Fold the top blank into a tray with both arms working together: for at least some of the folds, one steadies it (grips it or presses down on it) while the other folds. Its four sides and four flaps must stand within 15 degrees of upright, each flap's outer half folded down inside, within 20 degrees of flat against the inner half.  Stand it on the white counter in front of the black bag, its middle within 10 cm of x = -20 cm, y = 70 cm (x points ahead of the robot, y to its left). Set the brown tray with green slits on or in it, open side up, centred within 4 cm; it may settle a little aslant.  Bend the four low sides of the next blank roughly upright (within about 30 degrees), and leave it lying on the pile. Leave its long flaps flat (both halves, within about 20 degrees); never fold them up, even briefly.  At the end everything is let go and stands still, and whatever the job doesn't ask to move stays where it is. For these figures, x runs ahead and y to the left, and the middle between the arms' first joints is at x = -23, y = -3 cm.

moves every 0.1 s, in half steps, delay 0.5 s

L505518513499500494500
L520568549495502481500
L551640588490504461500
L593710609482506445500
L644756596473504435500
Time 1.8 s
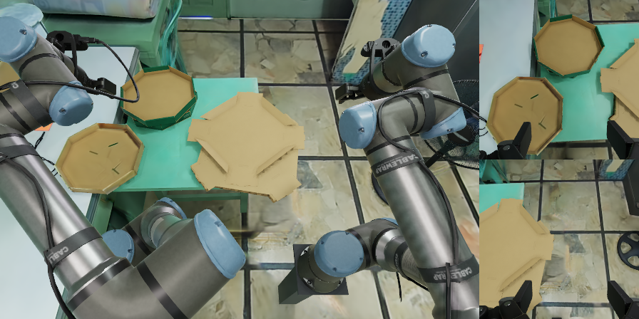C558 R581650390501589545600499500087 L400648391500588547600500500087

L606674554479504456500
L630676523475502457500
L653686495468500456500
L637666488472500462500
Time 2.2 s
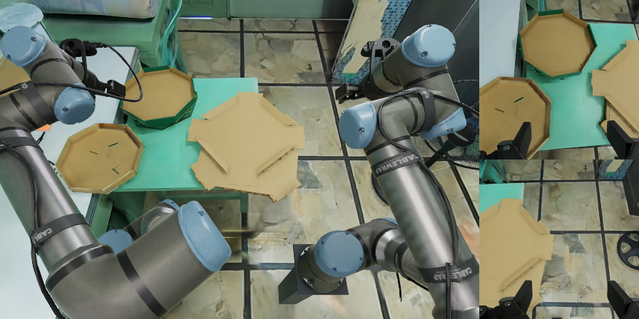C558 R581650390501589545600499500087 L408669404519589542598480498087

L623632465472500470500
L609610456475500473500
L613612449473500474500
L549546473489500488500
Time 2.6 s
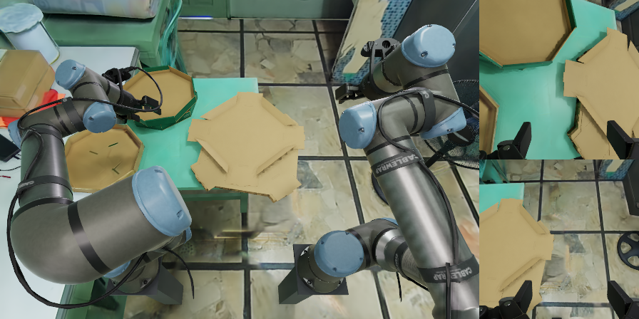C558 R581650390501589545600499500087 L434706411547584527587450503087

L513510493
hold
hold
hold
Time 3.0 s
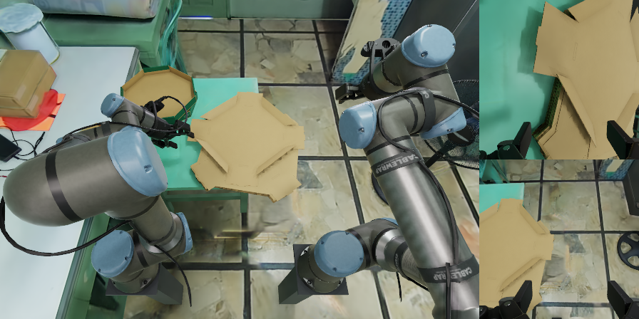C558 R581650390501589545600499500087 L455729404562577513576436513087

R497502503498498500500
R486508512494494501500
R471516526486488503500
R456526540479480505500
R443536553473474509500
R434548566470470512500
R426560576467468517500
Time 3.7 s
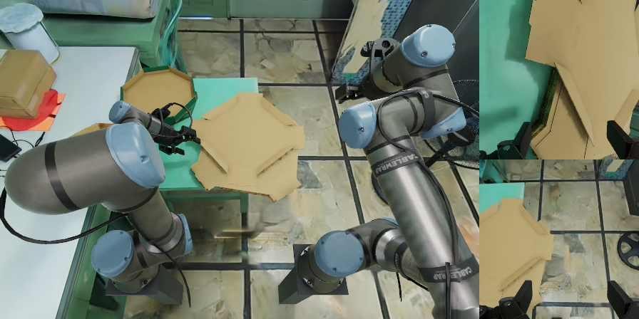C558 R581651390500590544600499501087 L457730403563577512575436514087

R422570585464466521500
R420580594464464528500
R422590602465466533500
R428600607467468539500
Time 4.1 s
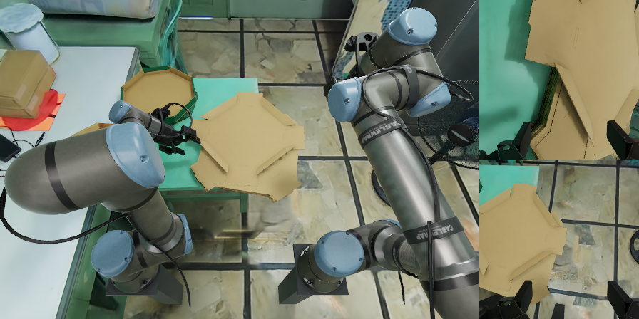C558 R571657399490595529599506516087 L457730403563577512575436514087

R435610611470474545500
R444618613473478548500
R452624611477482549500
R463626606481486548500
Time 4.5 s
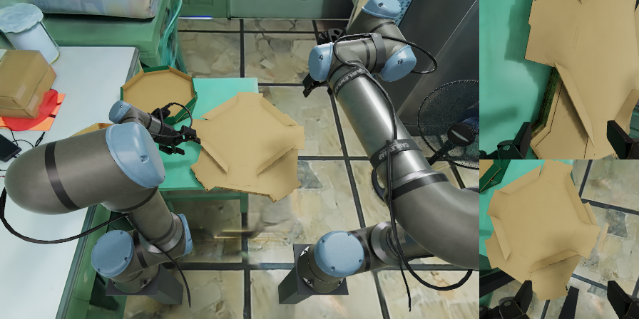C558 R557671416471596503590527534087 L457730403563577512575436514087

R473626599485492547500
R484622593489498546500
R491614581494502541500
R497604569497504536500
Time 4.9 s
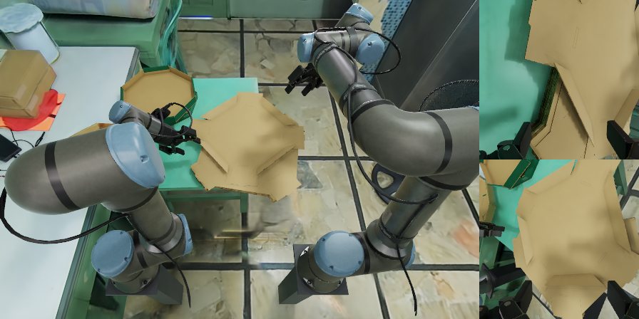C558 R546692436446582480572557539087 L457730403563577512575436514087

R501588553497504528500
R502568541497504521500
R502542524499504513500
R501520512500502506500
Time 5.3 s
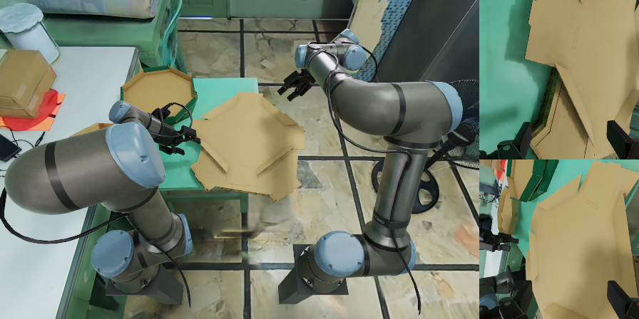C558 R542715453425561473551578536087 L457730403563577512575436514087

R501504504
hold
hold
hold
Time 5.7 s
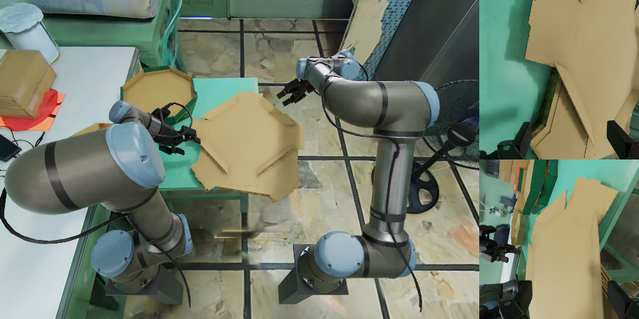C558 R542728461417549474540586533087 L457730403563577512575436514087

R504510501500500500485
R509518502500500500485
R511524503500500500470
R511524503500500500483
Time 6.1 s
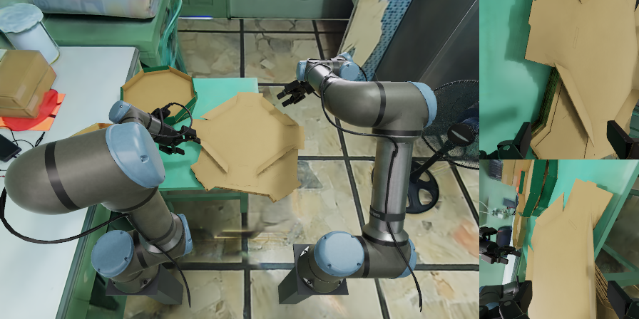C558 R542728461416548474539586533087 L457730403563577512575436514087

R511524503500500500470
R511524503500500500484
R509522502502500500473
R506520500502500500484
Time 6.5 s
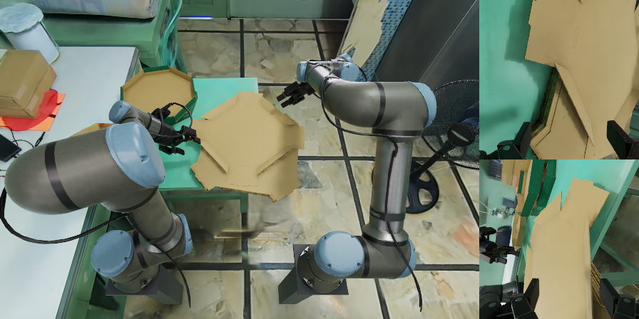C558 R543731461416548474539586533072 L457730403563577512575436514087

R496514493500500500485
R489510488
R481506482500500498494
R478500485
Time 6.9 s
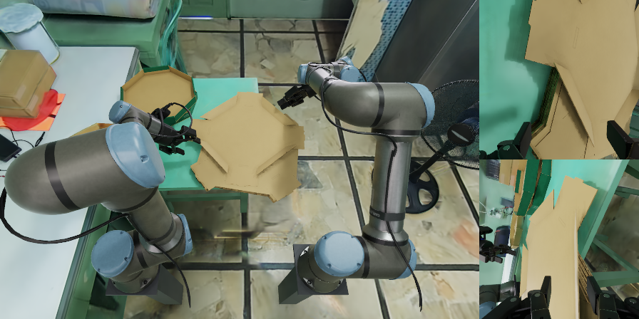C558 R545735462416548474539586533042 L457730403563577512575436514087

R490504492503500497473
R500510502505500495476
R505508505505500495477
R503504503501500498493
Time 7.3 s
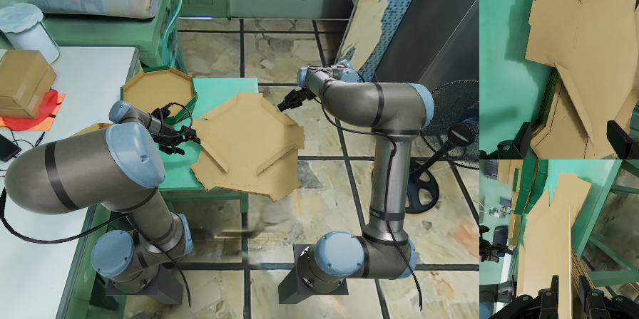C558 R543737460416548474539586533027 L457730403563577512575436514087

R498492499510500489500
R495484497519500477500
R492482494527500467500
R493484496529500466499
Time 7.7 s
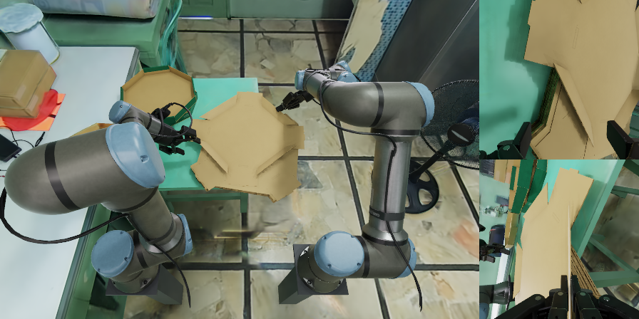C558 R543739460418551475542584535001 L457730403563577512575436514087

R493488496529500466499
R493488496531500466499
R490490494531500466499
R490490492531500466499
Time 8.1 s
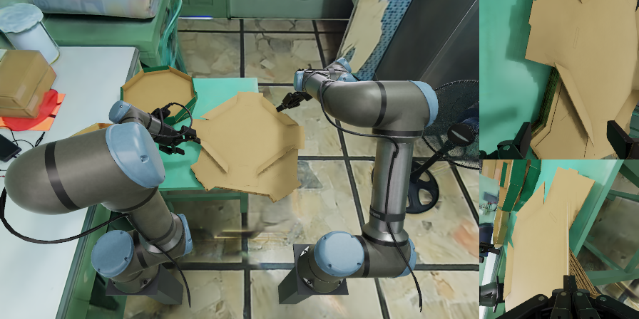C558 R542737459424562481551575542001 L457730403563577512575436514087

R492492494524500471499
R495492495519500477499
R495496497514500482499
R493496498515500484499
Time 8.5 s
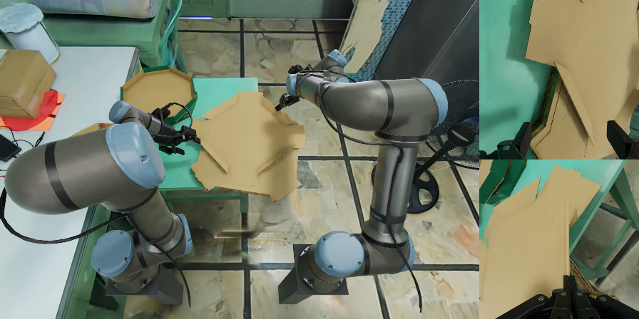C558 R541735458440580494565553555001 L457730403563577512575436514087

R496496499513500484499
R495496497513500486499
R495496497511500487499
R495498497511500487499
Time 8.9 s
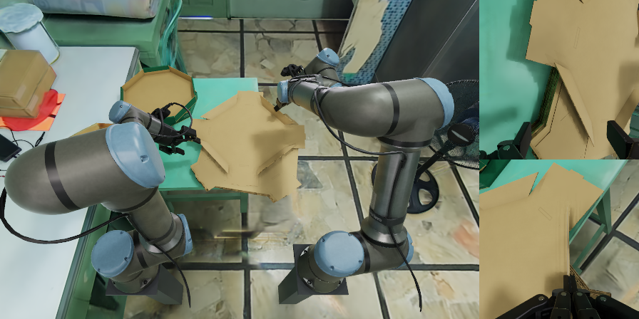C558 R540734457454588506572534560001 L457730403563577512575436514087

R496498499511500487499
R496498499508500490499
R496498499508500490499
R496496499510500489499
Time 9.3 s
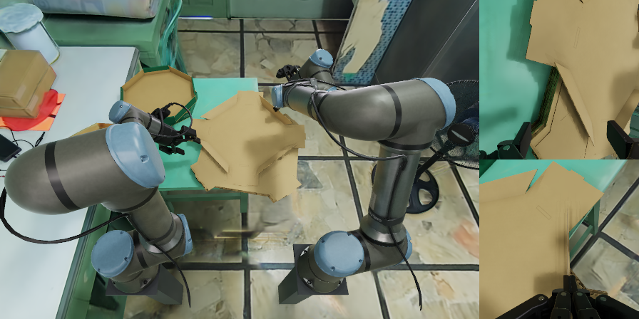C558 R539734457462592513575523563001 L457730403563577512575436514087

R495496497511500487499
R495496497512500489499
R495498497511500487499
R498498499510500489499
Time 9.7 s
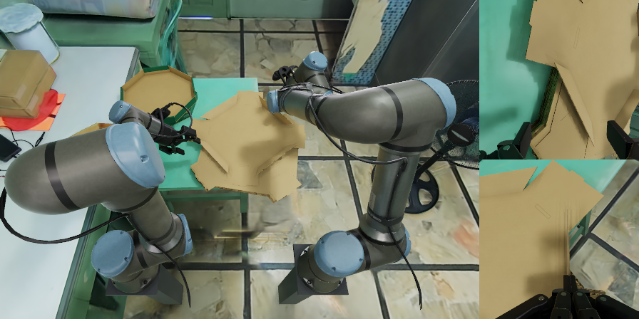C558 R539734457468593517576514563001 L457730403563577512575436514087

R498498499505500495499
hold
hold
hold
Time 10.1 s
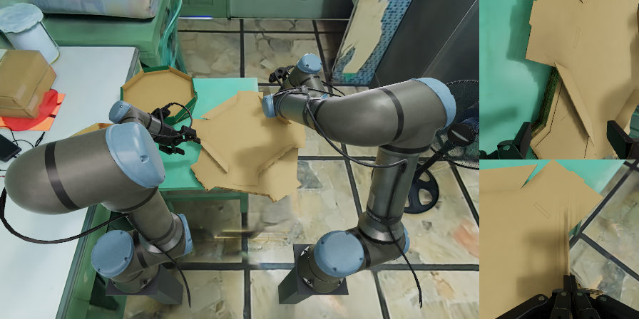C558 R538734456476594524577503564001 L457730403563577512575436514087

hold
R495498487500490500499
R483498455500468500499
R473500426500450500499
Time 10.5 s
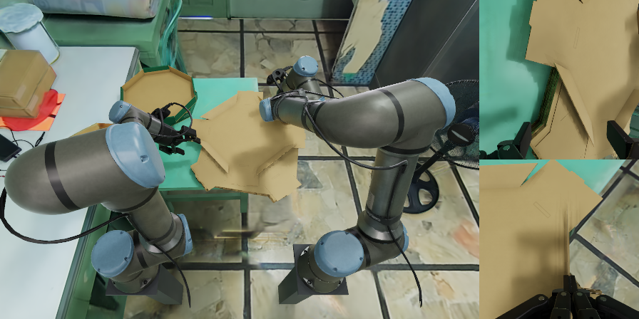C558 R538734456478594526577500564001 L457730403563577512575436514087

R474500430500452500499
R486500462500474500499
R495500489500492500499
hold
hold
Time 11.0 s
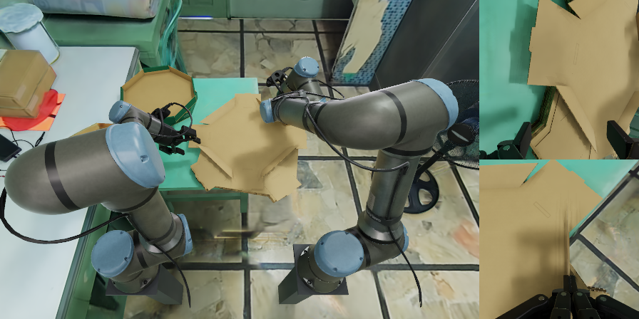C558 R536734449474594522565500576001 L457730403563577512575436514087

hold
L499510502
L497520505
L497528505500502500500
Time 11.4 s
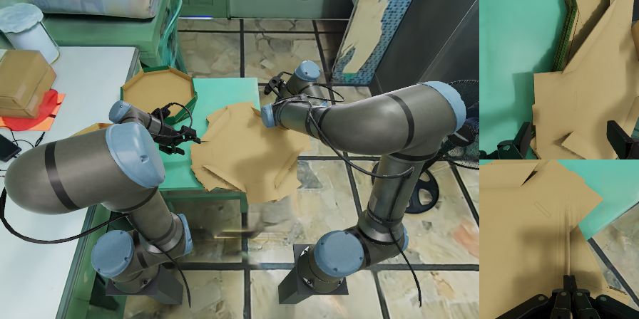C558 R534734444472594519557500583001 L457730403563577512575436514087

L497528505
L501528504
L502526501
L506526499
L508526500
L513526501
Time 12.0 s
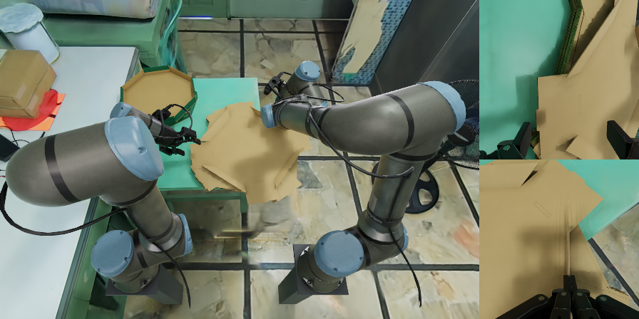C558 R534734444472594519556500583001 L456734404563577511575436513087

L515524502
L521516501
L523508502
L523498502498502500500
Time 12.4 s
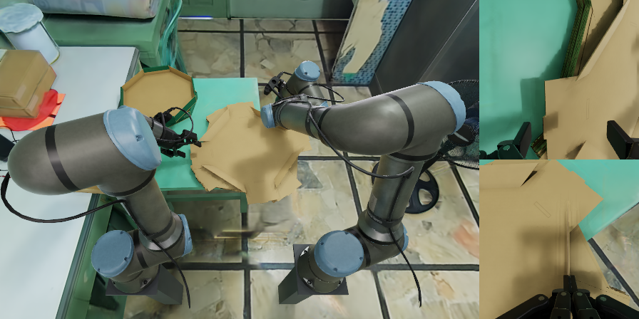C558 R534734444472594519556500583001 L457739405563577511576436513087

L519492503499502502500
L513484503498500509500
L511478501499500511500
L507472502500500515500
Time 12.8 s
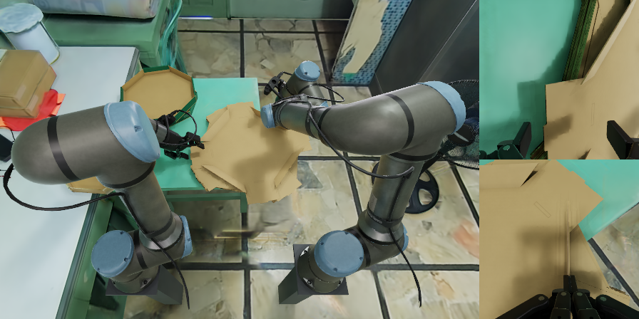C558 R534734444472594519556500583001 L460742405563577511576436513087

L507472502499500513500
L509472502499500511500
L511474501500500506500
L511474503
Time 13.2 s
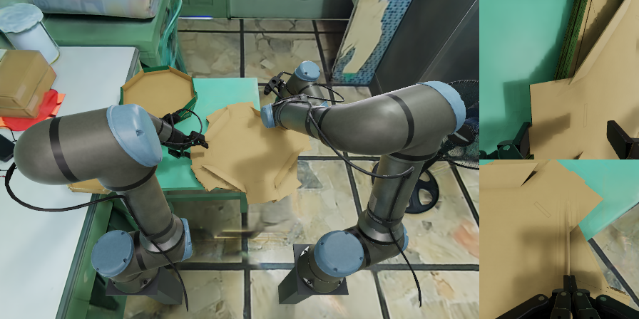C558 R534734444472594519556500583001 L463740405560579510578439513087

L511474503
L511474503498500507495
L515476502497500511495
L515478502498500517492
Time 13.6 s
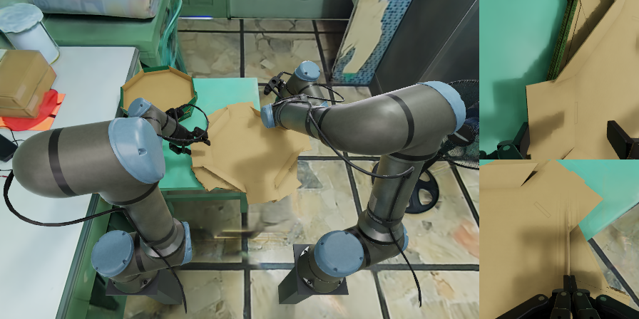C558 R534734444472594519556500583001 L465735406555583509582444514088

L515478502498500517500
L517480504496500526490
L519482503494500533493
L522488505495500536487
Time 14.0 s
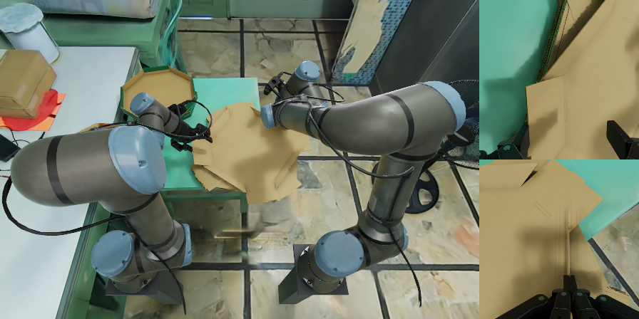C558 R534734444472594519556500583001 L467731406551585508584448514082

L521492503495500536494
L522494505494500534488
L524494504494500534495
L524496504495500528490
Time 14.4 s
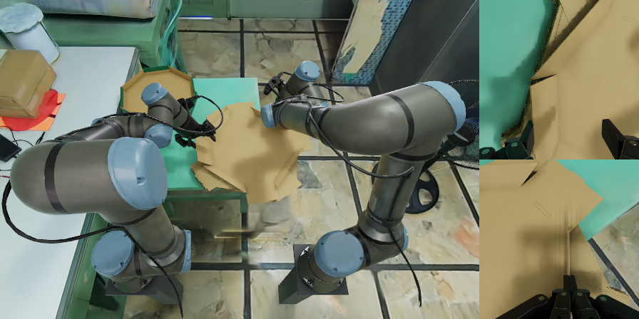C558 R534734444472594519556500583001 L470727407538592506591462515072

L526498504498500523495
L524500504497500519490
L526500504497500519495
L526502504497500511490
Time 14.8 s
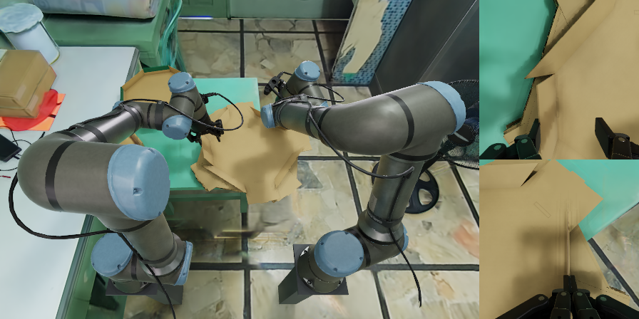C558 R534734444472594519556500583001 L474726407516599503597483516060

L526504504499500504494
L524508504500500500488
L524508506500500500494
L520514505500500500489
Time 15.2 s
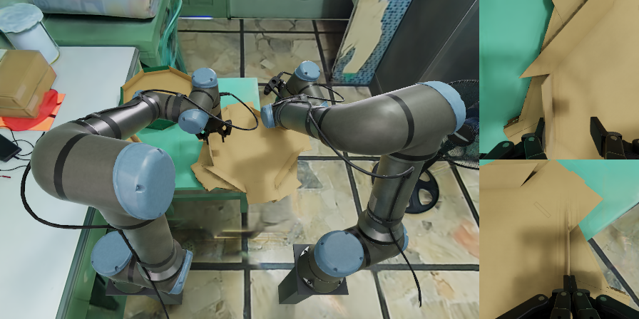C558 R534734444472594519556500583001 L478726408502600500599498516050

L516518504500500500495
L511520501500500500493
L506518500
L498502499
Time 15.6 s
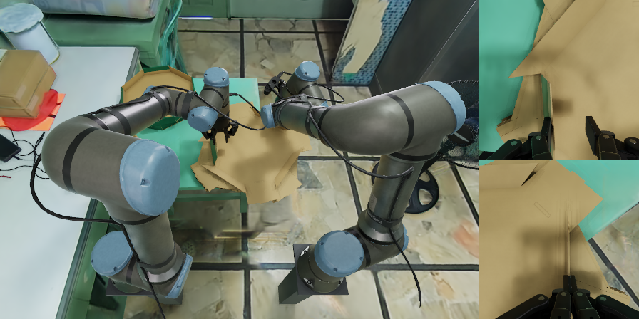C558 R534734444472594519556500583001 L483727409500600500599500516038

L489490497
L480484495500500500508
L476488496500498500508
L474490494500498500512
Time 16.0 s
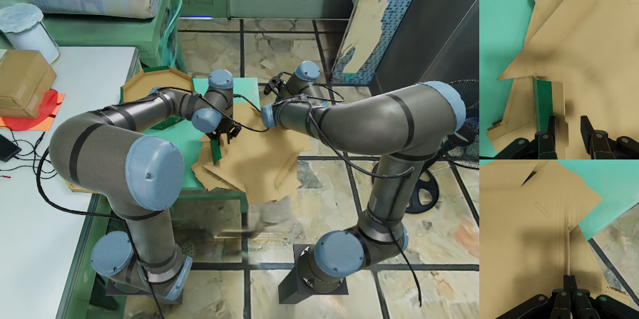C558 R534734444472594519556500583001 L485730409500600500599500516031

L472492495
L472496497500500500507
L474504496
L479510497
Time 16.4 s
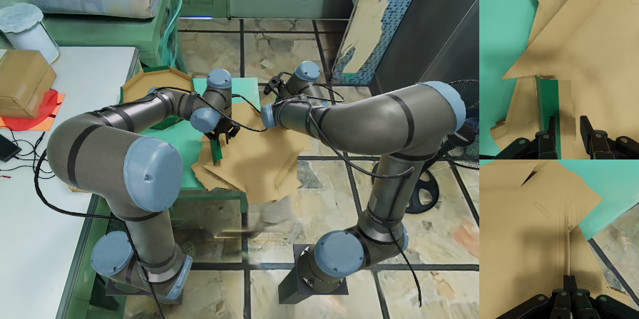C558 R534734444472594519556500583001 L483728409500600500599500516039

L481516497
L487522499
L493526498
L498528499
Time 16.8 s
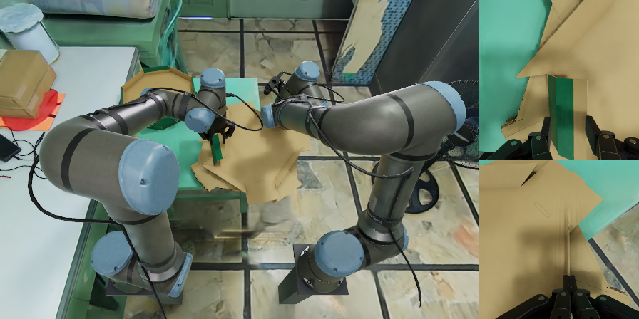C558 R534734444472594519556500583001 L478728408500600499599500517046

L498528499
L498528500
L498530499
L496530499
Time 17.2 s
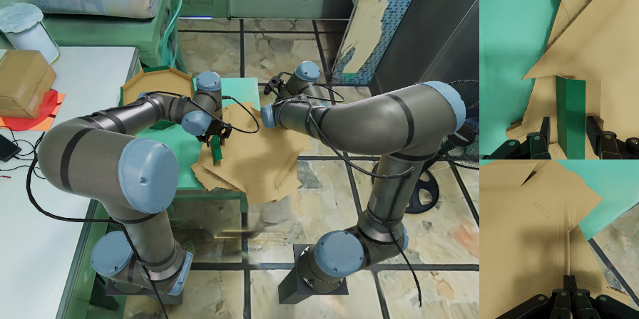C558 R534734444472594519556500583001 L476731408500600500599500517046

L494530500
L492522500500500500486
L491514498500500500486
R500500500500500500521 L487504497500500500471
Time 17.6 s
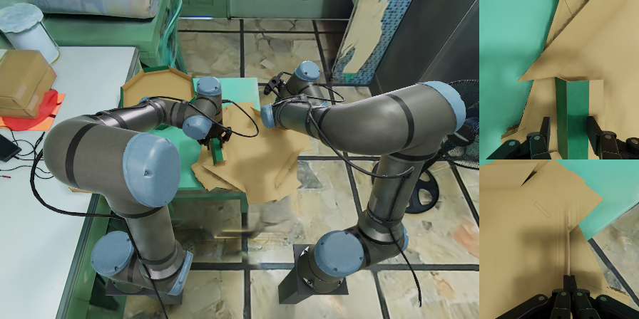C558 R534734444472594519556500583001 L476736408500600500599500517046

R500498500500500500521 L485498498500500500484
R500490500500500500540 L485494498500500500469
R500480500500500500531 L487494497500500500483
R499474502500500500523 L489494497500500500485
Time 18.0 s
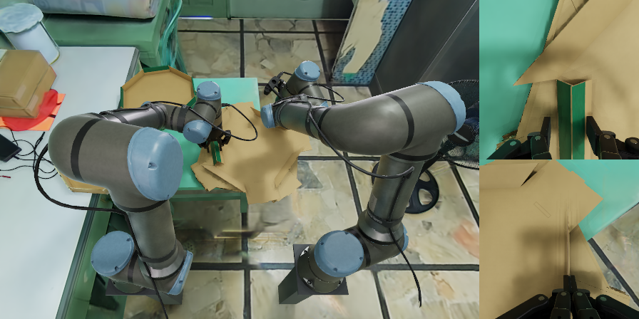C558 R534734444472594519556500583001 L475740408500600500599500517032

R499482502500500500513 L491496498
R499484502500500500505 L496498499
R500484500500500500505
R500480500500500500505
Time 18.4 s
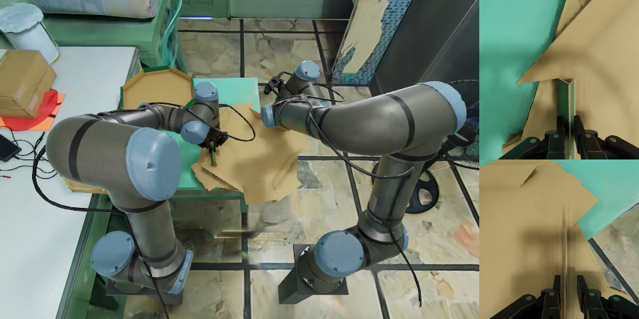C558 R534732444472594519556500583032 L473739407500600500599500517004

R500484500
R500486502
R500486502
R500488502
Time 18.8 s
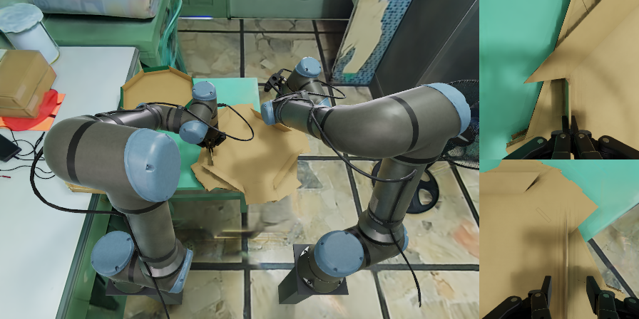C558 R534729444472594519556500583049 L472739407500600500599500517003

R500490502
R500492502
R500490500
R500490500
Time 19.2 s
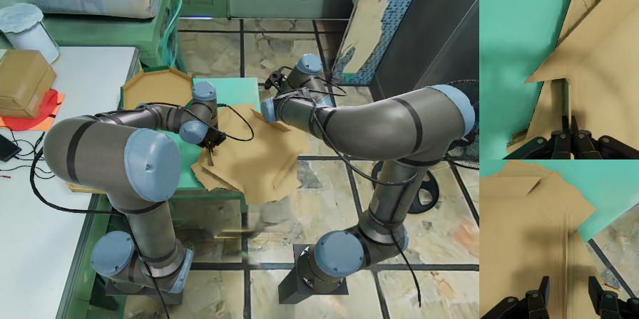C558 R534726444472594519556500583049 L472739407500600500599500517003

R500490500
R500492502
R500494502
R500494502
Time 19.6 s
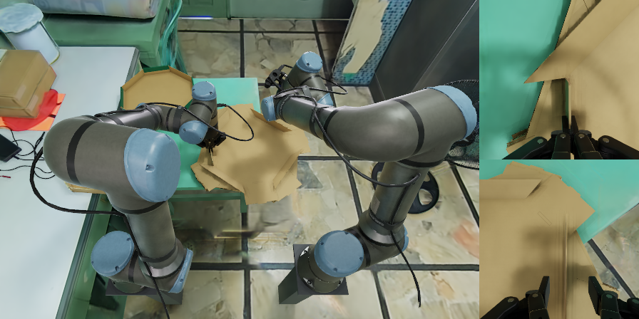C558 R534725444472594519556500583049 L472739407500600500599500517003

R500494502
R500492502
R500492502
R500492500
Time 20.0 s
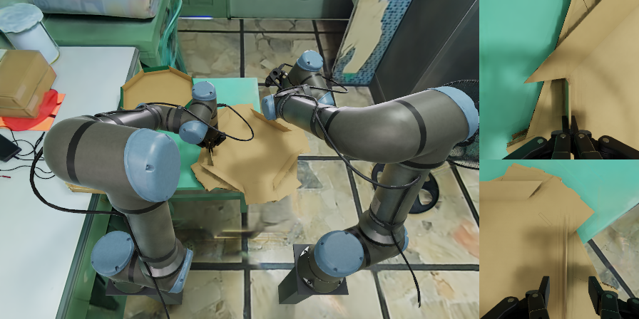C558 R534724444472594519556500583049 L472739407500600500599500517003

R500494500
R500494500
R500494502
R500494502
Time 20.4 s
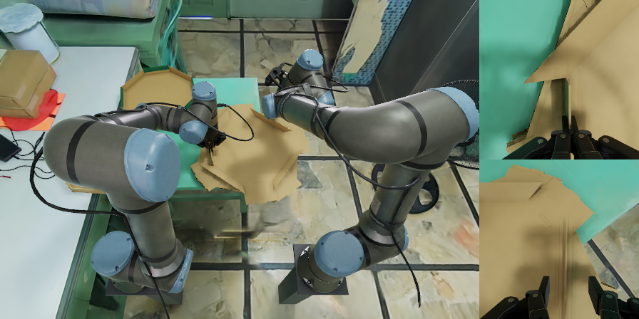C558 R534723444472594519556500583049 L472739407500600500599500517003

hold
hold
hold
hold
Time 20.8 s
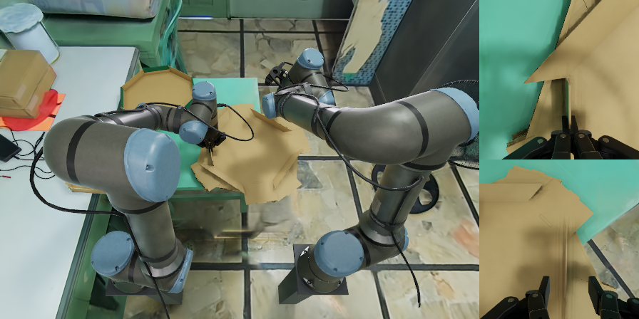C558 R534722444472594519556500583049 L472739407500600500599500517003

R500500498500502500500
R502500493499508502500
R504502484497514505500
R506504476496520507500
R508506467494528508500
R510506458492534510500
R513508451493540512500
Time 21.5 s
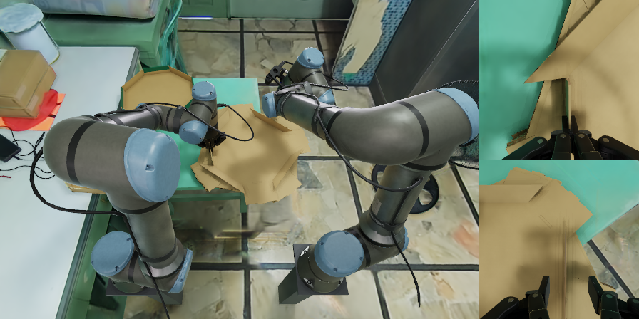C558 R534721444472594519558501582049 L472739407500600500599500517003

R513510445491542515500
R516510440489546515500
R515512436485550516500
R516512432486552518500
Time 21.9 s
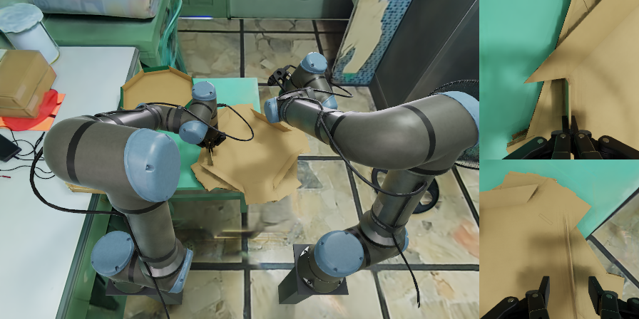C558 R535722439471593520570507571049 L472739407500600500599500517003

R517514428484554518500
R518514425484554520500
R520516425483554521500
R518516425483552521500
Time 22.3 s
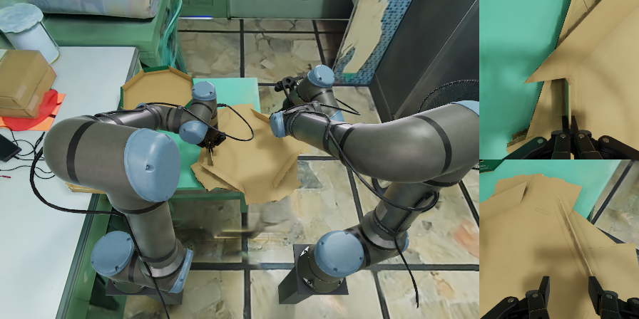C558 R538723428468592523586518548049 L472739407500600500599500517003

R518516425482550519500
R518516425482550519500
R517516428484548518500
R514514433484544518500
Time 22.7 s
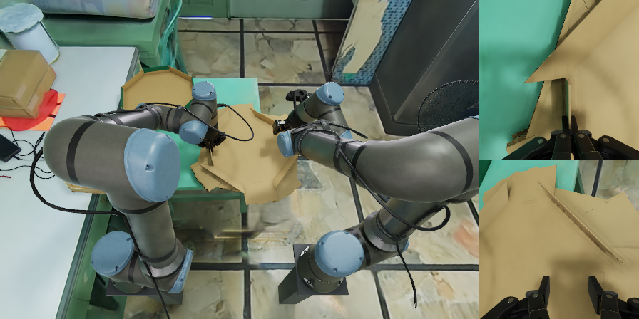C558 R541726415465590526594532514049 L472739407500600500599500517003

R514514439485538516500
R513512445487534516500
R513512453489530513500
R509510463490524511500
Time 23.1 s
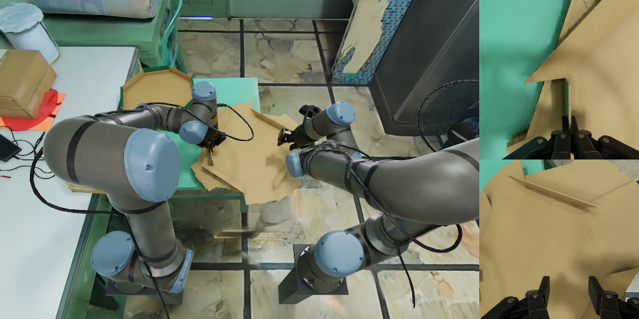C558 R545729401463589527588543480049 L472739407500600500599500517003

R505508472492518508500
R504504483495510505500
R502502491
hold
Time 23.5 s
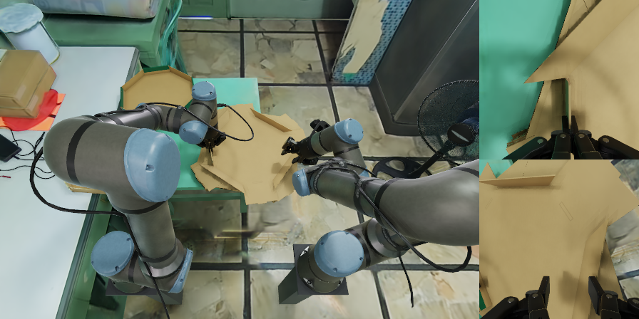C558 R547731391460587529576549458049 L472739407500600500599500517003

hold
hold
hold
R500512498
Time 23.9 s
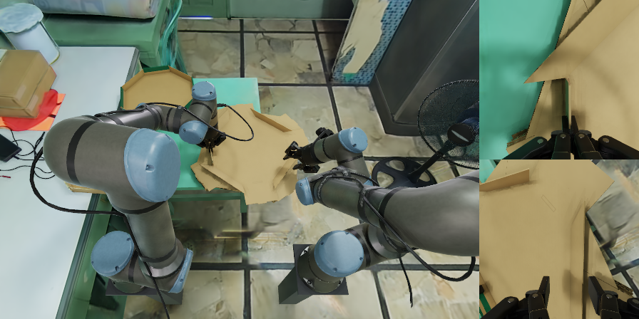C558 R548732388459587529571550450049 L472739407500600500599500517003

R499520496
R496526499
R494524501
R487520507
R484514510
R481504513497500495492
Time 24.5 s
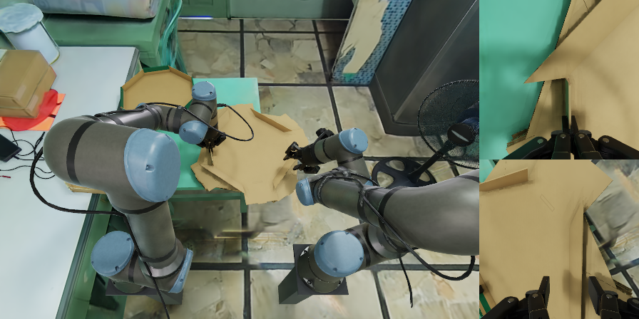C558 R548733387459587529571550450050 L472739407500600500599500517003

R483496515493500489492
R484496512484500477486
R484500512480500470493
R486504510477500465485
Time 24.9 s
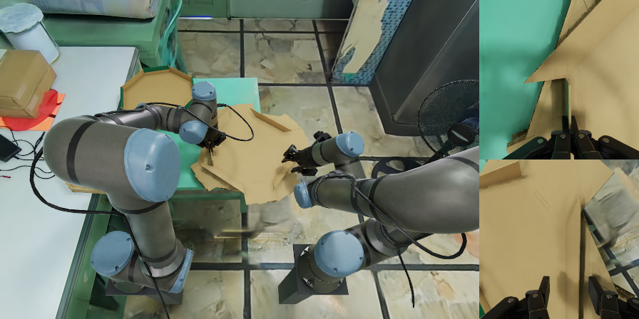C558 R546737388459587529571550450050 L472739407500600500599500517003

R489508507475500465491
R495508505475500465481
R497508503477500467489
R504502499483500473473 L500498500500500500519
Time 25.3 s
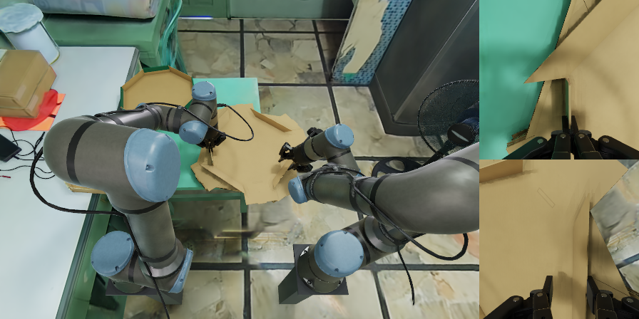C558 R543737390470593521576537446036 L472739407500600500599500517003

R509498494487500481483 L500498500500500500519
R509496496493500489484 L500488500500500500540
L500480500500500500530
L500474500500500500521
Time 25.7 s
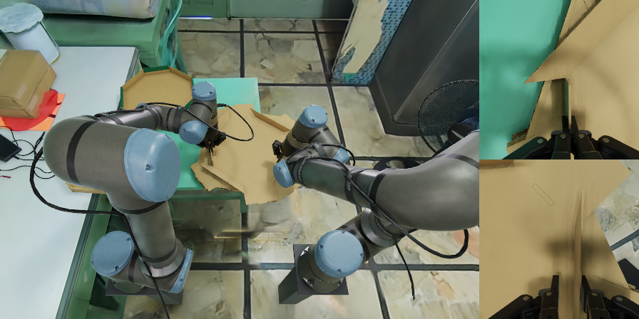C558 R542739391491599506581510443017 L472739407500600500599500517003

L500482500500500500509
L500484500500500500504
L500484502
L500482502
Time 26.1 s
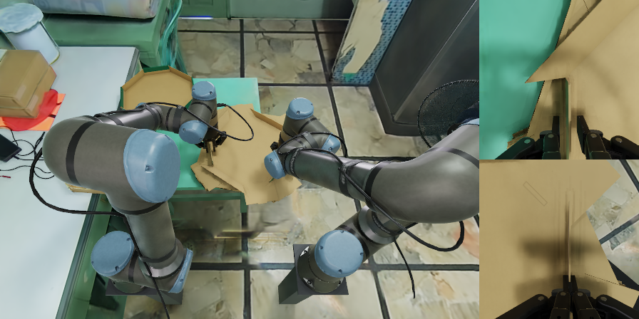C558 R543738390500600500582500442002 L472737407500600500599500517036

L500484502
L500486500
L500486500
L500488500
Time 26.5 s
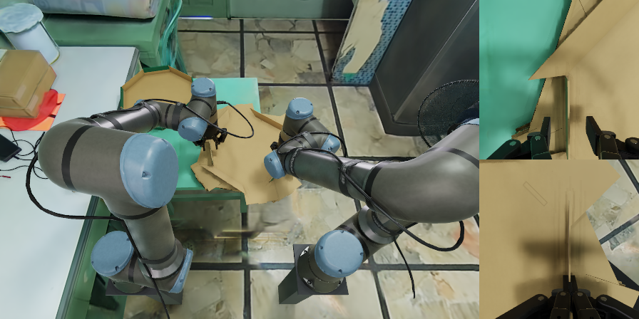C558 R543738390500600500582500442002 L472734407500600500599500517049

L500490502
L500490502
L500490502
L500490500
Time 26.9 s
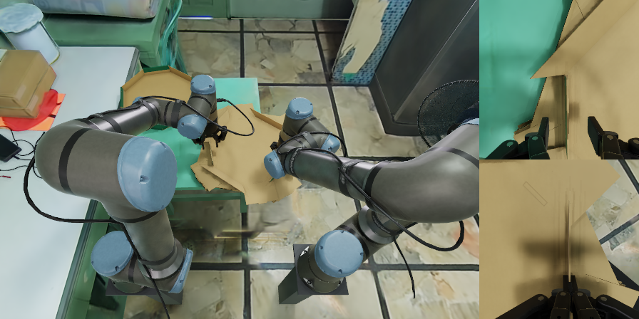C558 R543738390500600500582500442002 L472732407500600500599500517049

L500492500
L500492500
L500494502
L500494502
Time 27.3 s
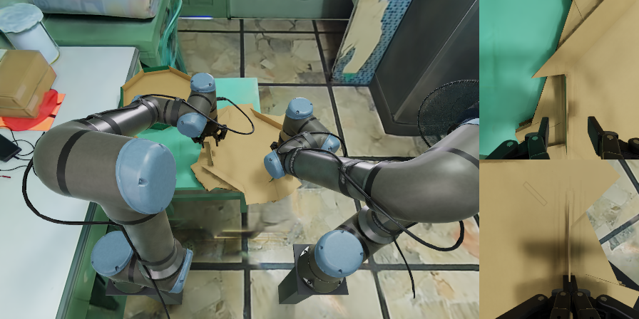C558 R543738390500600500582500442002 L472730407500600500599500517049

L500494502
L500492500
L500492500
L500492500
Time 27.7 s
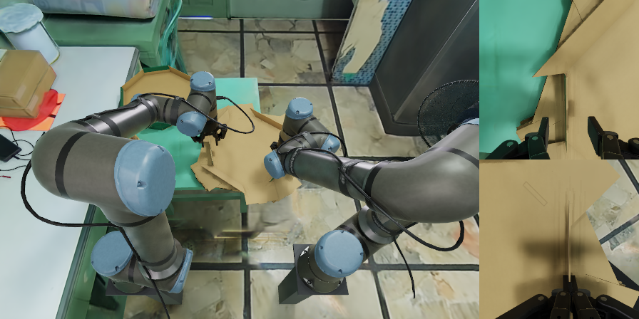C558 R543738390500600500582500442002 L472729407500600500599500517049

L500494502
L500494502
L500494502
L500494500
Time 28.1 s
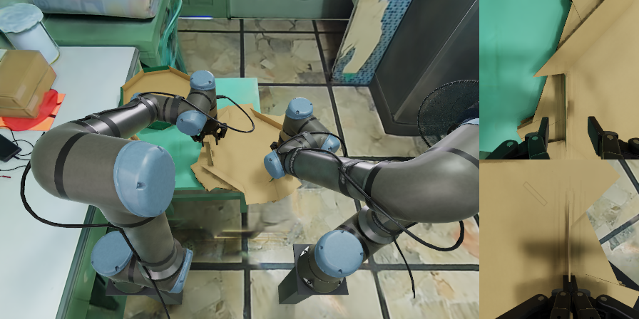C558 R543738390500600500582500442002 L472728407500600500599500517049

L500496500
hold
hold
hold
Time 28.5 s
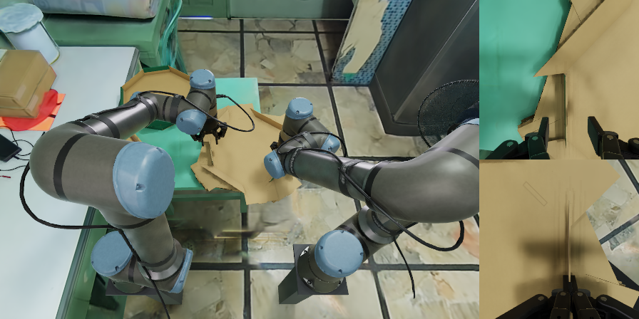C558 R543738390500600500582500442002 L472727407500600500599500517049

L501500504500502500500
L503500512497508497500
L507504521492518494500
L510506531488526486500
L510508541485534483500
L511508551486538479500
L510508557485542475500
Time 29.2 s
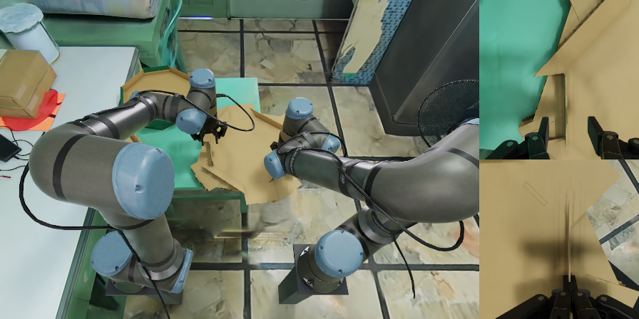C558 R543738390500600500582500442002 L472726408501600500599499515049

L511508559486544470500
L507508562490544468500
L505508563494542467500
L501508562496538466500
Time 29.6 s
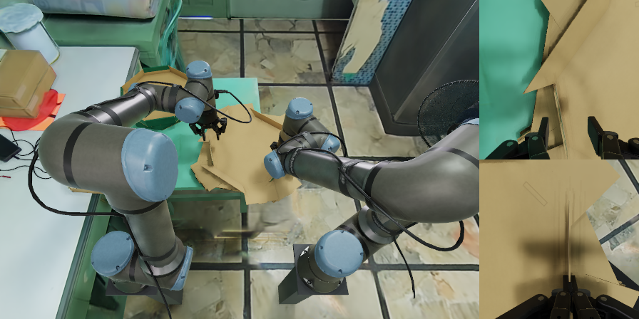C558 R543738390500600500582500442002 L474727414510599491599490496049

L500506560496536468500
L499506554499530471500
L497504544502524475500
L496504532501518479500
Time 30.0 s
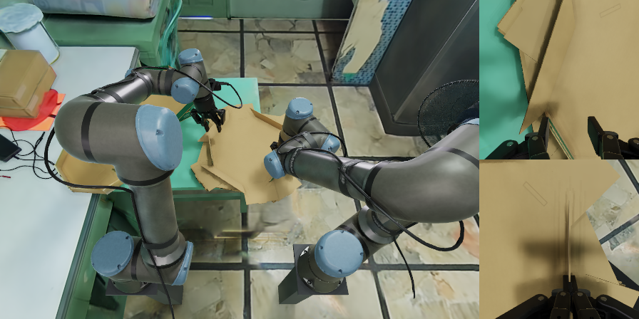C558 R543738390500600500582500442002 L475728426525595480591470471049

L497504521501512487500
L500504510500506494500
hold
hold
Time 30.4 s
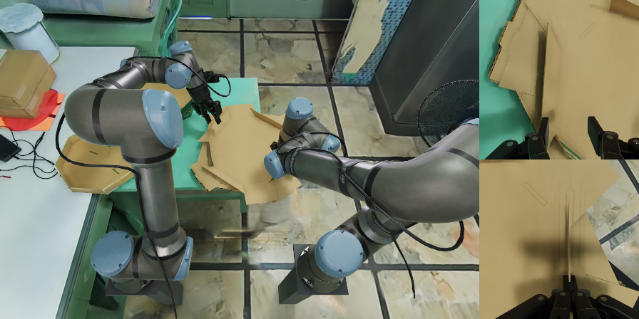C558 R543738390500600500582500442002 L475729436537589473576454454049

hold
hold
L500512498
L502520500
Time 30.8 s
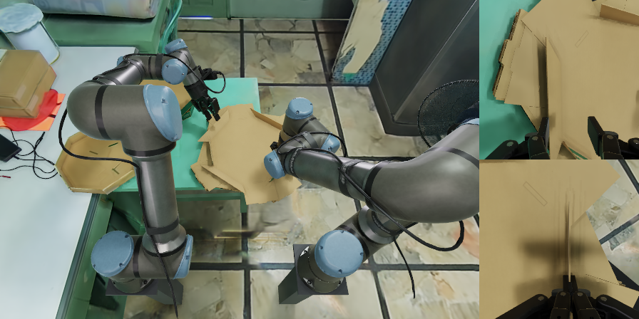C558 R543738390500600500582500442002 L475729438541587471570450450049

L502526500
L504526499
L503526497
L504526499
L509522496
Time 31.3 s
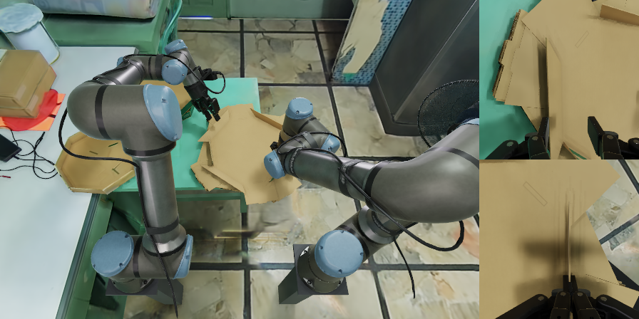C558 R543738390500600500582500442002 L475730438541587471570450450049

L515520492
L519510487
L517502487
L517498487506500509491
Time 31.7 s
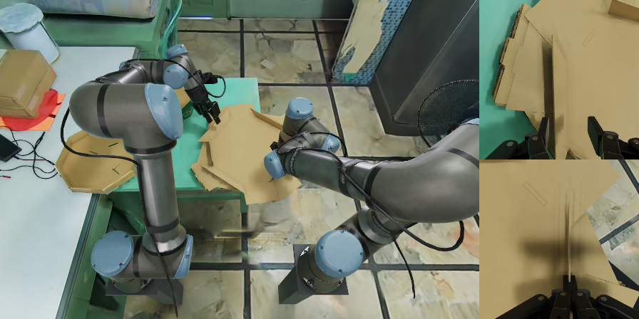C558 R543738390500600500582500442002 L475735438541587471570450450049

L516496490513500519491
L516500490520500530485
L514500490522500532493
L510504491525500533486
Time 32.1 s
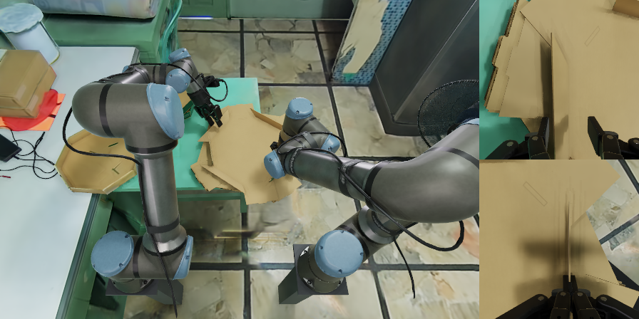C558 R543738390500600500582500442002 L477738437541586471570450450049

L507504494525500533492
L505506497522500532483
L504504499520500530490
R500500500500500500520 L497500503516500523475
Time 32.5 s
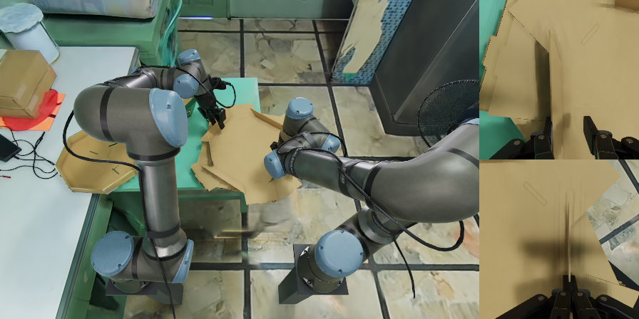C558 R543738390500600500582500442002 L480738435527594480577466446033

R500500500500500500520 L491494506513500517484
R500490500500500500540 L493494506508500508486
R500480500500500500530 L499494502
R498474500500500500523
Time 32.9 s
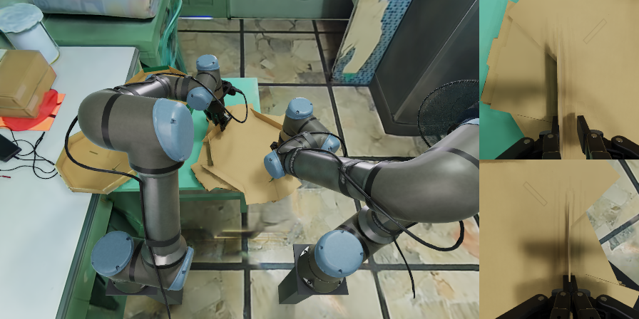C558 R543738390500600500582500442002 L481739434508600494581491443016

R498482500500500500512 L502496500
R500484500500500500525
R500484500500500502525
R500480500500500502524
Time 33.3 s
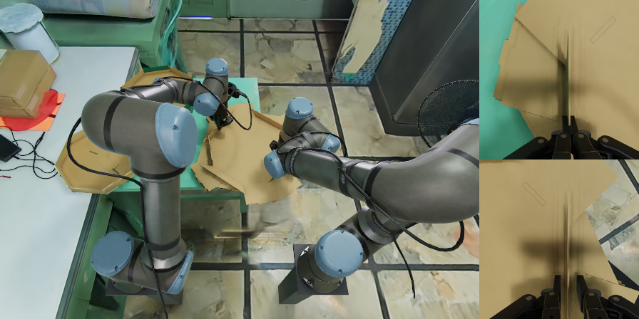C558 R543737390500600500582500442033 L480739435500600500582500442002

R500482500500500500511
R502484500
R500486502
R500490502
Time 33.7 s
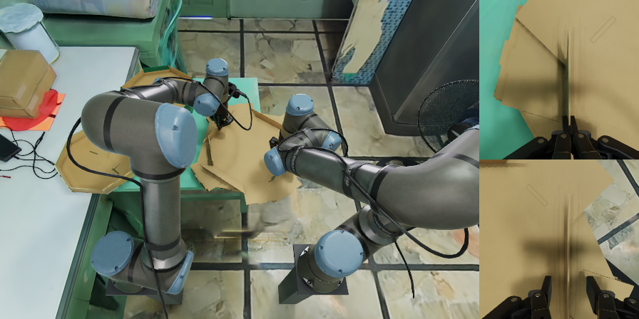C558 R543734390500600500582500442058 L480739435500600500582500442002

R500490502500500500515
R502490500500500500515
R500490500500500500515
R500492500
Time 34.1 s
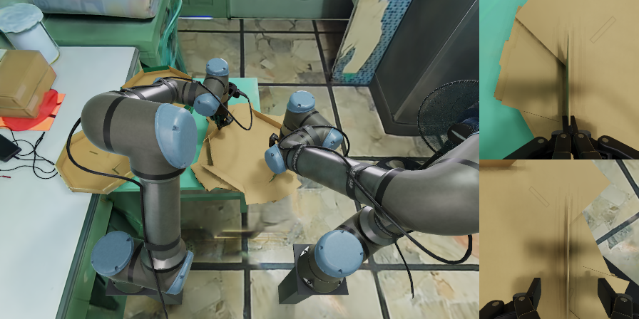C558 R543731390500600500582500442069 L480739435500600500582500442002

R500492500
R500492500
R500492500
R500494502
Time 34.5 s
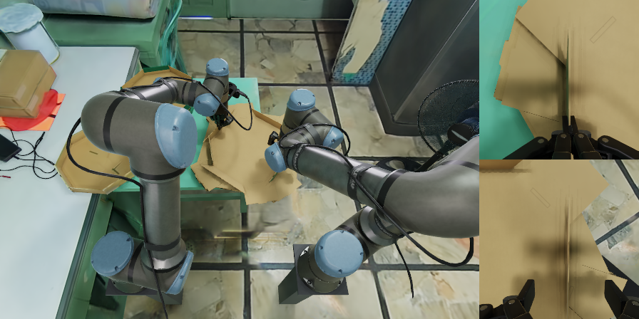C558 R543729390500600500582499443084 L480739435500600500582500442002

R500492500
R500492500
R500492500
R500494502
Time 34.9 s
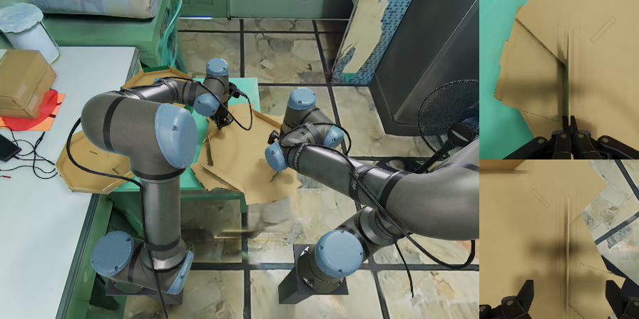C558 R543728390500600500582499443084 L480739435500600500582500442002

R500494500
R500494500
R500492500
R500494500
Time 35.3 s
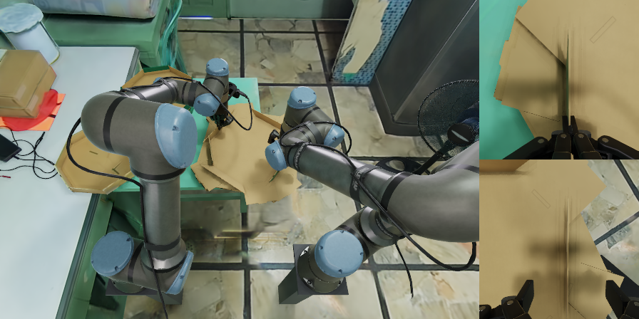C558 R543727390500600500582499443084 L480739435500600500582500442002

R500496500
hold
hold
hold
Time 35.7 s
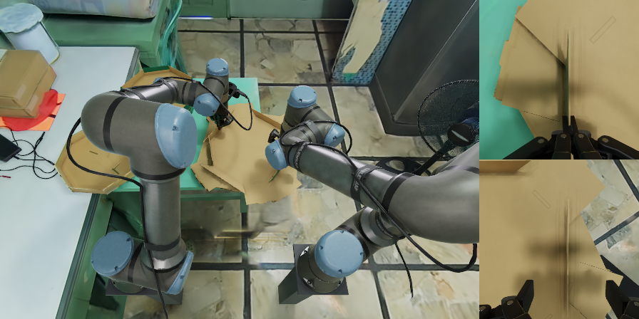C558 R543726390500600500582499443084 L480739435500600500582500442002

R500500502
R503500503499496502500
R504504507495492505500
R505506511492486508500
R506508515490482511500
R509508518491480513500
R510510522490478517500
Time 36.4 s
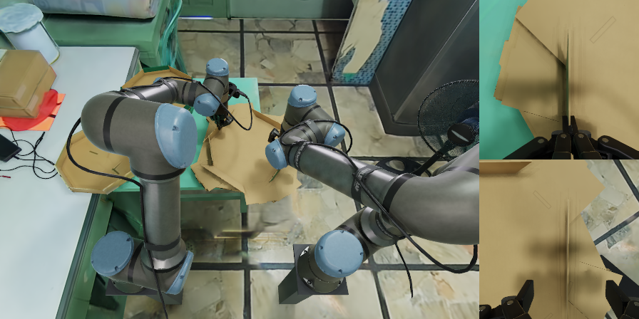C558 R543726390500600500582500443084 L480739435500600500582500442002

R511512526490474519500
R514512530489472523500
R519514534492472525500
R522514540495472528500
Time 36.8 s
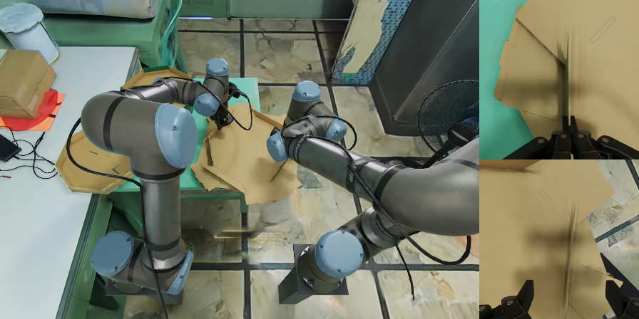C558 R544727393494600494588502452084 L480739435500600500582500442002

R525514541500472531500
R528512545502472534500
R532512546504474534500
R535514549508474533500
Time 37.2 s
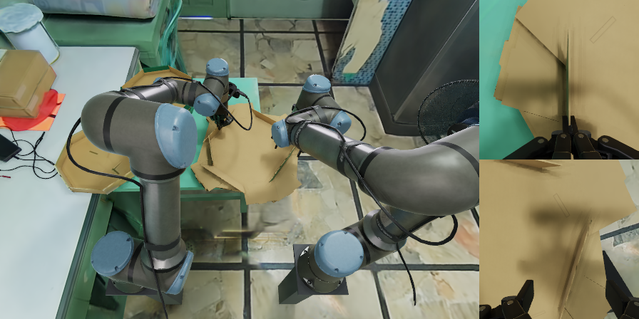C558 R546729398482597486593512467084 L480739435500600500582500442002

R539514548510478532500
R540512546513480534500
R544510543514484532500
R543510541517484529500
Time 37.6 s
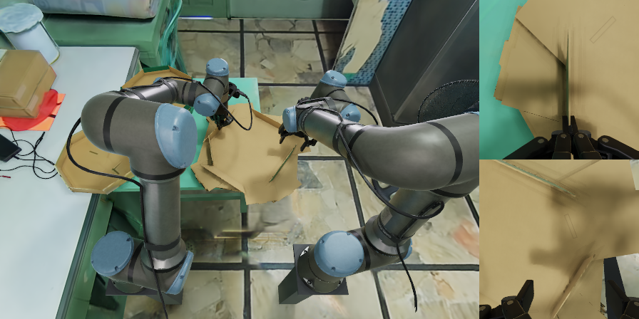C558 R551731406465592482593532484084 L480739435500600500582500442002

R540510537516488525500
R537510532516490521500
R531508525512494516500
R525506518509494512500
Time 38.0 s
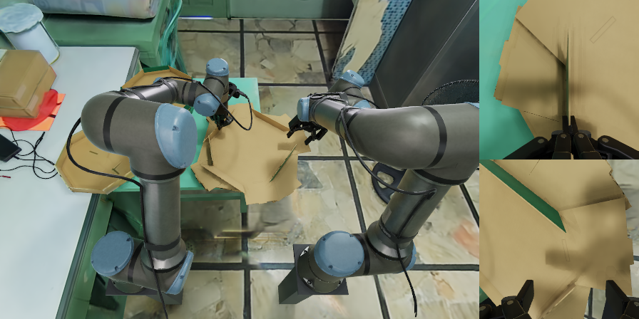C558 R558733415449584483586551499084 L480739435500600500582500442002

R515504511506496507500
R507504504
hold
hold
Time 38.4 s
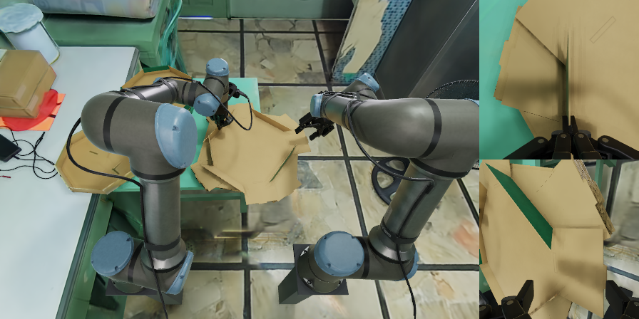C558 R565734421439578488578562510084 L480739435500600500582500442002

hold
hold
hold
hold
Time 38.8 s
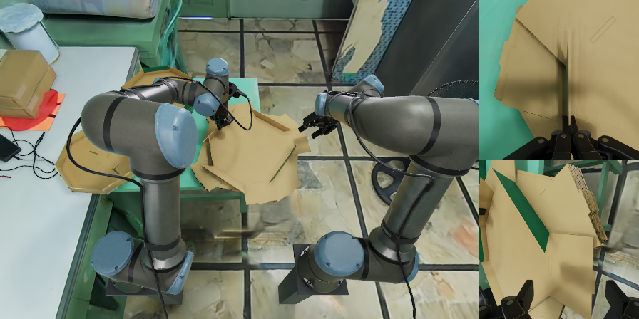C558 R566735423437577489576564513084 L480739435500600500582500442002

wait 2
R498510499
R495518497
R491526496
R489526497
R485524498
R483522498
R479514497
R476508496
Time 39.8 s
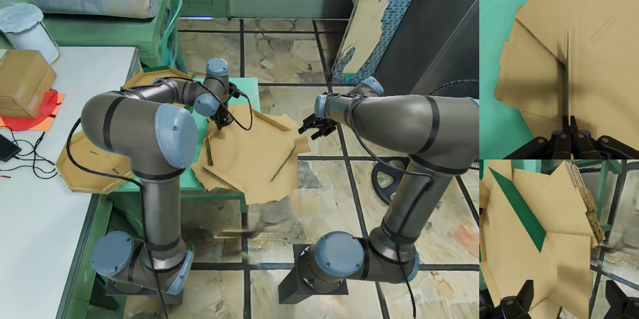C558 R566738422437577489576564513084 L480739435500600500582500442002

R476498496500502500500
R477490498501502498500
R484480500502502493500
R489474499501500489500
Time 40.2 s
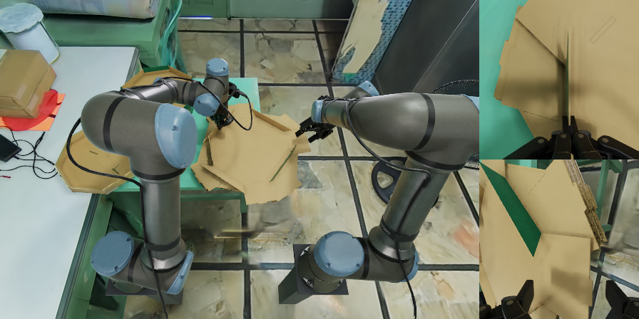C558 R564742422437577489576564513084 L480739435500600500582500442002

R494472500503500487500
R491472498502500485500
R489474499501500489500
R487472499500500494500
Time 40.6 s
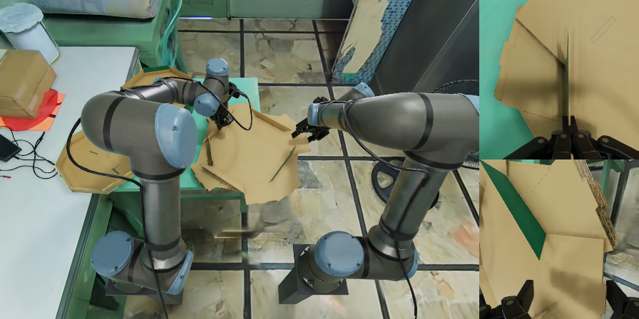C558 R560741421438578490577563513084 L480739435500600500582500442002

R487474499
R485472500501500496500
R485474500502498491500
R485474500503498489500
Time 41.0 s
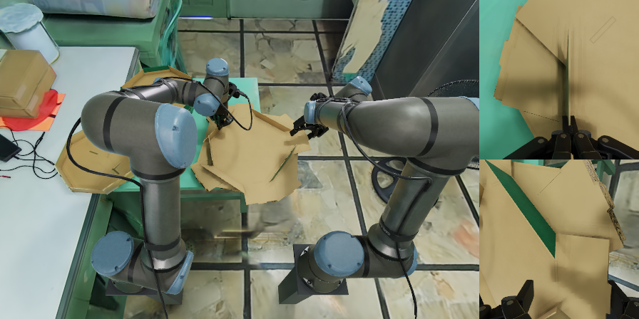C558 R559736421445583491582556513085 L480739435500600500582500442002

R485476498502500485494
R483476498502500485494
R481480497504500474487
R481482497506500467493
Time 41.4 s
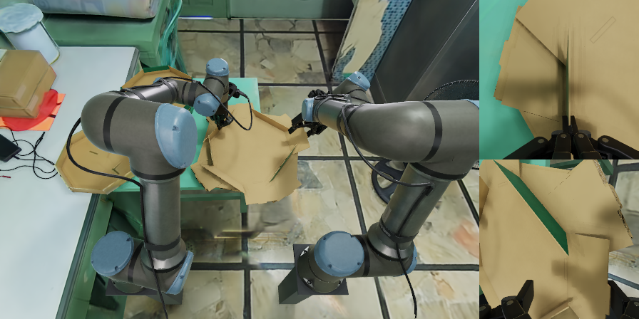C558 R556732420447584491583554514085 L480739435500600500582500442002

R479486497507500463487
R477488498508500465494
R474492496506500466488
R474492494506500466494
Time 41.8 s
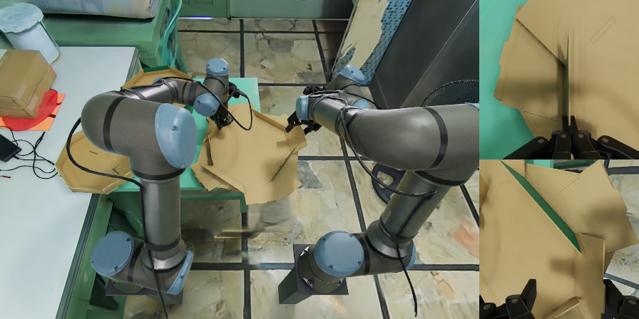C558 R554728420456589492588545515078 L480739435500600500582500442002

R474494496505500470489
R474496496504500476495
R474498496503500481490
R474496494504500483495
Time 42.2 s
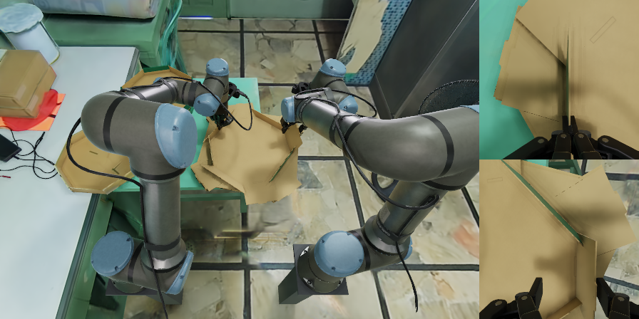C558 R550726419478597496596522516066 L480739435500600500582500442002

R474498494503500487489
R474500494500500494494
R474506496500500498488
R474508496500500500494
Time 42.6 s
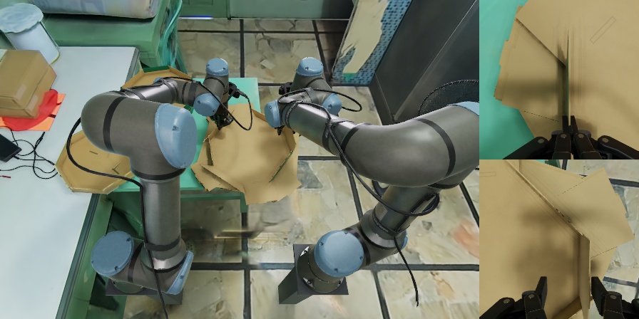C558 R545726419494600499598506517055 L480739435500600500582500442002

R477514498500500500489
R483520496500500500495
R489520499500500500493
R494516500
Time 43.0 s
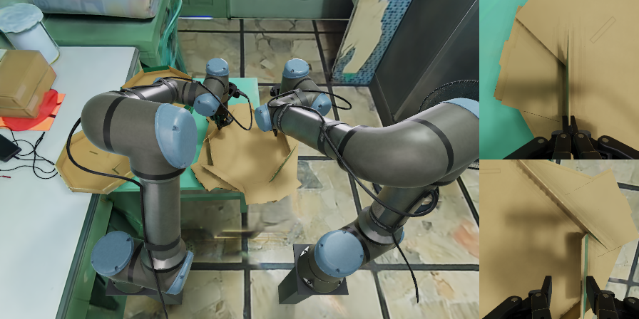C558 R541727417500600499599500517044 L480739435500600500582500442002

R502500500
R508488500
R517482502500500500507
R522484507500500500507
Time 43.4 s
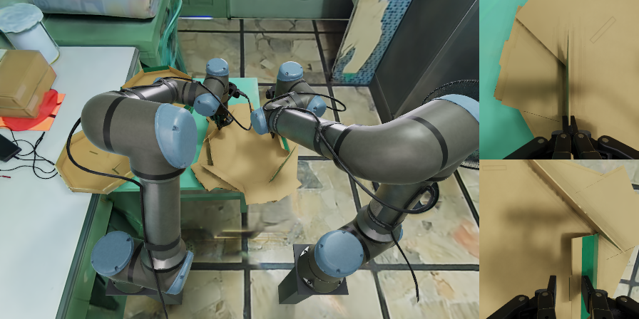C558 R538730417500600500599500517033 L480739435500600500582500442002

R524488506500500500512
R524488506500500500506
R524494504502500501508
R522498505
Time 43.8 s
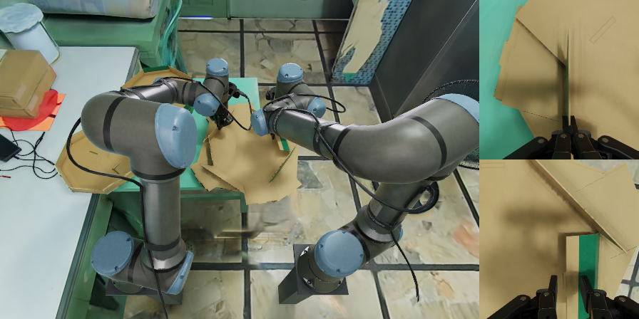C558 R539729417500600500599500517031 L480739435500600500582500442002

R519508503
R517514504
R511522501
R504526501
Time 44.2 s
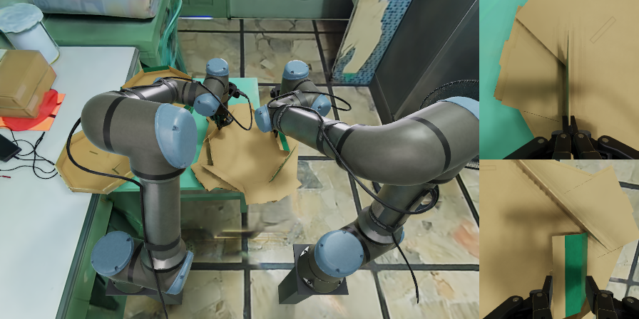C558 R543728418500600499599500517043 L480739435500600500582500442002

R500526500
R500528500
R502526500
R502528500
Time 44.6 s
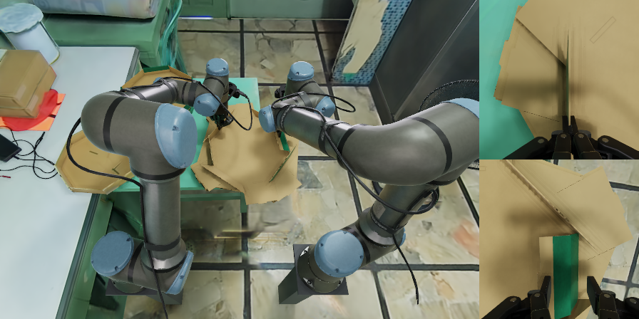C558 R547730419500600500599500517046 L480739435500600500582500442002

R502526501
R502528501
R506520500500500500487
R508514500500500498487
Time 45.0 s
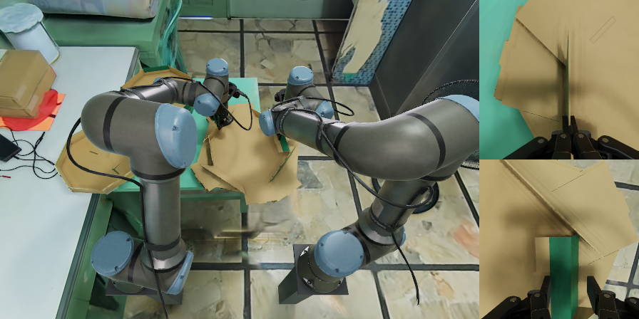C558 R547735419500600500599500517046 L480739435500600500582500442002

R511502501500500500470 L500500500500500500520
R513498503500500500482 L500500500500500500520
R513494503500500500467 L500490500500500500540
R511492503500500500482 L500480500500500500530
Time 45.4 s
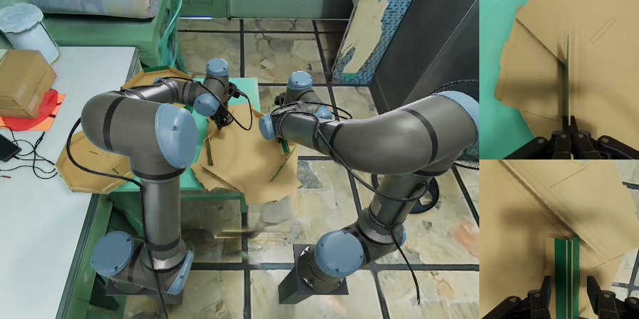C558 R547740419500600500599500517046 L480739435500600500582500442002

R509490504500500500484 L500474500500500500523
R505492503 L500482500500500500513
R500494502 L500484500500500500527
R499496502 L500484500500500500525
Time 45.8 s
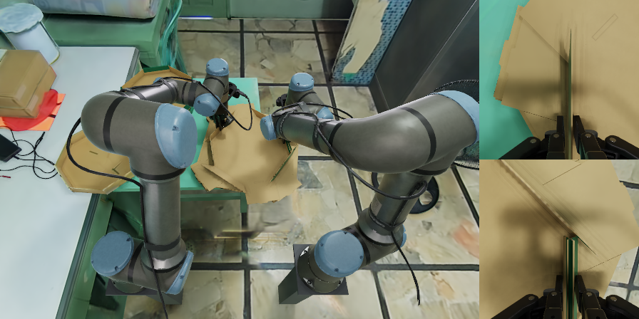C558 R550740419500600500599500517016 L480738435500600500582500442022

R499496502 L500480502500500500523
L500482502500500500511
L500484502
L500486500
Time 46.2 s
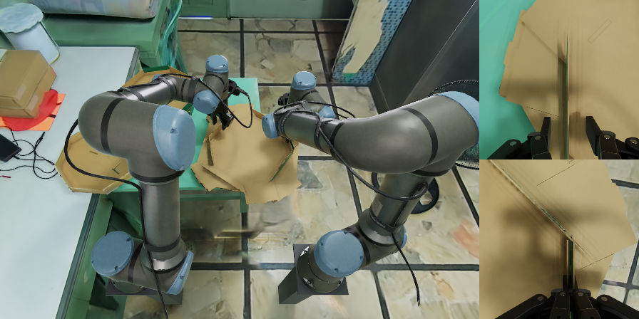C558 R551739419500600500599500517003 L480735435500600500582500442046

L500490500
L500490500500500500515
L500490500500500500515
L500490500500500500514
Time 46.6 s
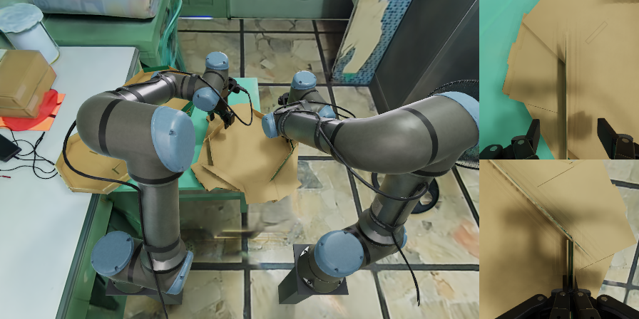C558 R551739419500600500599500517003 L480732435500600500582500442070

L500490500
L500492502
L500492502
L500494502
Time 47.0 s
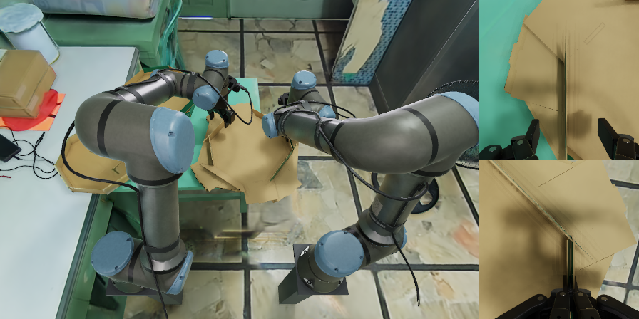C558 R551739419500600500599500517003 L480730435500600500582500442083

L500494500
L500492500
L500492500
L500492500
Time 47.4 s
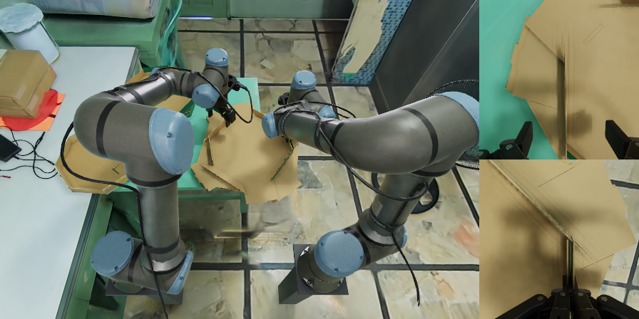C558 R551739419500600500599500517003 L480729435500600500582500442085

L500494500
L500492500
L500492502
L500492502
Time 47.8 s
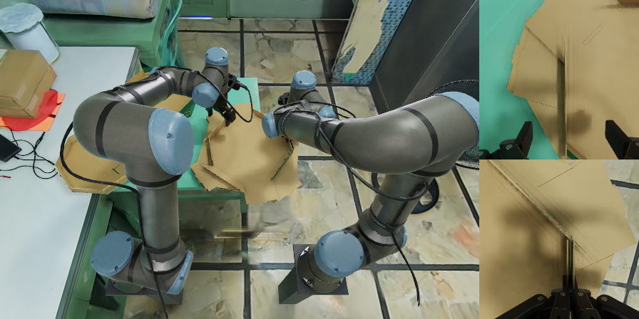C558 R551739419500600500599500517003 L480728435500600500582500442085

L500496502
L500498500
hold
hold
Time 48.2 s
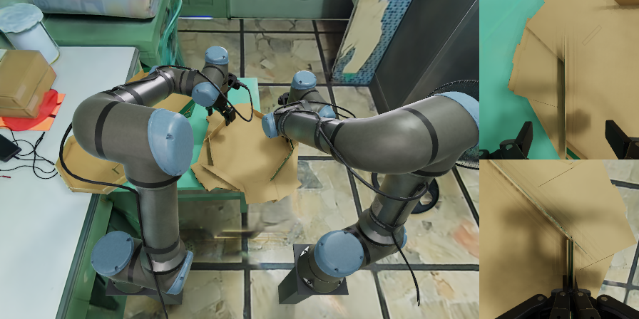C558 R551739419500600500599500517003 L480727435500600500582500442085

hold
R500500498
R497500495500504500497
R489500490500510500497
R484500485500514500497
R477498481500518500497
R474498478500522498497
R468496473500528498497
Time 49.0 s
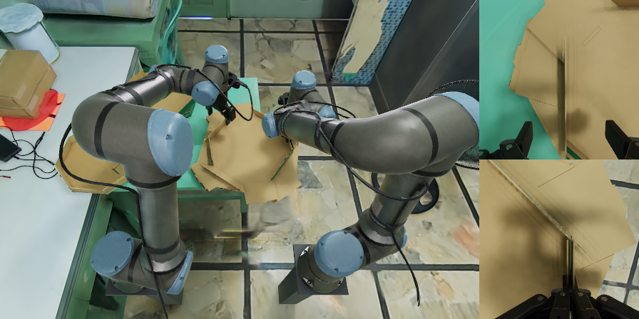C558 R551739419500600500599500516003 L480726435500600500582500442085

R467498469500532498497
R467498465502536500497
R464498462502538500497
R463496460502540500497
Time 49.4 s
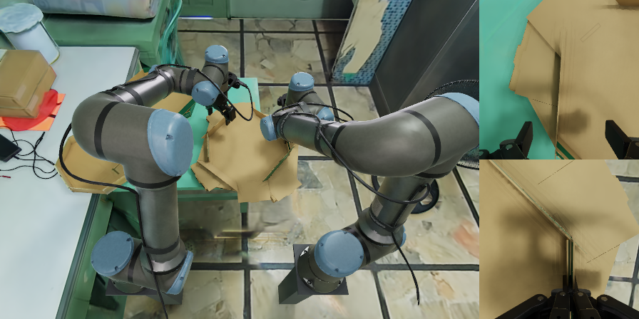C558 R547738416500600500600500505003 L480726435500600500582500442085

R462498456500542500497
R462498456500544500497
R461500452500544500497
R463498452502546500497
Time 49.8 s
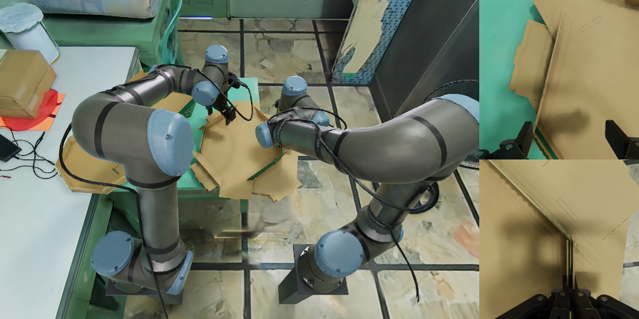C558 R541738410501600500599499483003 L480726435500600500582500442085

R467500449502546500497
R469500450500546500497
R469502450500546500497
R471502450500546500497
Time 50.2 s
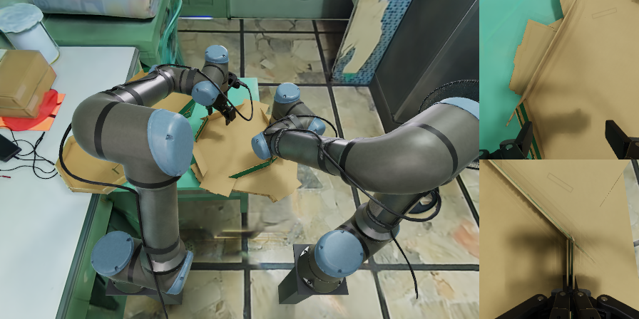C558 R534737402501600500590499457003 L480726435500600500582500442085

R473502451500546500497
R476502452500544500497
R478504454500542500497
R481504455500538502497
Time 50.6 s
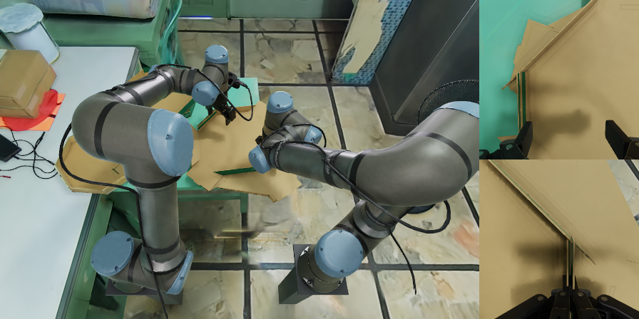C558 R528737393501600500574499432003 L480726435500600500582500442085

R484504461500536502497
R487504464500534502497
R487504466500530500497
R490504469500526500497
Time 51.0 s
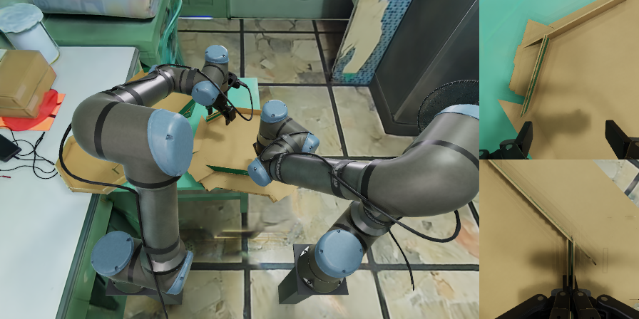C558 R523737384501600500552499414003 L480726435500600500582500442085

R492502475500522500497
R495504481500518500497
R497502486500514500497
R498502490500508500497
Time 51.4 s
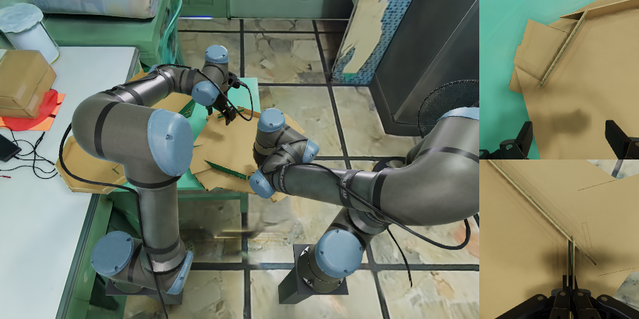C558 R520738378500600500532500405003 L480726435500600500582500442085

R501502496
R501504498
hold
hold
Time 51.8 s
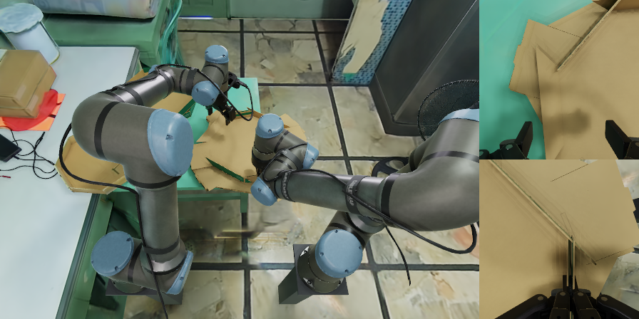C558 R519738374500600500520500402003 L480726435500600500582500442085

hold
L493502496497496497500
L472512480495488489500
L445526460490474478500
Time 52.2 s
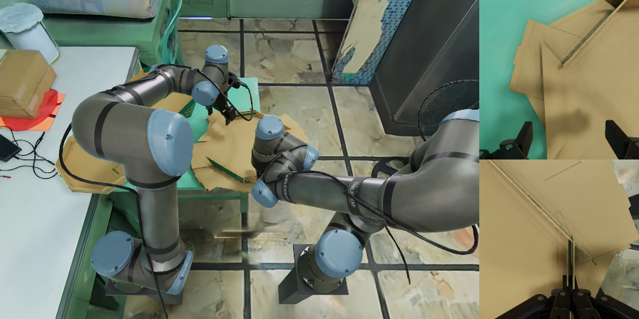C558 R519738373500600500518500402003 L480726435500600500582500442085

L425538438487460466500
L419540423485450456500
L424536410485444450500
L435526407487440448500
L451518409489440449500
L466508420492444451500
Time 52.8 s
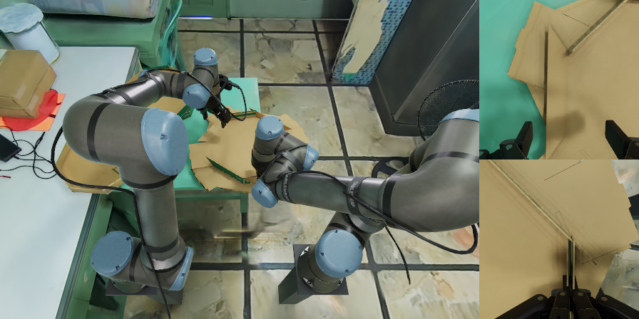C558 R519738373500600500518500402003 L472730429512599496588487454085

L478502435496450458500
L486498454498460466500
L493498471499474480500
L497500486500490490500
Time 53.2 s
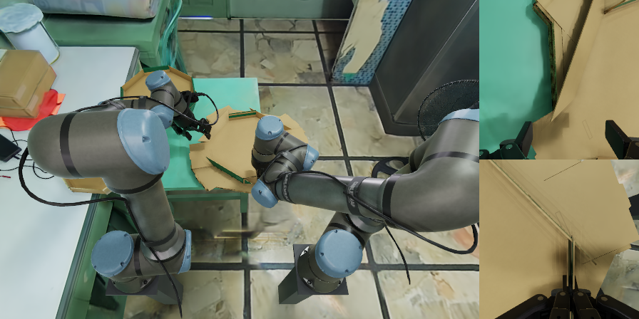C558 R519738373500600500518500402003 L460735413544590498589456490085

hold
hold
hold
hold
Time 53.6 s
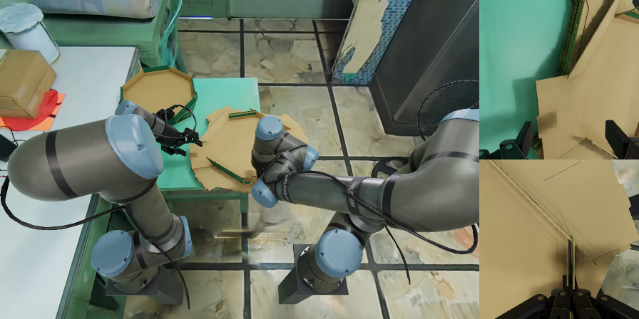C558 R519738373500600500518500402003 L457735403563577511576436513085

L500510502
L503520503
L505528503
L508528500
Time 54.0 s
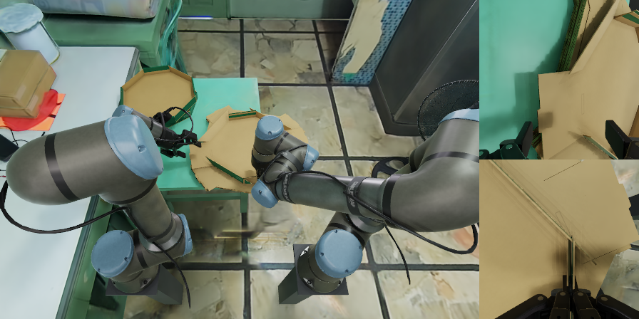C558 R519738373500600500518500402003 L457735402563577511575436514085

L513526501
L516522500
L521516501
L525508502
L523500502500500502500
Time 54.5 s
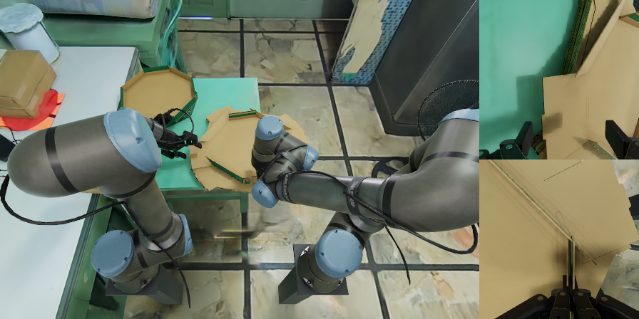C558 R519738373500600500518500402003 L457739403563577512575436514085

L521492503
L513484503500500508500
L511476503499500511500
L507474502498500515500
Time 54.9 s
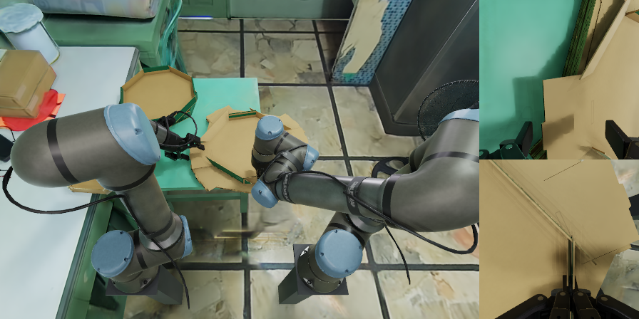C558 R519738373500600500518500402003 L460742404563577512575436514085

L508474500497500513500
L509474502499500511500
L511474501500500506500
L511474503
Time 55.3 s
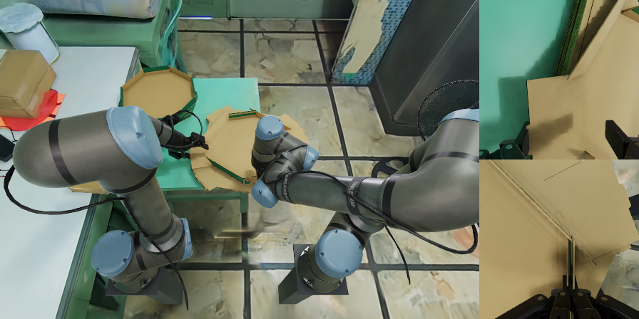C558 R519738373500600500518500402003 L463739404560579511578439514085

L513474501499500502500
L513476503498500507500
L515476502497500513500
L515478502498500517494
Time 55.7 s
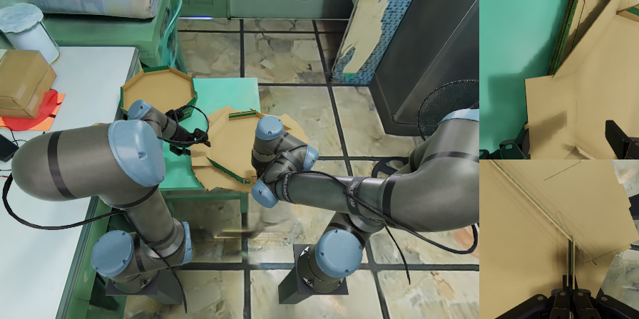C558 R519738373500600500518500402003 L465735405555583510582444515085

L517478502498500517494
L517482504496500524487
L519484503494500533493
L522488505493502537488
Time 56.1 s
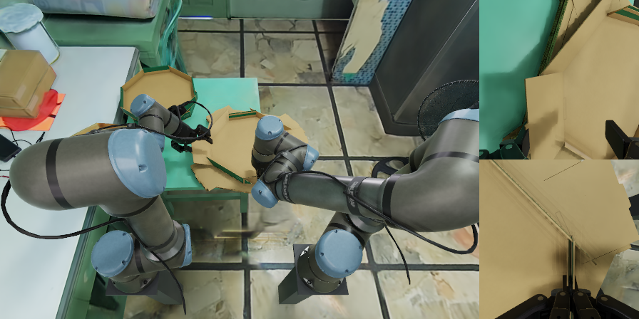C558 R519738373500600500518500402003 L467731405551585509584448516085

L523492502493502537495
L524494504494500534489
L523496502494500534494
L524498504495500528490
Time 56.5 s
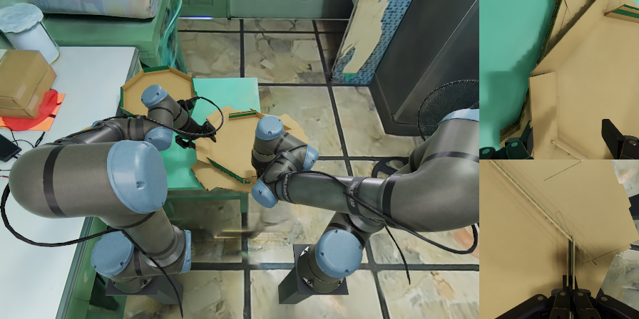C558 R519738373500600500518500402003 L470727406538592507591461517071

L526498504496500524495
L526500504497500519490
L526500504497500519495
L526502506497500511489
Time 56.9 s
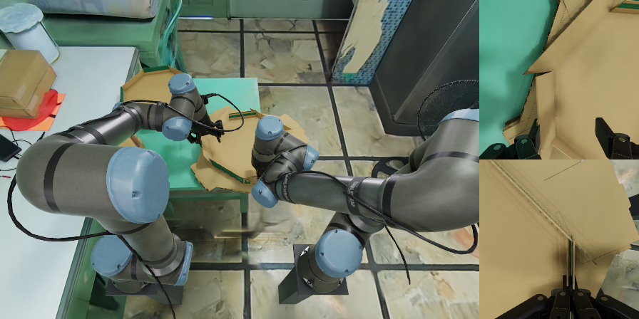C558 R519738373500600500518500402003 L474726406516599503597483518060

L526504506499500504494
L526508504500500500488
L526510504500500500494
L521516503500500500490
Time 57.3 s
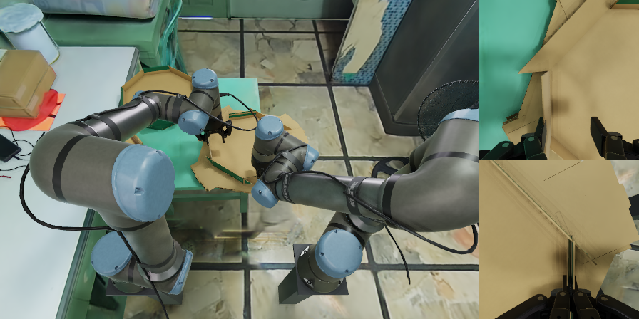C558 R519738373500600500518500402003 L479726407502600500598498518050

L517520504500500500495
L511520501500502500493
L506518500
L498500499
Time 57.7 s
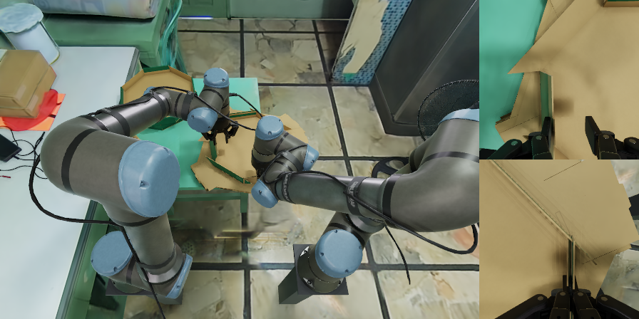C558 R519738373500600500518500402003 L483727408500600500598500519038

L491490496
L482484494500500500508
L476488494500500500508
L474492494500500500512
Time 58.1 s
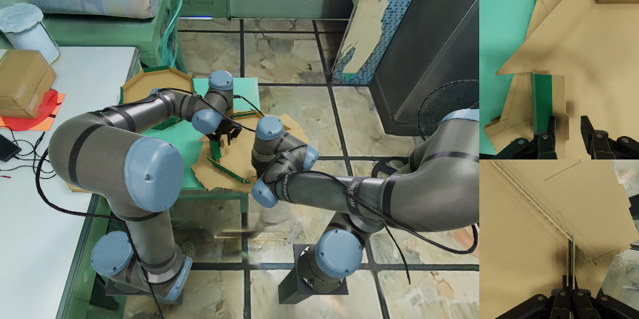C558 R519738373500600500518500402003 L485730409500600500598500518031

L474492494500500502505
L476498494500500502507
L476502494
L478512495
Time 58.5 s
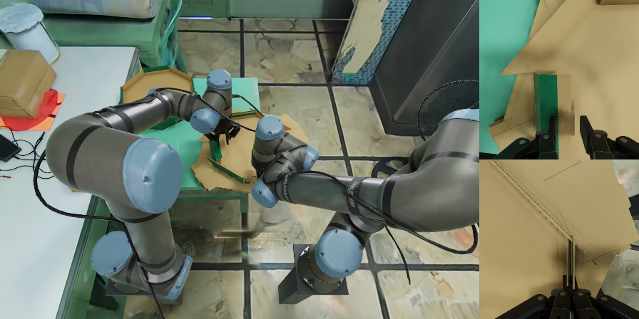C558 R519738373500600500518500402003 L483728408500600500598500518039

L481516497
L487522497
L493526498
L498528499
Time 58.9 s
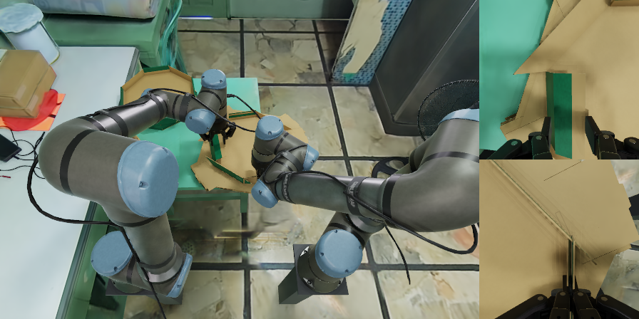C558 R519738373500600500518500402003 L479728407500600500598500518046

L500530498
L498530499
L498530500
L498528499
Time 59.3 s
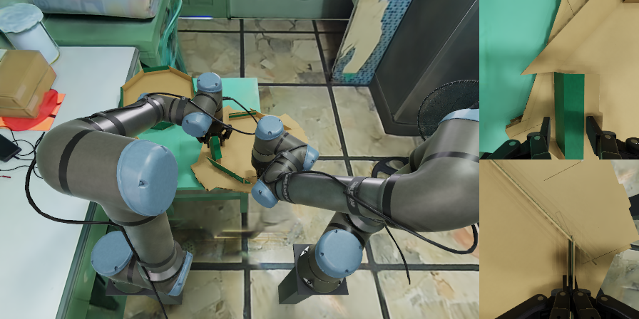C558 R519738373500600500518500402003 L476731407500600500598500518046

L498528499
L493522498500500500487
L489518499500500500487
R500498500500500500519 L487506497500500500472
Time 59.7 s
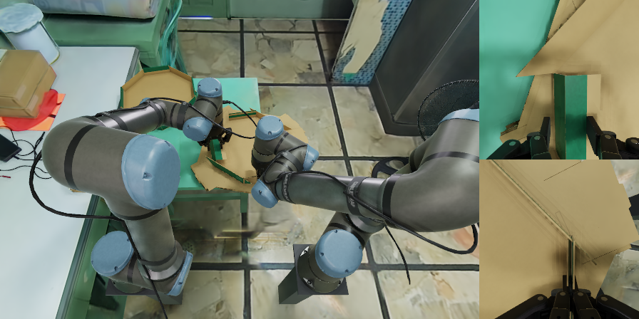C558 R519738373500600500518500402003 L476736407500600500598500518046

R500498500500500500519 L486500495500500500483
R500488500500500500540 L486494495500500500468
R498480500500500500530 L489494497500500500483
R498474500500500500523 L491496496500500500485
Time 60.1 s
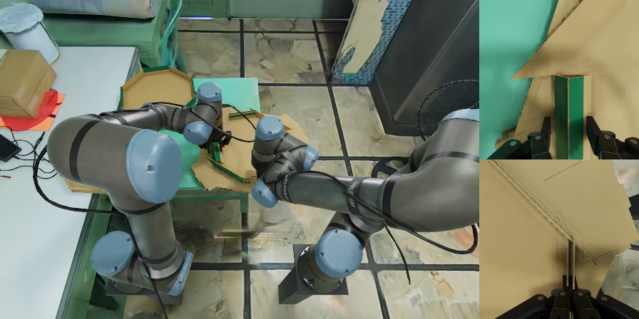C558 R519738373500600500518500402003 L475740407500600500598500518033

R500482500500500500512 L493496498
R500484500500500500525 L495498497
R500484500500500500525
R499480502500500500524
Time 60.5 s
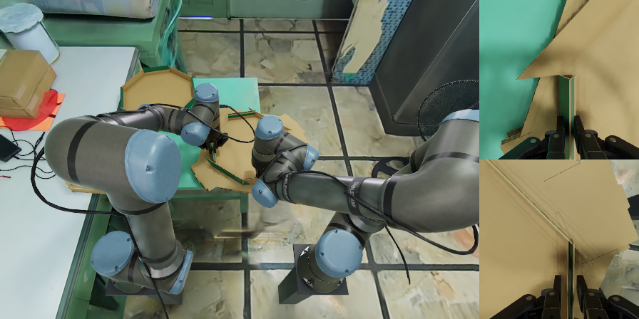C558 R519737373500600500518500402032 L473739406500600500598500518003

R499482502500500500511
R500484502
R500486500
R500490500
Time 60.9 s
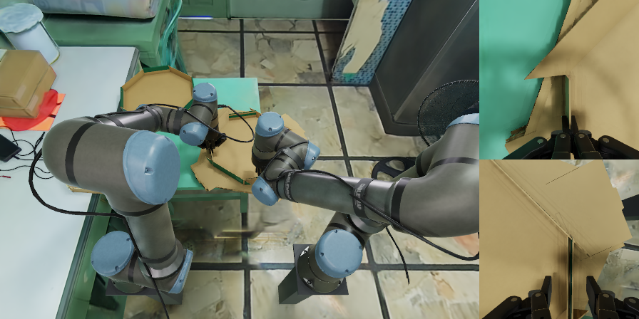C558 R519734373500600500518500402058 L472739406500600500598500518003

R500490500500500502515
R500490500500500502515
R500490500500500500515
R500492502
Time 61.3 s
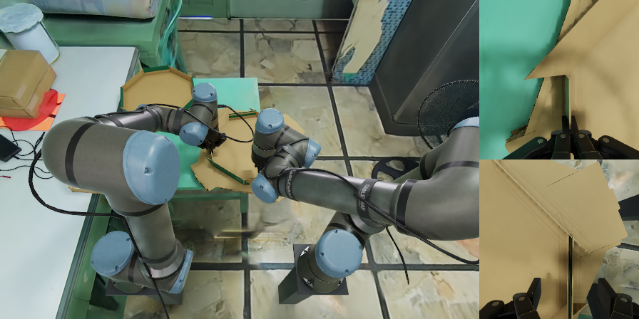C558 R519731373500600500518500402069 L472739406500600500598500518003

R500492502
R500492502
R500492500
R500494500
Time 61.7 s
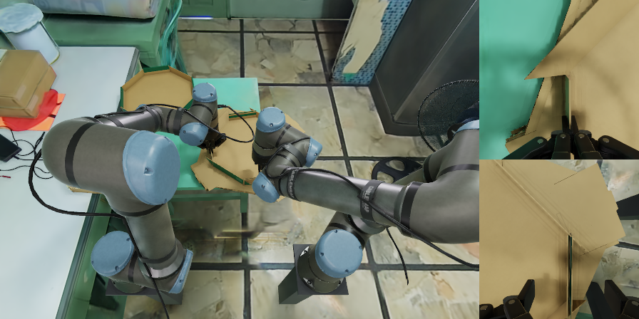C558 R519729373500600500519500402084 L472739406500600500598500518003

R500494500
R500494502
R500492502
R500492502
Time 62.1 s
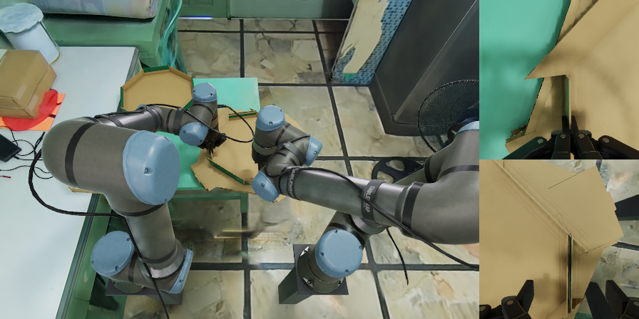C558 R519728373500600500518499402084 L472739406500600500598500518003

R500492502
R500492502
R500494502
R500494500
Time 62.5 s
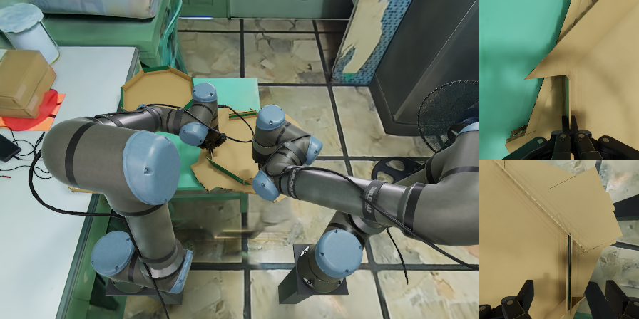C558 R519727373500600500519499402084 L472739406500600500598500518003

hold
hold
hold
hold
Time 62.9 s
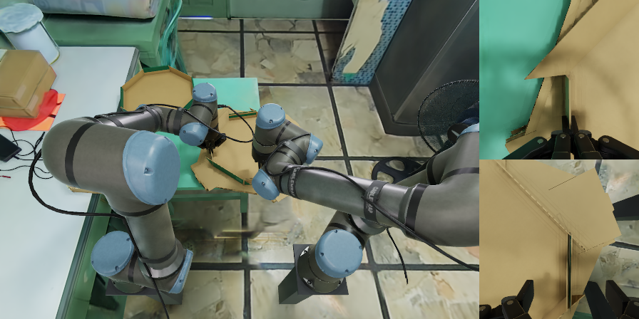C558 R519726373500600500519499402084 L472739406500600500598500518003

R500500502
R501500504500498500500
R503500505498494500500
R504500507497490503500
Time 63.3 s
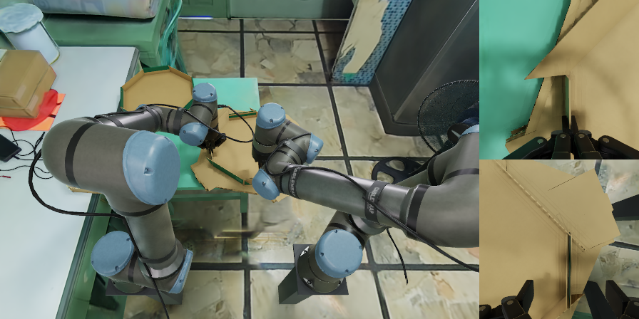C558 R519726373500600500518500402084 L472739406500600500598500518003

R506502509495488503500
R507502513495484503500
R508500516493482504500
R510500516493478504500
R511502520491476504500
R512504522491474506500
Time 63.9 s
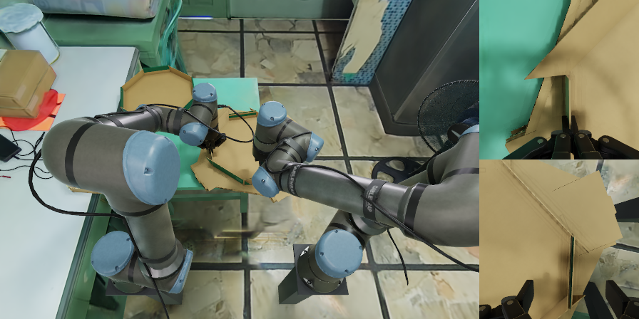C558 R520726374499600498524498403084 L472739406500600500598500518003

R515502525492472508500
R516502525492470510500
R517502529493468512500
R518504532491468515500
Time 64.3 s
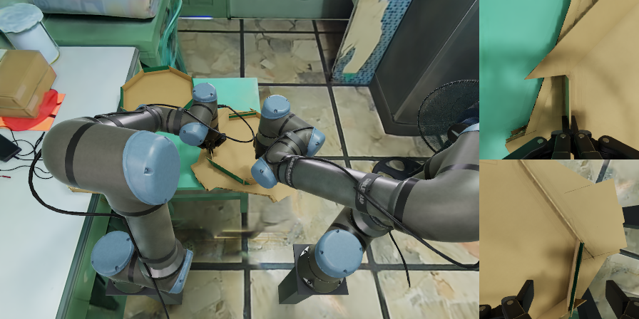C558 R521726377497600494536495407084 L472739406500600500598500518003

R521502534492468516500
R523502535494466518500
R526502537497466519500
R529504540497466521500
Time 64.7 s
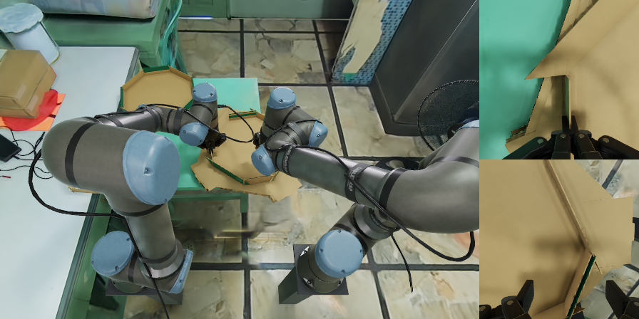C558 R524726382493599488553493416084 L472739406500600500598500518003

R531504542500466523500
R531504542500466525500
R533504541502466526500
R536504545505466528500
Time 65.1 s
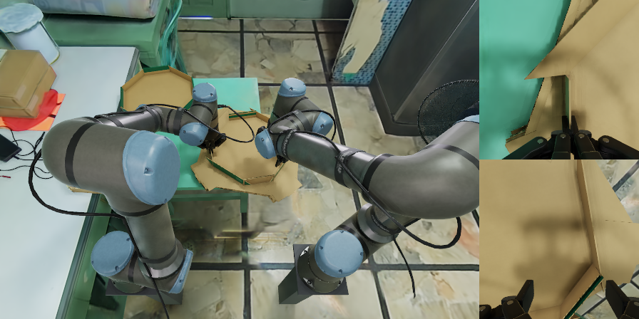C558 R528726389486597482571497429084 L472739406500600500598500518003

R540504544509468527500
R542504545509470527500
R544504543511472526500
R544504545513472528500
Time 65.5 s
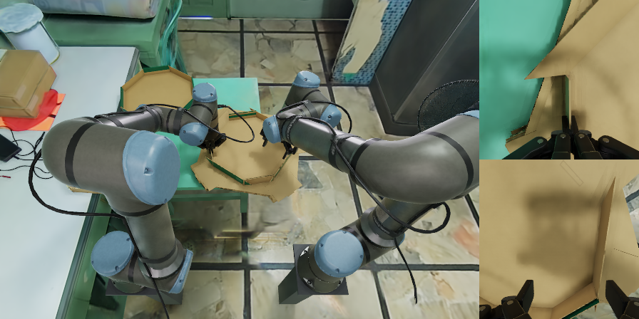C558 R534727397475594478584509446084 L472739406500600500598500518003

R545504540515474527500
R547504540517474527500
R549504537516476525500
R547504538518478524500
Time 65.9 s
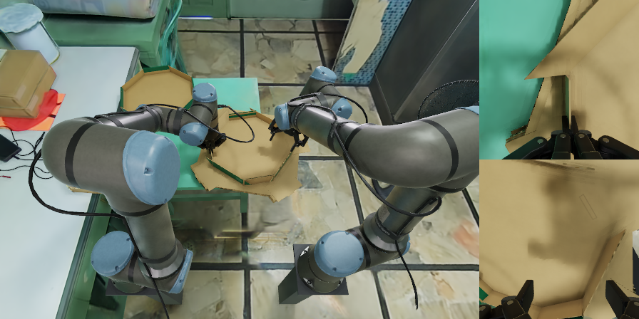C558 R541727405464590477590526464084 L472739406500600500598500518003

R546504534518482522500
R545504530517484520500
R544504528517484518500
R542504527516486516500
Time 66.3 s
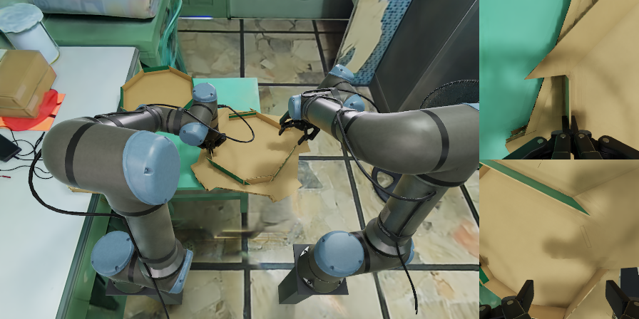C558 R550728412453586479588544483084 L472739406500600500598500518003

R539504523516488515500
R533502518516490513500
R529502516513492511500
R521502511510494508500
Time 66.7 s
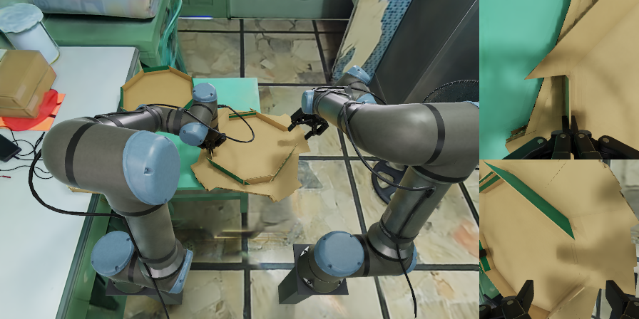C558 R558728418444581483583556499084 L472739406500600500598500518003

R517502510508496506500
R509502504505498503500
R505502503
hold
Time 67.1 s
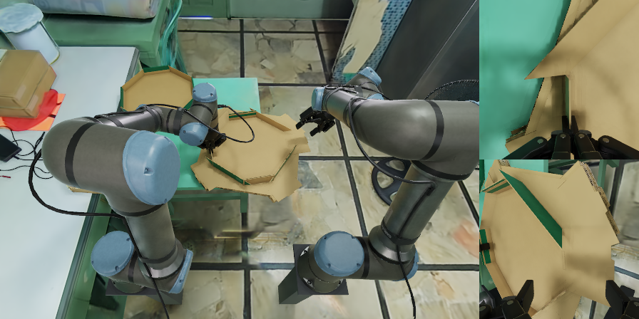C558 R564729422439578487577563510084 L472739406500600500598500518003

hold
hold
hold
R500512498
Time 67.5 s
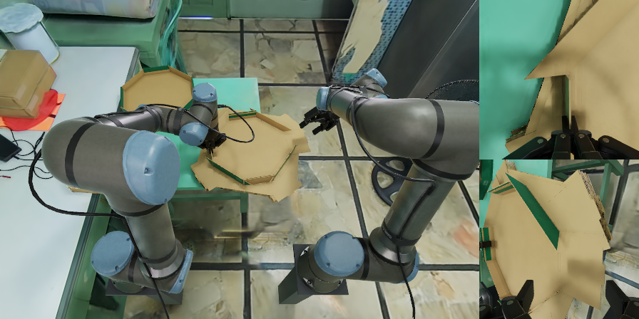C558 R566729423437577489576564514084 L472739406500600500598500518003

R500520498
R497528497
R498528499
R495530497
R496528499
R495528497
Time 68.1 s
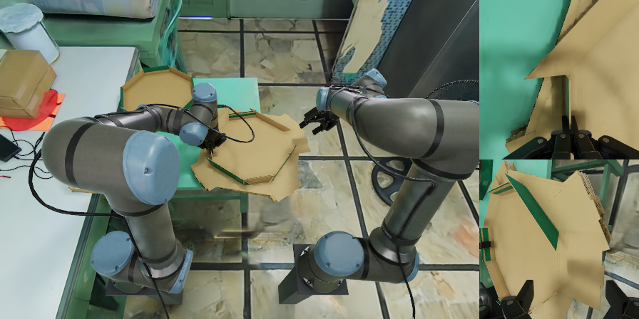C558 R566730423437577489576564514084 L472739406500600500598500518003

R495528497
R491528496
R487526497
R483520496
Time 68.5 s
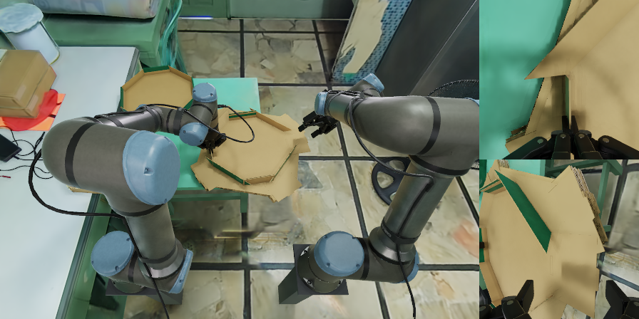C558 R566735423437577489576564514084 L472739406500600500598500518003

R478514495
R476506494
R474500494
R481488497501500496500
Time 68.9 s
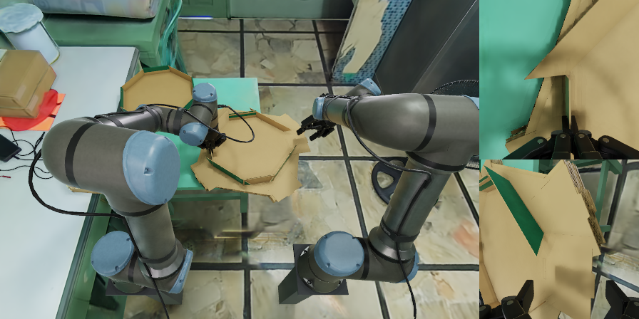C558 R565740423437577489576564514084 L472739406500600500598500518003

R487478499502500491500
R493474498503500487500
R491474498503500487500
R489474497501500489500
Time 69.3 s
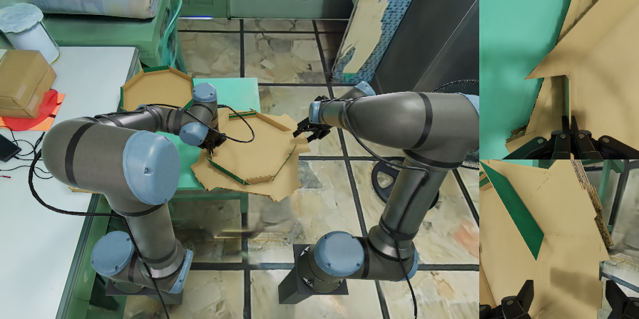C558 R561742422437577488576564514084 L472739406500600500598500518003

R489472499502500491500
R489474497
R487474497501500496500
R486476495500500494500
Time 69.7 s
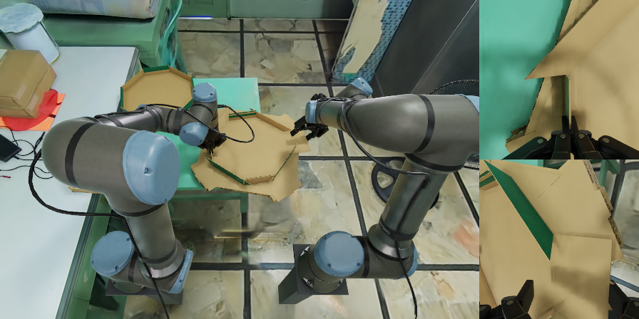C558 R559738421442581490580559514084 L472739406500600500598500518003

R484476496501500489500
R484476496501500487495
R484478496503500487495
R484480496503500479489
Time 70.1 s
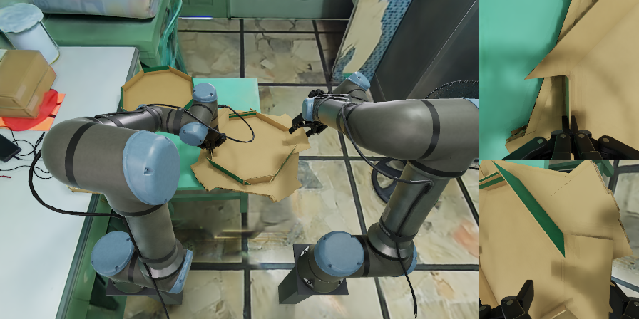C558 R557734421446583490582555515084 L472739406500600500598500518003

R481484497505500470493
R478486495505500464487
R478488495507500463493
R478490495508500465488
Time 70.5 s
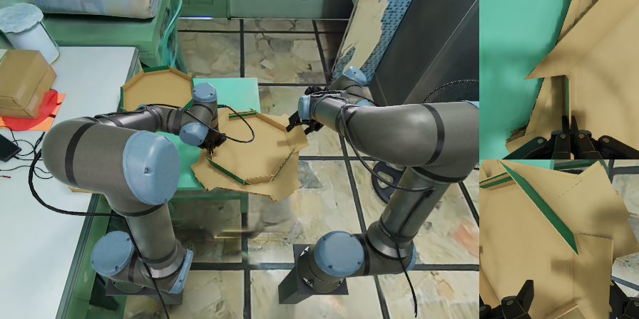C558 R555729421452587491586549515080 L472739406500600500598500518003

R476494496508500465494
R476496494505500470489
R474496494504498474494
R474498494503500479490
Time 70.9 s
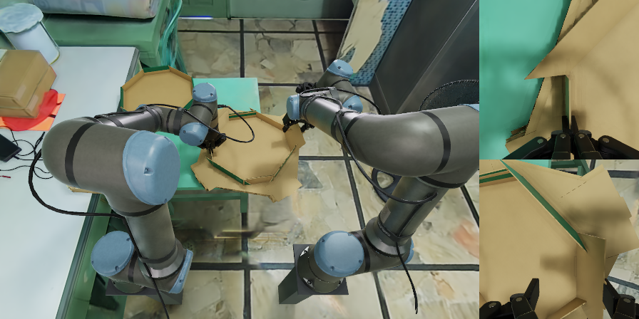C558 R551727420471595494594530516067 L472739406500600500598500518003

R472496497503500481495
R474500496503500487490
R474500496502498491494
R474504494501500498488
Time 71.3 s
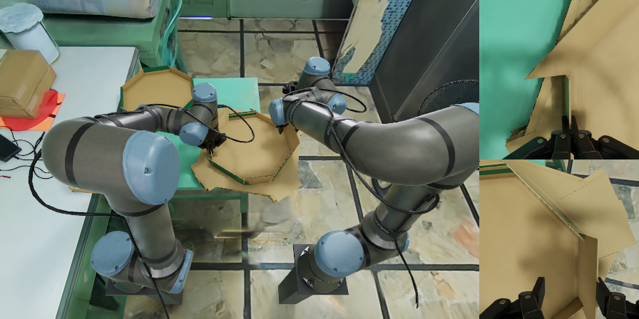C558 R547726419490599498598510517056 L472739406500600500598500518003

R474506494500500498493
R478514495500500500489
R481520497500500500495
R487522497500500500491
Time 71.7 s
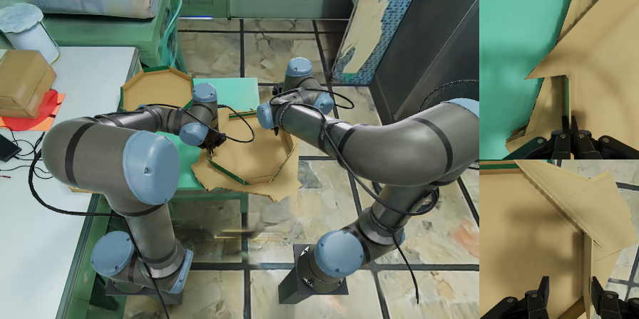C558 R542726419499600500598501518046 L472739406500600500598500518003

R491522496
R501506498
R508490500
R519482503500500500508
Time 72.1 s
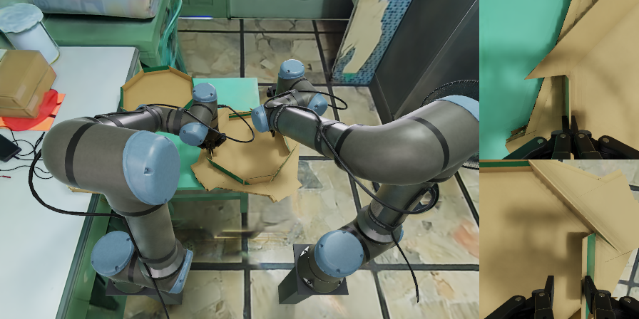C558 R538728418500600500598500517034 L472739406500600500598500518003

R522484505500500500508
R526490506500500500513
R526490504500500500506
R526494506502500500508
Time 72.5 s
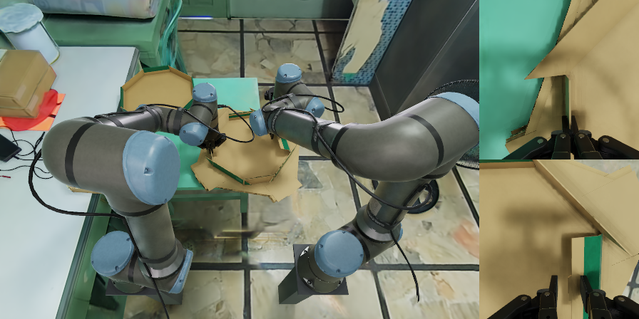C558 R538730417500600499598500518030 L472739406500600500598500518003

R524498504
R522508505500500500505
R521516503
R513524501
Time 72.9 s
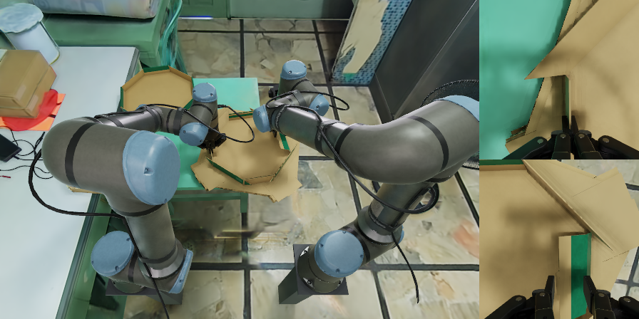C558 R542728418500600499598500517042 L472739406500600500598500518003

R506528499
R502528500
R502528500
R502528500
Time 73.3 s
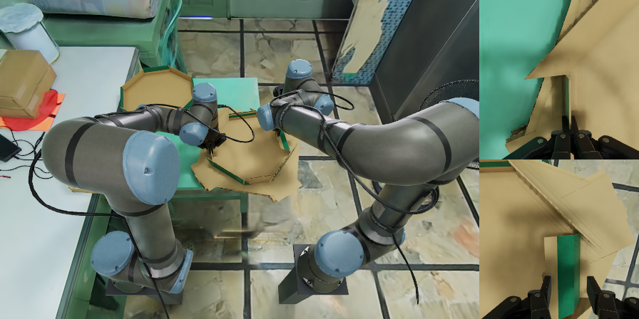C558 R546729419500600500599500517048 L472739406500600500598500518003

R501530498
R502530500
R504528499
R506522500500500500485
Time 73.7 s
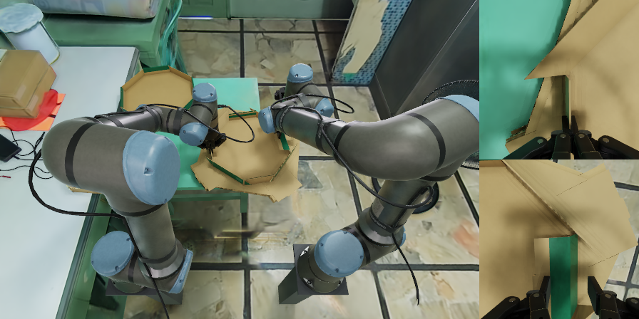C558 R547733420500600500599500517048 L472739406500600500598500518003

R508516500500500500485
R511506501500500500469 L500500500500500500519
R515500500500500500482 L500498500500500500519
R515496500500500500467 L500490500500500500540
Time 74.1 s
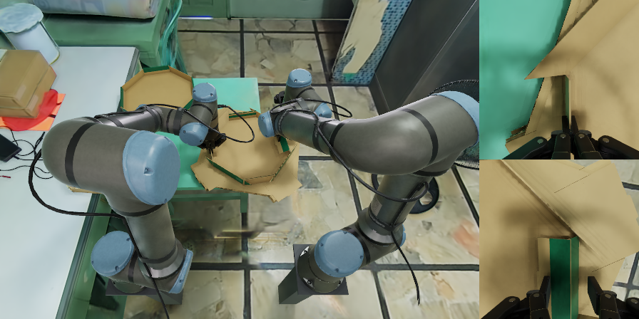C558 R547738420500600500599500517048 L472739406500600500598500518003

R513494501500498500482 L500480500500500500530
R510494500500498500483 L500474502500500500523
R506494500500500500494 L500482502500500500514
R502496501 L500484502500500500507
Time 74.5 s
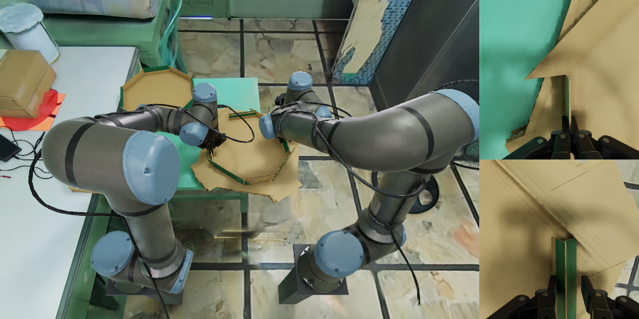C558 R549740420500600500599500517018 L472739406500600500598500518015

L500484502500500500505
L500480502
L500484502
L500486500
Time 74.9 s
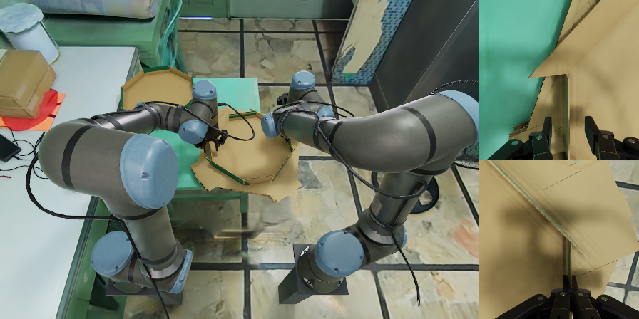C558 R551739420500600500598500518003 L472735406500600500598500518045

L500486502
L500488500
L500490502
L500492500
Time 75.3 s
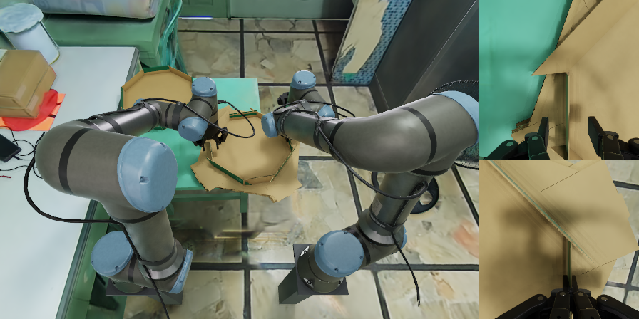C558 R551739420500600500598500517003 L472733406500600500598500518050

L500492502
L500490502
L500490502
L500492500
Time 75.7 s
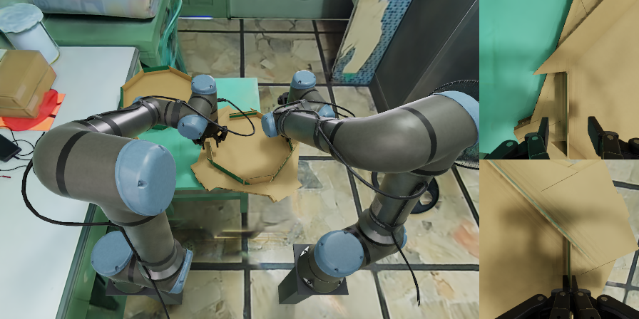C558 R551739420500600500598500517003 L472731406500600500598500518050

L500494500
L500494502
L500494502
L500492502
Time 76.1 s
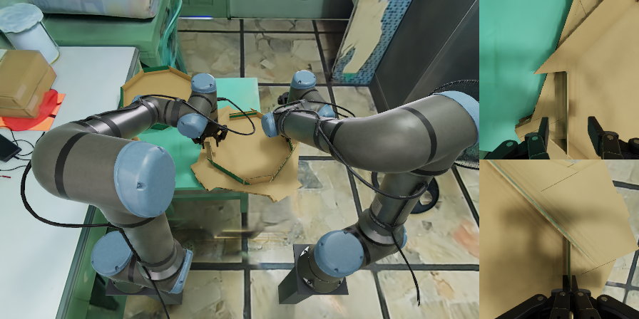C558 R551739420500600500598500517003 L472729406500600500598500518050

L500492500
L500492502
L500494502
L500494502
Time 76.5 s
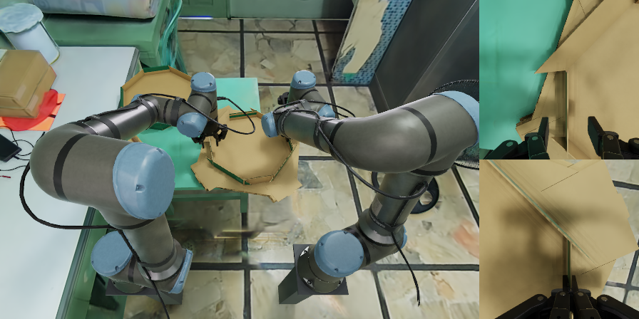C558 R551739420500600500598500517003 L472728406500600500598500518050

L500494500
L500494500
hold
hold
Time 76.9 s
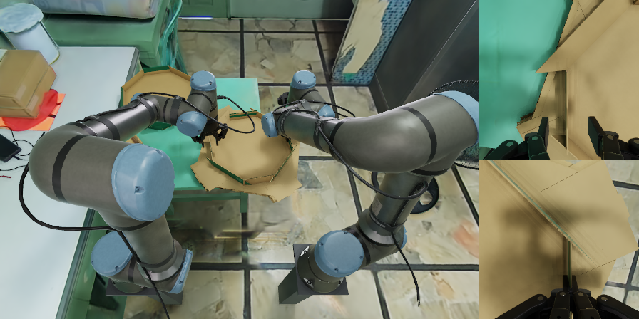C558 R551739420500600500598500517003 L472727406500600500598500518050

hold
hold
L501500504500502498500
L503502512497508497500
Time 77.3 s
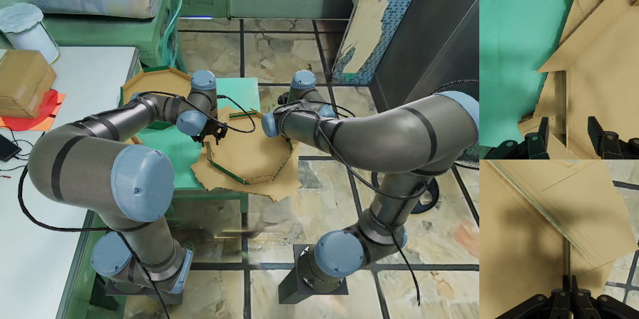C558 R551739420500600500598500517003 L472727406500600500598500518050

L506504523492518492500
L509506535489526488500
L511506545485534483500
L511508551486538479500
L510508557485542475500
L507510562486544470500
L506508566490546468500
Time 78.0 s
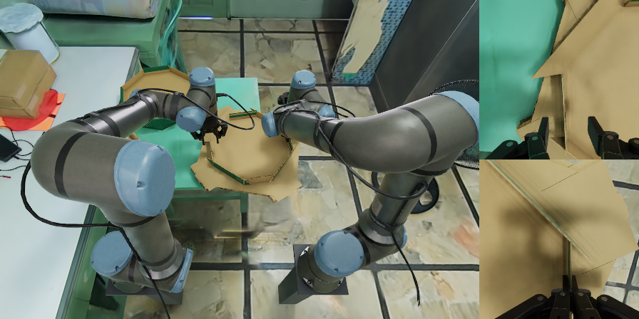C558 R551739420500600500598500517003 L473727409504600496600496509050

L502508567494544467500
L502506565496540466500
L499506560498536468500
L497506554499530469500
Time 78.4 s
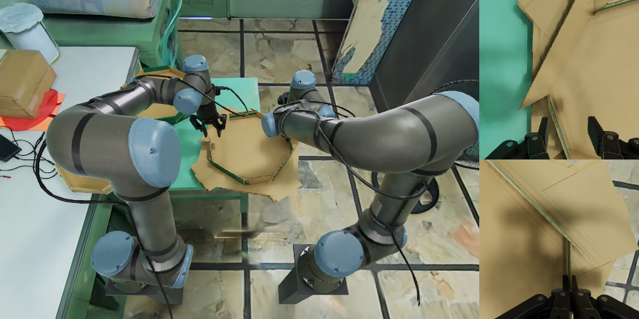C558 R551739420500600500598500517003 L475728421519597483596478481050

L495506547502524475500
L495506536501518479500
L497504521501512487500
L498504509500504494500
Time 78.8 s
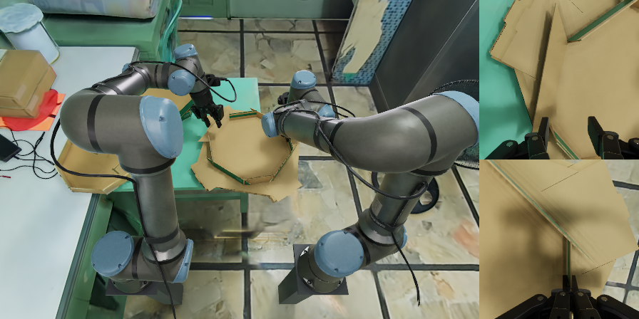C558 R551739420500600500598500517003 L475728431532592475583461461050

hold
L500504500
hold
hold
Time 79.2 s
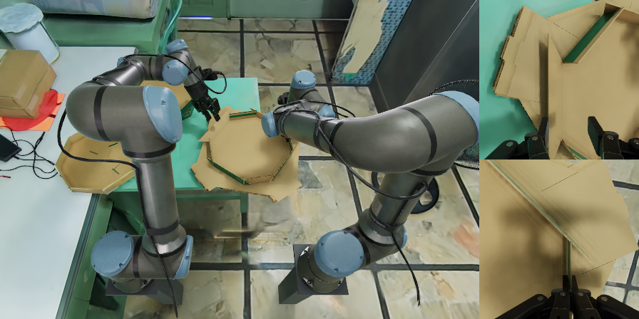C558 R551739420500600500598500517003 L474729438541587472571450451050

L502510500
L504520499
L504528499
L505530497
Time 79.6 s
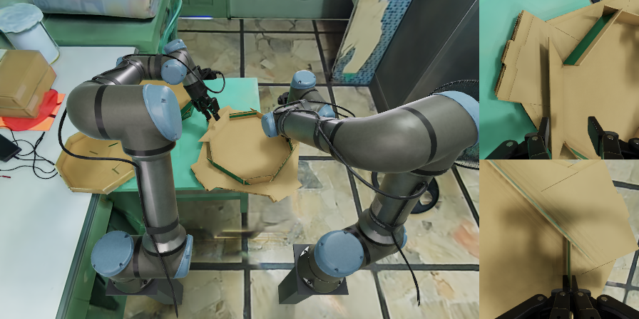C558 R551739420500600500598500517003 L474729439541587472571450451050

L505528497
L505528497
L509526494
L514524490
L517514487
L519504485
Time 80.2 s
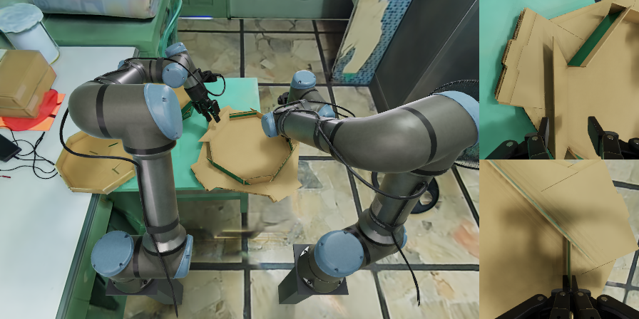C558 R551739420500600500598500517003 L475733439541587472571450451050

L517500485504500509490
L517500487513500519490
L514502490519500528485
L514504490522502532494
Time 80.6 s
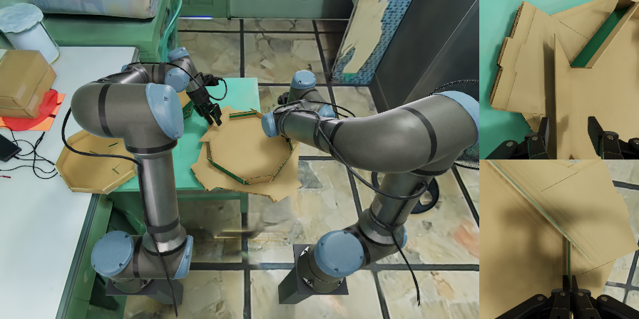C558 R551739420500600500598500517003 L477737438541587472571450451050

L510506491523500533486
L509510494523500535491
L503508495522500532482
L501506498520502530490
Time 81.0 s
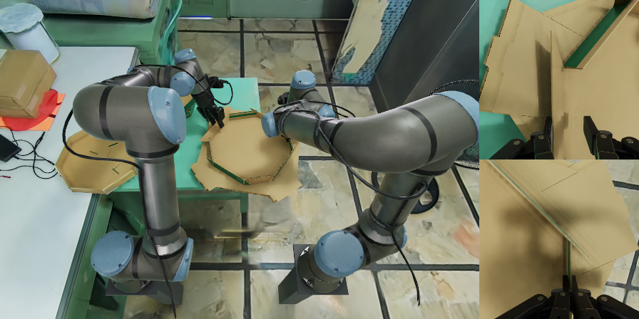C558 R551739420500600500598500517003 L480737436533592478576461448040

R500498500500500500519 L496502501516500523476
R500498500500500500519 L491498506513500517485
R500486500500500500529 L493498504506500509484
R500476500500500500517
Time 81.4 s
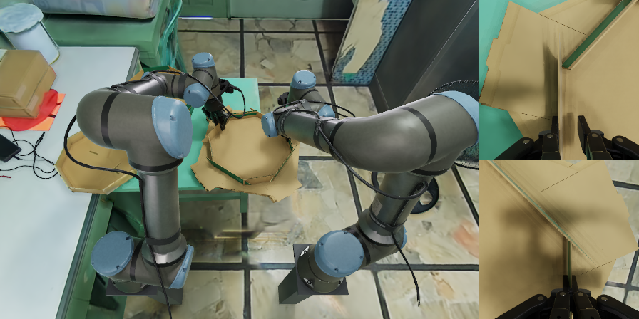C558 R551739420500600500598500517003 L481739435512599492581486444024

R500474500500500500510
R500474500
R500472500
R500466500
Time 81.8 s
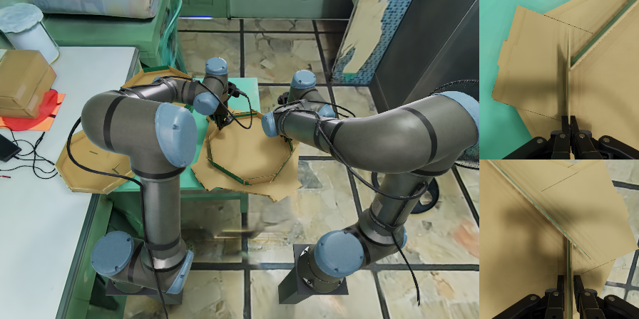C558 R551739420500600500598500517021 L480738435500600500582500443002

R500468500 L500500500
R500468500 L500498500
R500468500
R500480500 L500496500
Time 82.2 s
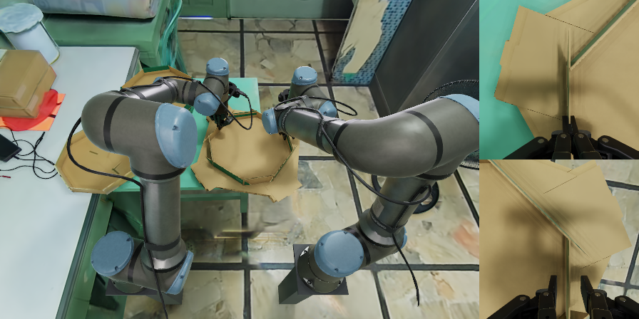C558 R551733420500600500598500517031 L480738435500600500582500443002

R500490500 L500494502
L500494502500500500520
L500496502500500500520
L500488500500500500540
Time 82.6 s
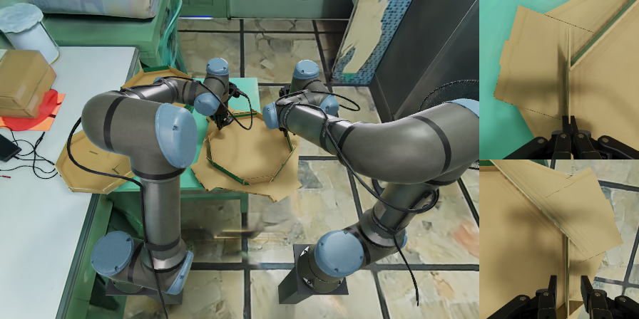C558 R551728420500600500598500517031 L480738435500600500582500443002

L500480500500500500530
L500472500500500500521
L500480500500500500509
L500482500
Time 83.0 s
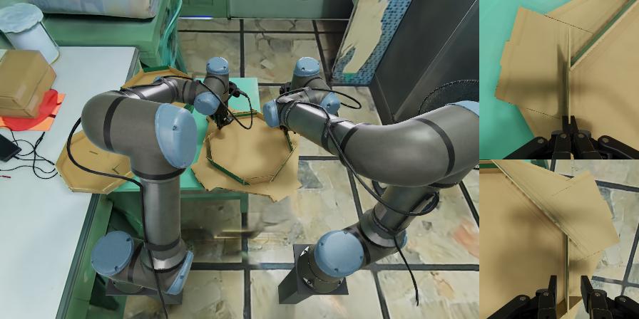C558 R551726420500600500598500517031 L480738435500600500582500443014

L500484502
L500480502
L500482502
L500484500
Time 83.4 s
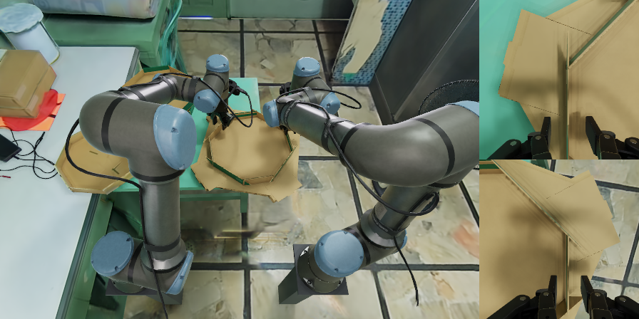C558 R551726420500600500598500517031 L480734435500600499582500443045

L500486500
L500488500
L500488502
L500490502
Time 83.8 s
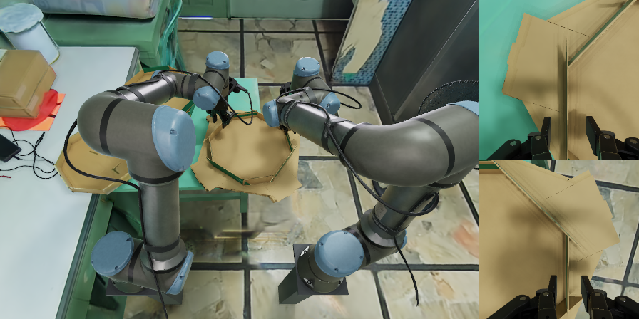C558 R551726420500600500598500517031 L480732435500600499582500443045

L500490500
L500490500
L500490500
L500490502
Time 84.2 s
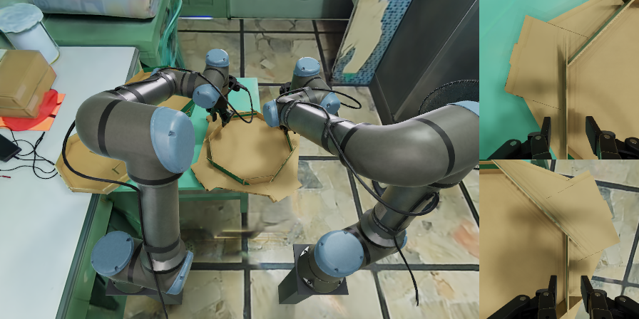C558 R551726420500600500598500517031 L480730435500600499582500443045

L500492500
L500492500
L500492500
L500494500
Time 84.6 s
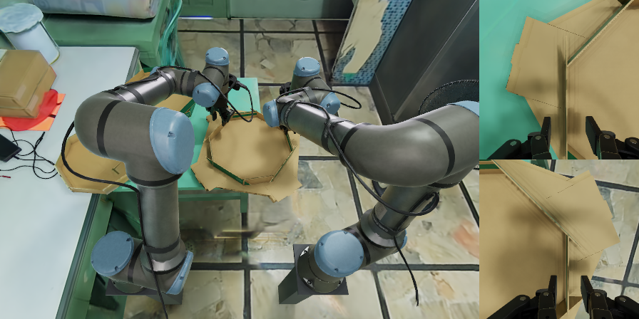C558 R551726420500600500598500517031 L480728435500600499582500443045

L500492502
L500492500
L500492500
L500492500
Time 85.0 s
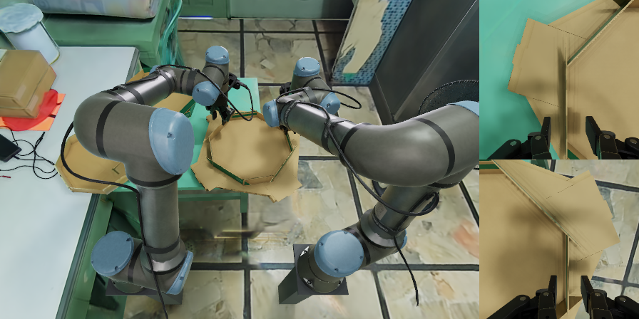C558 R551726420500600500598500517031 L480727435500600499582500443045

L500494500
L500494502
L500496500
hold
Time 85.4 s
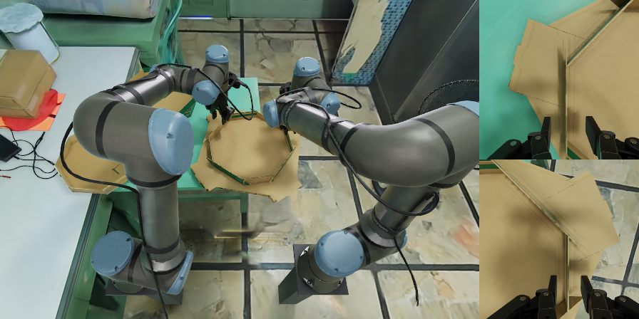C558 R551726420500600500598500517031 L480726435500600499582500443045

hold
hold
hold
L504502509500506500500
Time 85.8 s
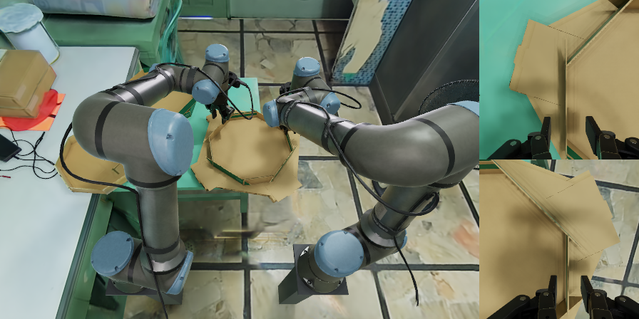C558 R551726420500600500598500517031 L480726435500600499582500443045

L520506532500522500500
L538512561500544500500
L551520574500556500500
L549522570500554500500
L537518548500538500500
L516510525500520500500
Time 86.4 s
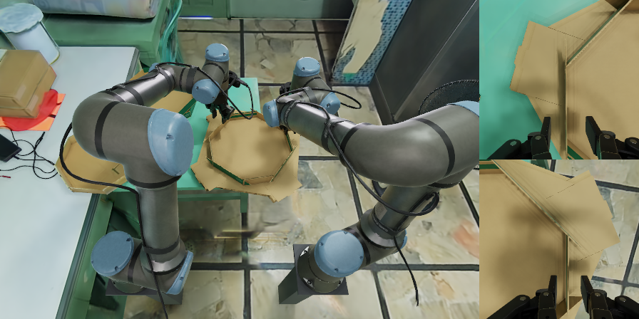C558 R551726420500600500598500517031 L481725437500600500579500439045

L506506507
hold
hold
hold
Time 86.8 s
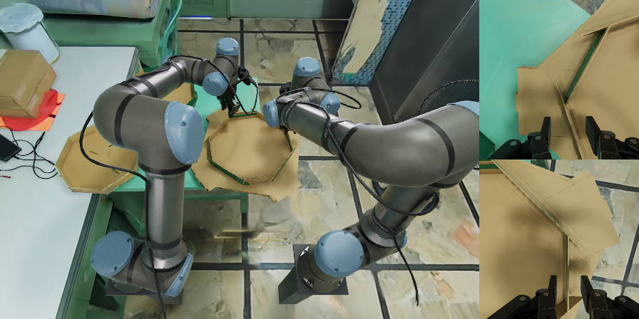C558 R551726420500600500598500517031 L490728449500600500556500417045

hold
hold
hold
hold
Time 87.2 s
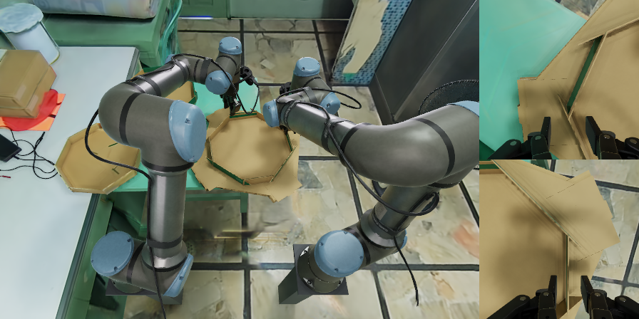C558 R551726420500600500598500517031 L490729450500600500554500416045

L500510500
L500520500
L500528498
L500528498
L500528498
L500528498
R500492500 L499526496500500500487
R500482500 L499520496500500500487
R500474500 L500512498498500500472
R500472500 L500508498498500500484
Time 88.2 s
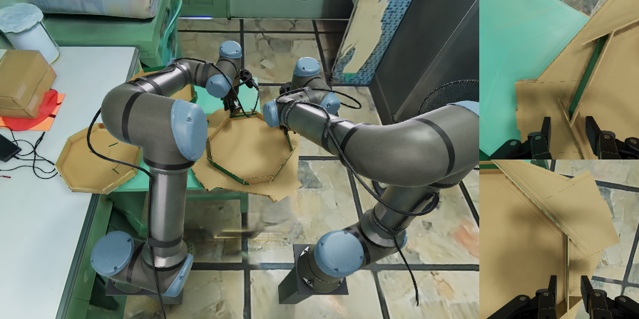C558 R551726420500600500598500517031 L490734450500600500554500416045

R509478502 L500504498498500500470
R516482504 L500502498500500500483
R522488505 L500502498500500500486
R522488505 L498502499500500500490
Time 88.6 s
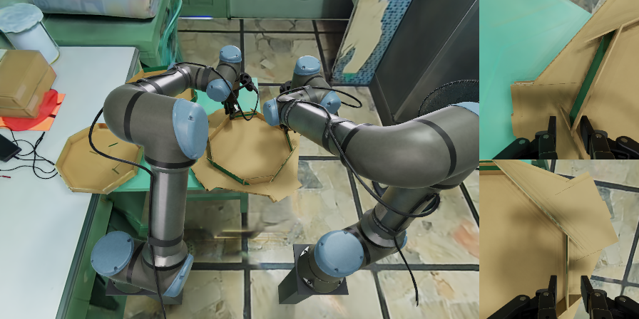C558 R551724420500600500598500517031 L490737450500600500554501416030

R524488504 L498500499500500500490
R524488504 L500500498500500500490
R524488504 L500492498
R524488504 L500482498
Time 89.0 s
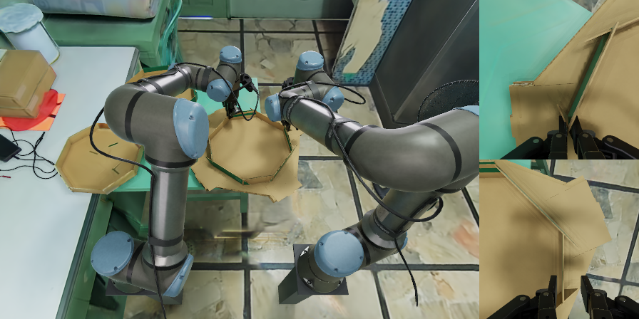C558 R553720420500600500598500517031 L490738450500600500554500416010

R524488504 L498472499
R524488504 L498468500
R524488504 L500468500
R524488504 L500470502
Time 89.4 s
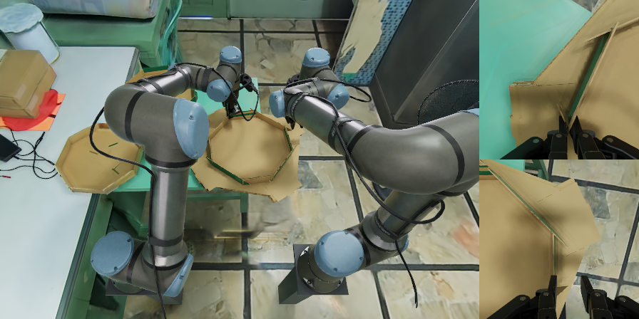C558 R557718421500600500598500517031 L490738450500600500554500416010

R524488504 L500470502
R524488504 L499472502
R515492502 L498478500
R509496502 L500478500
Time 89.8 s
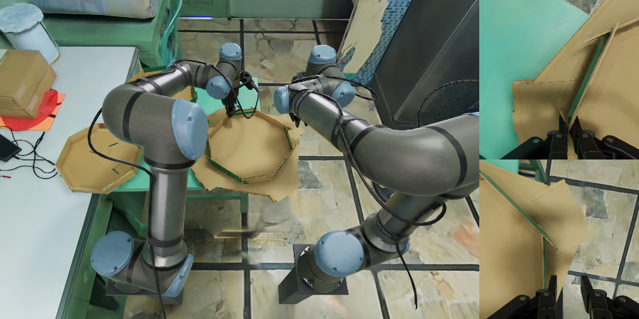C558 R561716422500600500598500517031 L490734450500600500554500416010

L500478500
L500478500
L498480500
L498482500
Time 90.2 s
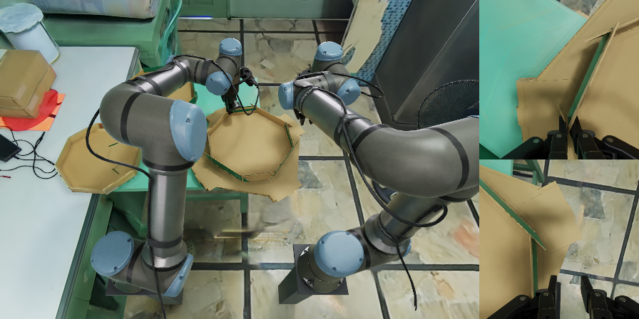C558 R565714423500600500599500517031 L490729450500600500554500416010

L500480502
L500484502
L500484500
L498486500
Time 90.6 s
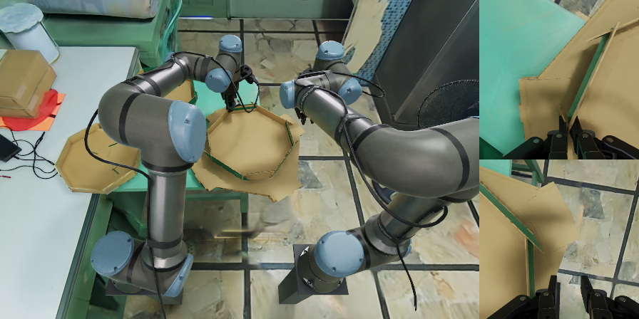C558 R566714423500600500598500517031 L490727450500600500554500416010

L498484500
L500486502
L500486500
L500488500
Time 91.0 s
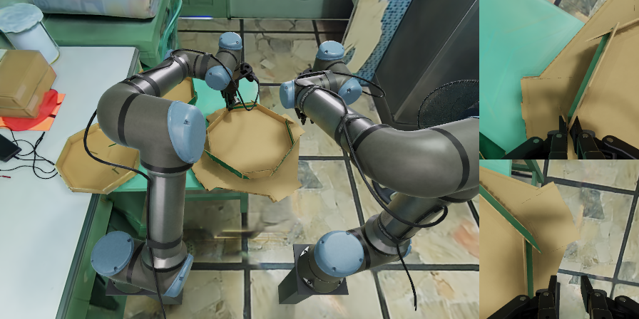C558 R566714423500600500598500517031 L490724450500600500554500416010

L498490500
L498490500
L500490500
L500490500
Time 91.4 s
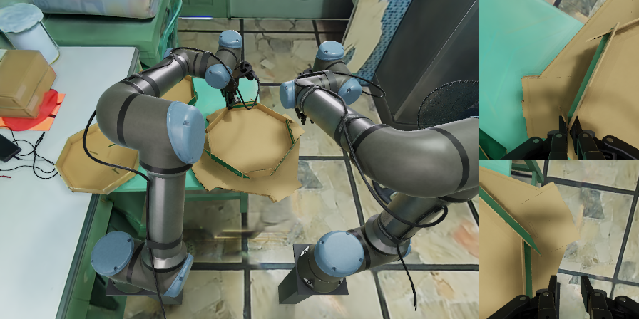C558 R566714423500600500598500517031 L490723450500600500554500416010

L500490500
L498490500
L498488500
L500488502
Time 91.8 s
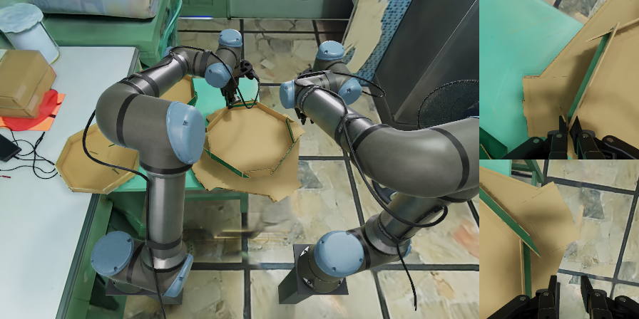C558 R566714423500600500598500517031 L490722450500600500554500416010

L500488500
L500490500
L498492500
L498494500
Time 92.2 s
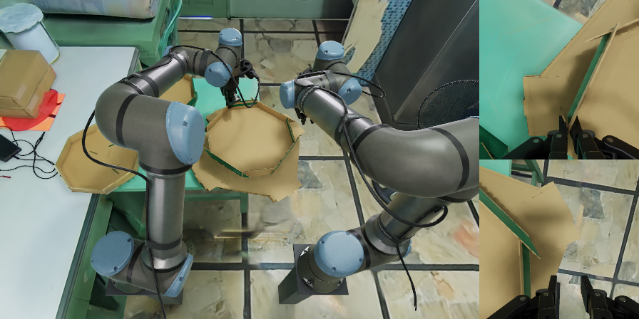C558 R566714423500600500598500517031 L490721450500600500554500416010

L500494500
L500496500
L500496500
hold
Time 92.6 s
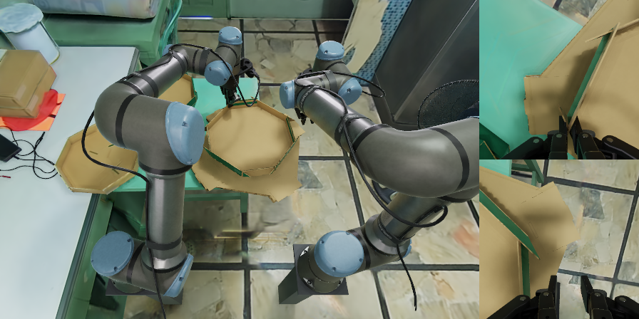C558 R566714423500600500598500517031 L490720450500600500554500416010

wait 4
L490500502
L468500510
L431498519
L389500528
L353500531500502498490
L320500529
L293500521500504498490
L268500511500504500490
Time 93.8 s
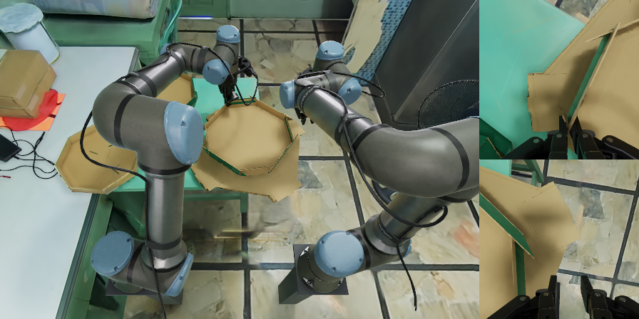C558 R566714423500600500598500517031 L485719452500600500554500416010

L249500495500506500490
L234500474500506498490
L225500449
L223502423500506498490
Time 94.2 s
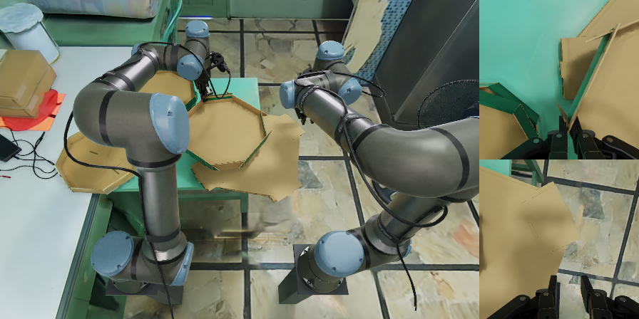C558 R566714423500600500598500517031 L454718457501600500553500415010

L227502399
L236504374500506500490
L251506352500506500490
L271508333500506500490
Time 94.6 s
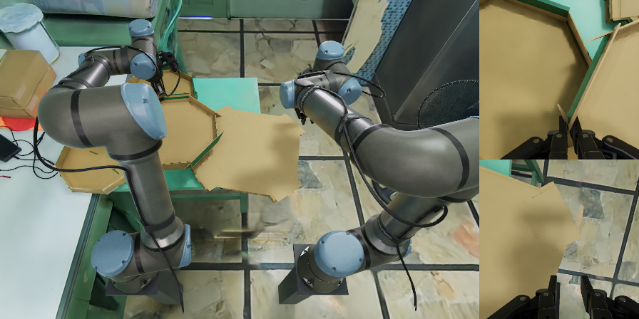C558 R566714423500600500598500517031 L407718454501600500550499413010

L294508319500506500490
L318508308
L343508302500506500490
L368510304
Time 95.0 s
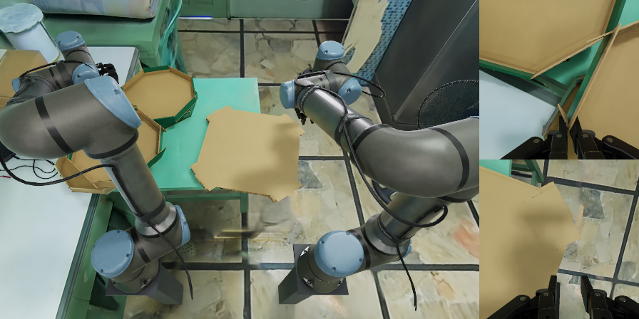C558 R566714423500600500598500517031 L358718432501600500547499412010

L395510310500506502490
L418510321
L438510334500504502490
L453510353
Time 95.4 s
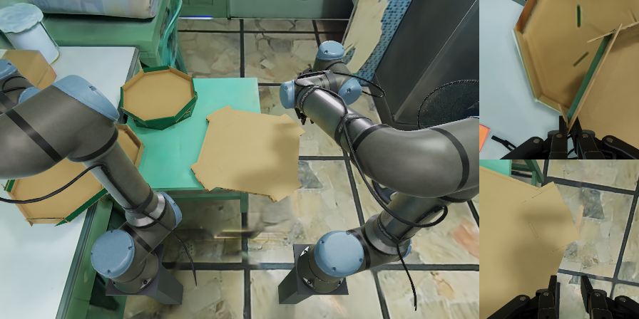C558 R566714423500600500598500517031 L323719398501600500544499410010

L467510376500504500490
L479508400
L488506427
L495504456
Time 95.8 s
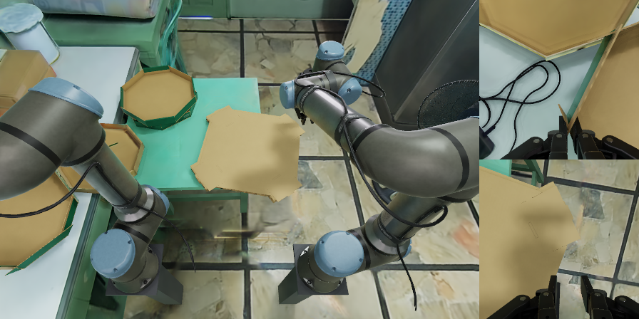C558 R566714423500600500598500517031 L306721365500600500542500409010

L498504482
L501504496
hold
hold
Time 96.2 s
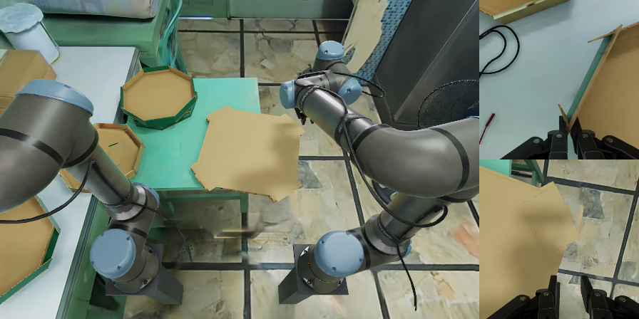C558 R566714423500600500598500517031 L301722345500600500540500408010

hold
hold
hold
hold
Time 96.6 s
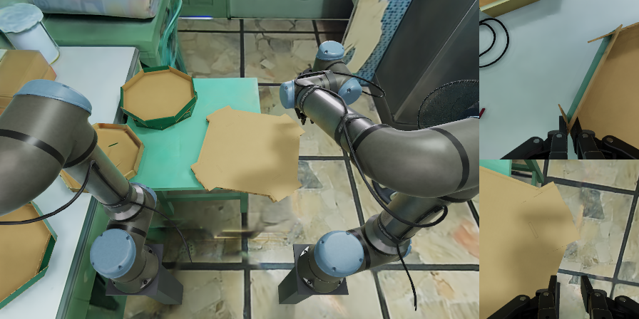C558 R566714423500600500598500517031 L301722343500600500540500408010

L500510500
L500518500
L500524500
L500524500
L500526500
L500526500
L500526500
L500524500
L500524500
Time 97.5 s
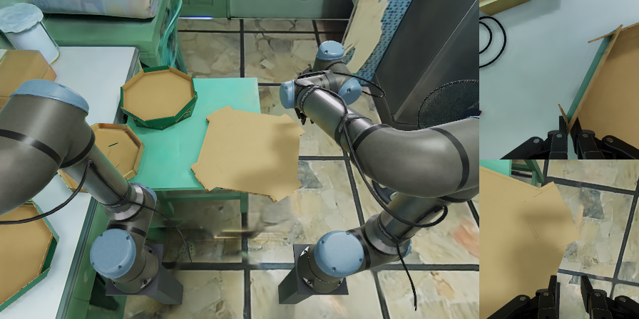C558 R566714423500600500598500517031 L300726343500600500540500408010

L500524500
L502526500
L502526500
L500526500
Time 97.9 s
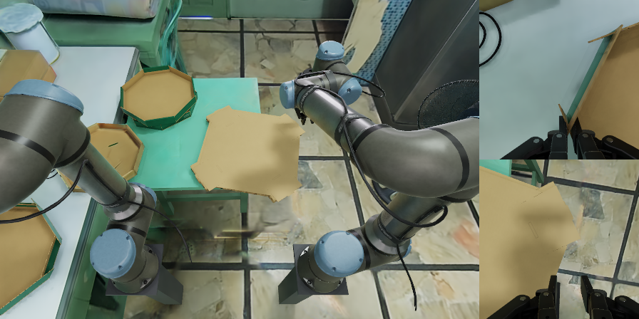C558 R566714423500600500598500517031 L300730343500600500540500408010

L500524500
L500520500
L500516500
L500512500
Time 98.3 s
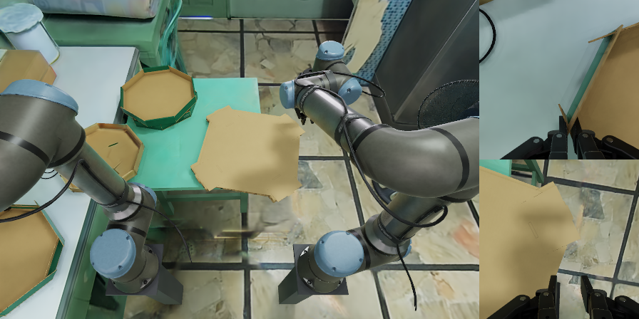C558 R566714423500600500598500517031 L301735343500600500540500408010

L500510500
L502506500
hold
L500502500500502500514
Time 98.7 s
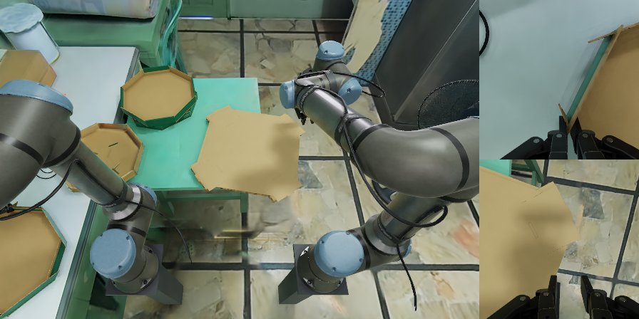C558 R566714423500600500598500517031 L300738343500600500540500408010

L500500500500502500510
L500496500500500500525
L500494500500500500517
L500484500500500500514
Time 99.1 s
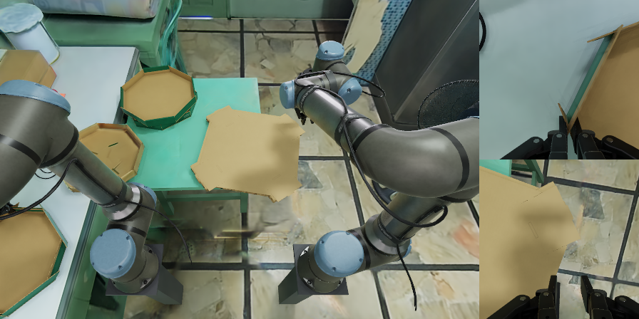C558 R566714423500600500598500517031 L301740343500600500540500408010

L498476500
L498470500
L498470500
L498470500
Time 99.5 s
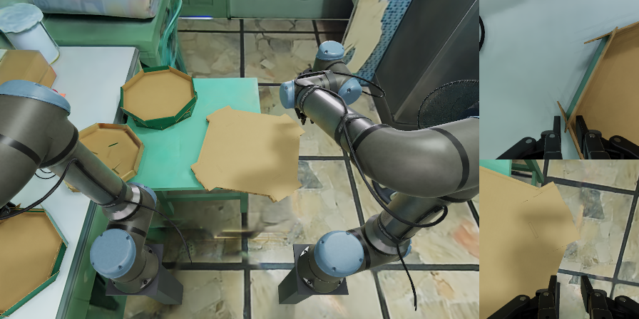C558 R566714423500600500598500517031 L301739343500600500540500408033

L498470500
L498470500
L498470500
L498470500
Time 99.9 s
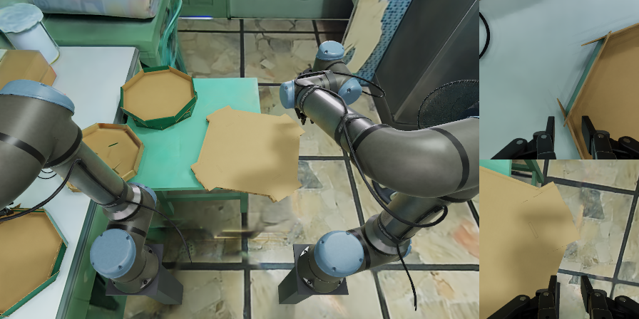C558 R566714423500600500598500517031 L301735343500600500540500408035

L498470500
L498480500
L498490500
hold
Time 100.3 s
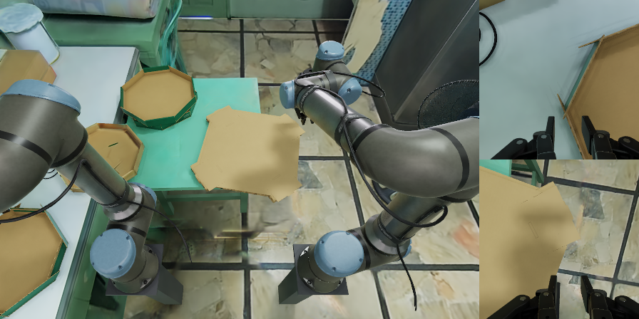C558 R566714423500600500598500517031 L301730343500600500540500408035

hold
hold
hold
L500498508
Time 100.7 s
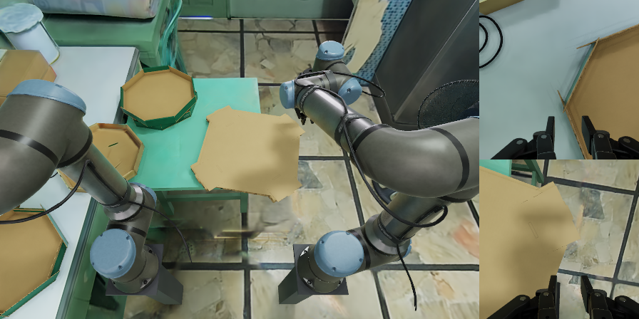C558 R566714423500600500598500517031 L301727343500600500540500408035

L499498529500496500500
L501498564500492500500
L508502597500490498500
L517504626500488498500
L527506648500486498500
L539506665500484500500
L554508676500482500500
L570510682500482500500
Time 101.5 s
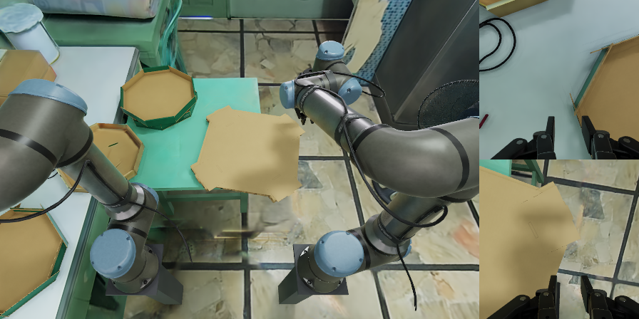C558 R566714423500600500598500517031 L301726352500600500543500410035

L584512681500482498500
L595514672500484498500
L599514657498484500500
L598514636498486500500
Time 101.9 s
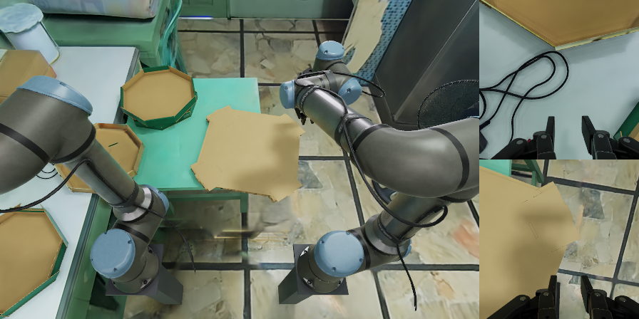C558 R566714423500600500598500517031 L307727381500600500552500414035

L590512612498488500500
L572512581500490500500
L548508550500494500500
L521506519
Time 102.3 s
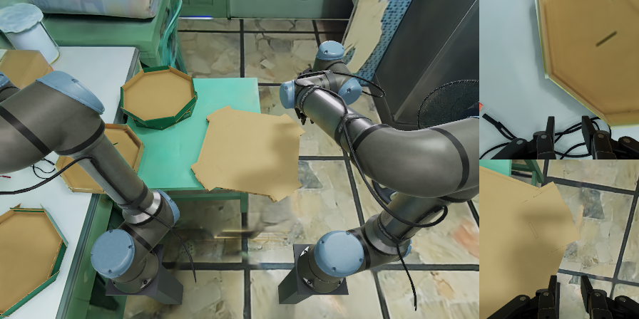C558 R566714423500600500598500517031 L323729413500600500561500421035

L505502505
L502504500
L502504500
L502504500
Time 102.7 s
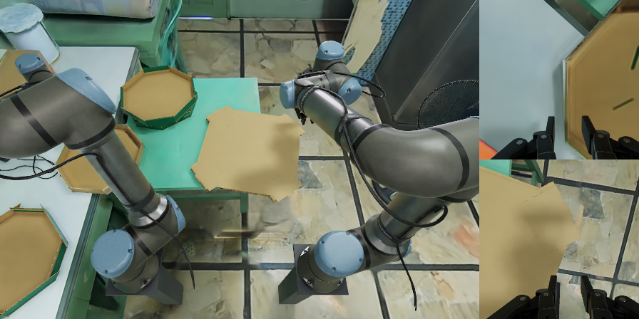C558 R566714423500600500598500517031 L337730430500600500566500425035

L502504500
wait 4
L500510498
L500520498
L498528499500498500500
L498528499
L498526499
L498526499
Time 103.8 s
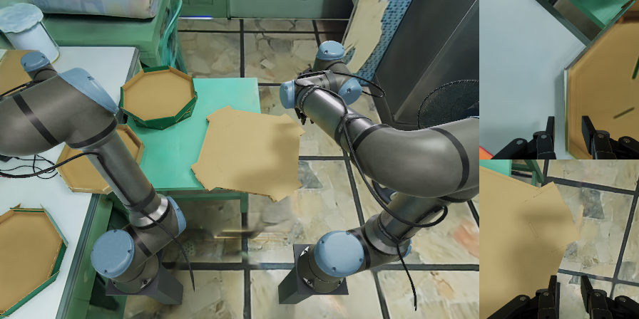C558 R566714423500600500598500517031 L338731430500600500566500425035

L498526500
L498528500
L498526500
L500526498
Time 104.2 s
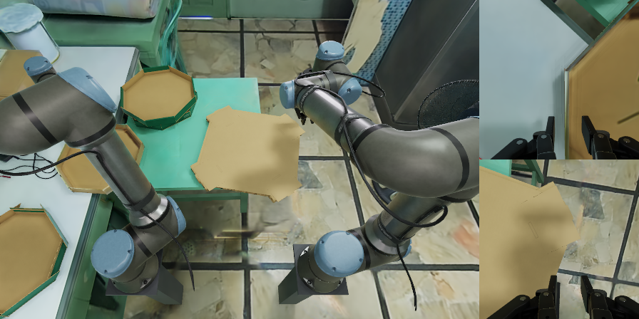C558 R566714423500600500598500517031 L338736430500600500567500425035

L500518498500500500480
L500512498500500500480
L498504500500500500466
L498502500500500500481
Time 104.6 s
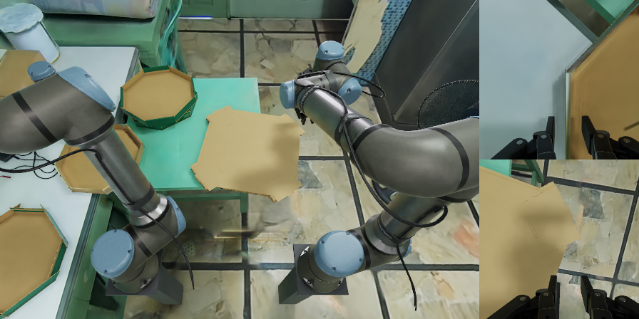C558 R566714423500600500598500517031 L337741430500600500567500426035

L498500500500500500485
hold
hold
hold
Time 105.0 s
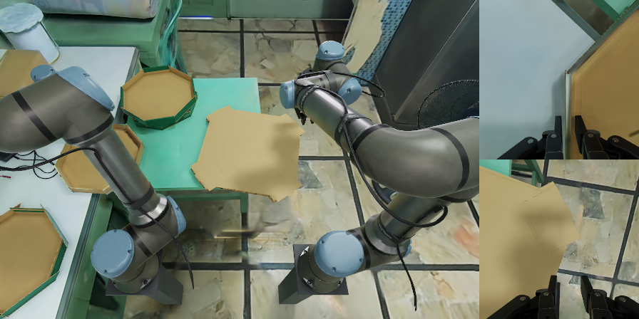C558 R566714423500600500598500517031 L338743430500600500567500426015

L498490500
L498480500
L500472500
L498470500
L500470500
L498470500
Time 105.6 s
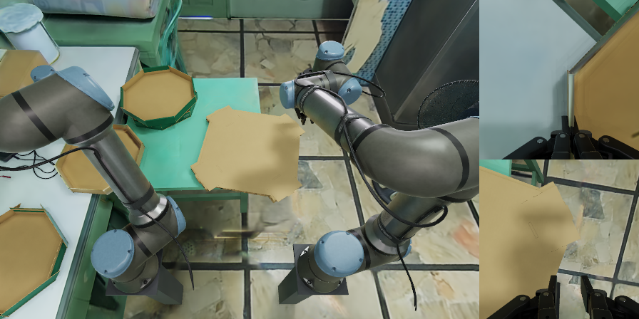C558 R566714423500600500598500517031 L338743430500600500567500425004

L500470500
L499470502
L498470500
L499470502
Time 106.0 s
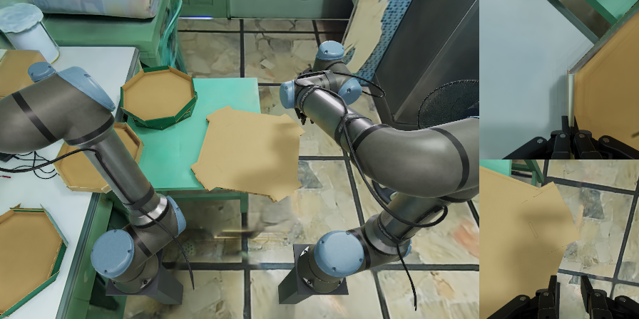C558 R566714423500600500598500517031 L338739430500600499567499425004

L500470500
L500470500
L500470500
L500470502
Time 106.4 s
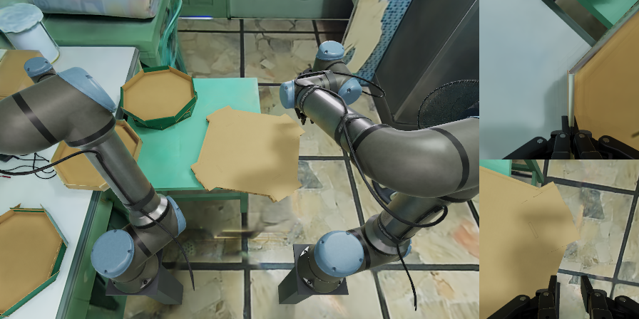C558 R566714423500600500598500517031 L337734430500600499567499425004

L499468502
L500468500
L500478500
L500490500
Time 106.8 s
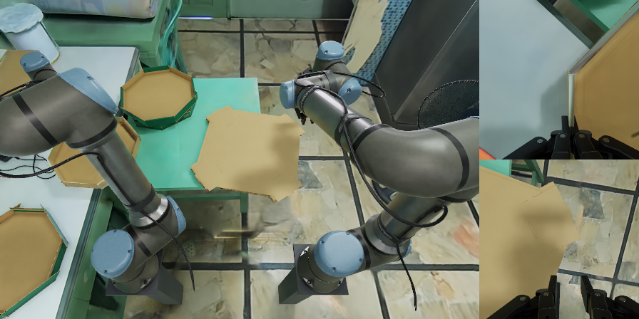C558 R566714423500600500598500517031 L338729430500600499567499425004

hold
hold
hold
hold
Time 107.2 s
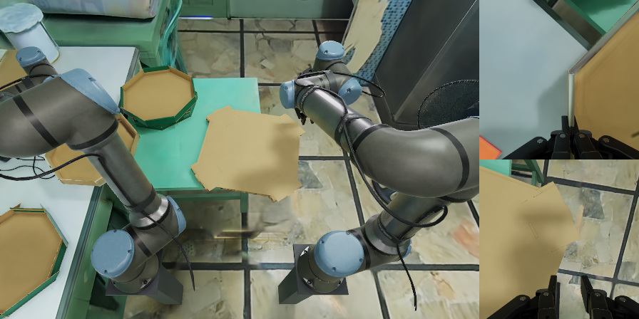C558 R566714423500600500598500517031 L337725430500600500567499425004

hold
L495496495
L478496479500502500496
L455496452500506500496
L435498423500510500496
L421496398500514500496
L414496377500516500496
L411496359500518498496
L414496344500518498496
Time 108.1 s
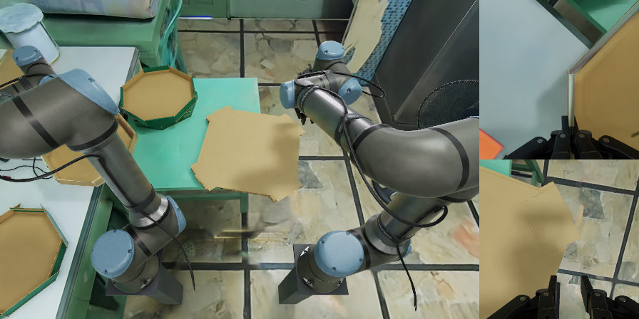C558 R566714423500600500598500517031 L334724427500600500566500425004

L419496335500520500496
L431498330500520500496
L443500331500520500496
L454502334500520500496
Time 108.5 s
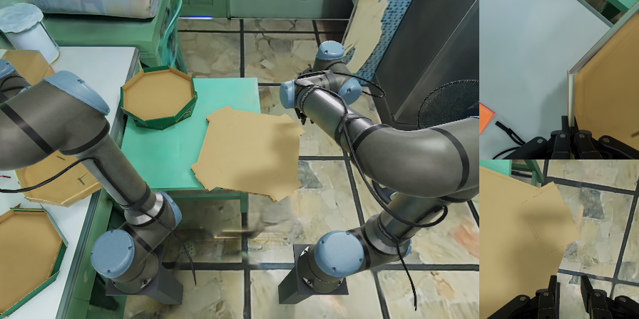C558 R566714423500600500598500517031 L318723406500600500558500419004

L469502343500518500496
L479502359500518500496
L490504379500514500496
L496504400500514500496
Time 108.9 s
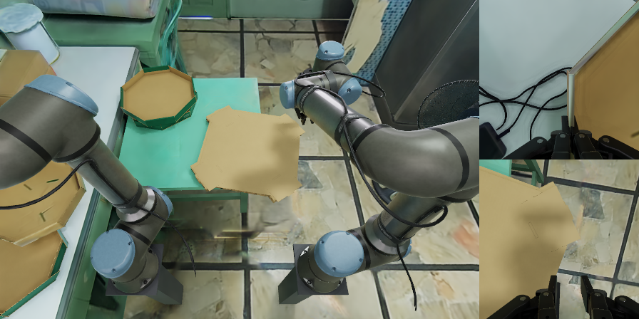C558 R566714423500600500598500517031 L305722375500600500547500412004

L500504426500510500496
L501502454500506500496
L503504481
L503502495
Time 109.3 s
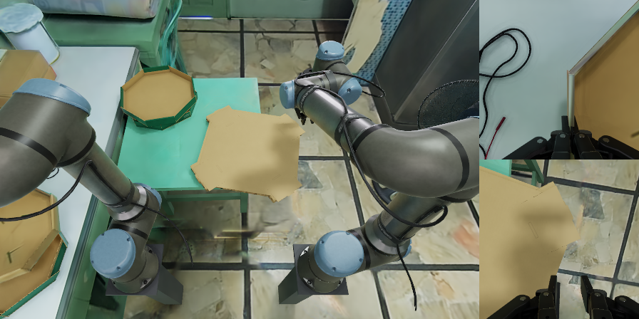C558 R566714423500600500598500517031 L300723349500600500537500407004

hold
hold
hold
L502510500
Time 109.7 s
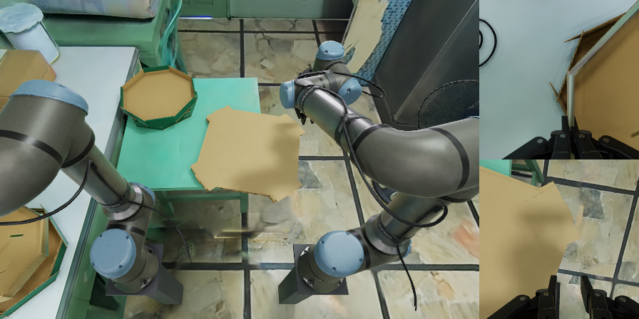C558 R566714423500600500598500517031 L299723339500600500533500406004

L502518500
L500524500
L500524500
L502524500
L502526500
L502522500
L500518500
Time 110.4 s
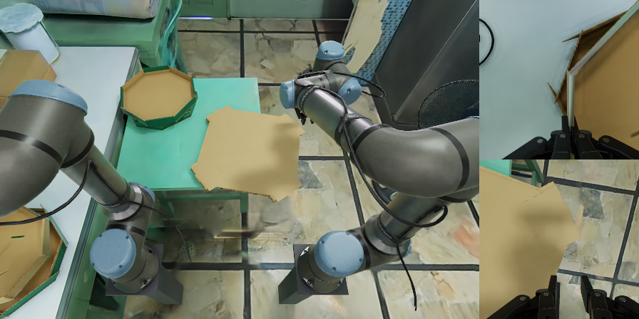C558 R566714423500600500598500517031 L300725339499600500533500406004

L502512500
L502512500
L502508500
L500506500
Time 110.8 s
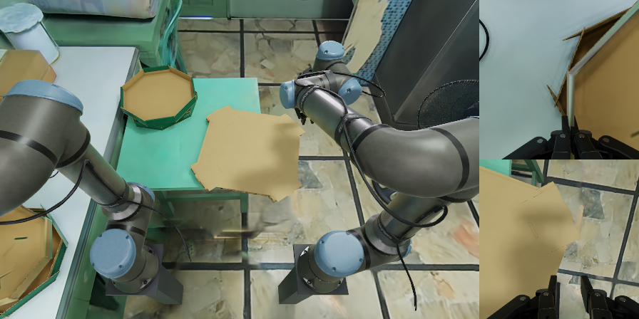C558 R566714423500600500598500517031 L300729339500600500533500406004

L500502500500500500514
L500502500500500500514
L500498500500500500526
L502496500500500498515
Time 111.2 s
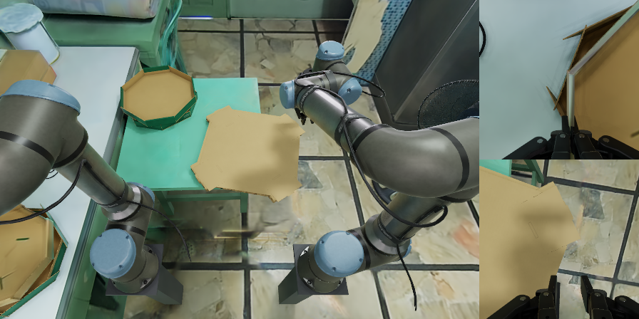C558 R566714423500600500598500517031 L300730339500600500533500406004

L502488500500500498517
L500480500500500500505
L498474500500500502510
L498474500500500500505
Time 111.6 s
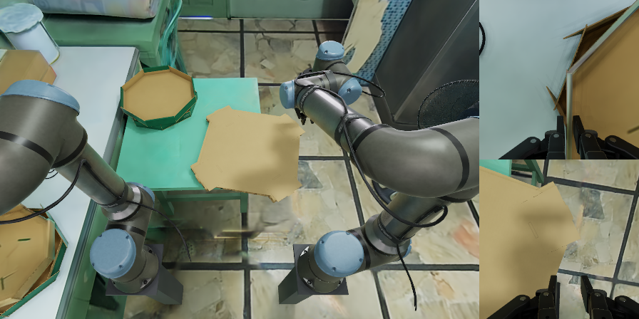C558 R566714423500600500598500517031 L299731339499600500533500406018

L498474500500500500510
L498476500500500500505
L500474500500500500509
L500474500500500500505
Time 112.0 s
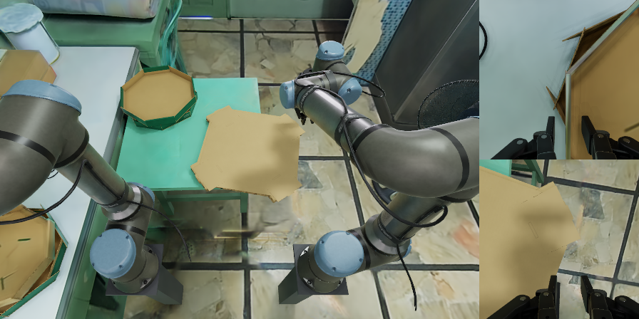C558 R566714423500600500598500517031 L300728339500600500533500406035

L500474500500500500509
L498476500500500502506
L498474499500500500510
L498474500500500500506
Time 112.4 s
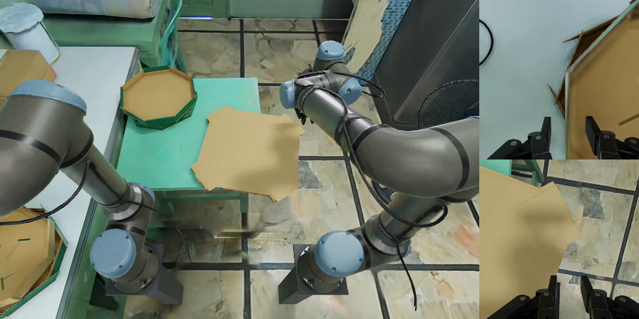C558 R566714423500600500598500517031 L300724339500600500533500406045

L498482499500500500505
L500492500
hold
hold
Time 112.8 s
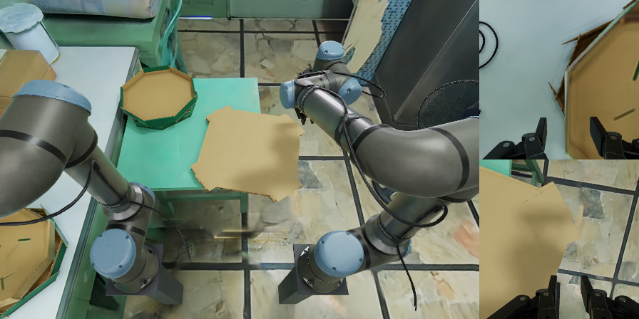C558 R566714423500600500598500517031 L300719339500600500533500406055

hold
hold
R499506496499498502500
R500520484491494506500
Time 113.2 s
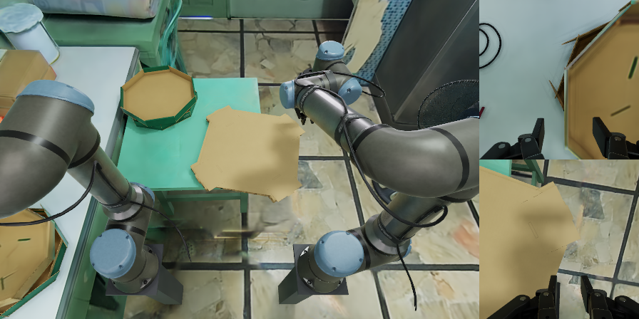C558 R566714423500600500598500517031 L300717338500600500533500406060

R501540465481490513500
R503556446468488522500
R499566430463486532500
R495568421459486543500
R490564418460488553500
R488556419460494564500
R483542426466500570500
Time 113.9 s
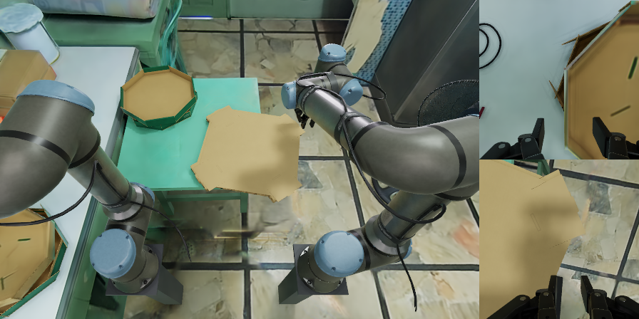C558 R566720417493599489597509522031 L300717338500600500533500406060

R481528441473508573500
R482518461482518575500
R489510482489526573500
R498504500494534567500
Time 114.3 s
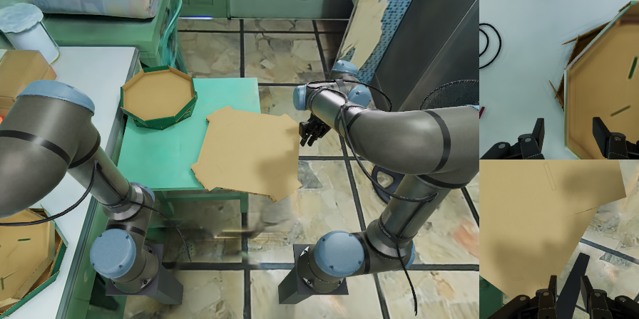C558 R564731403465586464587545522031 L300717338500600500533500406060

R506502517500540560500
R515504527502542551500
R522508532506540542500
R526510531506536532500
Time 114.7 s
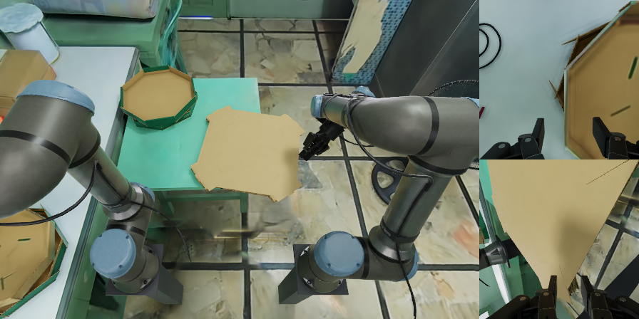C558 R561735395427555459557582507031 L300717338500600500533500406060

R523510527505530521500
R517506518503518512500
R508504506501508504500
hold
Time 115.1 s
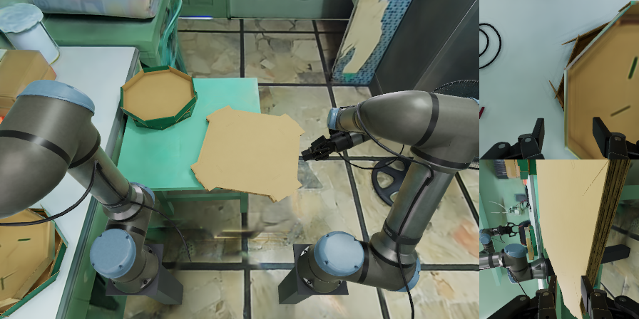C558 R563736398405526481527596497031 L300717338500600500533500406060

hold
hold
hold
R500508502
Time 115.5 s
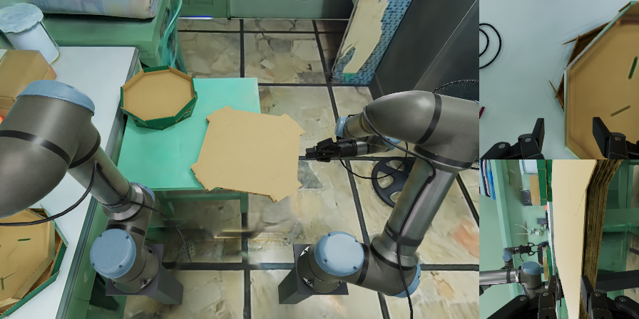C558 R567737402402517494517598497031 L300717338500600500533500406060

R500516500
R500526500
R501526498
R492520500
R484510500
R474504502
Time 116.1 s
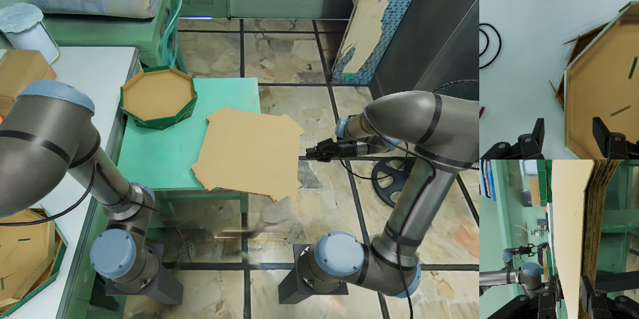C558 R567739402402517495517598497031 L300717338500600500533500406060

R474502502
R474500504
R474500504
R474500504
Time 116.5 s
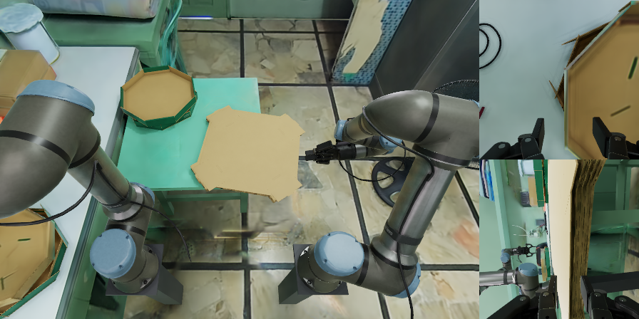C558 R566742402402517495517598497031 L300717338500600500533500406060

R474500504
R486500501500500500486
R496500501500500500486
R502498500500500500468
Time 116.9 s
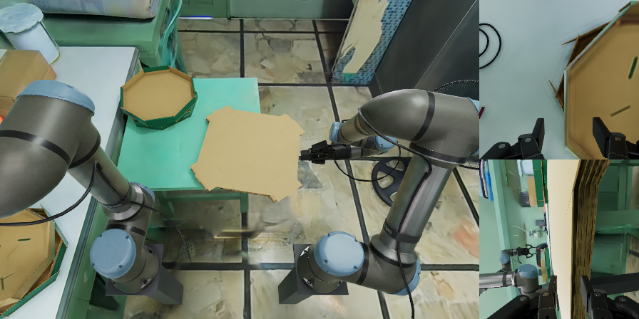C558 R561742403402517495517598497031 L300717338500600500533500406060

R500496500500498500481
R500496500500498500482
hold
R500494498499500486500
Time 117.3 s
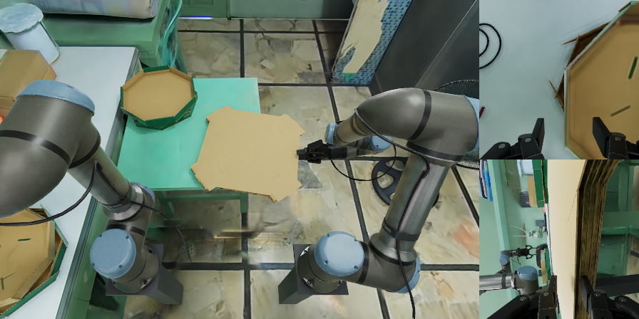C558 R558742403402517495517598497019 L300717338500600500533500406060

R500488498497500470500
R498484499494500458500
R496486501491500457499
R494488500491500457499
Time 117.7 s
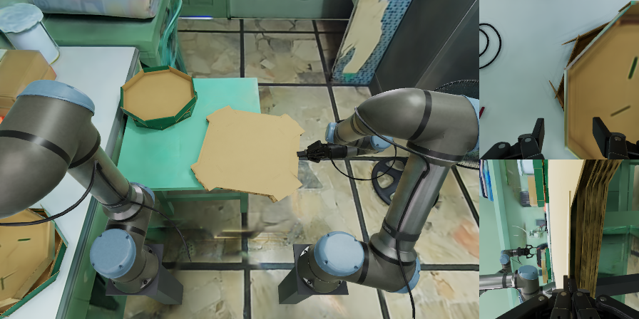C558 R559742403402517495517598497001 L300717338500600500533500406060

R494488500491500457499
R492490500493500456499
R492490502493500456499
R490490500493500456499
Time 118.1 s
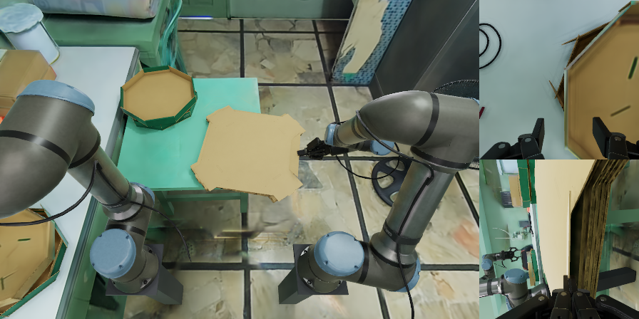C558 R559739403407537494538592494001 L300717338500600500533500406060

R492490500491500457499
R490492500491500457499
R490492502493500456499
R488492503493500456499
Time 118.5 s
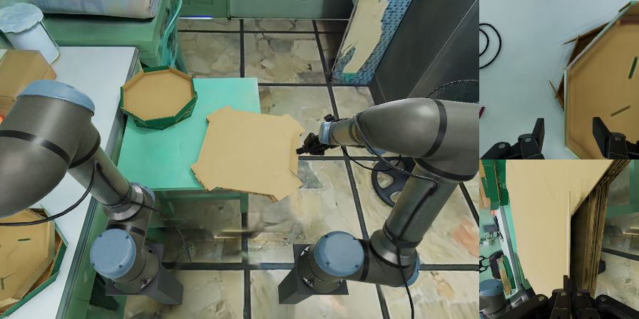C558 R557737404421561492562578489001 L300717338500600500533500406060

R490492502493500456499
R490494502493500463499
R492496502495500470499
R492498502496500476499
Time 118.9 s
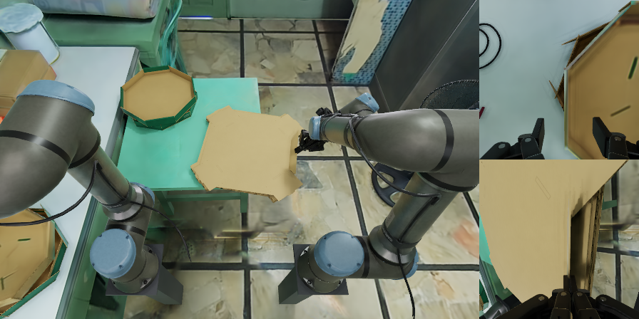C558 R556736404441580488580558486001 L300717338500600500533500406060

R494498501497500480499
R494500501498498482499
R496500501498500484499
R494500501498500484499
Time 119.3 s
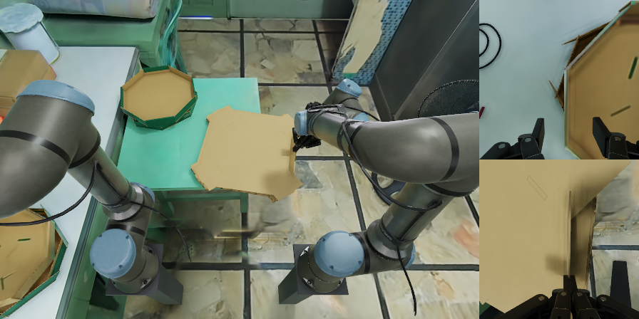C558 R554734404462591484592536484001 L300717338500600500533500406060

R494498501498500484499
R494498501496498484499
R496500501497500486499
R497500503497500488499
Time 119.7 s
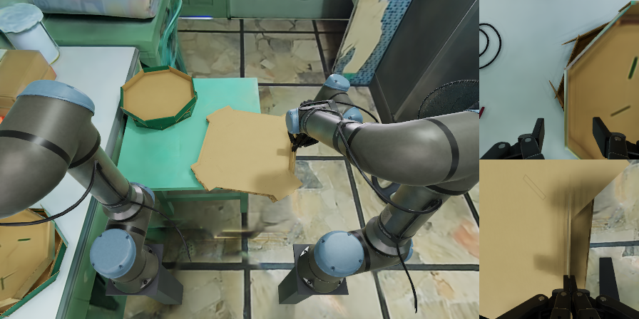C558 R553735404473595482596525484001 L300717338500600500533500406060

R496502501499500486499
R494500501498500484499
R494500501498500484499
R495498503498500484499
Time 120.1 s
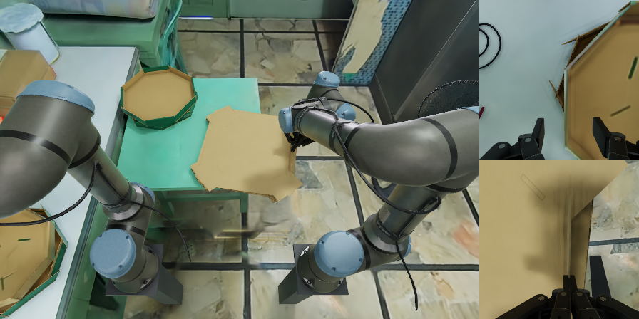C558 R553734404482596481597515483001 L300717338500600500533500406060

R496500501497500486499
R498502500498500492499
hold
hold
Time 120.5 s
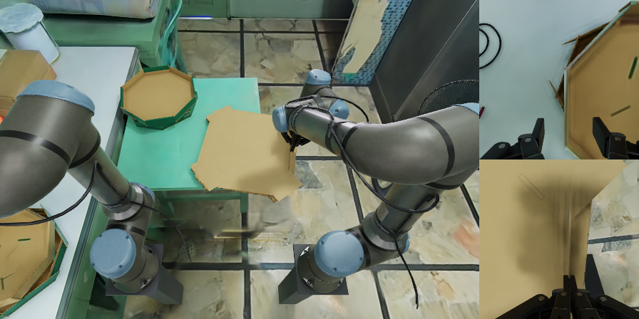C558 R552734404490597479598506483001 L300717338500600500533500406060

hold
hold
R468502502500484500499
R408502502500456500499
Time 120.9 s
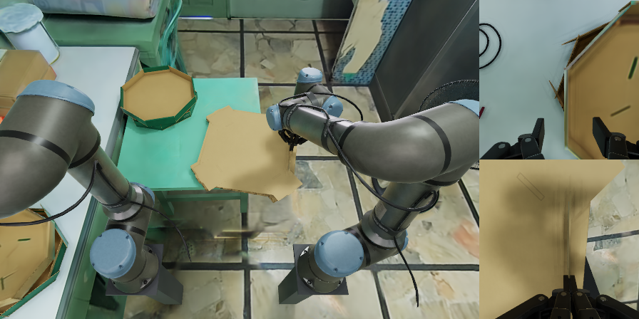C558 R551734405496598478599500483001 L300717338500600500533500406060

R381500501500444500499
R421500499500462500499
R477498500500488500499
hold
hold
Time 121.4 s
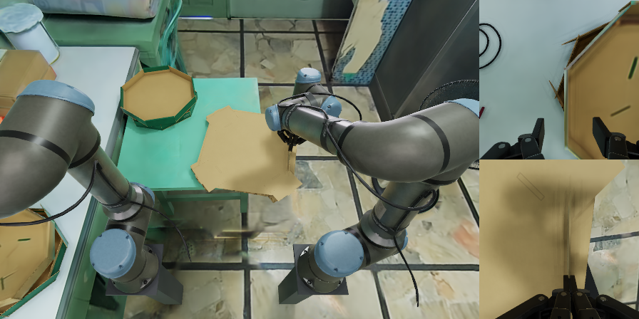C558 R546734405498598478600500493001 L300717338500600500533500406060

hold
hold
L501502504
L507504513502498500500
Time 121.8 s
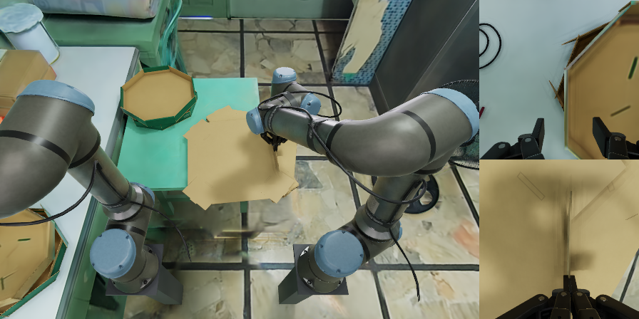C558 R536734404502597478600500509001 L300717338500600500533500406060

L515508527503494497500
L525512543505490497500
L535514559507488494500
L547520571509484494500
L557520581508482492500
L568524590510478489500
L578522596509478487500
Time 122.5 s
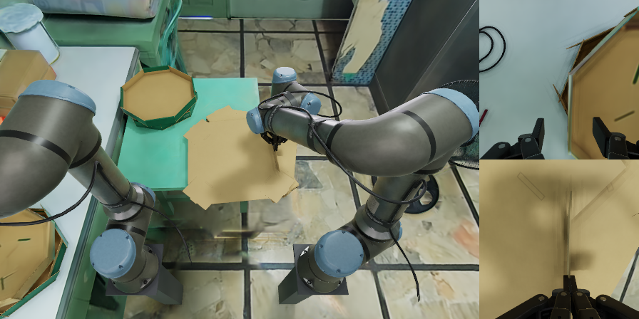C558 R536734405502598478600500509001 L302718343501600502536501407060

L591524599509474485500
L601524600508474482500
L614524601507470480500
L624524599505470478500
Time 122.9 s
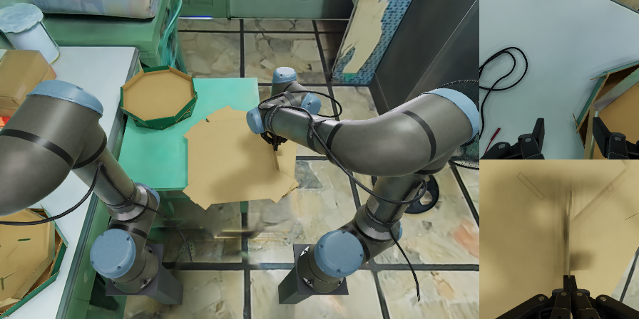C558 R536734405502598478600500509001 L312721357505600507546504411060

L635526594502468477500
L640524589500470475500
L648522582497468472500
L654520573495468470500
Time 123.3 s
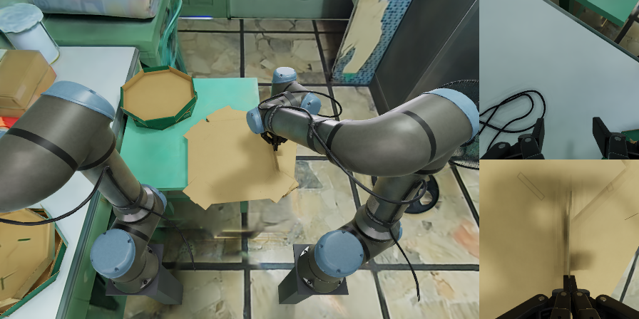C558 R536734405502598478600500509001 L329726375514598515561503421060

L660520561492468469500
L663518550488468470500
L663514542486470470500
L661512532483470471500
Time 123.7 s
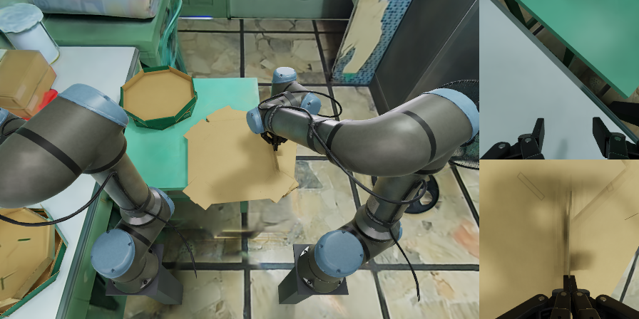C558 R536734405502598478600500509001 L355730392526595519575493434060

L658512520481472472500
L653510511479472474500
L646510500477474475500
L639506494478476477500
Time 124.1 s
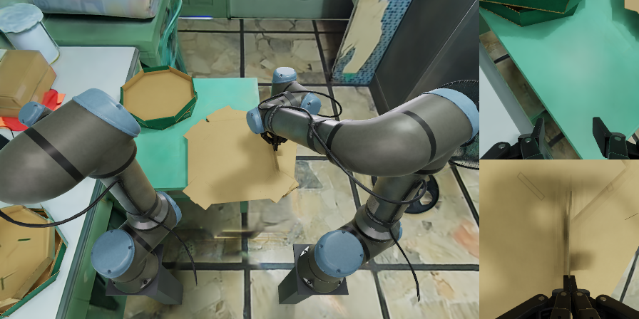C558 R536734405502598478600500509001 L385733402540590520583473452060

L629504488476478477500
L621504482476480479500
L608502479475482482500
L597504476478484485500
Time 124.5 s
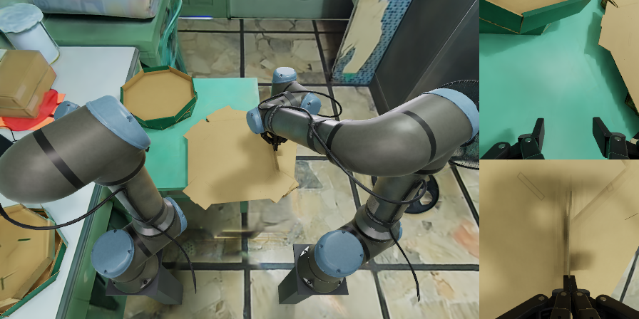C558 R536734405502598478600500509001 L413735405552584517584454471060

L583502477480486486500
L569502479483488490500
L553500483485492491500
L540500486488494495500
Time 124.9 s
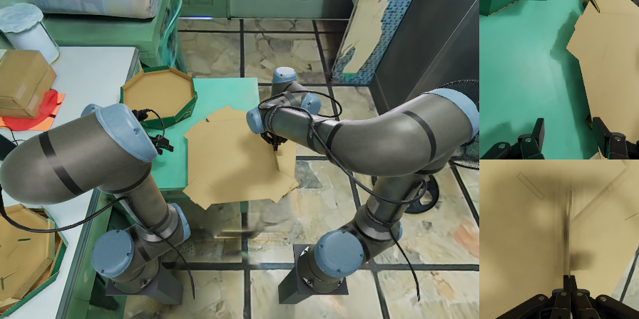C558 R536734405502598478600500509001 L435736402561579512579440490060

L525500492493496496500
L511502495
hold
hold
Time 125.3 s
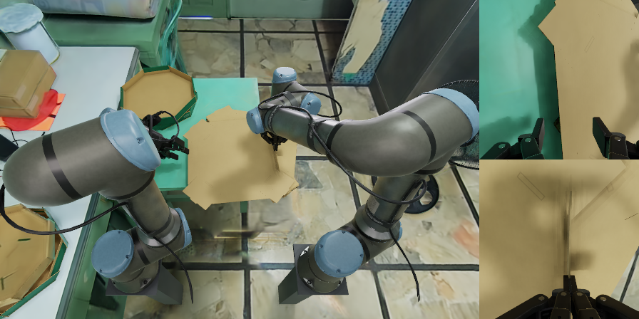C558 R536734405502598478600500509001 L449736398565575507575434504060

hold
hold
L500510500
L500520500
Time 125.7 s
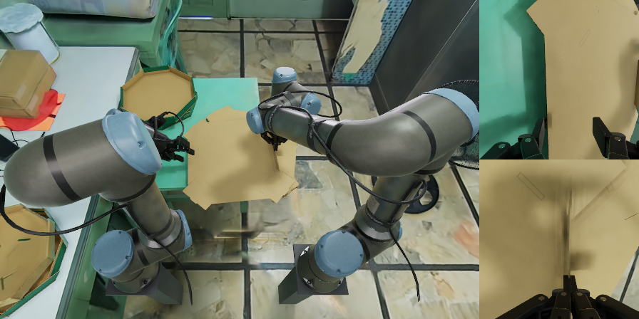C558 R536734405502598478600500509001 L452736397567574506574433507060

L502526500
L502524500
L508522500
L515520500
L523510500
L525502502
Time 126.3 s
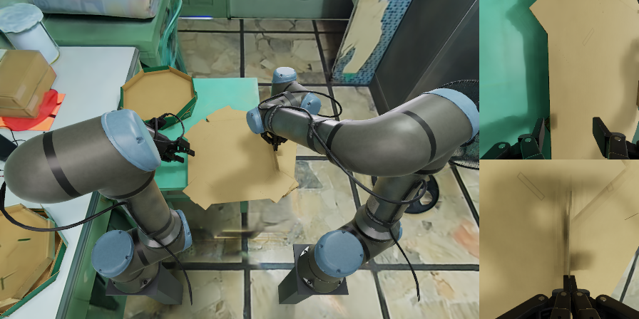C558 R536734405502598478600500509001 L452739397567574506574433507060

L521490501500500502500
L515484500500500506500
L509478502500500515500
L509478502499500519500
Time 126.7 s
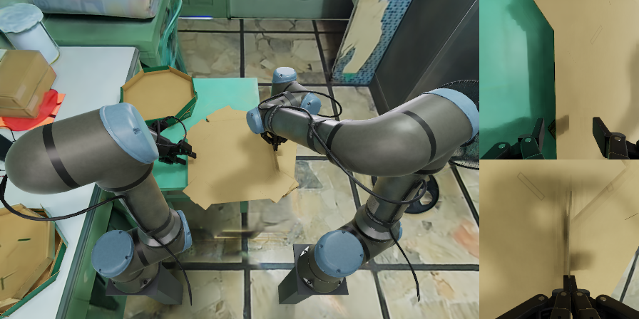C558 R536734405502598478600500509001 L454742397567574506574433507060

L511478503498500525500
L515480502499500527500
L517486504498500533492
L516490504497500536492
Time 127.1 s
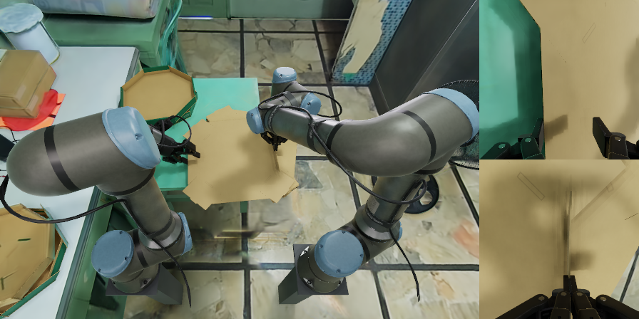C558 R536734405502598478600500509001 L457740397564577506576436507060

L516494504496500540491
L516496504496500540500
L519500503498500540500
L519502503497500536500
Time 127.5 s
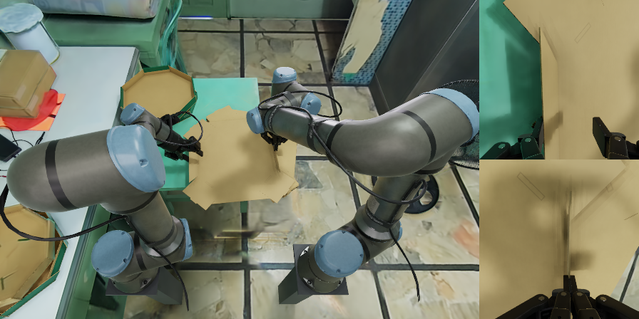C558 R536734405502598478600500509001 L459737397550586505586450508059

L515500502498500525500
L505492503500500515500
L498484500500500508500
L494478501501500504506
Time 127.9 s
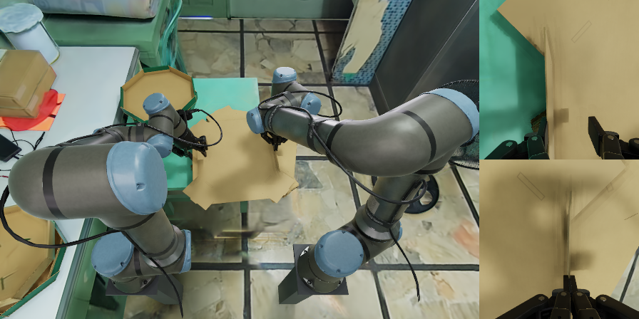C558 R536734405502598478600500509001 L462736397527596502596473509050

L492474500500500502506
L490474500500500500507
L490472500
L488472503
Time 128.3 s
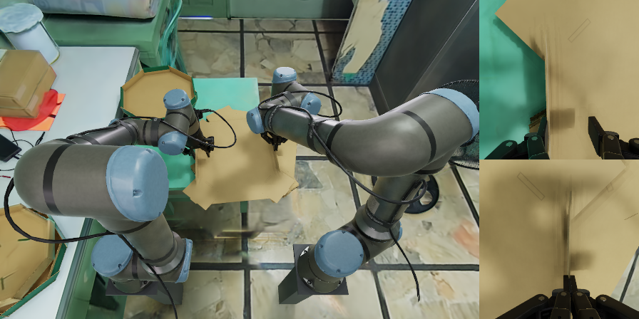C558 R536734405502598478600500509001 L464736398515599501598485509050

L488472503
L492482502
L496490501
hold
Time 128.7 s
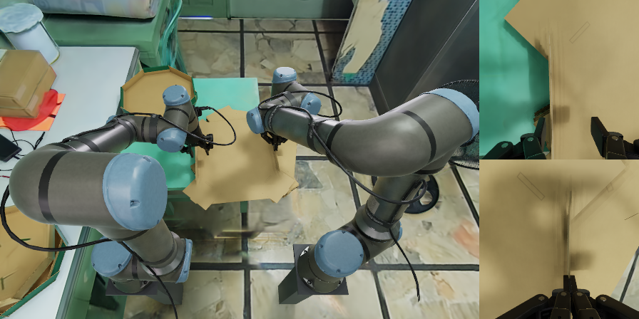C558 R536734405502598478600500509001 L462732397514599501599486509057

hold
R499500496500502500499
R495500489502508500499
R490500476501518498499
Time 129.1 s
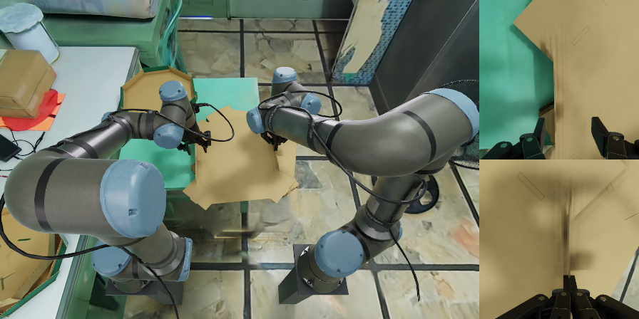C558 R536734405502598478600500509001 L461728397514599501599486509058

R485498465503528497499
R483498455502536500499
R481498447502542501499
R481500441502546500499
R480500437502548500499
R482500436500548500499
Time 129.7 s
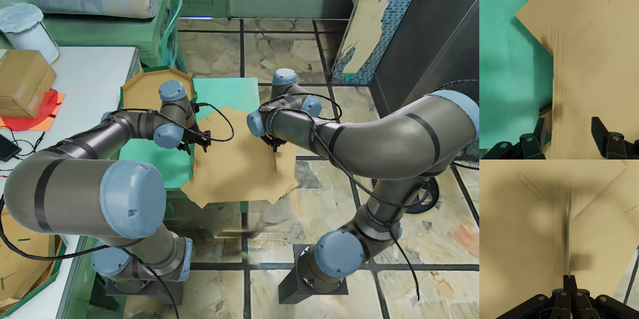C558 R534734401501598479600499500001 L461728397514599501599486509058

R484502436499548502499
R487502439498544500499
R490504445496540501499
R493502454496534501499
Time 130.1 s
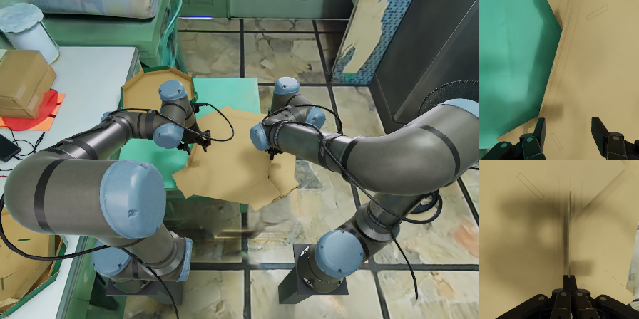C558 R531734391495598481596499472001 L461728398514599501599486509058

R496504466497526503499
R497502478498516500499
R500502490500506500499
R499502496
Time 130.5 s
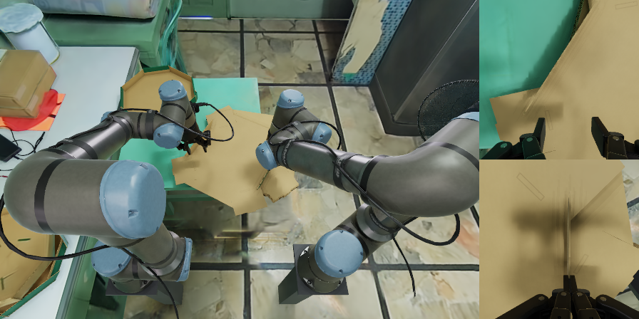C558 R528734380489598483584500446001 L461728398514599501599486509058

hold
hold
hold
hold
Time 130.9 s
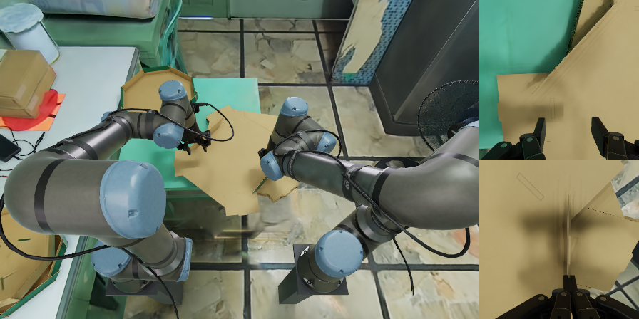C558 R527734376486598483577500436001 L461728398514599501599486509058

R500502498
R495500497500506498499
R486500495500512498499
R478502493501520498499
R470502489503524497499
R466502486503528497499
R461500485503530497499
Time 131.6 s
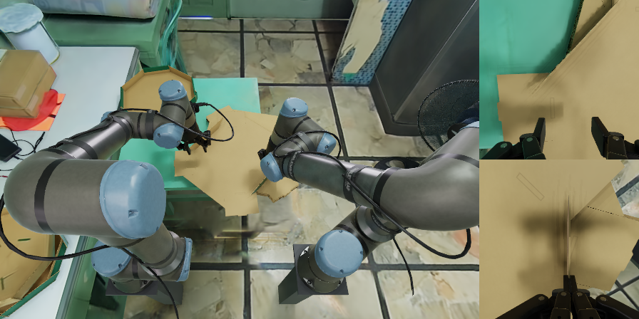C558 R527734375486598483576500436001 L461728398514599501599486509058

R458500482501534498499
R456500480501536498499
R455500476502538500499
R455498476502538501499
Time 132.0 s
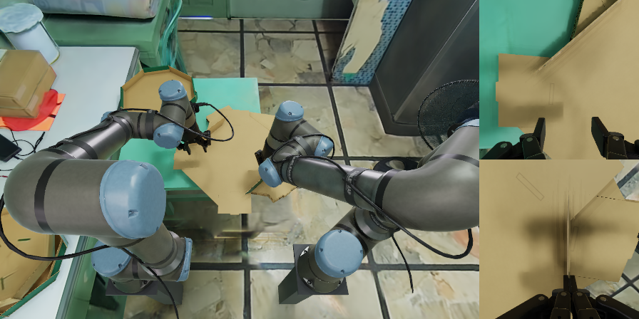C558 R522735373486598486566499425001 L461728398514599501599486509058

R454498474500540502499
R457498476501538504499
R461498475501536504499
R465496476499530504499
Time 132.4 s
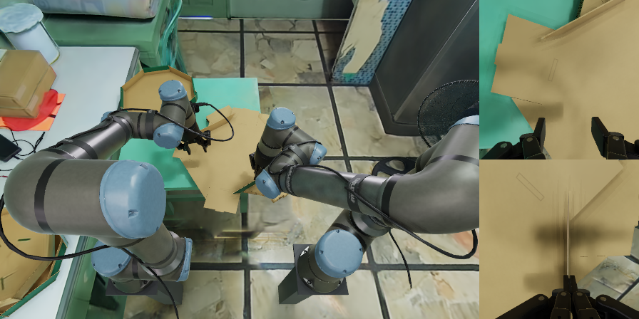C558 R514735370485598491548499412001 L461728398514599501599486509058

R470496479499528504499
R475498484499522504499
R482498486499518502499
R488498493499510502499
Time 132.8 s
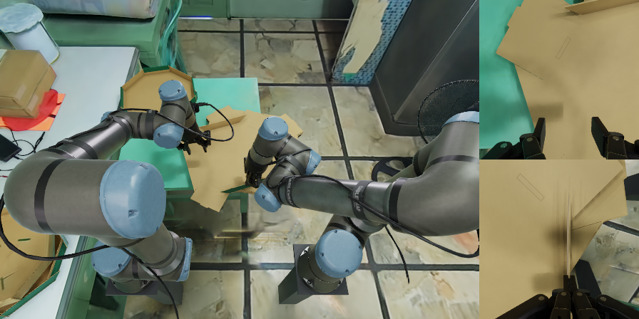C558 R506735365481598496526501403001 L461728398514599501599486509058

R495498495
hold
hold
hold
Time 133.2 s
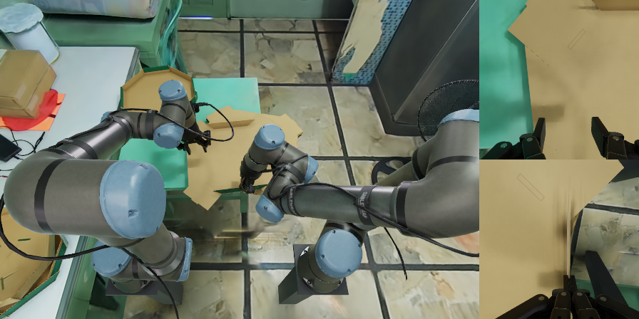C558 R502734362479598498511500401001 L461728398514599501599486509058

hold
L498506499499502496500
L490520492494504483500
L480538484490504468500
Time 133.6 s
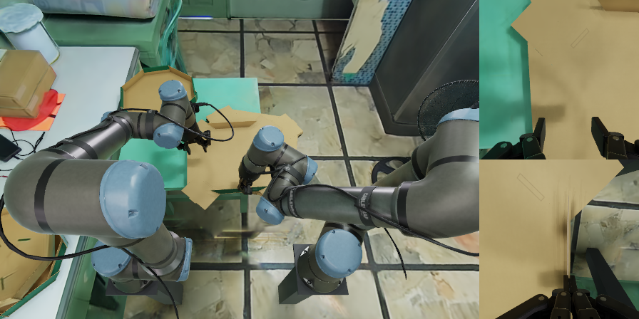C558 R501734361478597498509500400001 L461728398514599501599486509058

L473546482490504451500
L472540486496502443500
L472528495505498439500
L472514505513494443500
L476504510517492452500
L482498511513492470500
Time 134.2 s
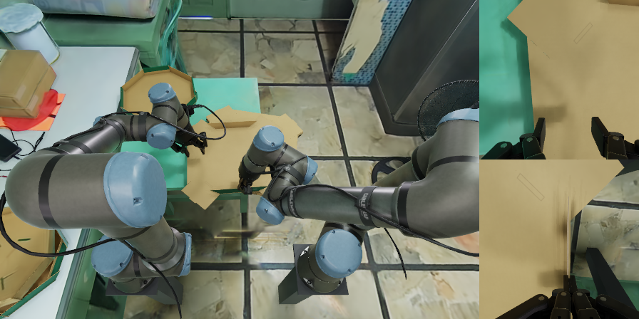C558 R501734361478597498509500400001 L458733396530595496595470508058

L493500504505496486500
hold
hold
hold
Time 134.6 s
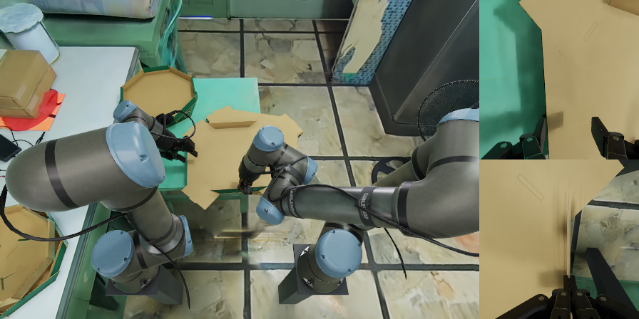C558 R501734361478597498509500400001 L453736396562578503578438507058

hold
L504510499
L506518499
L507526496
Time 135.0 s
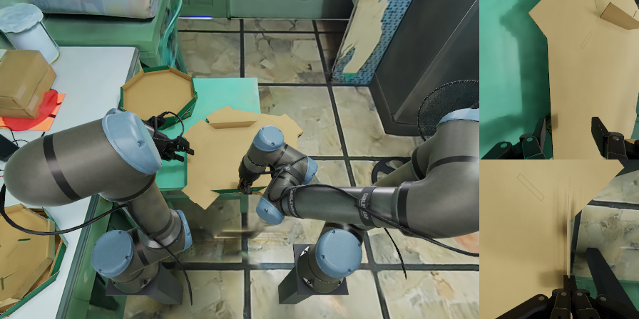C558 R501734361478597498509500400001 L451736397566575506574433507058

L509526496
L512524499
L516520500
L521512501
L525504500
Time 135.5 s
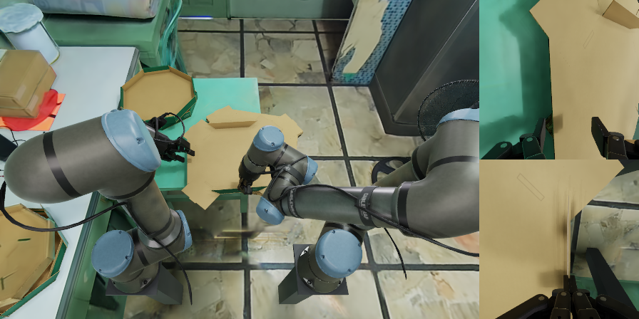C558 R501734361478597498509500400001 L452738397566575506574433507058

L521492501500498502500
L516486500499498504500
L512480499499498511500
L510480500498500517500
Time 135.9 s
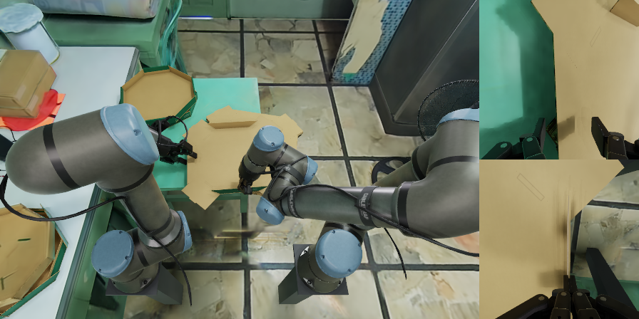C558 R501734361478597498509500400001 L455742397566575506574433507058

L511478501500500523500
L513480503498500525500
L513486503497500530490
L509494504496500534490
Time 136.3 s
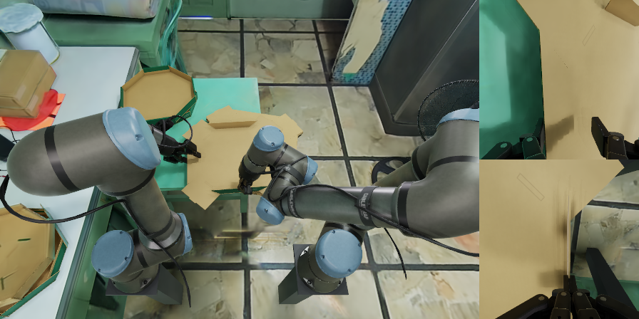C558 R501734361478597498509500400001 L458740397564576506576435508058

L505500503498500540480
L500504502498500542489
L500508500496500542480
L500510500496500542490
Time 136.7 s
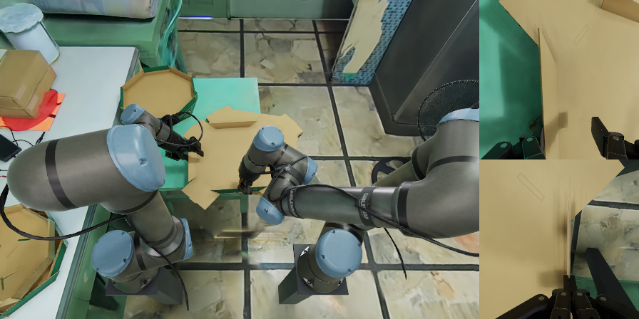C558 R501734361478597498509500400001 L460737397552586505585448509057

L500510500496500540480
L498510500497500536489
R500500500500500500521 L492506500497500528475
R500500500500500500521 L487500499497500521484
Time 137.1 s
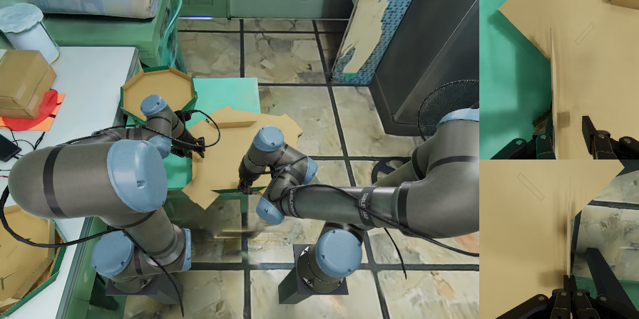C558 R501734361478597498509500400001 L460737397528596503596472509036

R500490500500500500540 L489498499499500511486
R500480500500500500531 L496498501
R500474500500500500523
R499482502500500500513
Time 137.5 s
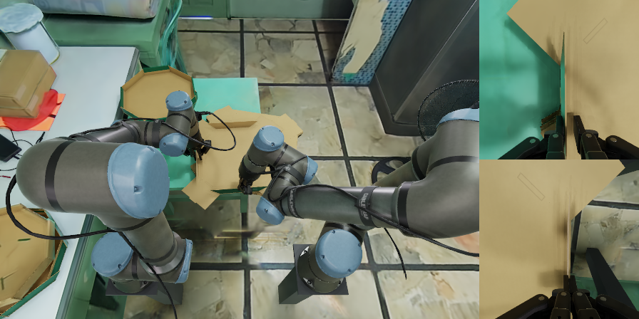C558 R501734361478597498509500400001 L460739397505600500599495509014

R499484502500500500515
R500484500500500500515
R500482500500500500514
R500484500
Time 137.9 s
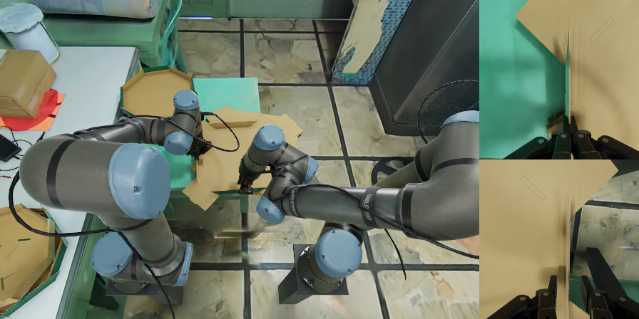C558 R501731361478597498509500400044 L459739397500600500600500509002

R498486500
R500488500
R500490500
R500490500
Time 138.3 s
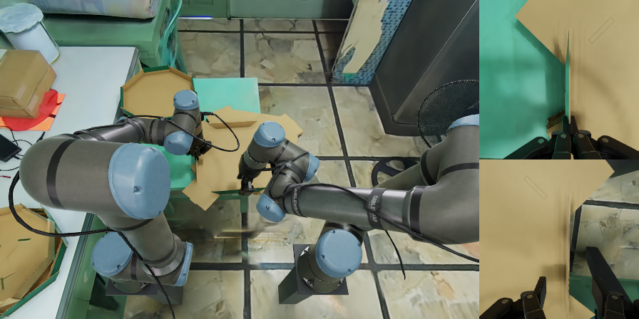C558 R501729361478597498509500400060 L459739397500600500600500509002

R500490500
R500490500
R500492500
R498492500
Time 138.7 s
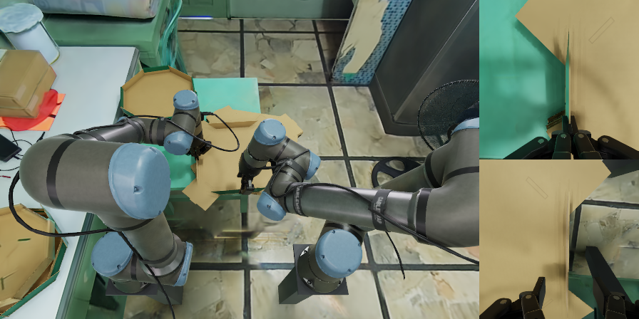C558 R501726361478597498509500400060 L459739397500600500600500510002

R498494500
R500494500
R500494500
R500492500
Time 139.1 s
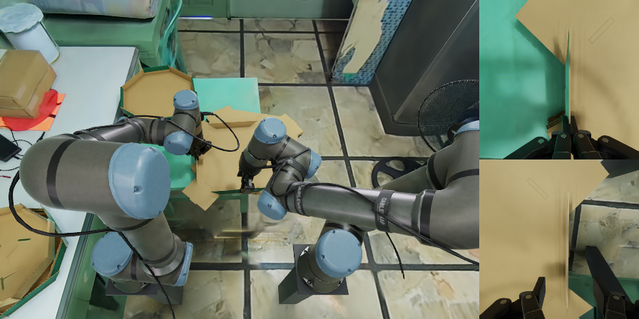C558 R501725361478597498509500400060 L459739397500600500600500510002

R499494502
R500494500
R500494500
R500494500
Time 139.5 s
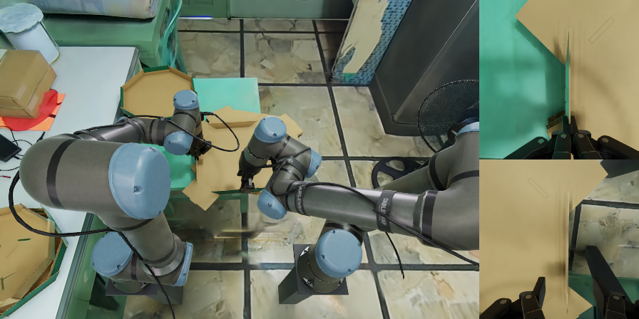C558 R501724361478597498509500400060 L459739397500600500600500510002

R498494500
R500494500
R500494500
hold
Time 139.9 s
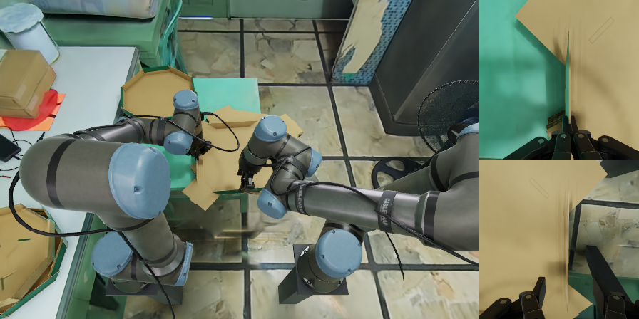C558 R501723361478597498509500400060 L459739397500600500600500510002

hold
hold
hold
L527498518
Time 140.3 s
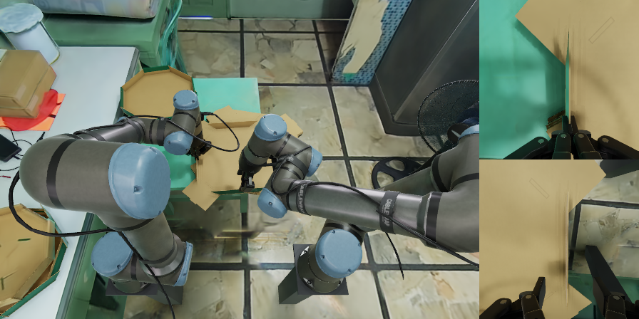C558 R501722361478597498509500400060 L459739397500600500600500510002

L592494555
L657496582
L654500571
L587504534
L525500508
hold
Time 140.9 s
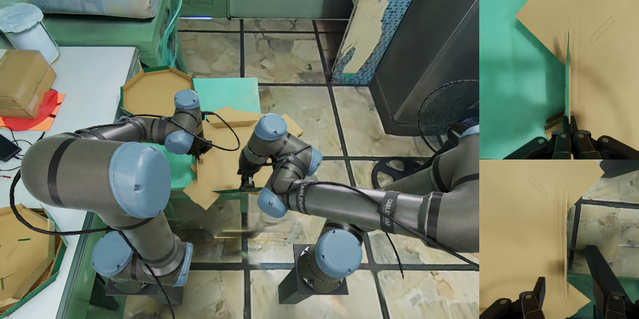C558 R501722361478597498509500400060 L464738401500600500600500510002

hold
hold
hold
R500500502
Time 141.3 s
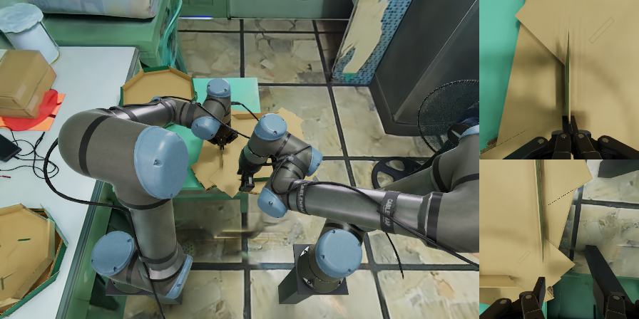C558 R501722361478597498509500400060 L483739410500600500600500510002

R503502503500498498500
R504502507500494498500
R506502509500490500500
R507502513500488500500
R510502516500486500500
R511504520500484500500
R514504523499480502500
R515506525499478502500
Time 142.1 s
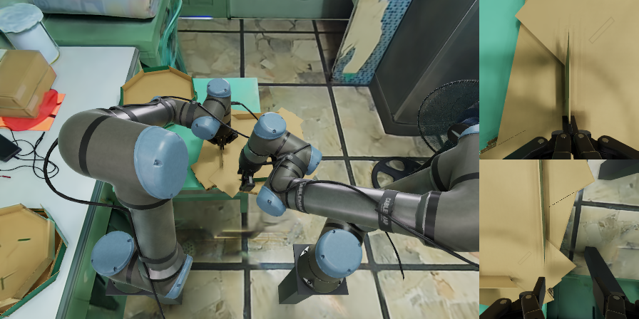C558 R502722362479598497512500401060 L483738410500600500600500510002

R517504529499476502500
R520506530500476502500
R523506533499474504500
R523508535500472506500
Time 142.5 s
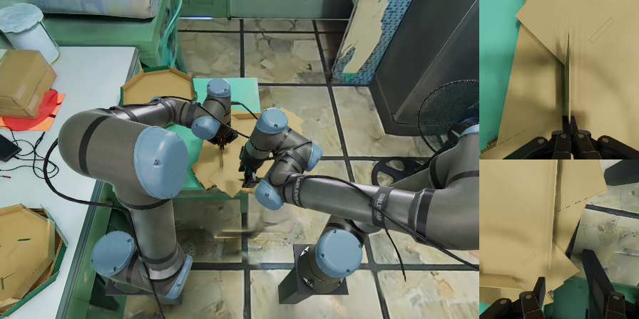C558 R504722366479598495522500402060 L483738410500600500600500510002

R526508537500470508500
R528508538502470508500
R533508541500468510500
R533508543501468512500
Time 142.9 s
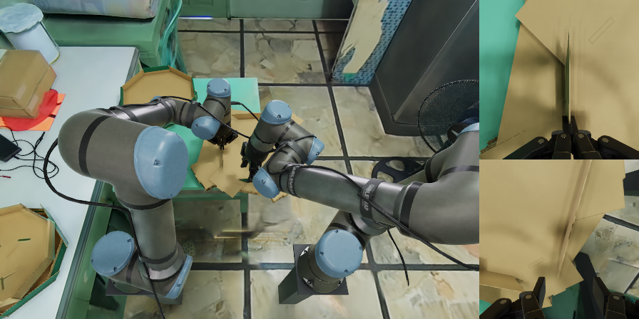C558 R507723371478597491537500407060 L483738410500600500600500510002

R536510545501468514500
R538510544503468514500
R542510545506468515500
R545510547506468517500
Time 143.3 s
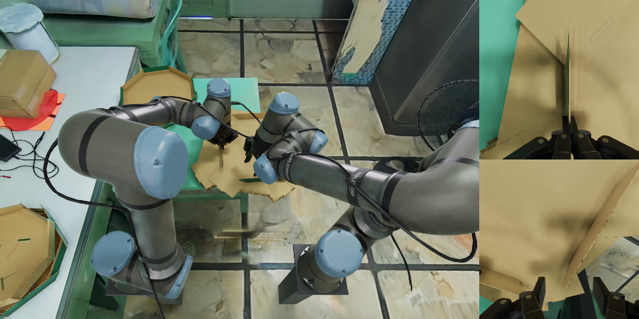C558 R512725378475596487554503416060 L483738410500600500600500510002

R547510546509468518500
R547512546509468518500
R550512545511470520500
R552512545511472520500
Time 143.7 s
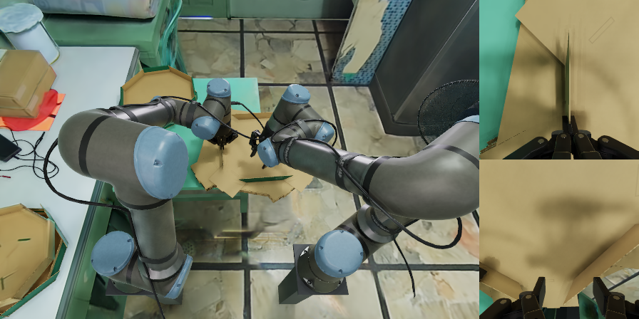C558 R519726387470594483569510429060 L483738410500600500600500510002

R554510544512472522500
R554512542514472521500
R558512541516474521500
R559512537517476520500
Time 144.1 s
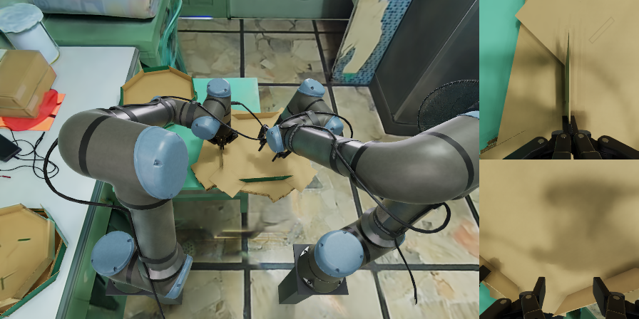C558 R528729395462591482580522445060 L483738410500600500600500510002

R559510537517478520500
R556512533517480520500
R555512532519480518500
R555512530518482516500
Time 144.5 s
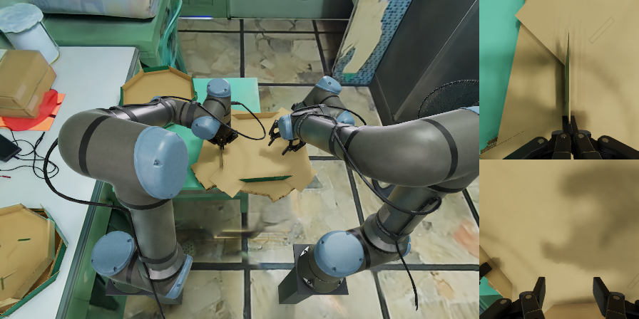C558 R538731403454587482585537462060 L483738410500600500600500510002

R554510528520484516500
R551510524518486516500
R549508521518488514500
R546508517516488513500
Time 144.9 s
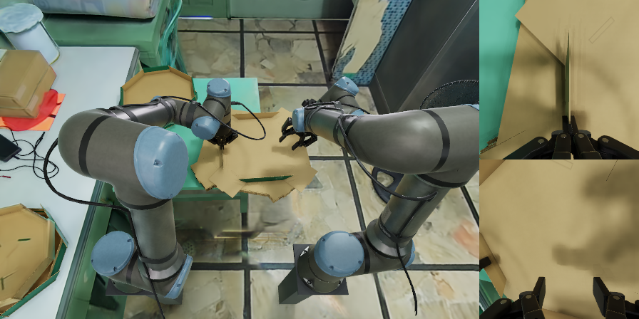C558 R548733409445582485583551478060 L483738410500600500600500510002

R541508515515490511500
R536508514515492509500
R530506511512494507500
R525504508510494506500
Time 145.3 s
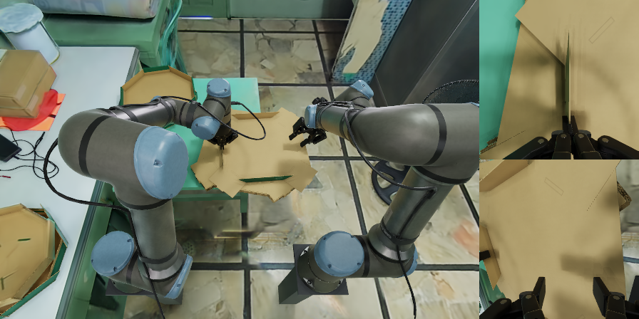C558 R558734414439578489579561493060 L483738410500600500600500510002

R518502506507496504500
R511502503
R504502501
R500502500
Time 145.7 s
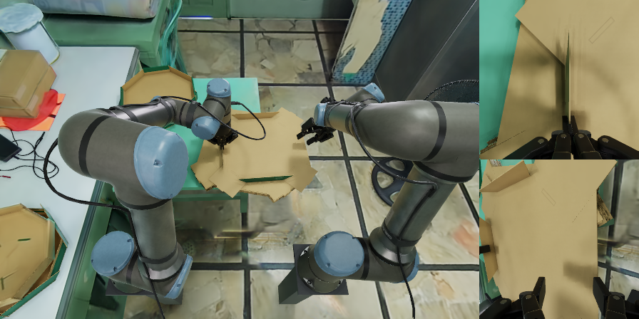C558 R565736417435575493575566503060 L483738410500600500600500510002

hold
hold
hold
R496510499
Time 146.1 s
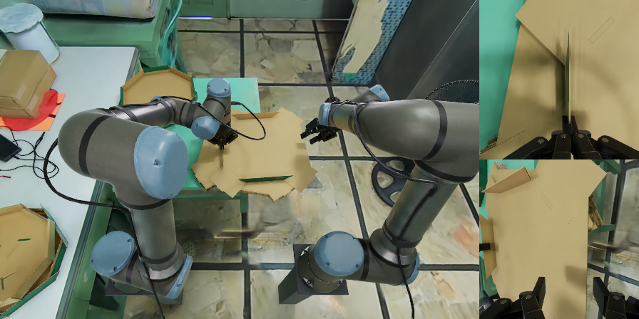C558 R567736417434574494574567506060 L483738410500600500600500510002

R494518500
R491526498
R491526498
R487524497
R483520496
R477510498
R474504496
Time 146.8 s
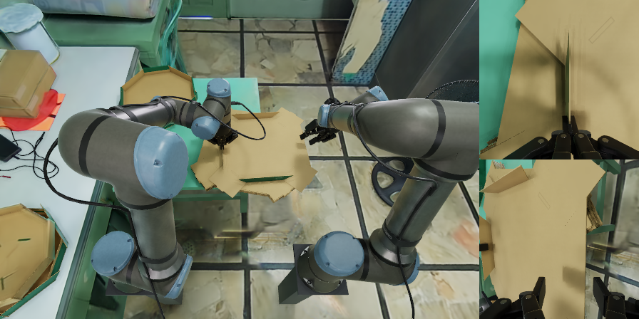C558 R567738418433574494574567507060 L483738410500600500600500510002

R479492497500500498500
R485484498501500496500
R490476500503500487500
R489476499501498481500
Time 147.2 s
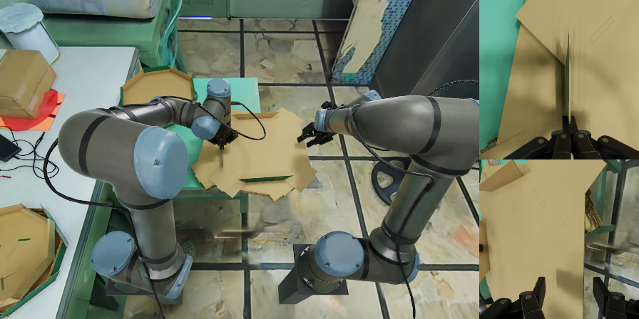C558 R564742417433574494574567506060 L483738410500600500600500510002

R487478499502498475500
R485480498501500473500
R483486498504500468493
R483490498503500464493
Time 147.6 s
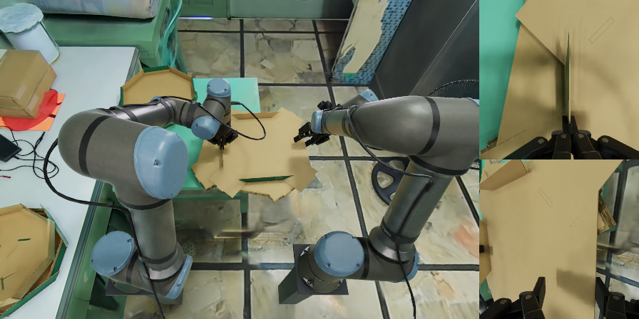C558 R561740417436576494576565507060 L483738410500600500600500510002

R483496498504500460490
R483498498504500458500
R481500497504500460500
R481502499503500464500
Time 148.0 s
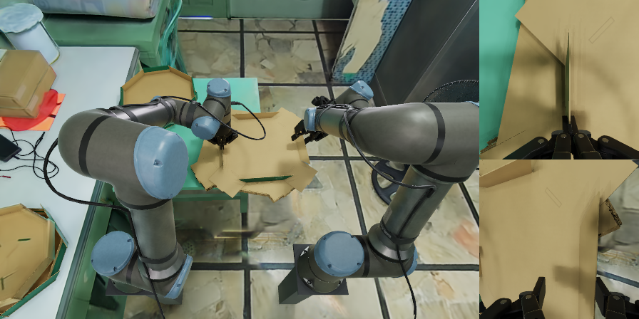C558 R559737417450586495586551508059 L483738410500600500600500510002

R485500498502500475500
R496494499500500485500
R502484500500500492500
R507476502501500496506
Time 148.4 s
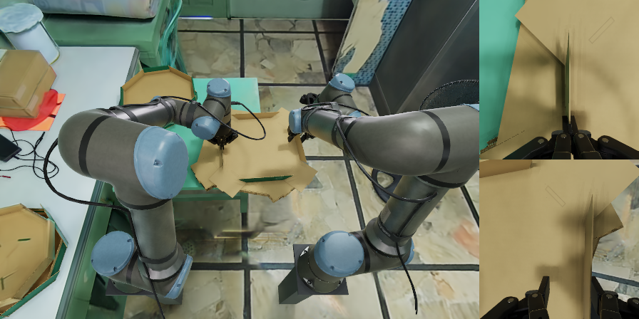C558 R556736416473596497596527509050 L483738410500600500600500510002

R509474502501500498506
R511474501502500500508
R511474501
R511472501
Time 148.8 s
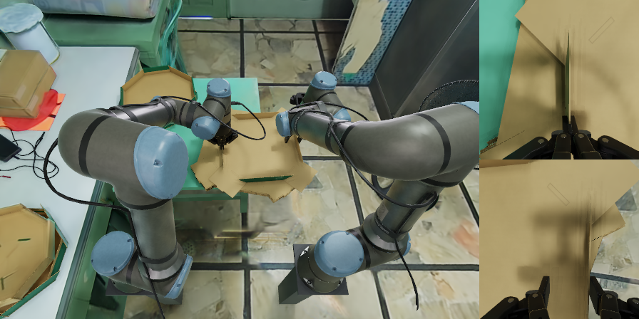C558 R554736416485599498598515509050 L483738410500600500600500510002

R511472501
R507482502
R504492501
hold
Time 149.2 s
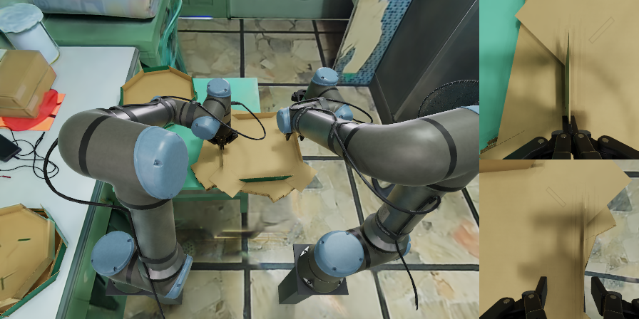C558 R556732416486599499599514509057 L483738410500600500600500510002

hold
L495500505500506500498
L482500519500516500498
L466500537500530500498
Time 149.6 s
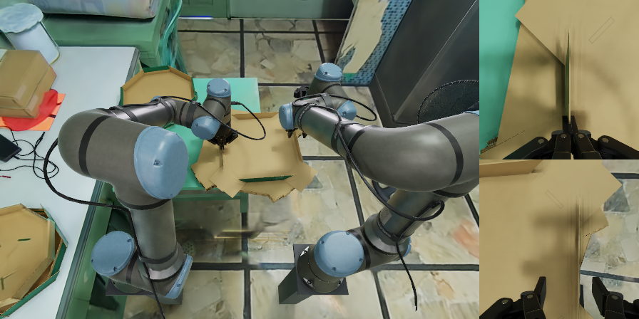C558 R557728416486599499599514509058 L483738410500600500600500510002

L452502547500536502498
L452504545500536502498
L465504532500526500498
L484502516500512500498
L495502505
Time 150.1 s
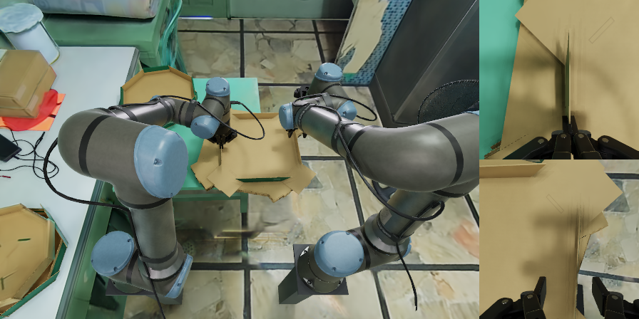C558 R557728416486599499599514509058 L481738413501600500600499501002

hold
hold
hold
hold
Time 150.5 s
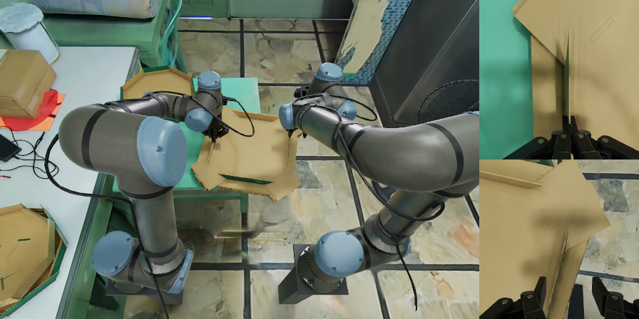C558 R557728416486599499599514509058 L474738419500600500599500483002

hold
L500500500500500500520
L500500500500500500520
L500488500500500500540
L500476500500500500530
L500466498500500500523
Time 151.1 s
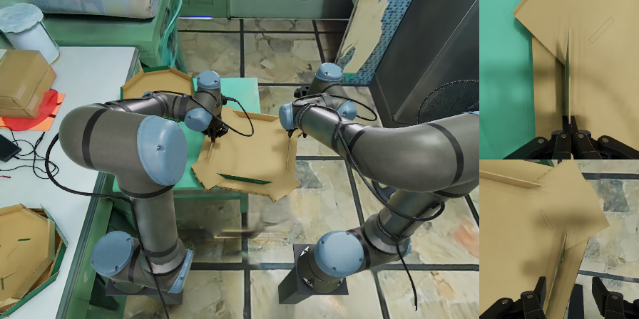C558 R557728416486599499599514509058 L474738419500600500599500483002

L500464498500500500518
L500464500500500500507
L500464500
L500472500
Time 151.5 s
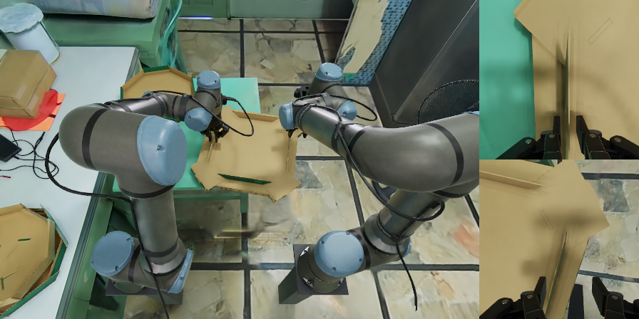C558 R557728416486599499599514509058 L474737419500600500599500483031

L500472498
L500470500
L500464500
L500470500
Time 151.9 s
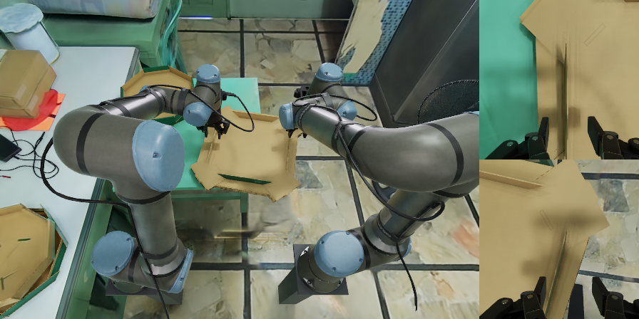C558 R557728416486599499599514509058 L474731419500600500599500483050

L500482500
L500492500
hold
hold
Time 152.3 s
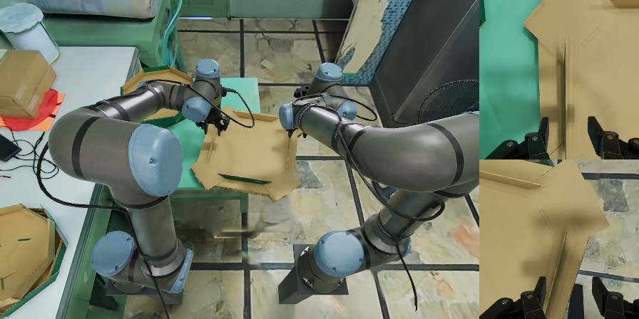C558 R557728416486599499599514509058 L474726419500600500599500483050

hold
hold
hold
hold
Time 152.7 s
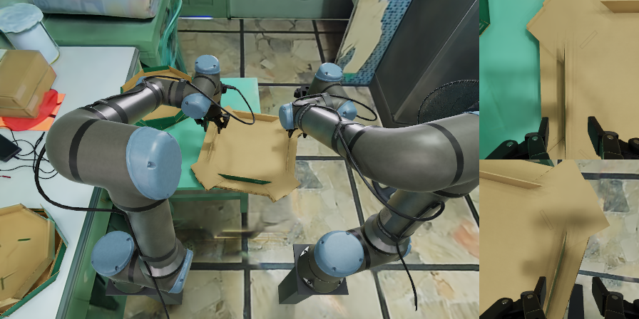C558 R557728416486599499599514509058 L474724419500600500599500483050

hold
hold
hold
hold
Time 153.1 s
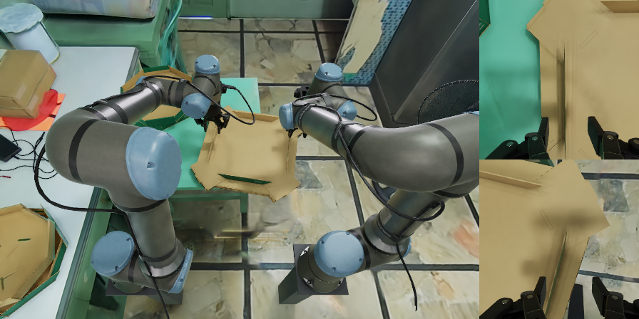C558 R557728416486599499599514509058 L474723419500600500599500483050

hold
hold
hold
hold
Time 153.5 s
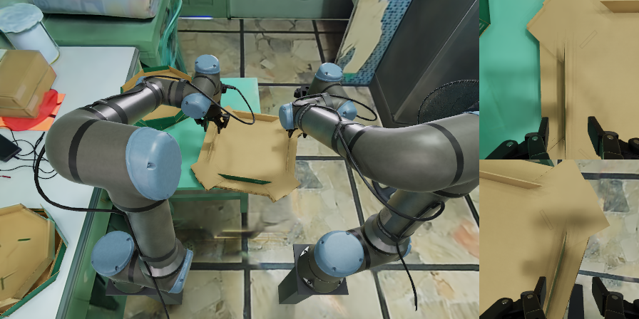C558 R557728416486599499599514509058 L474723419500600500599500483050

done
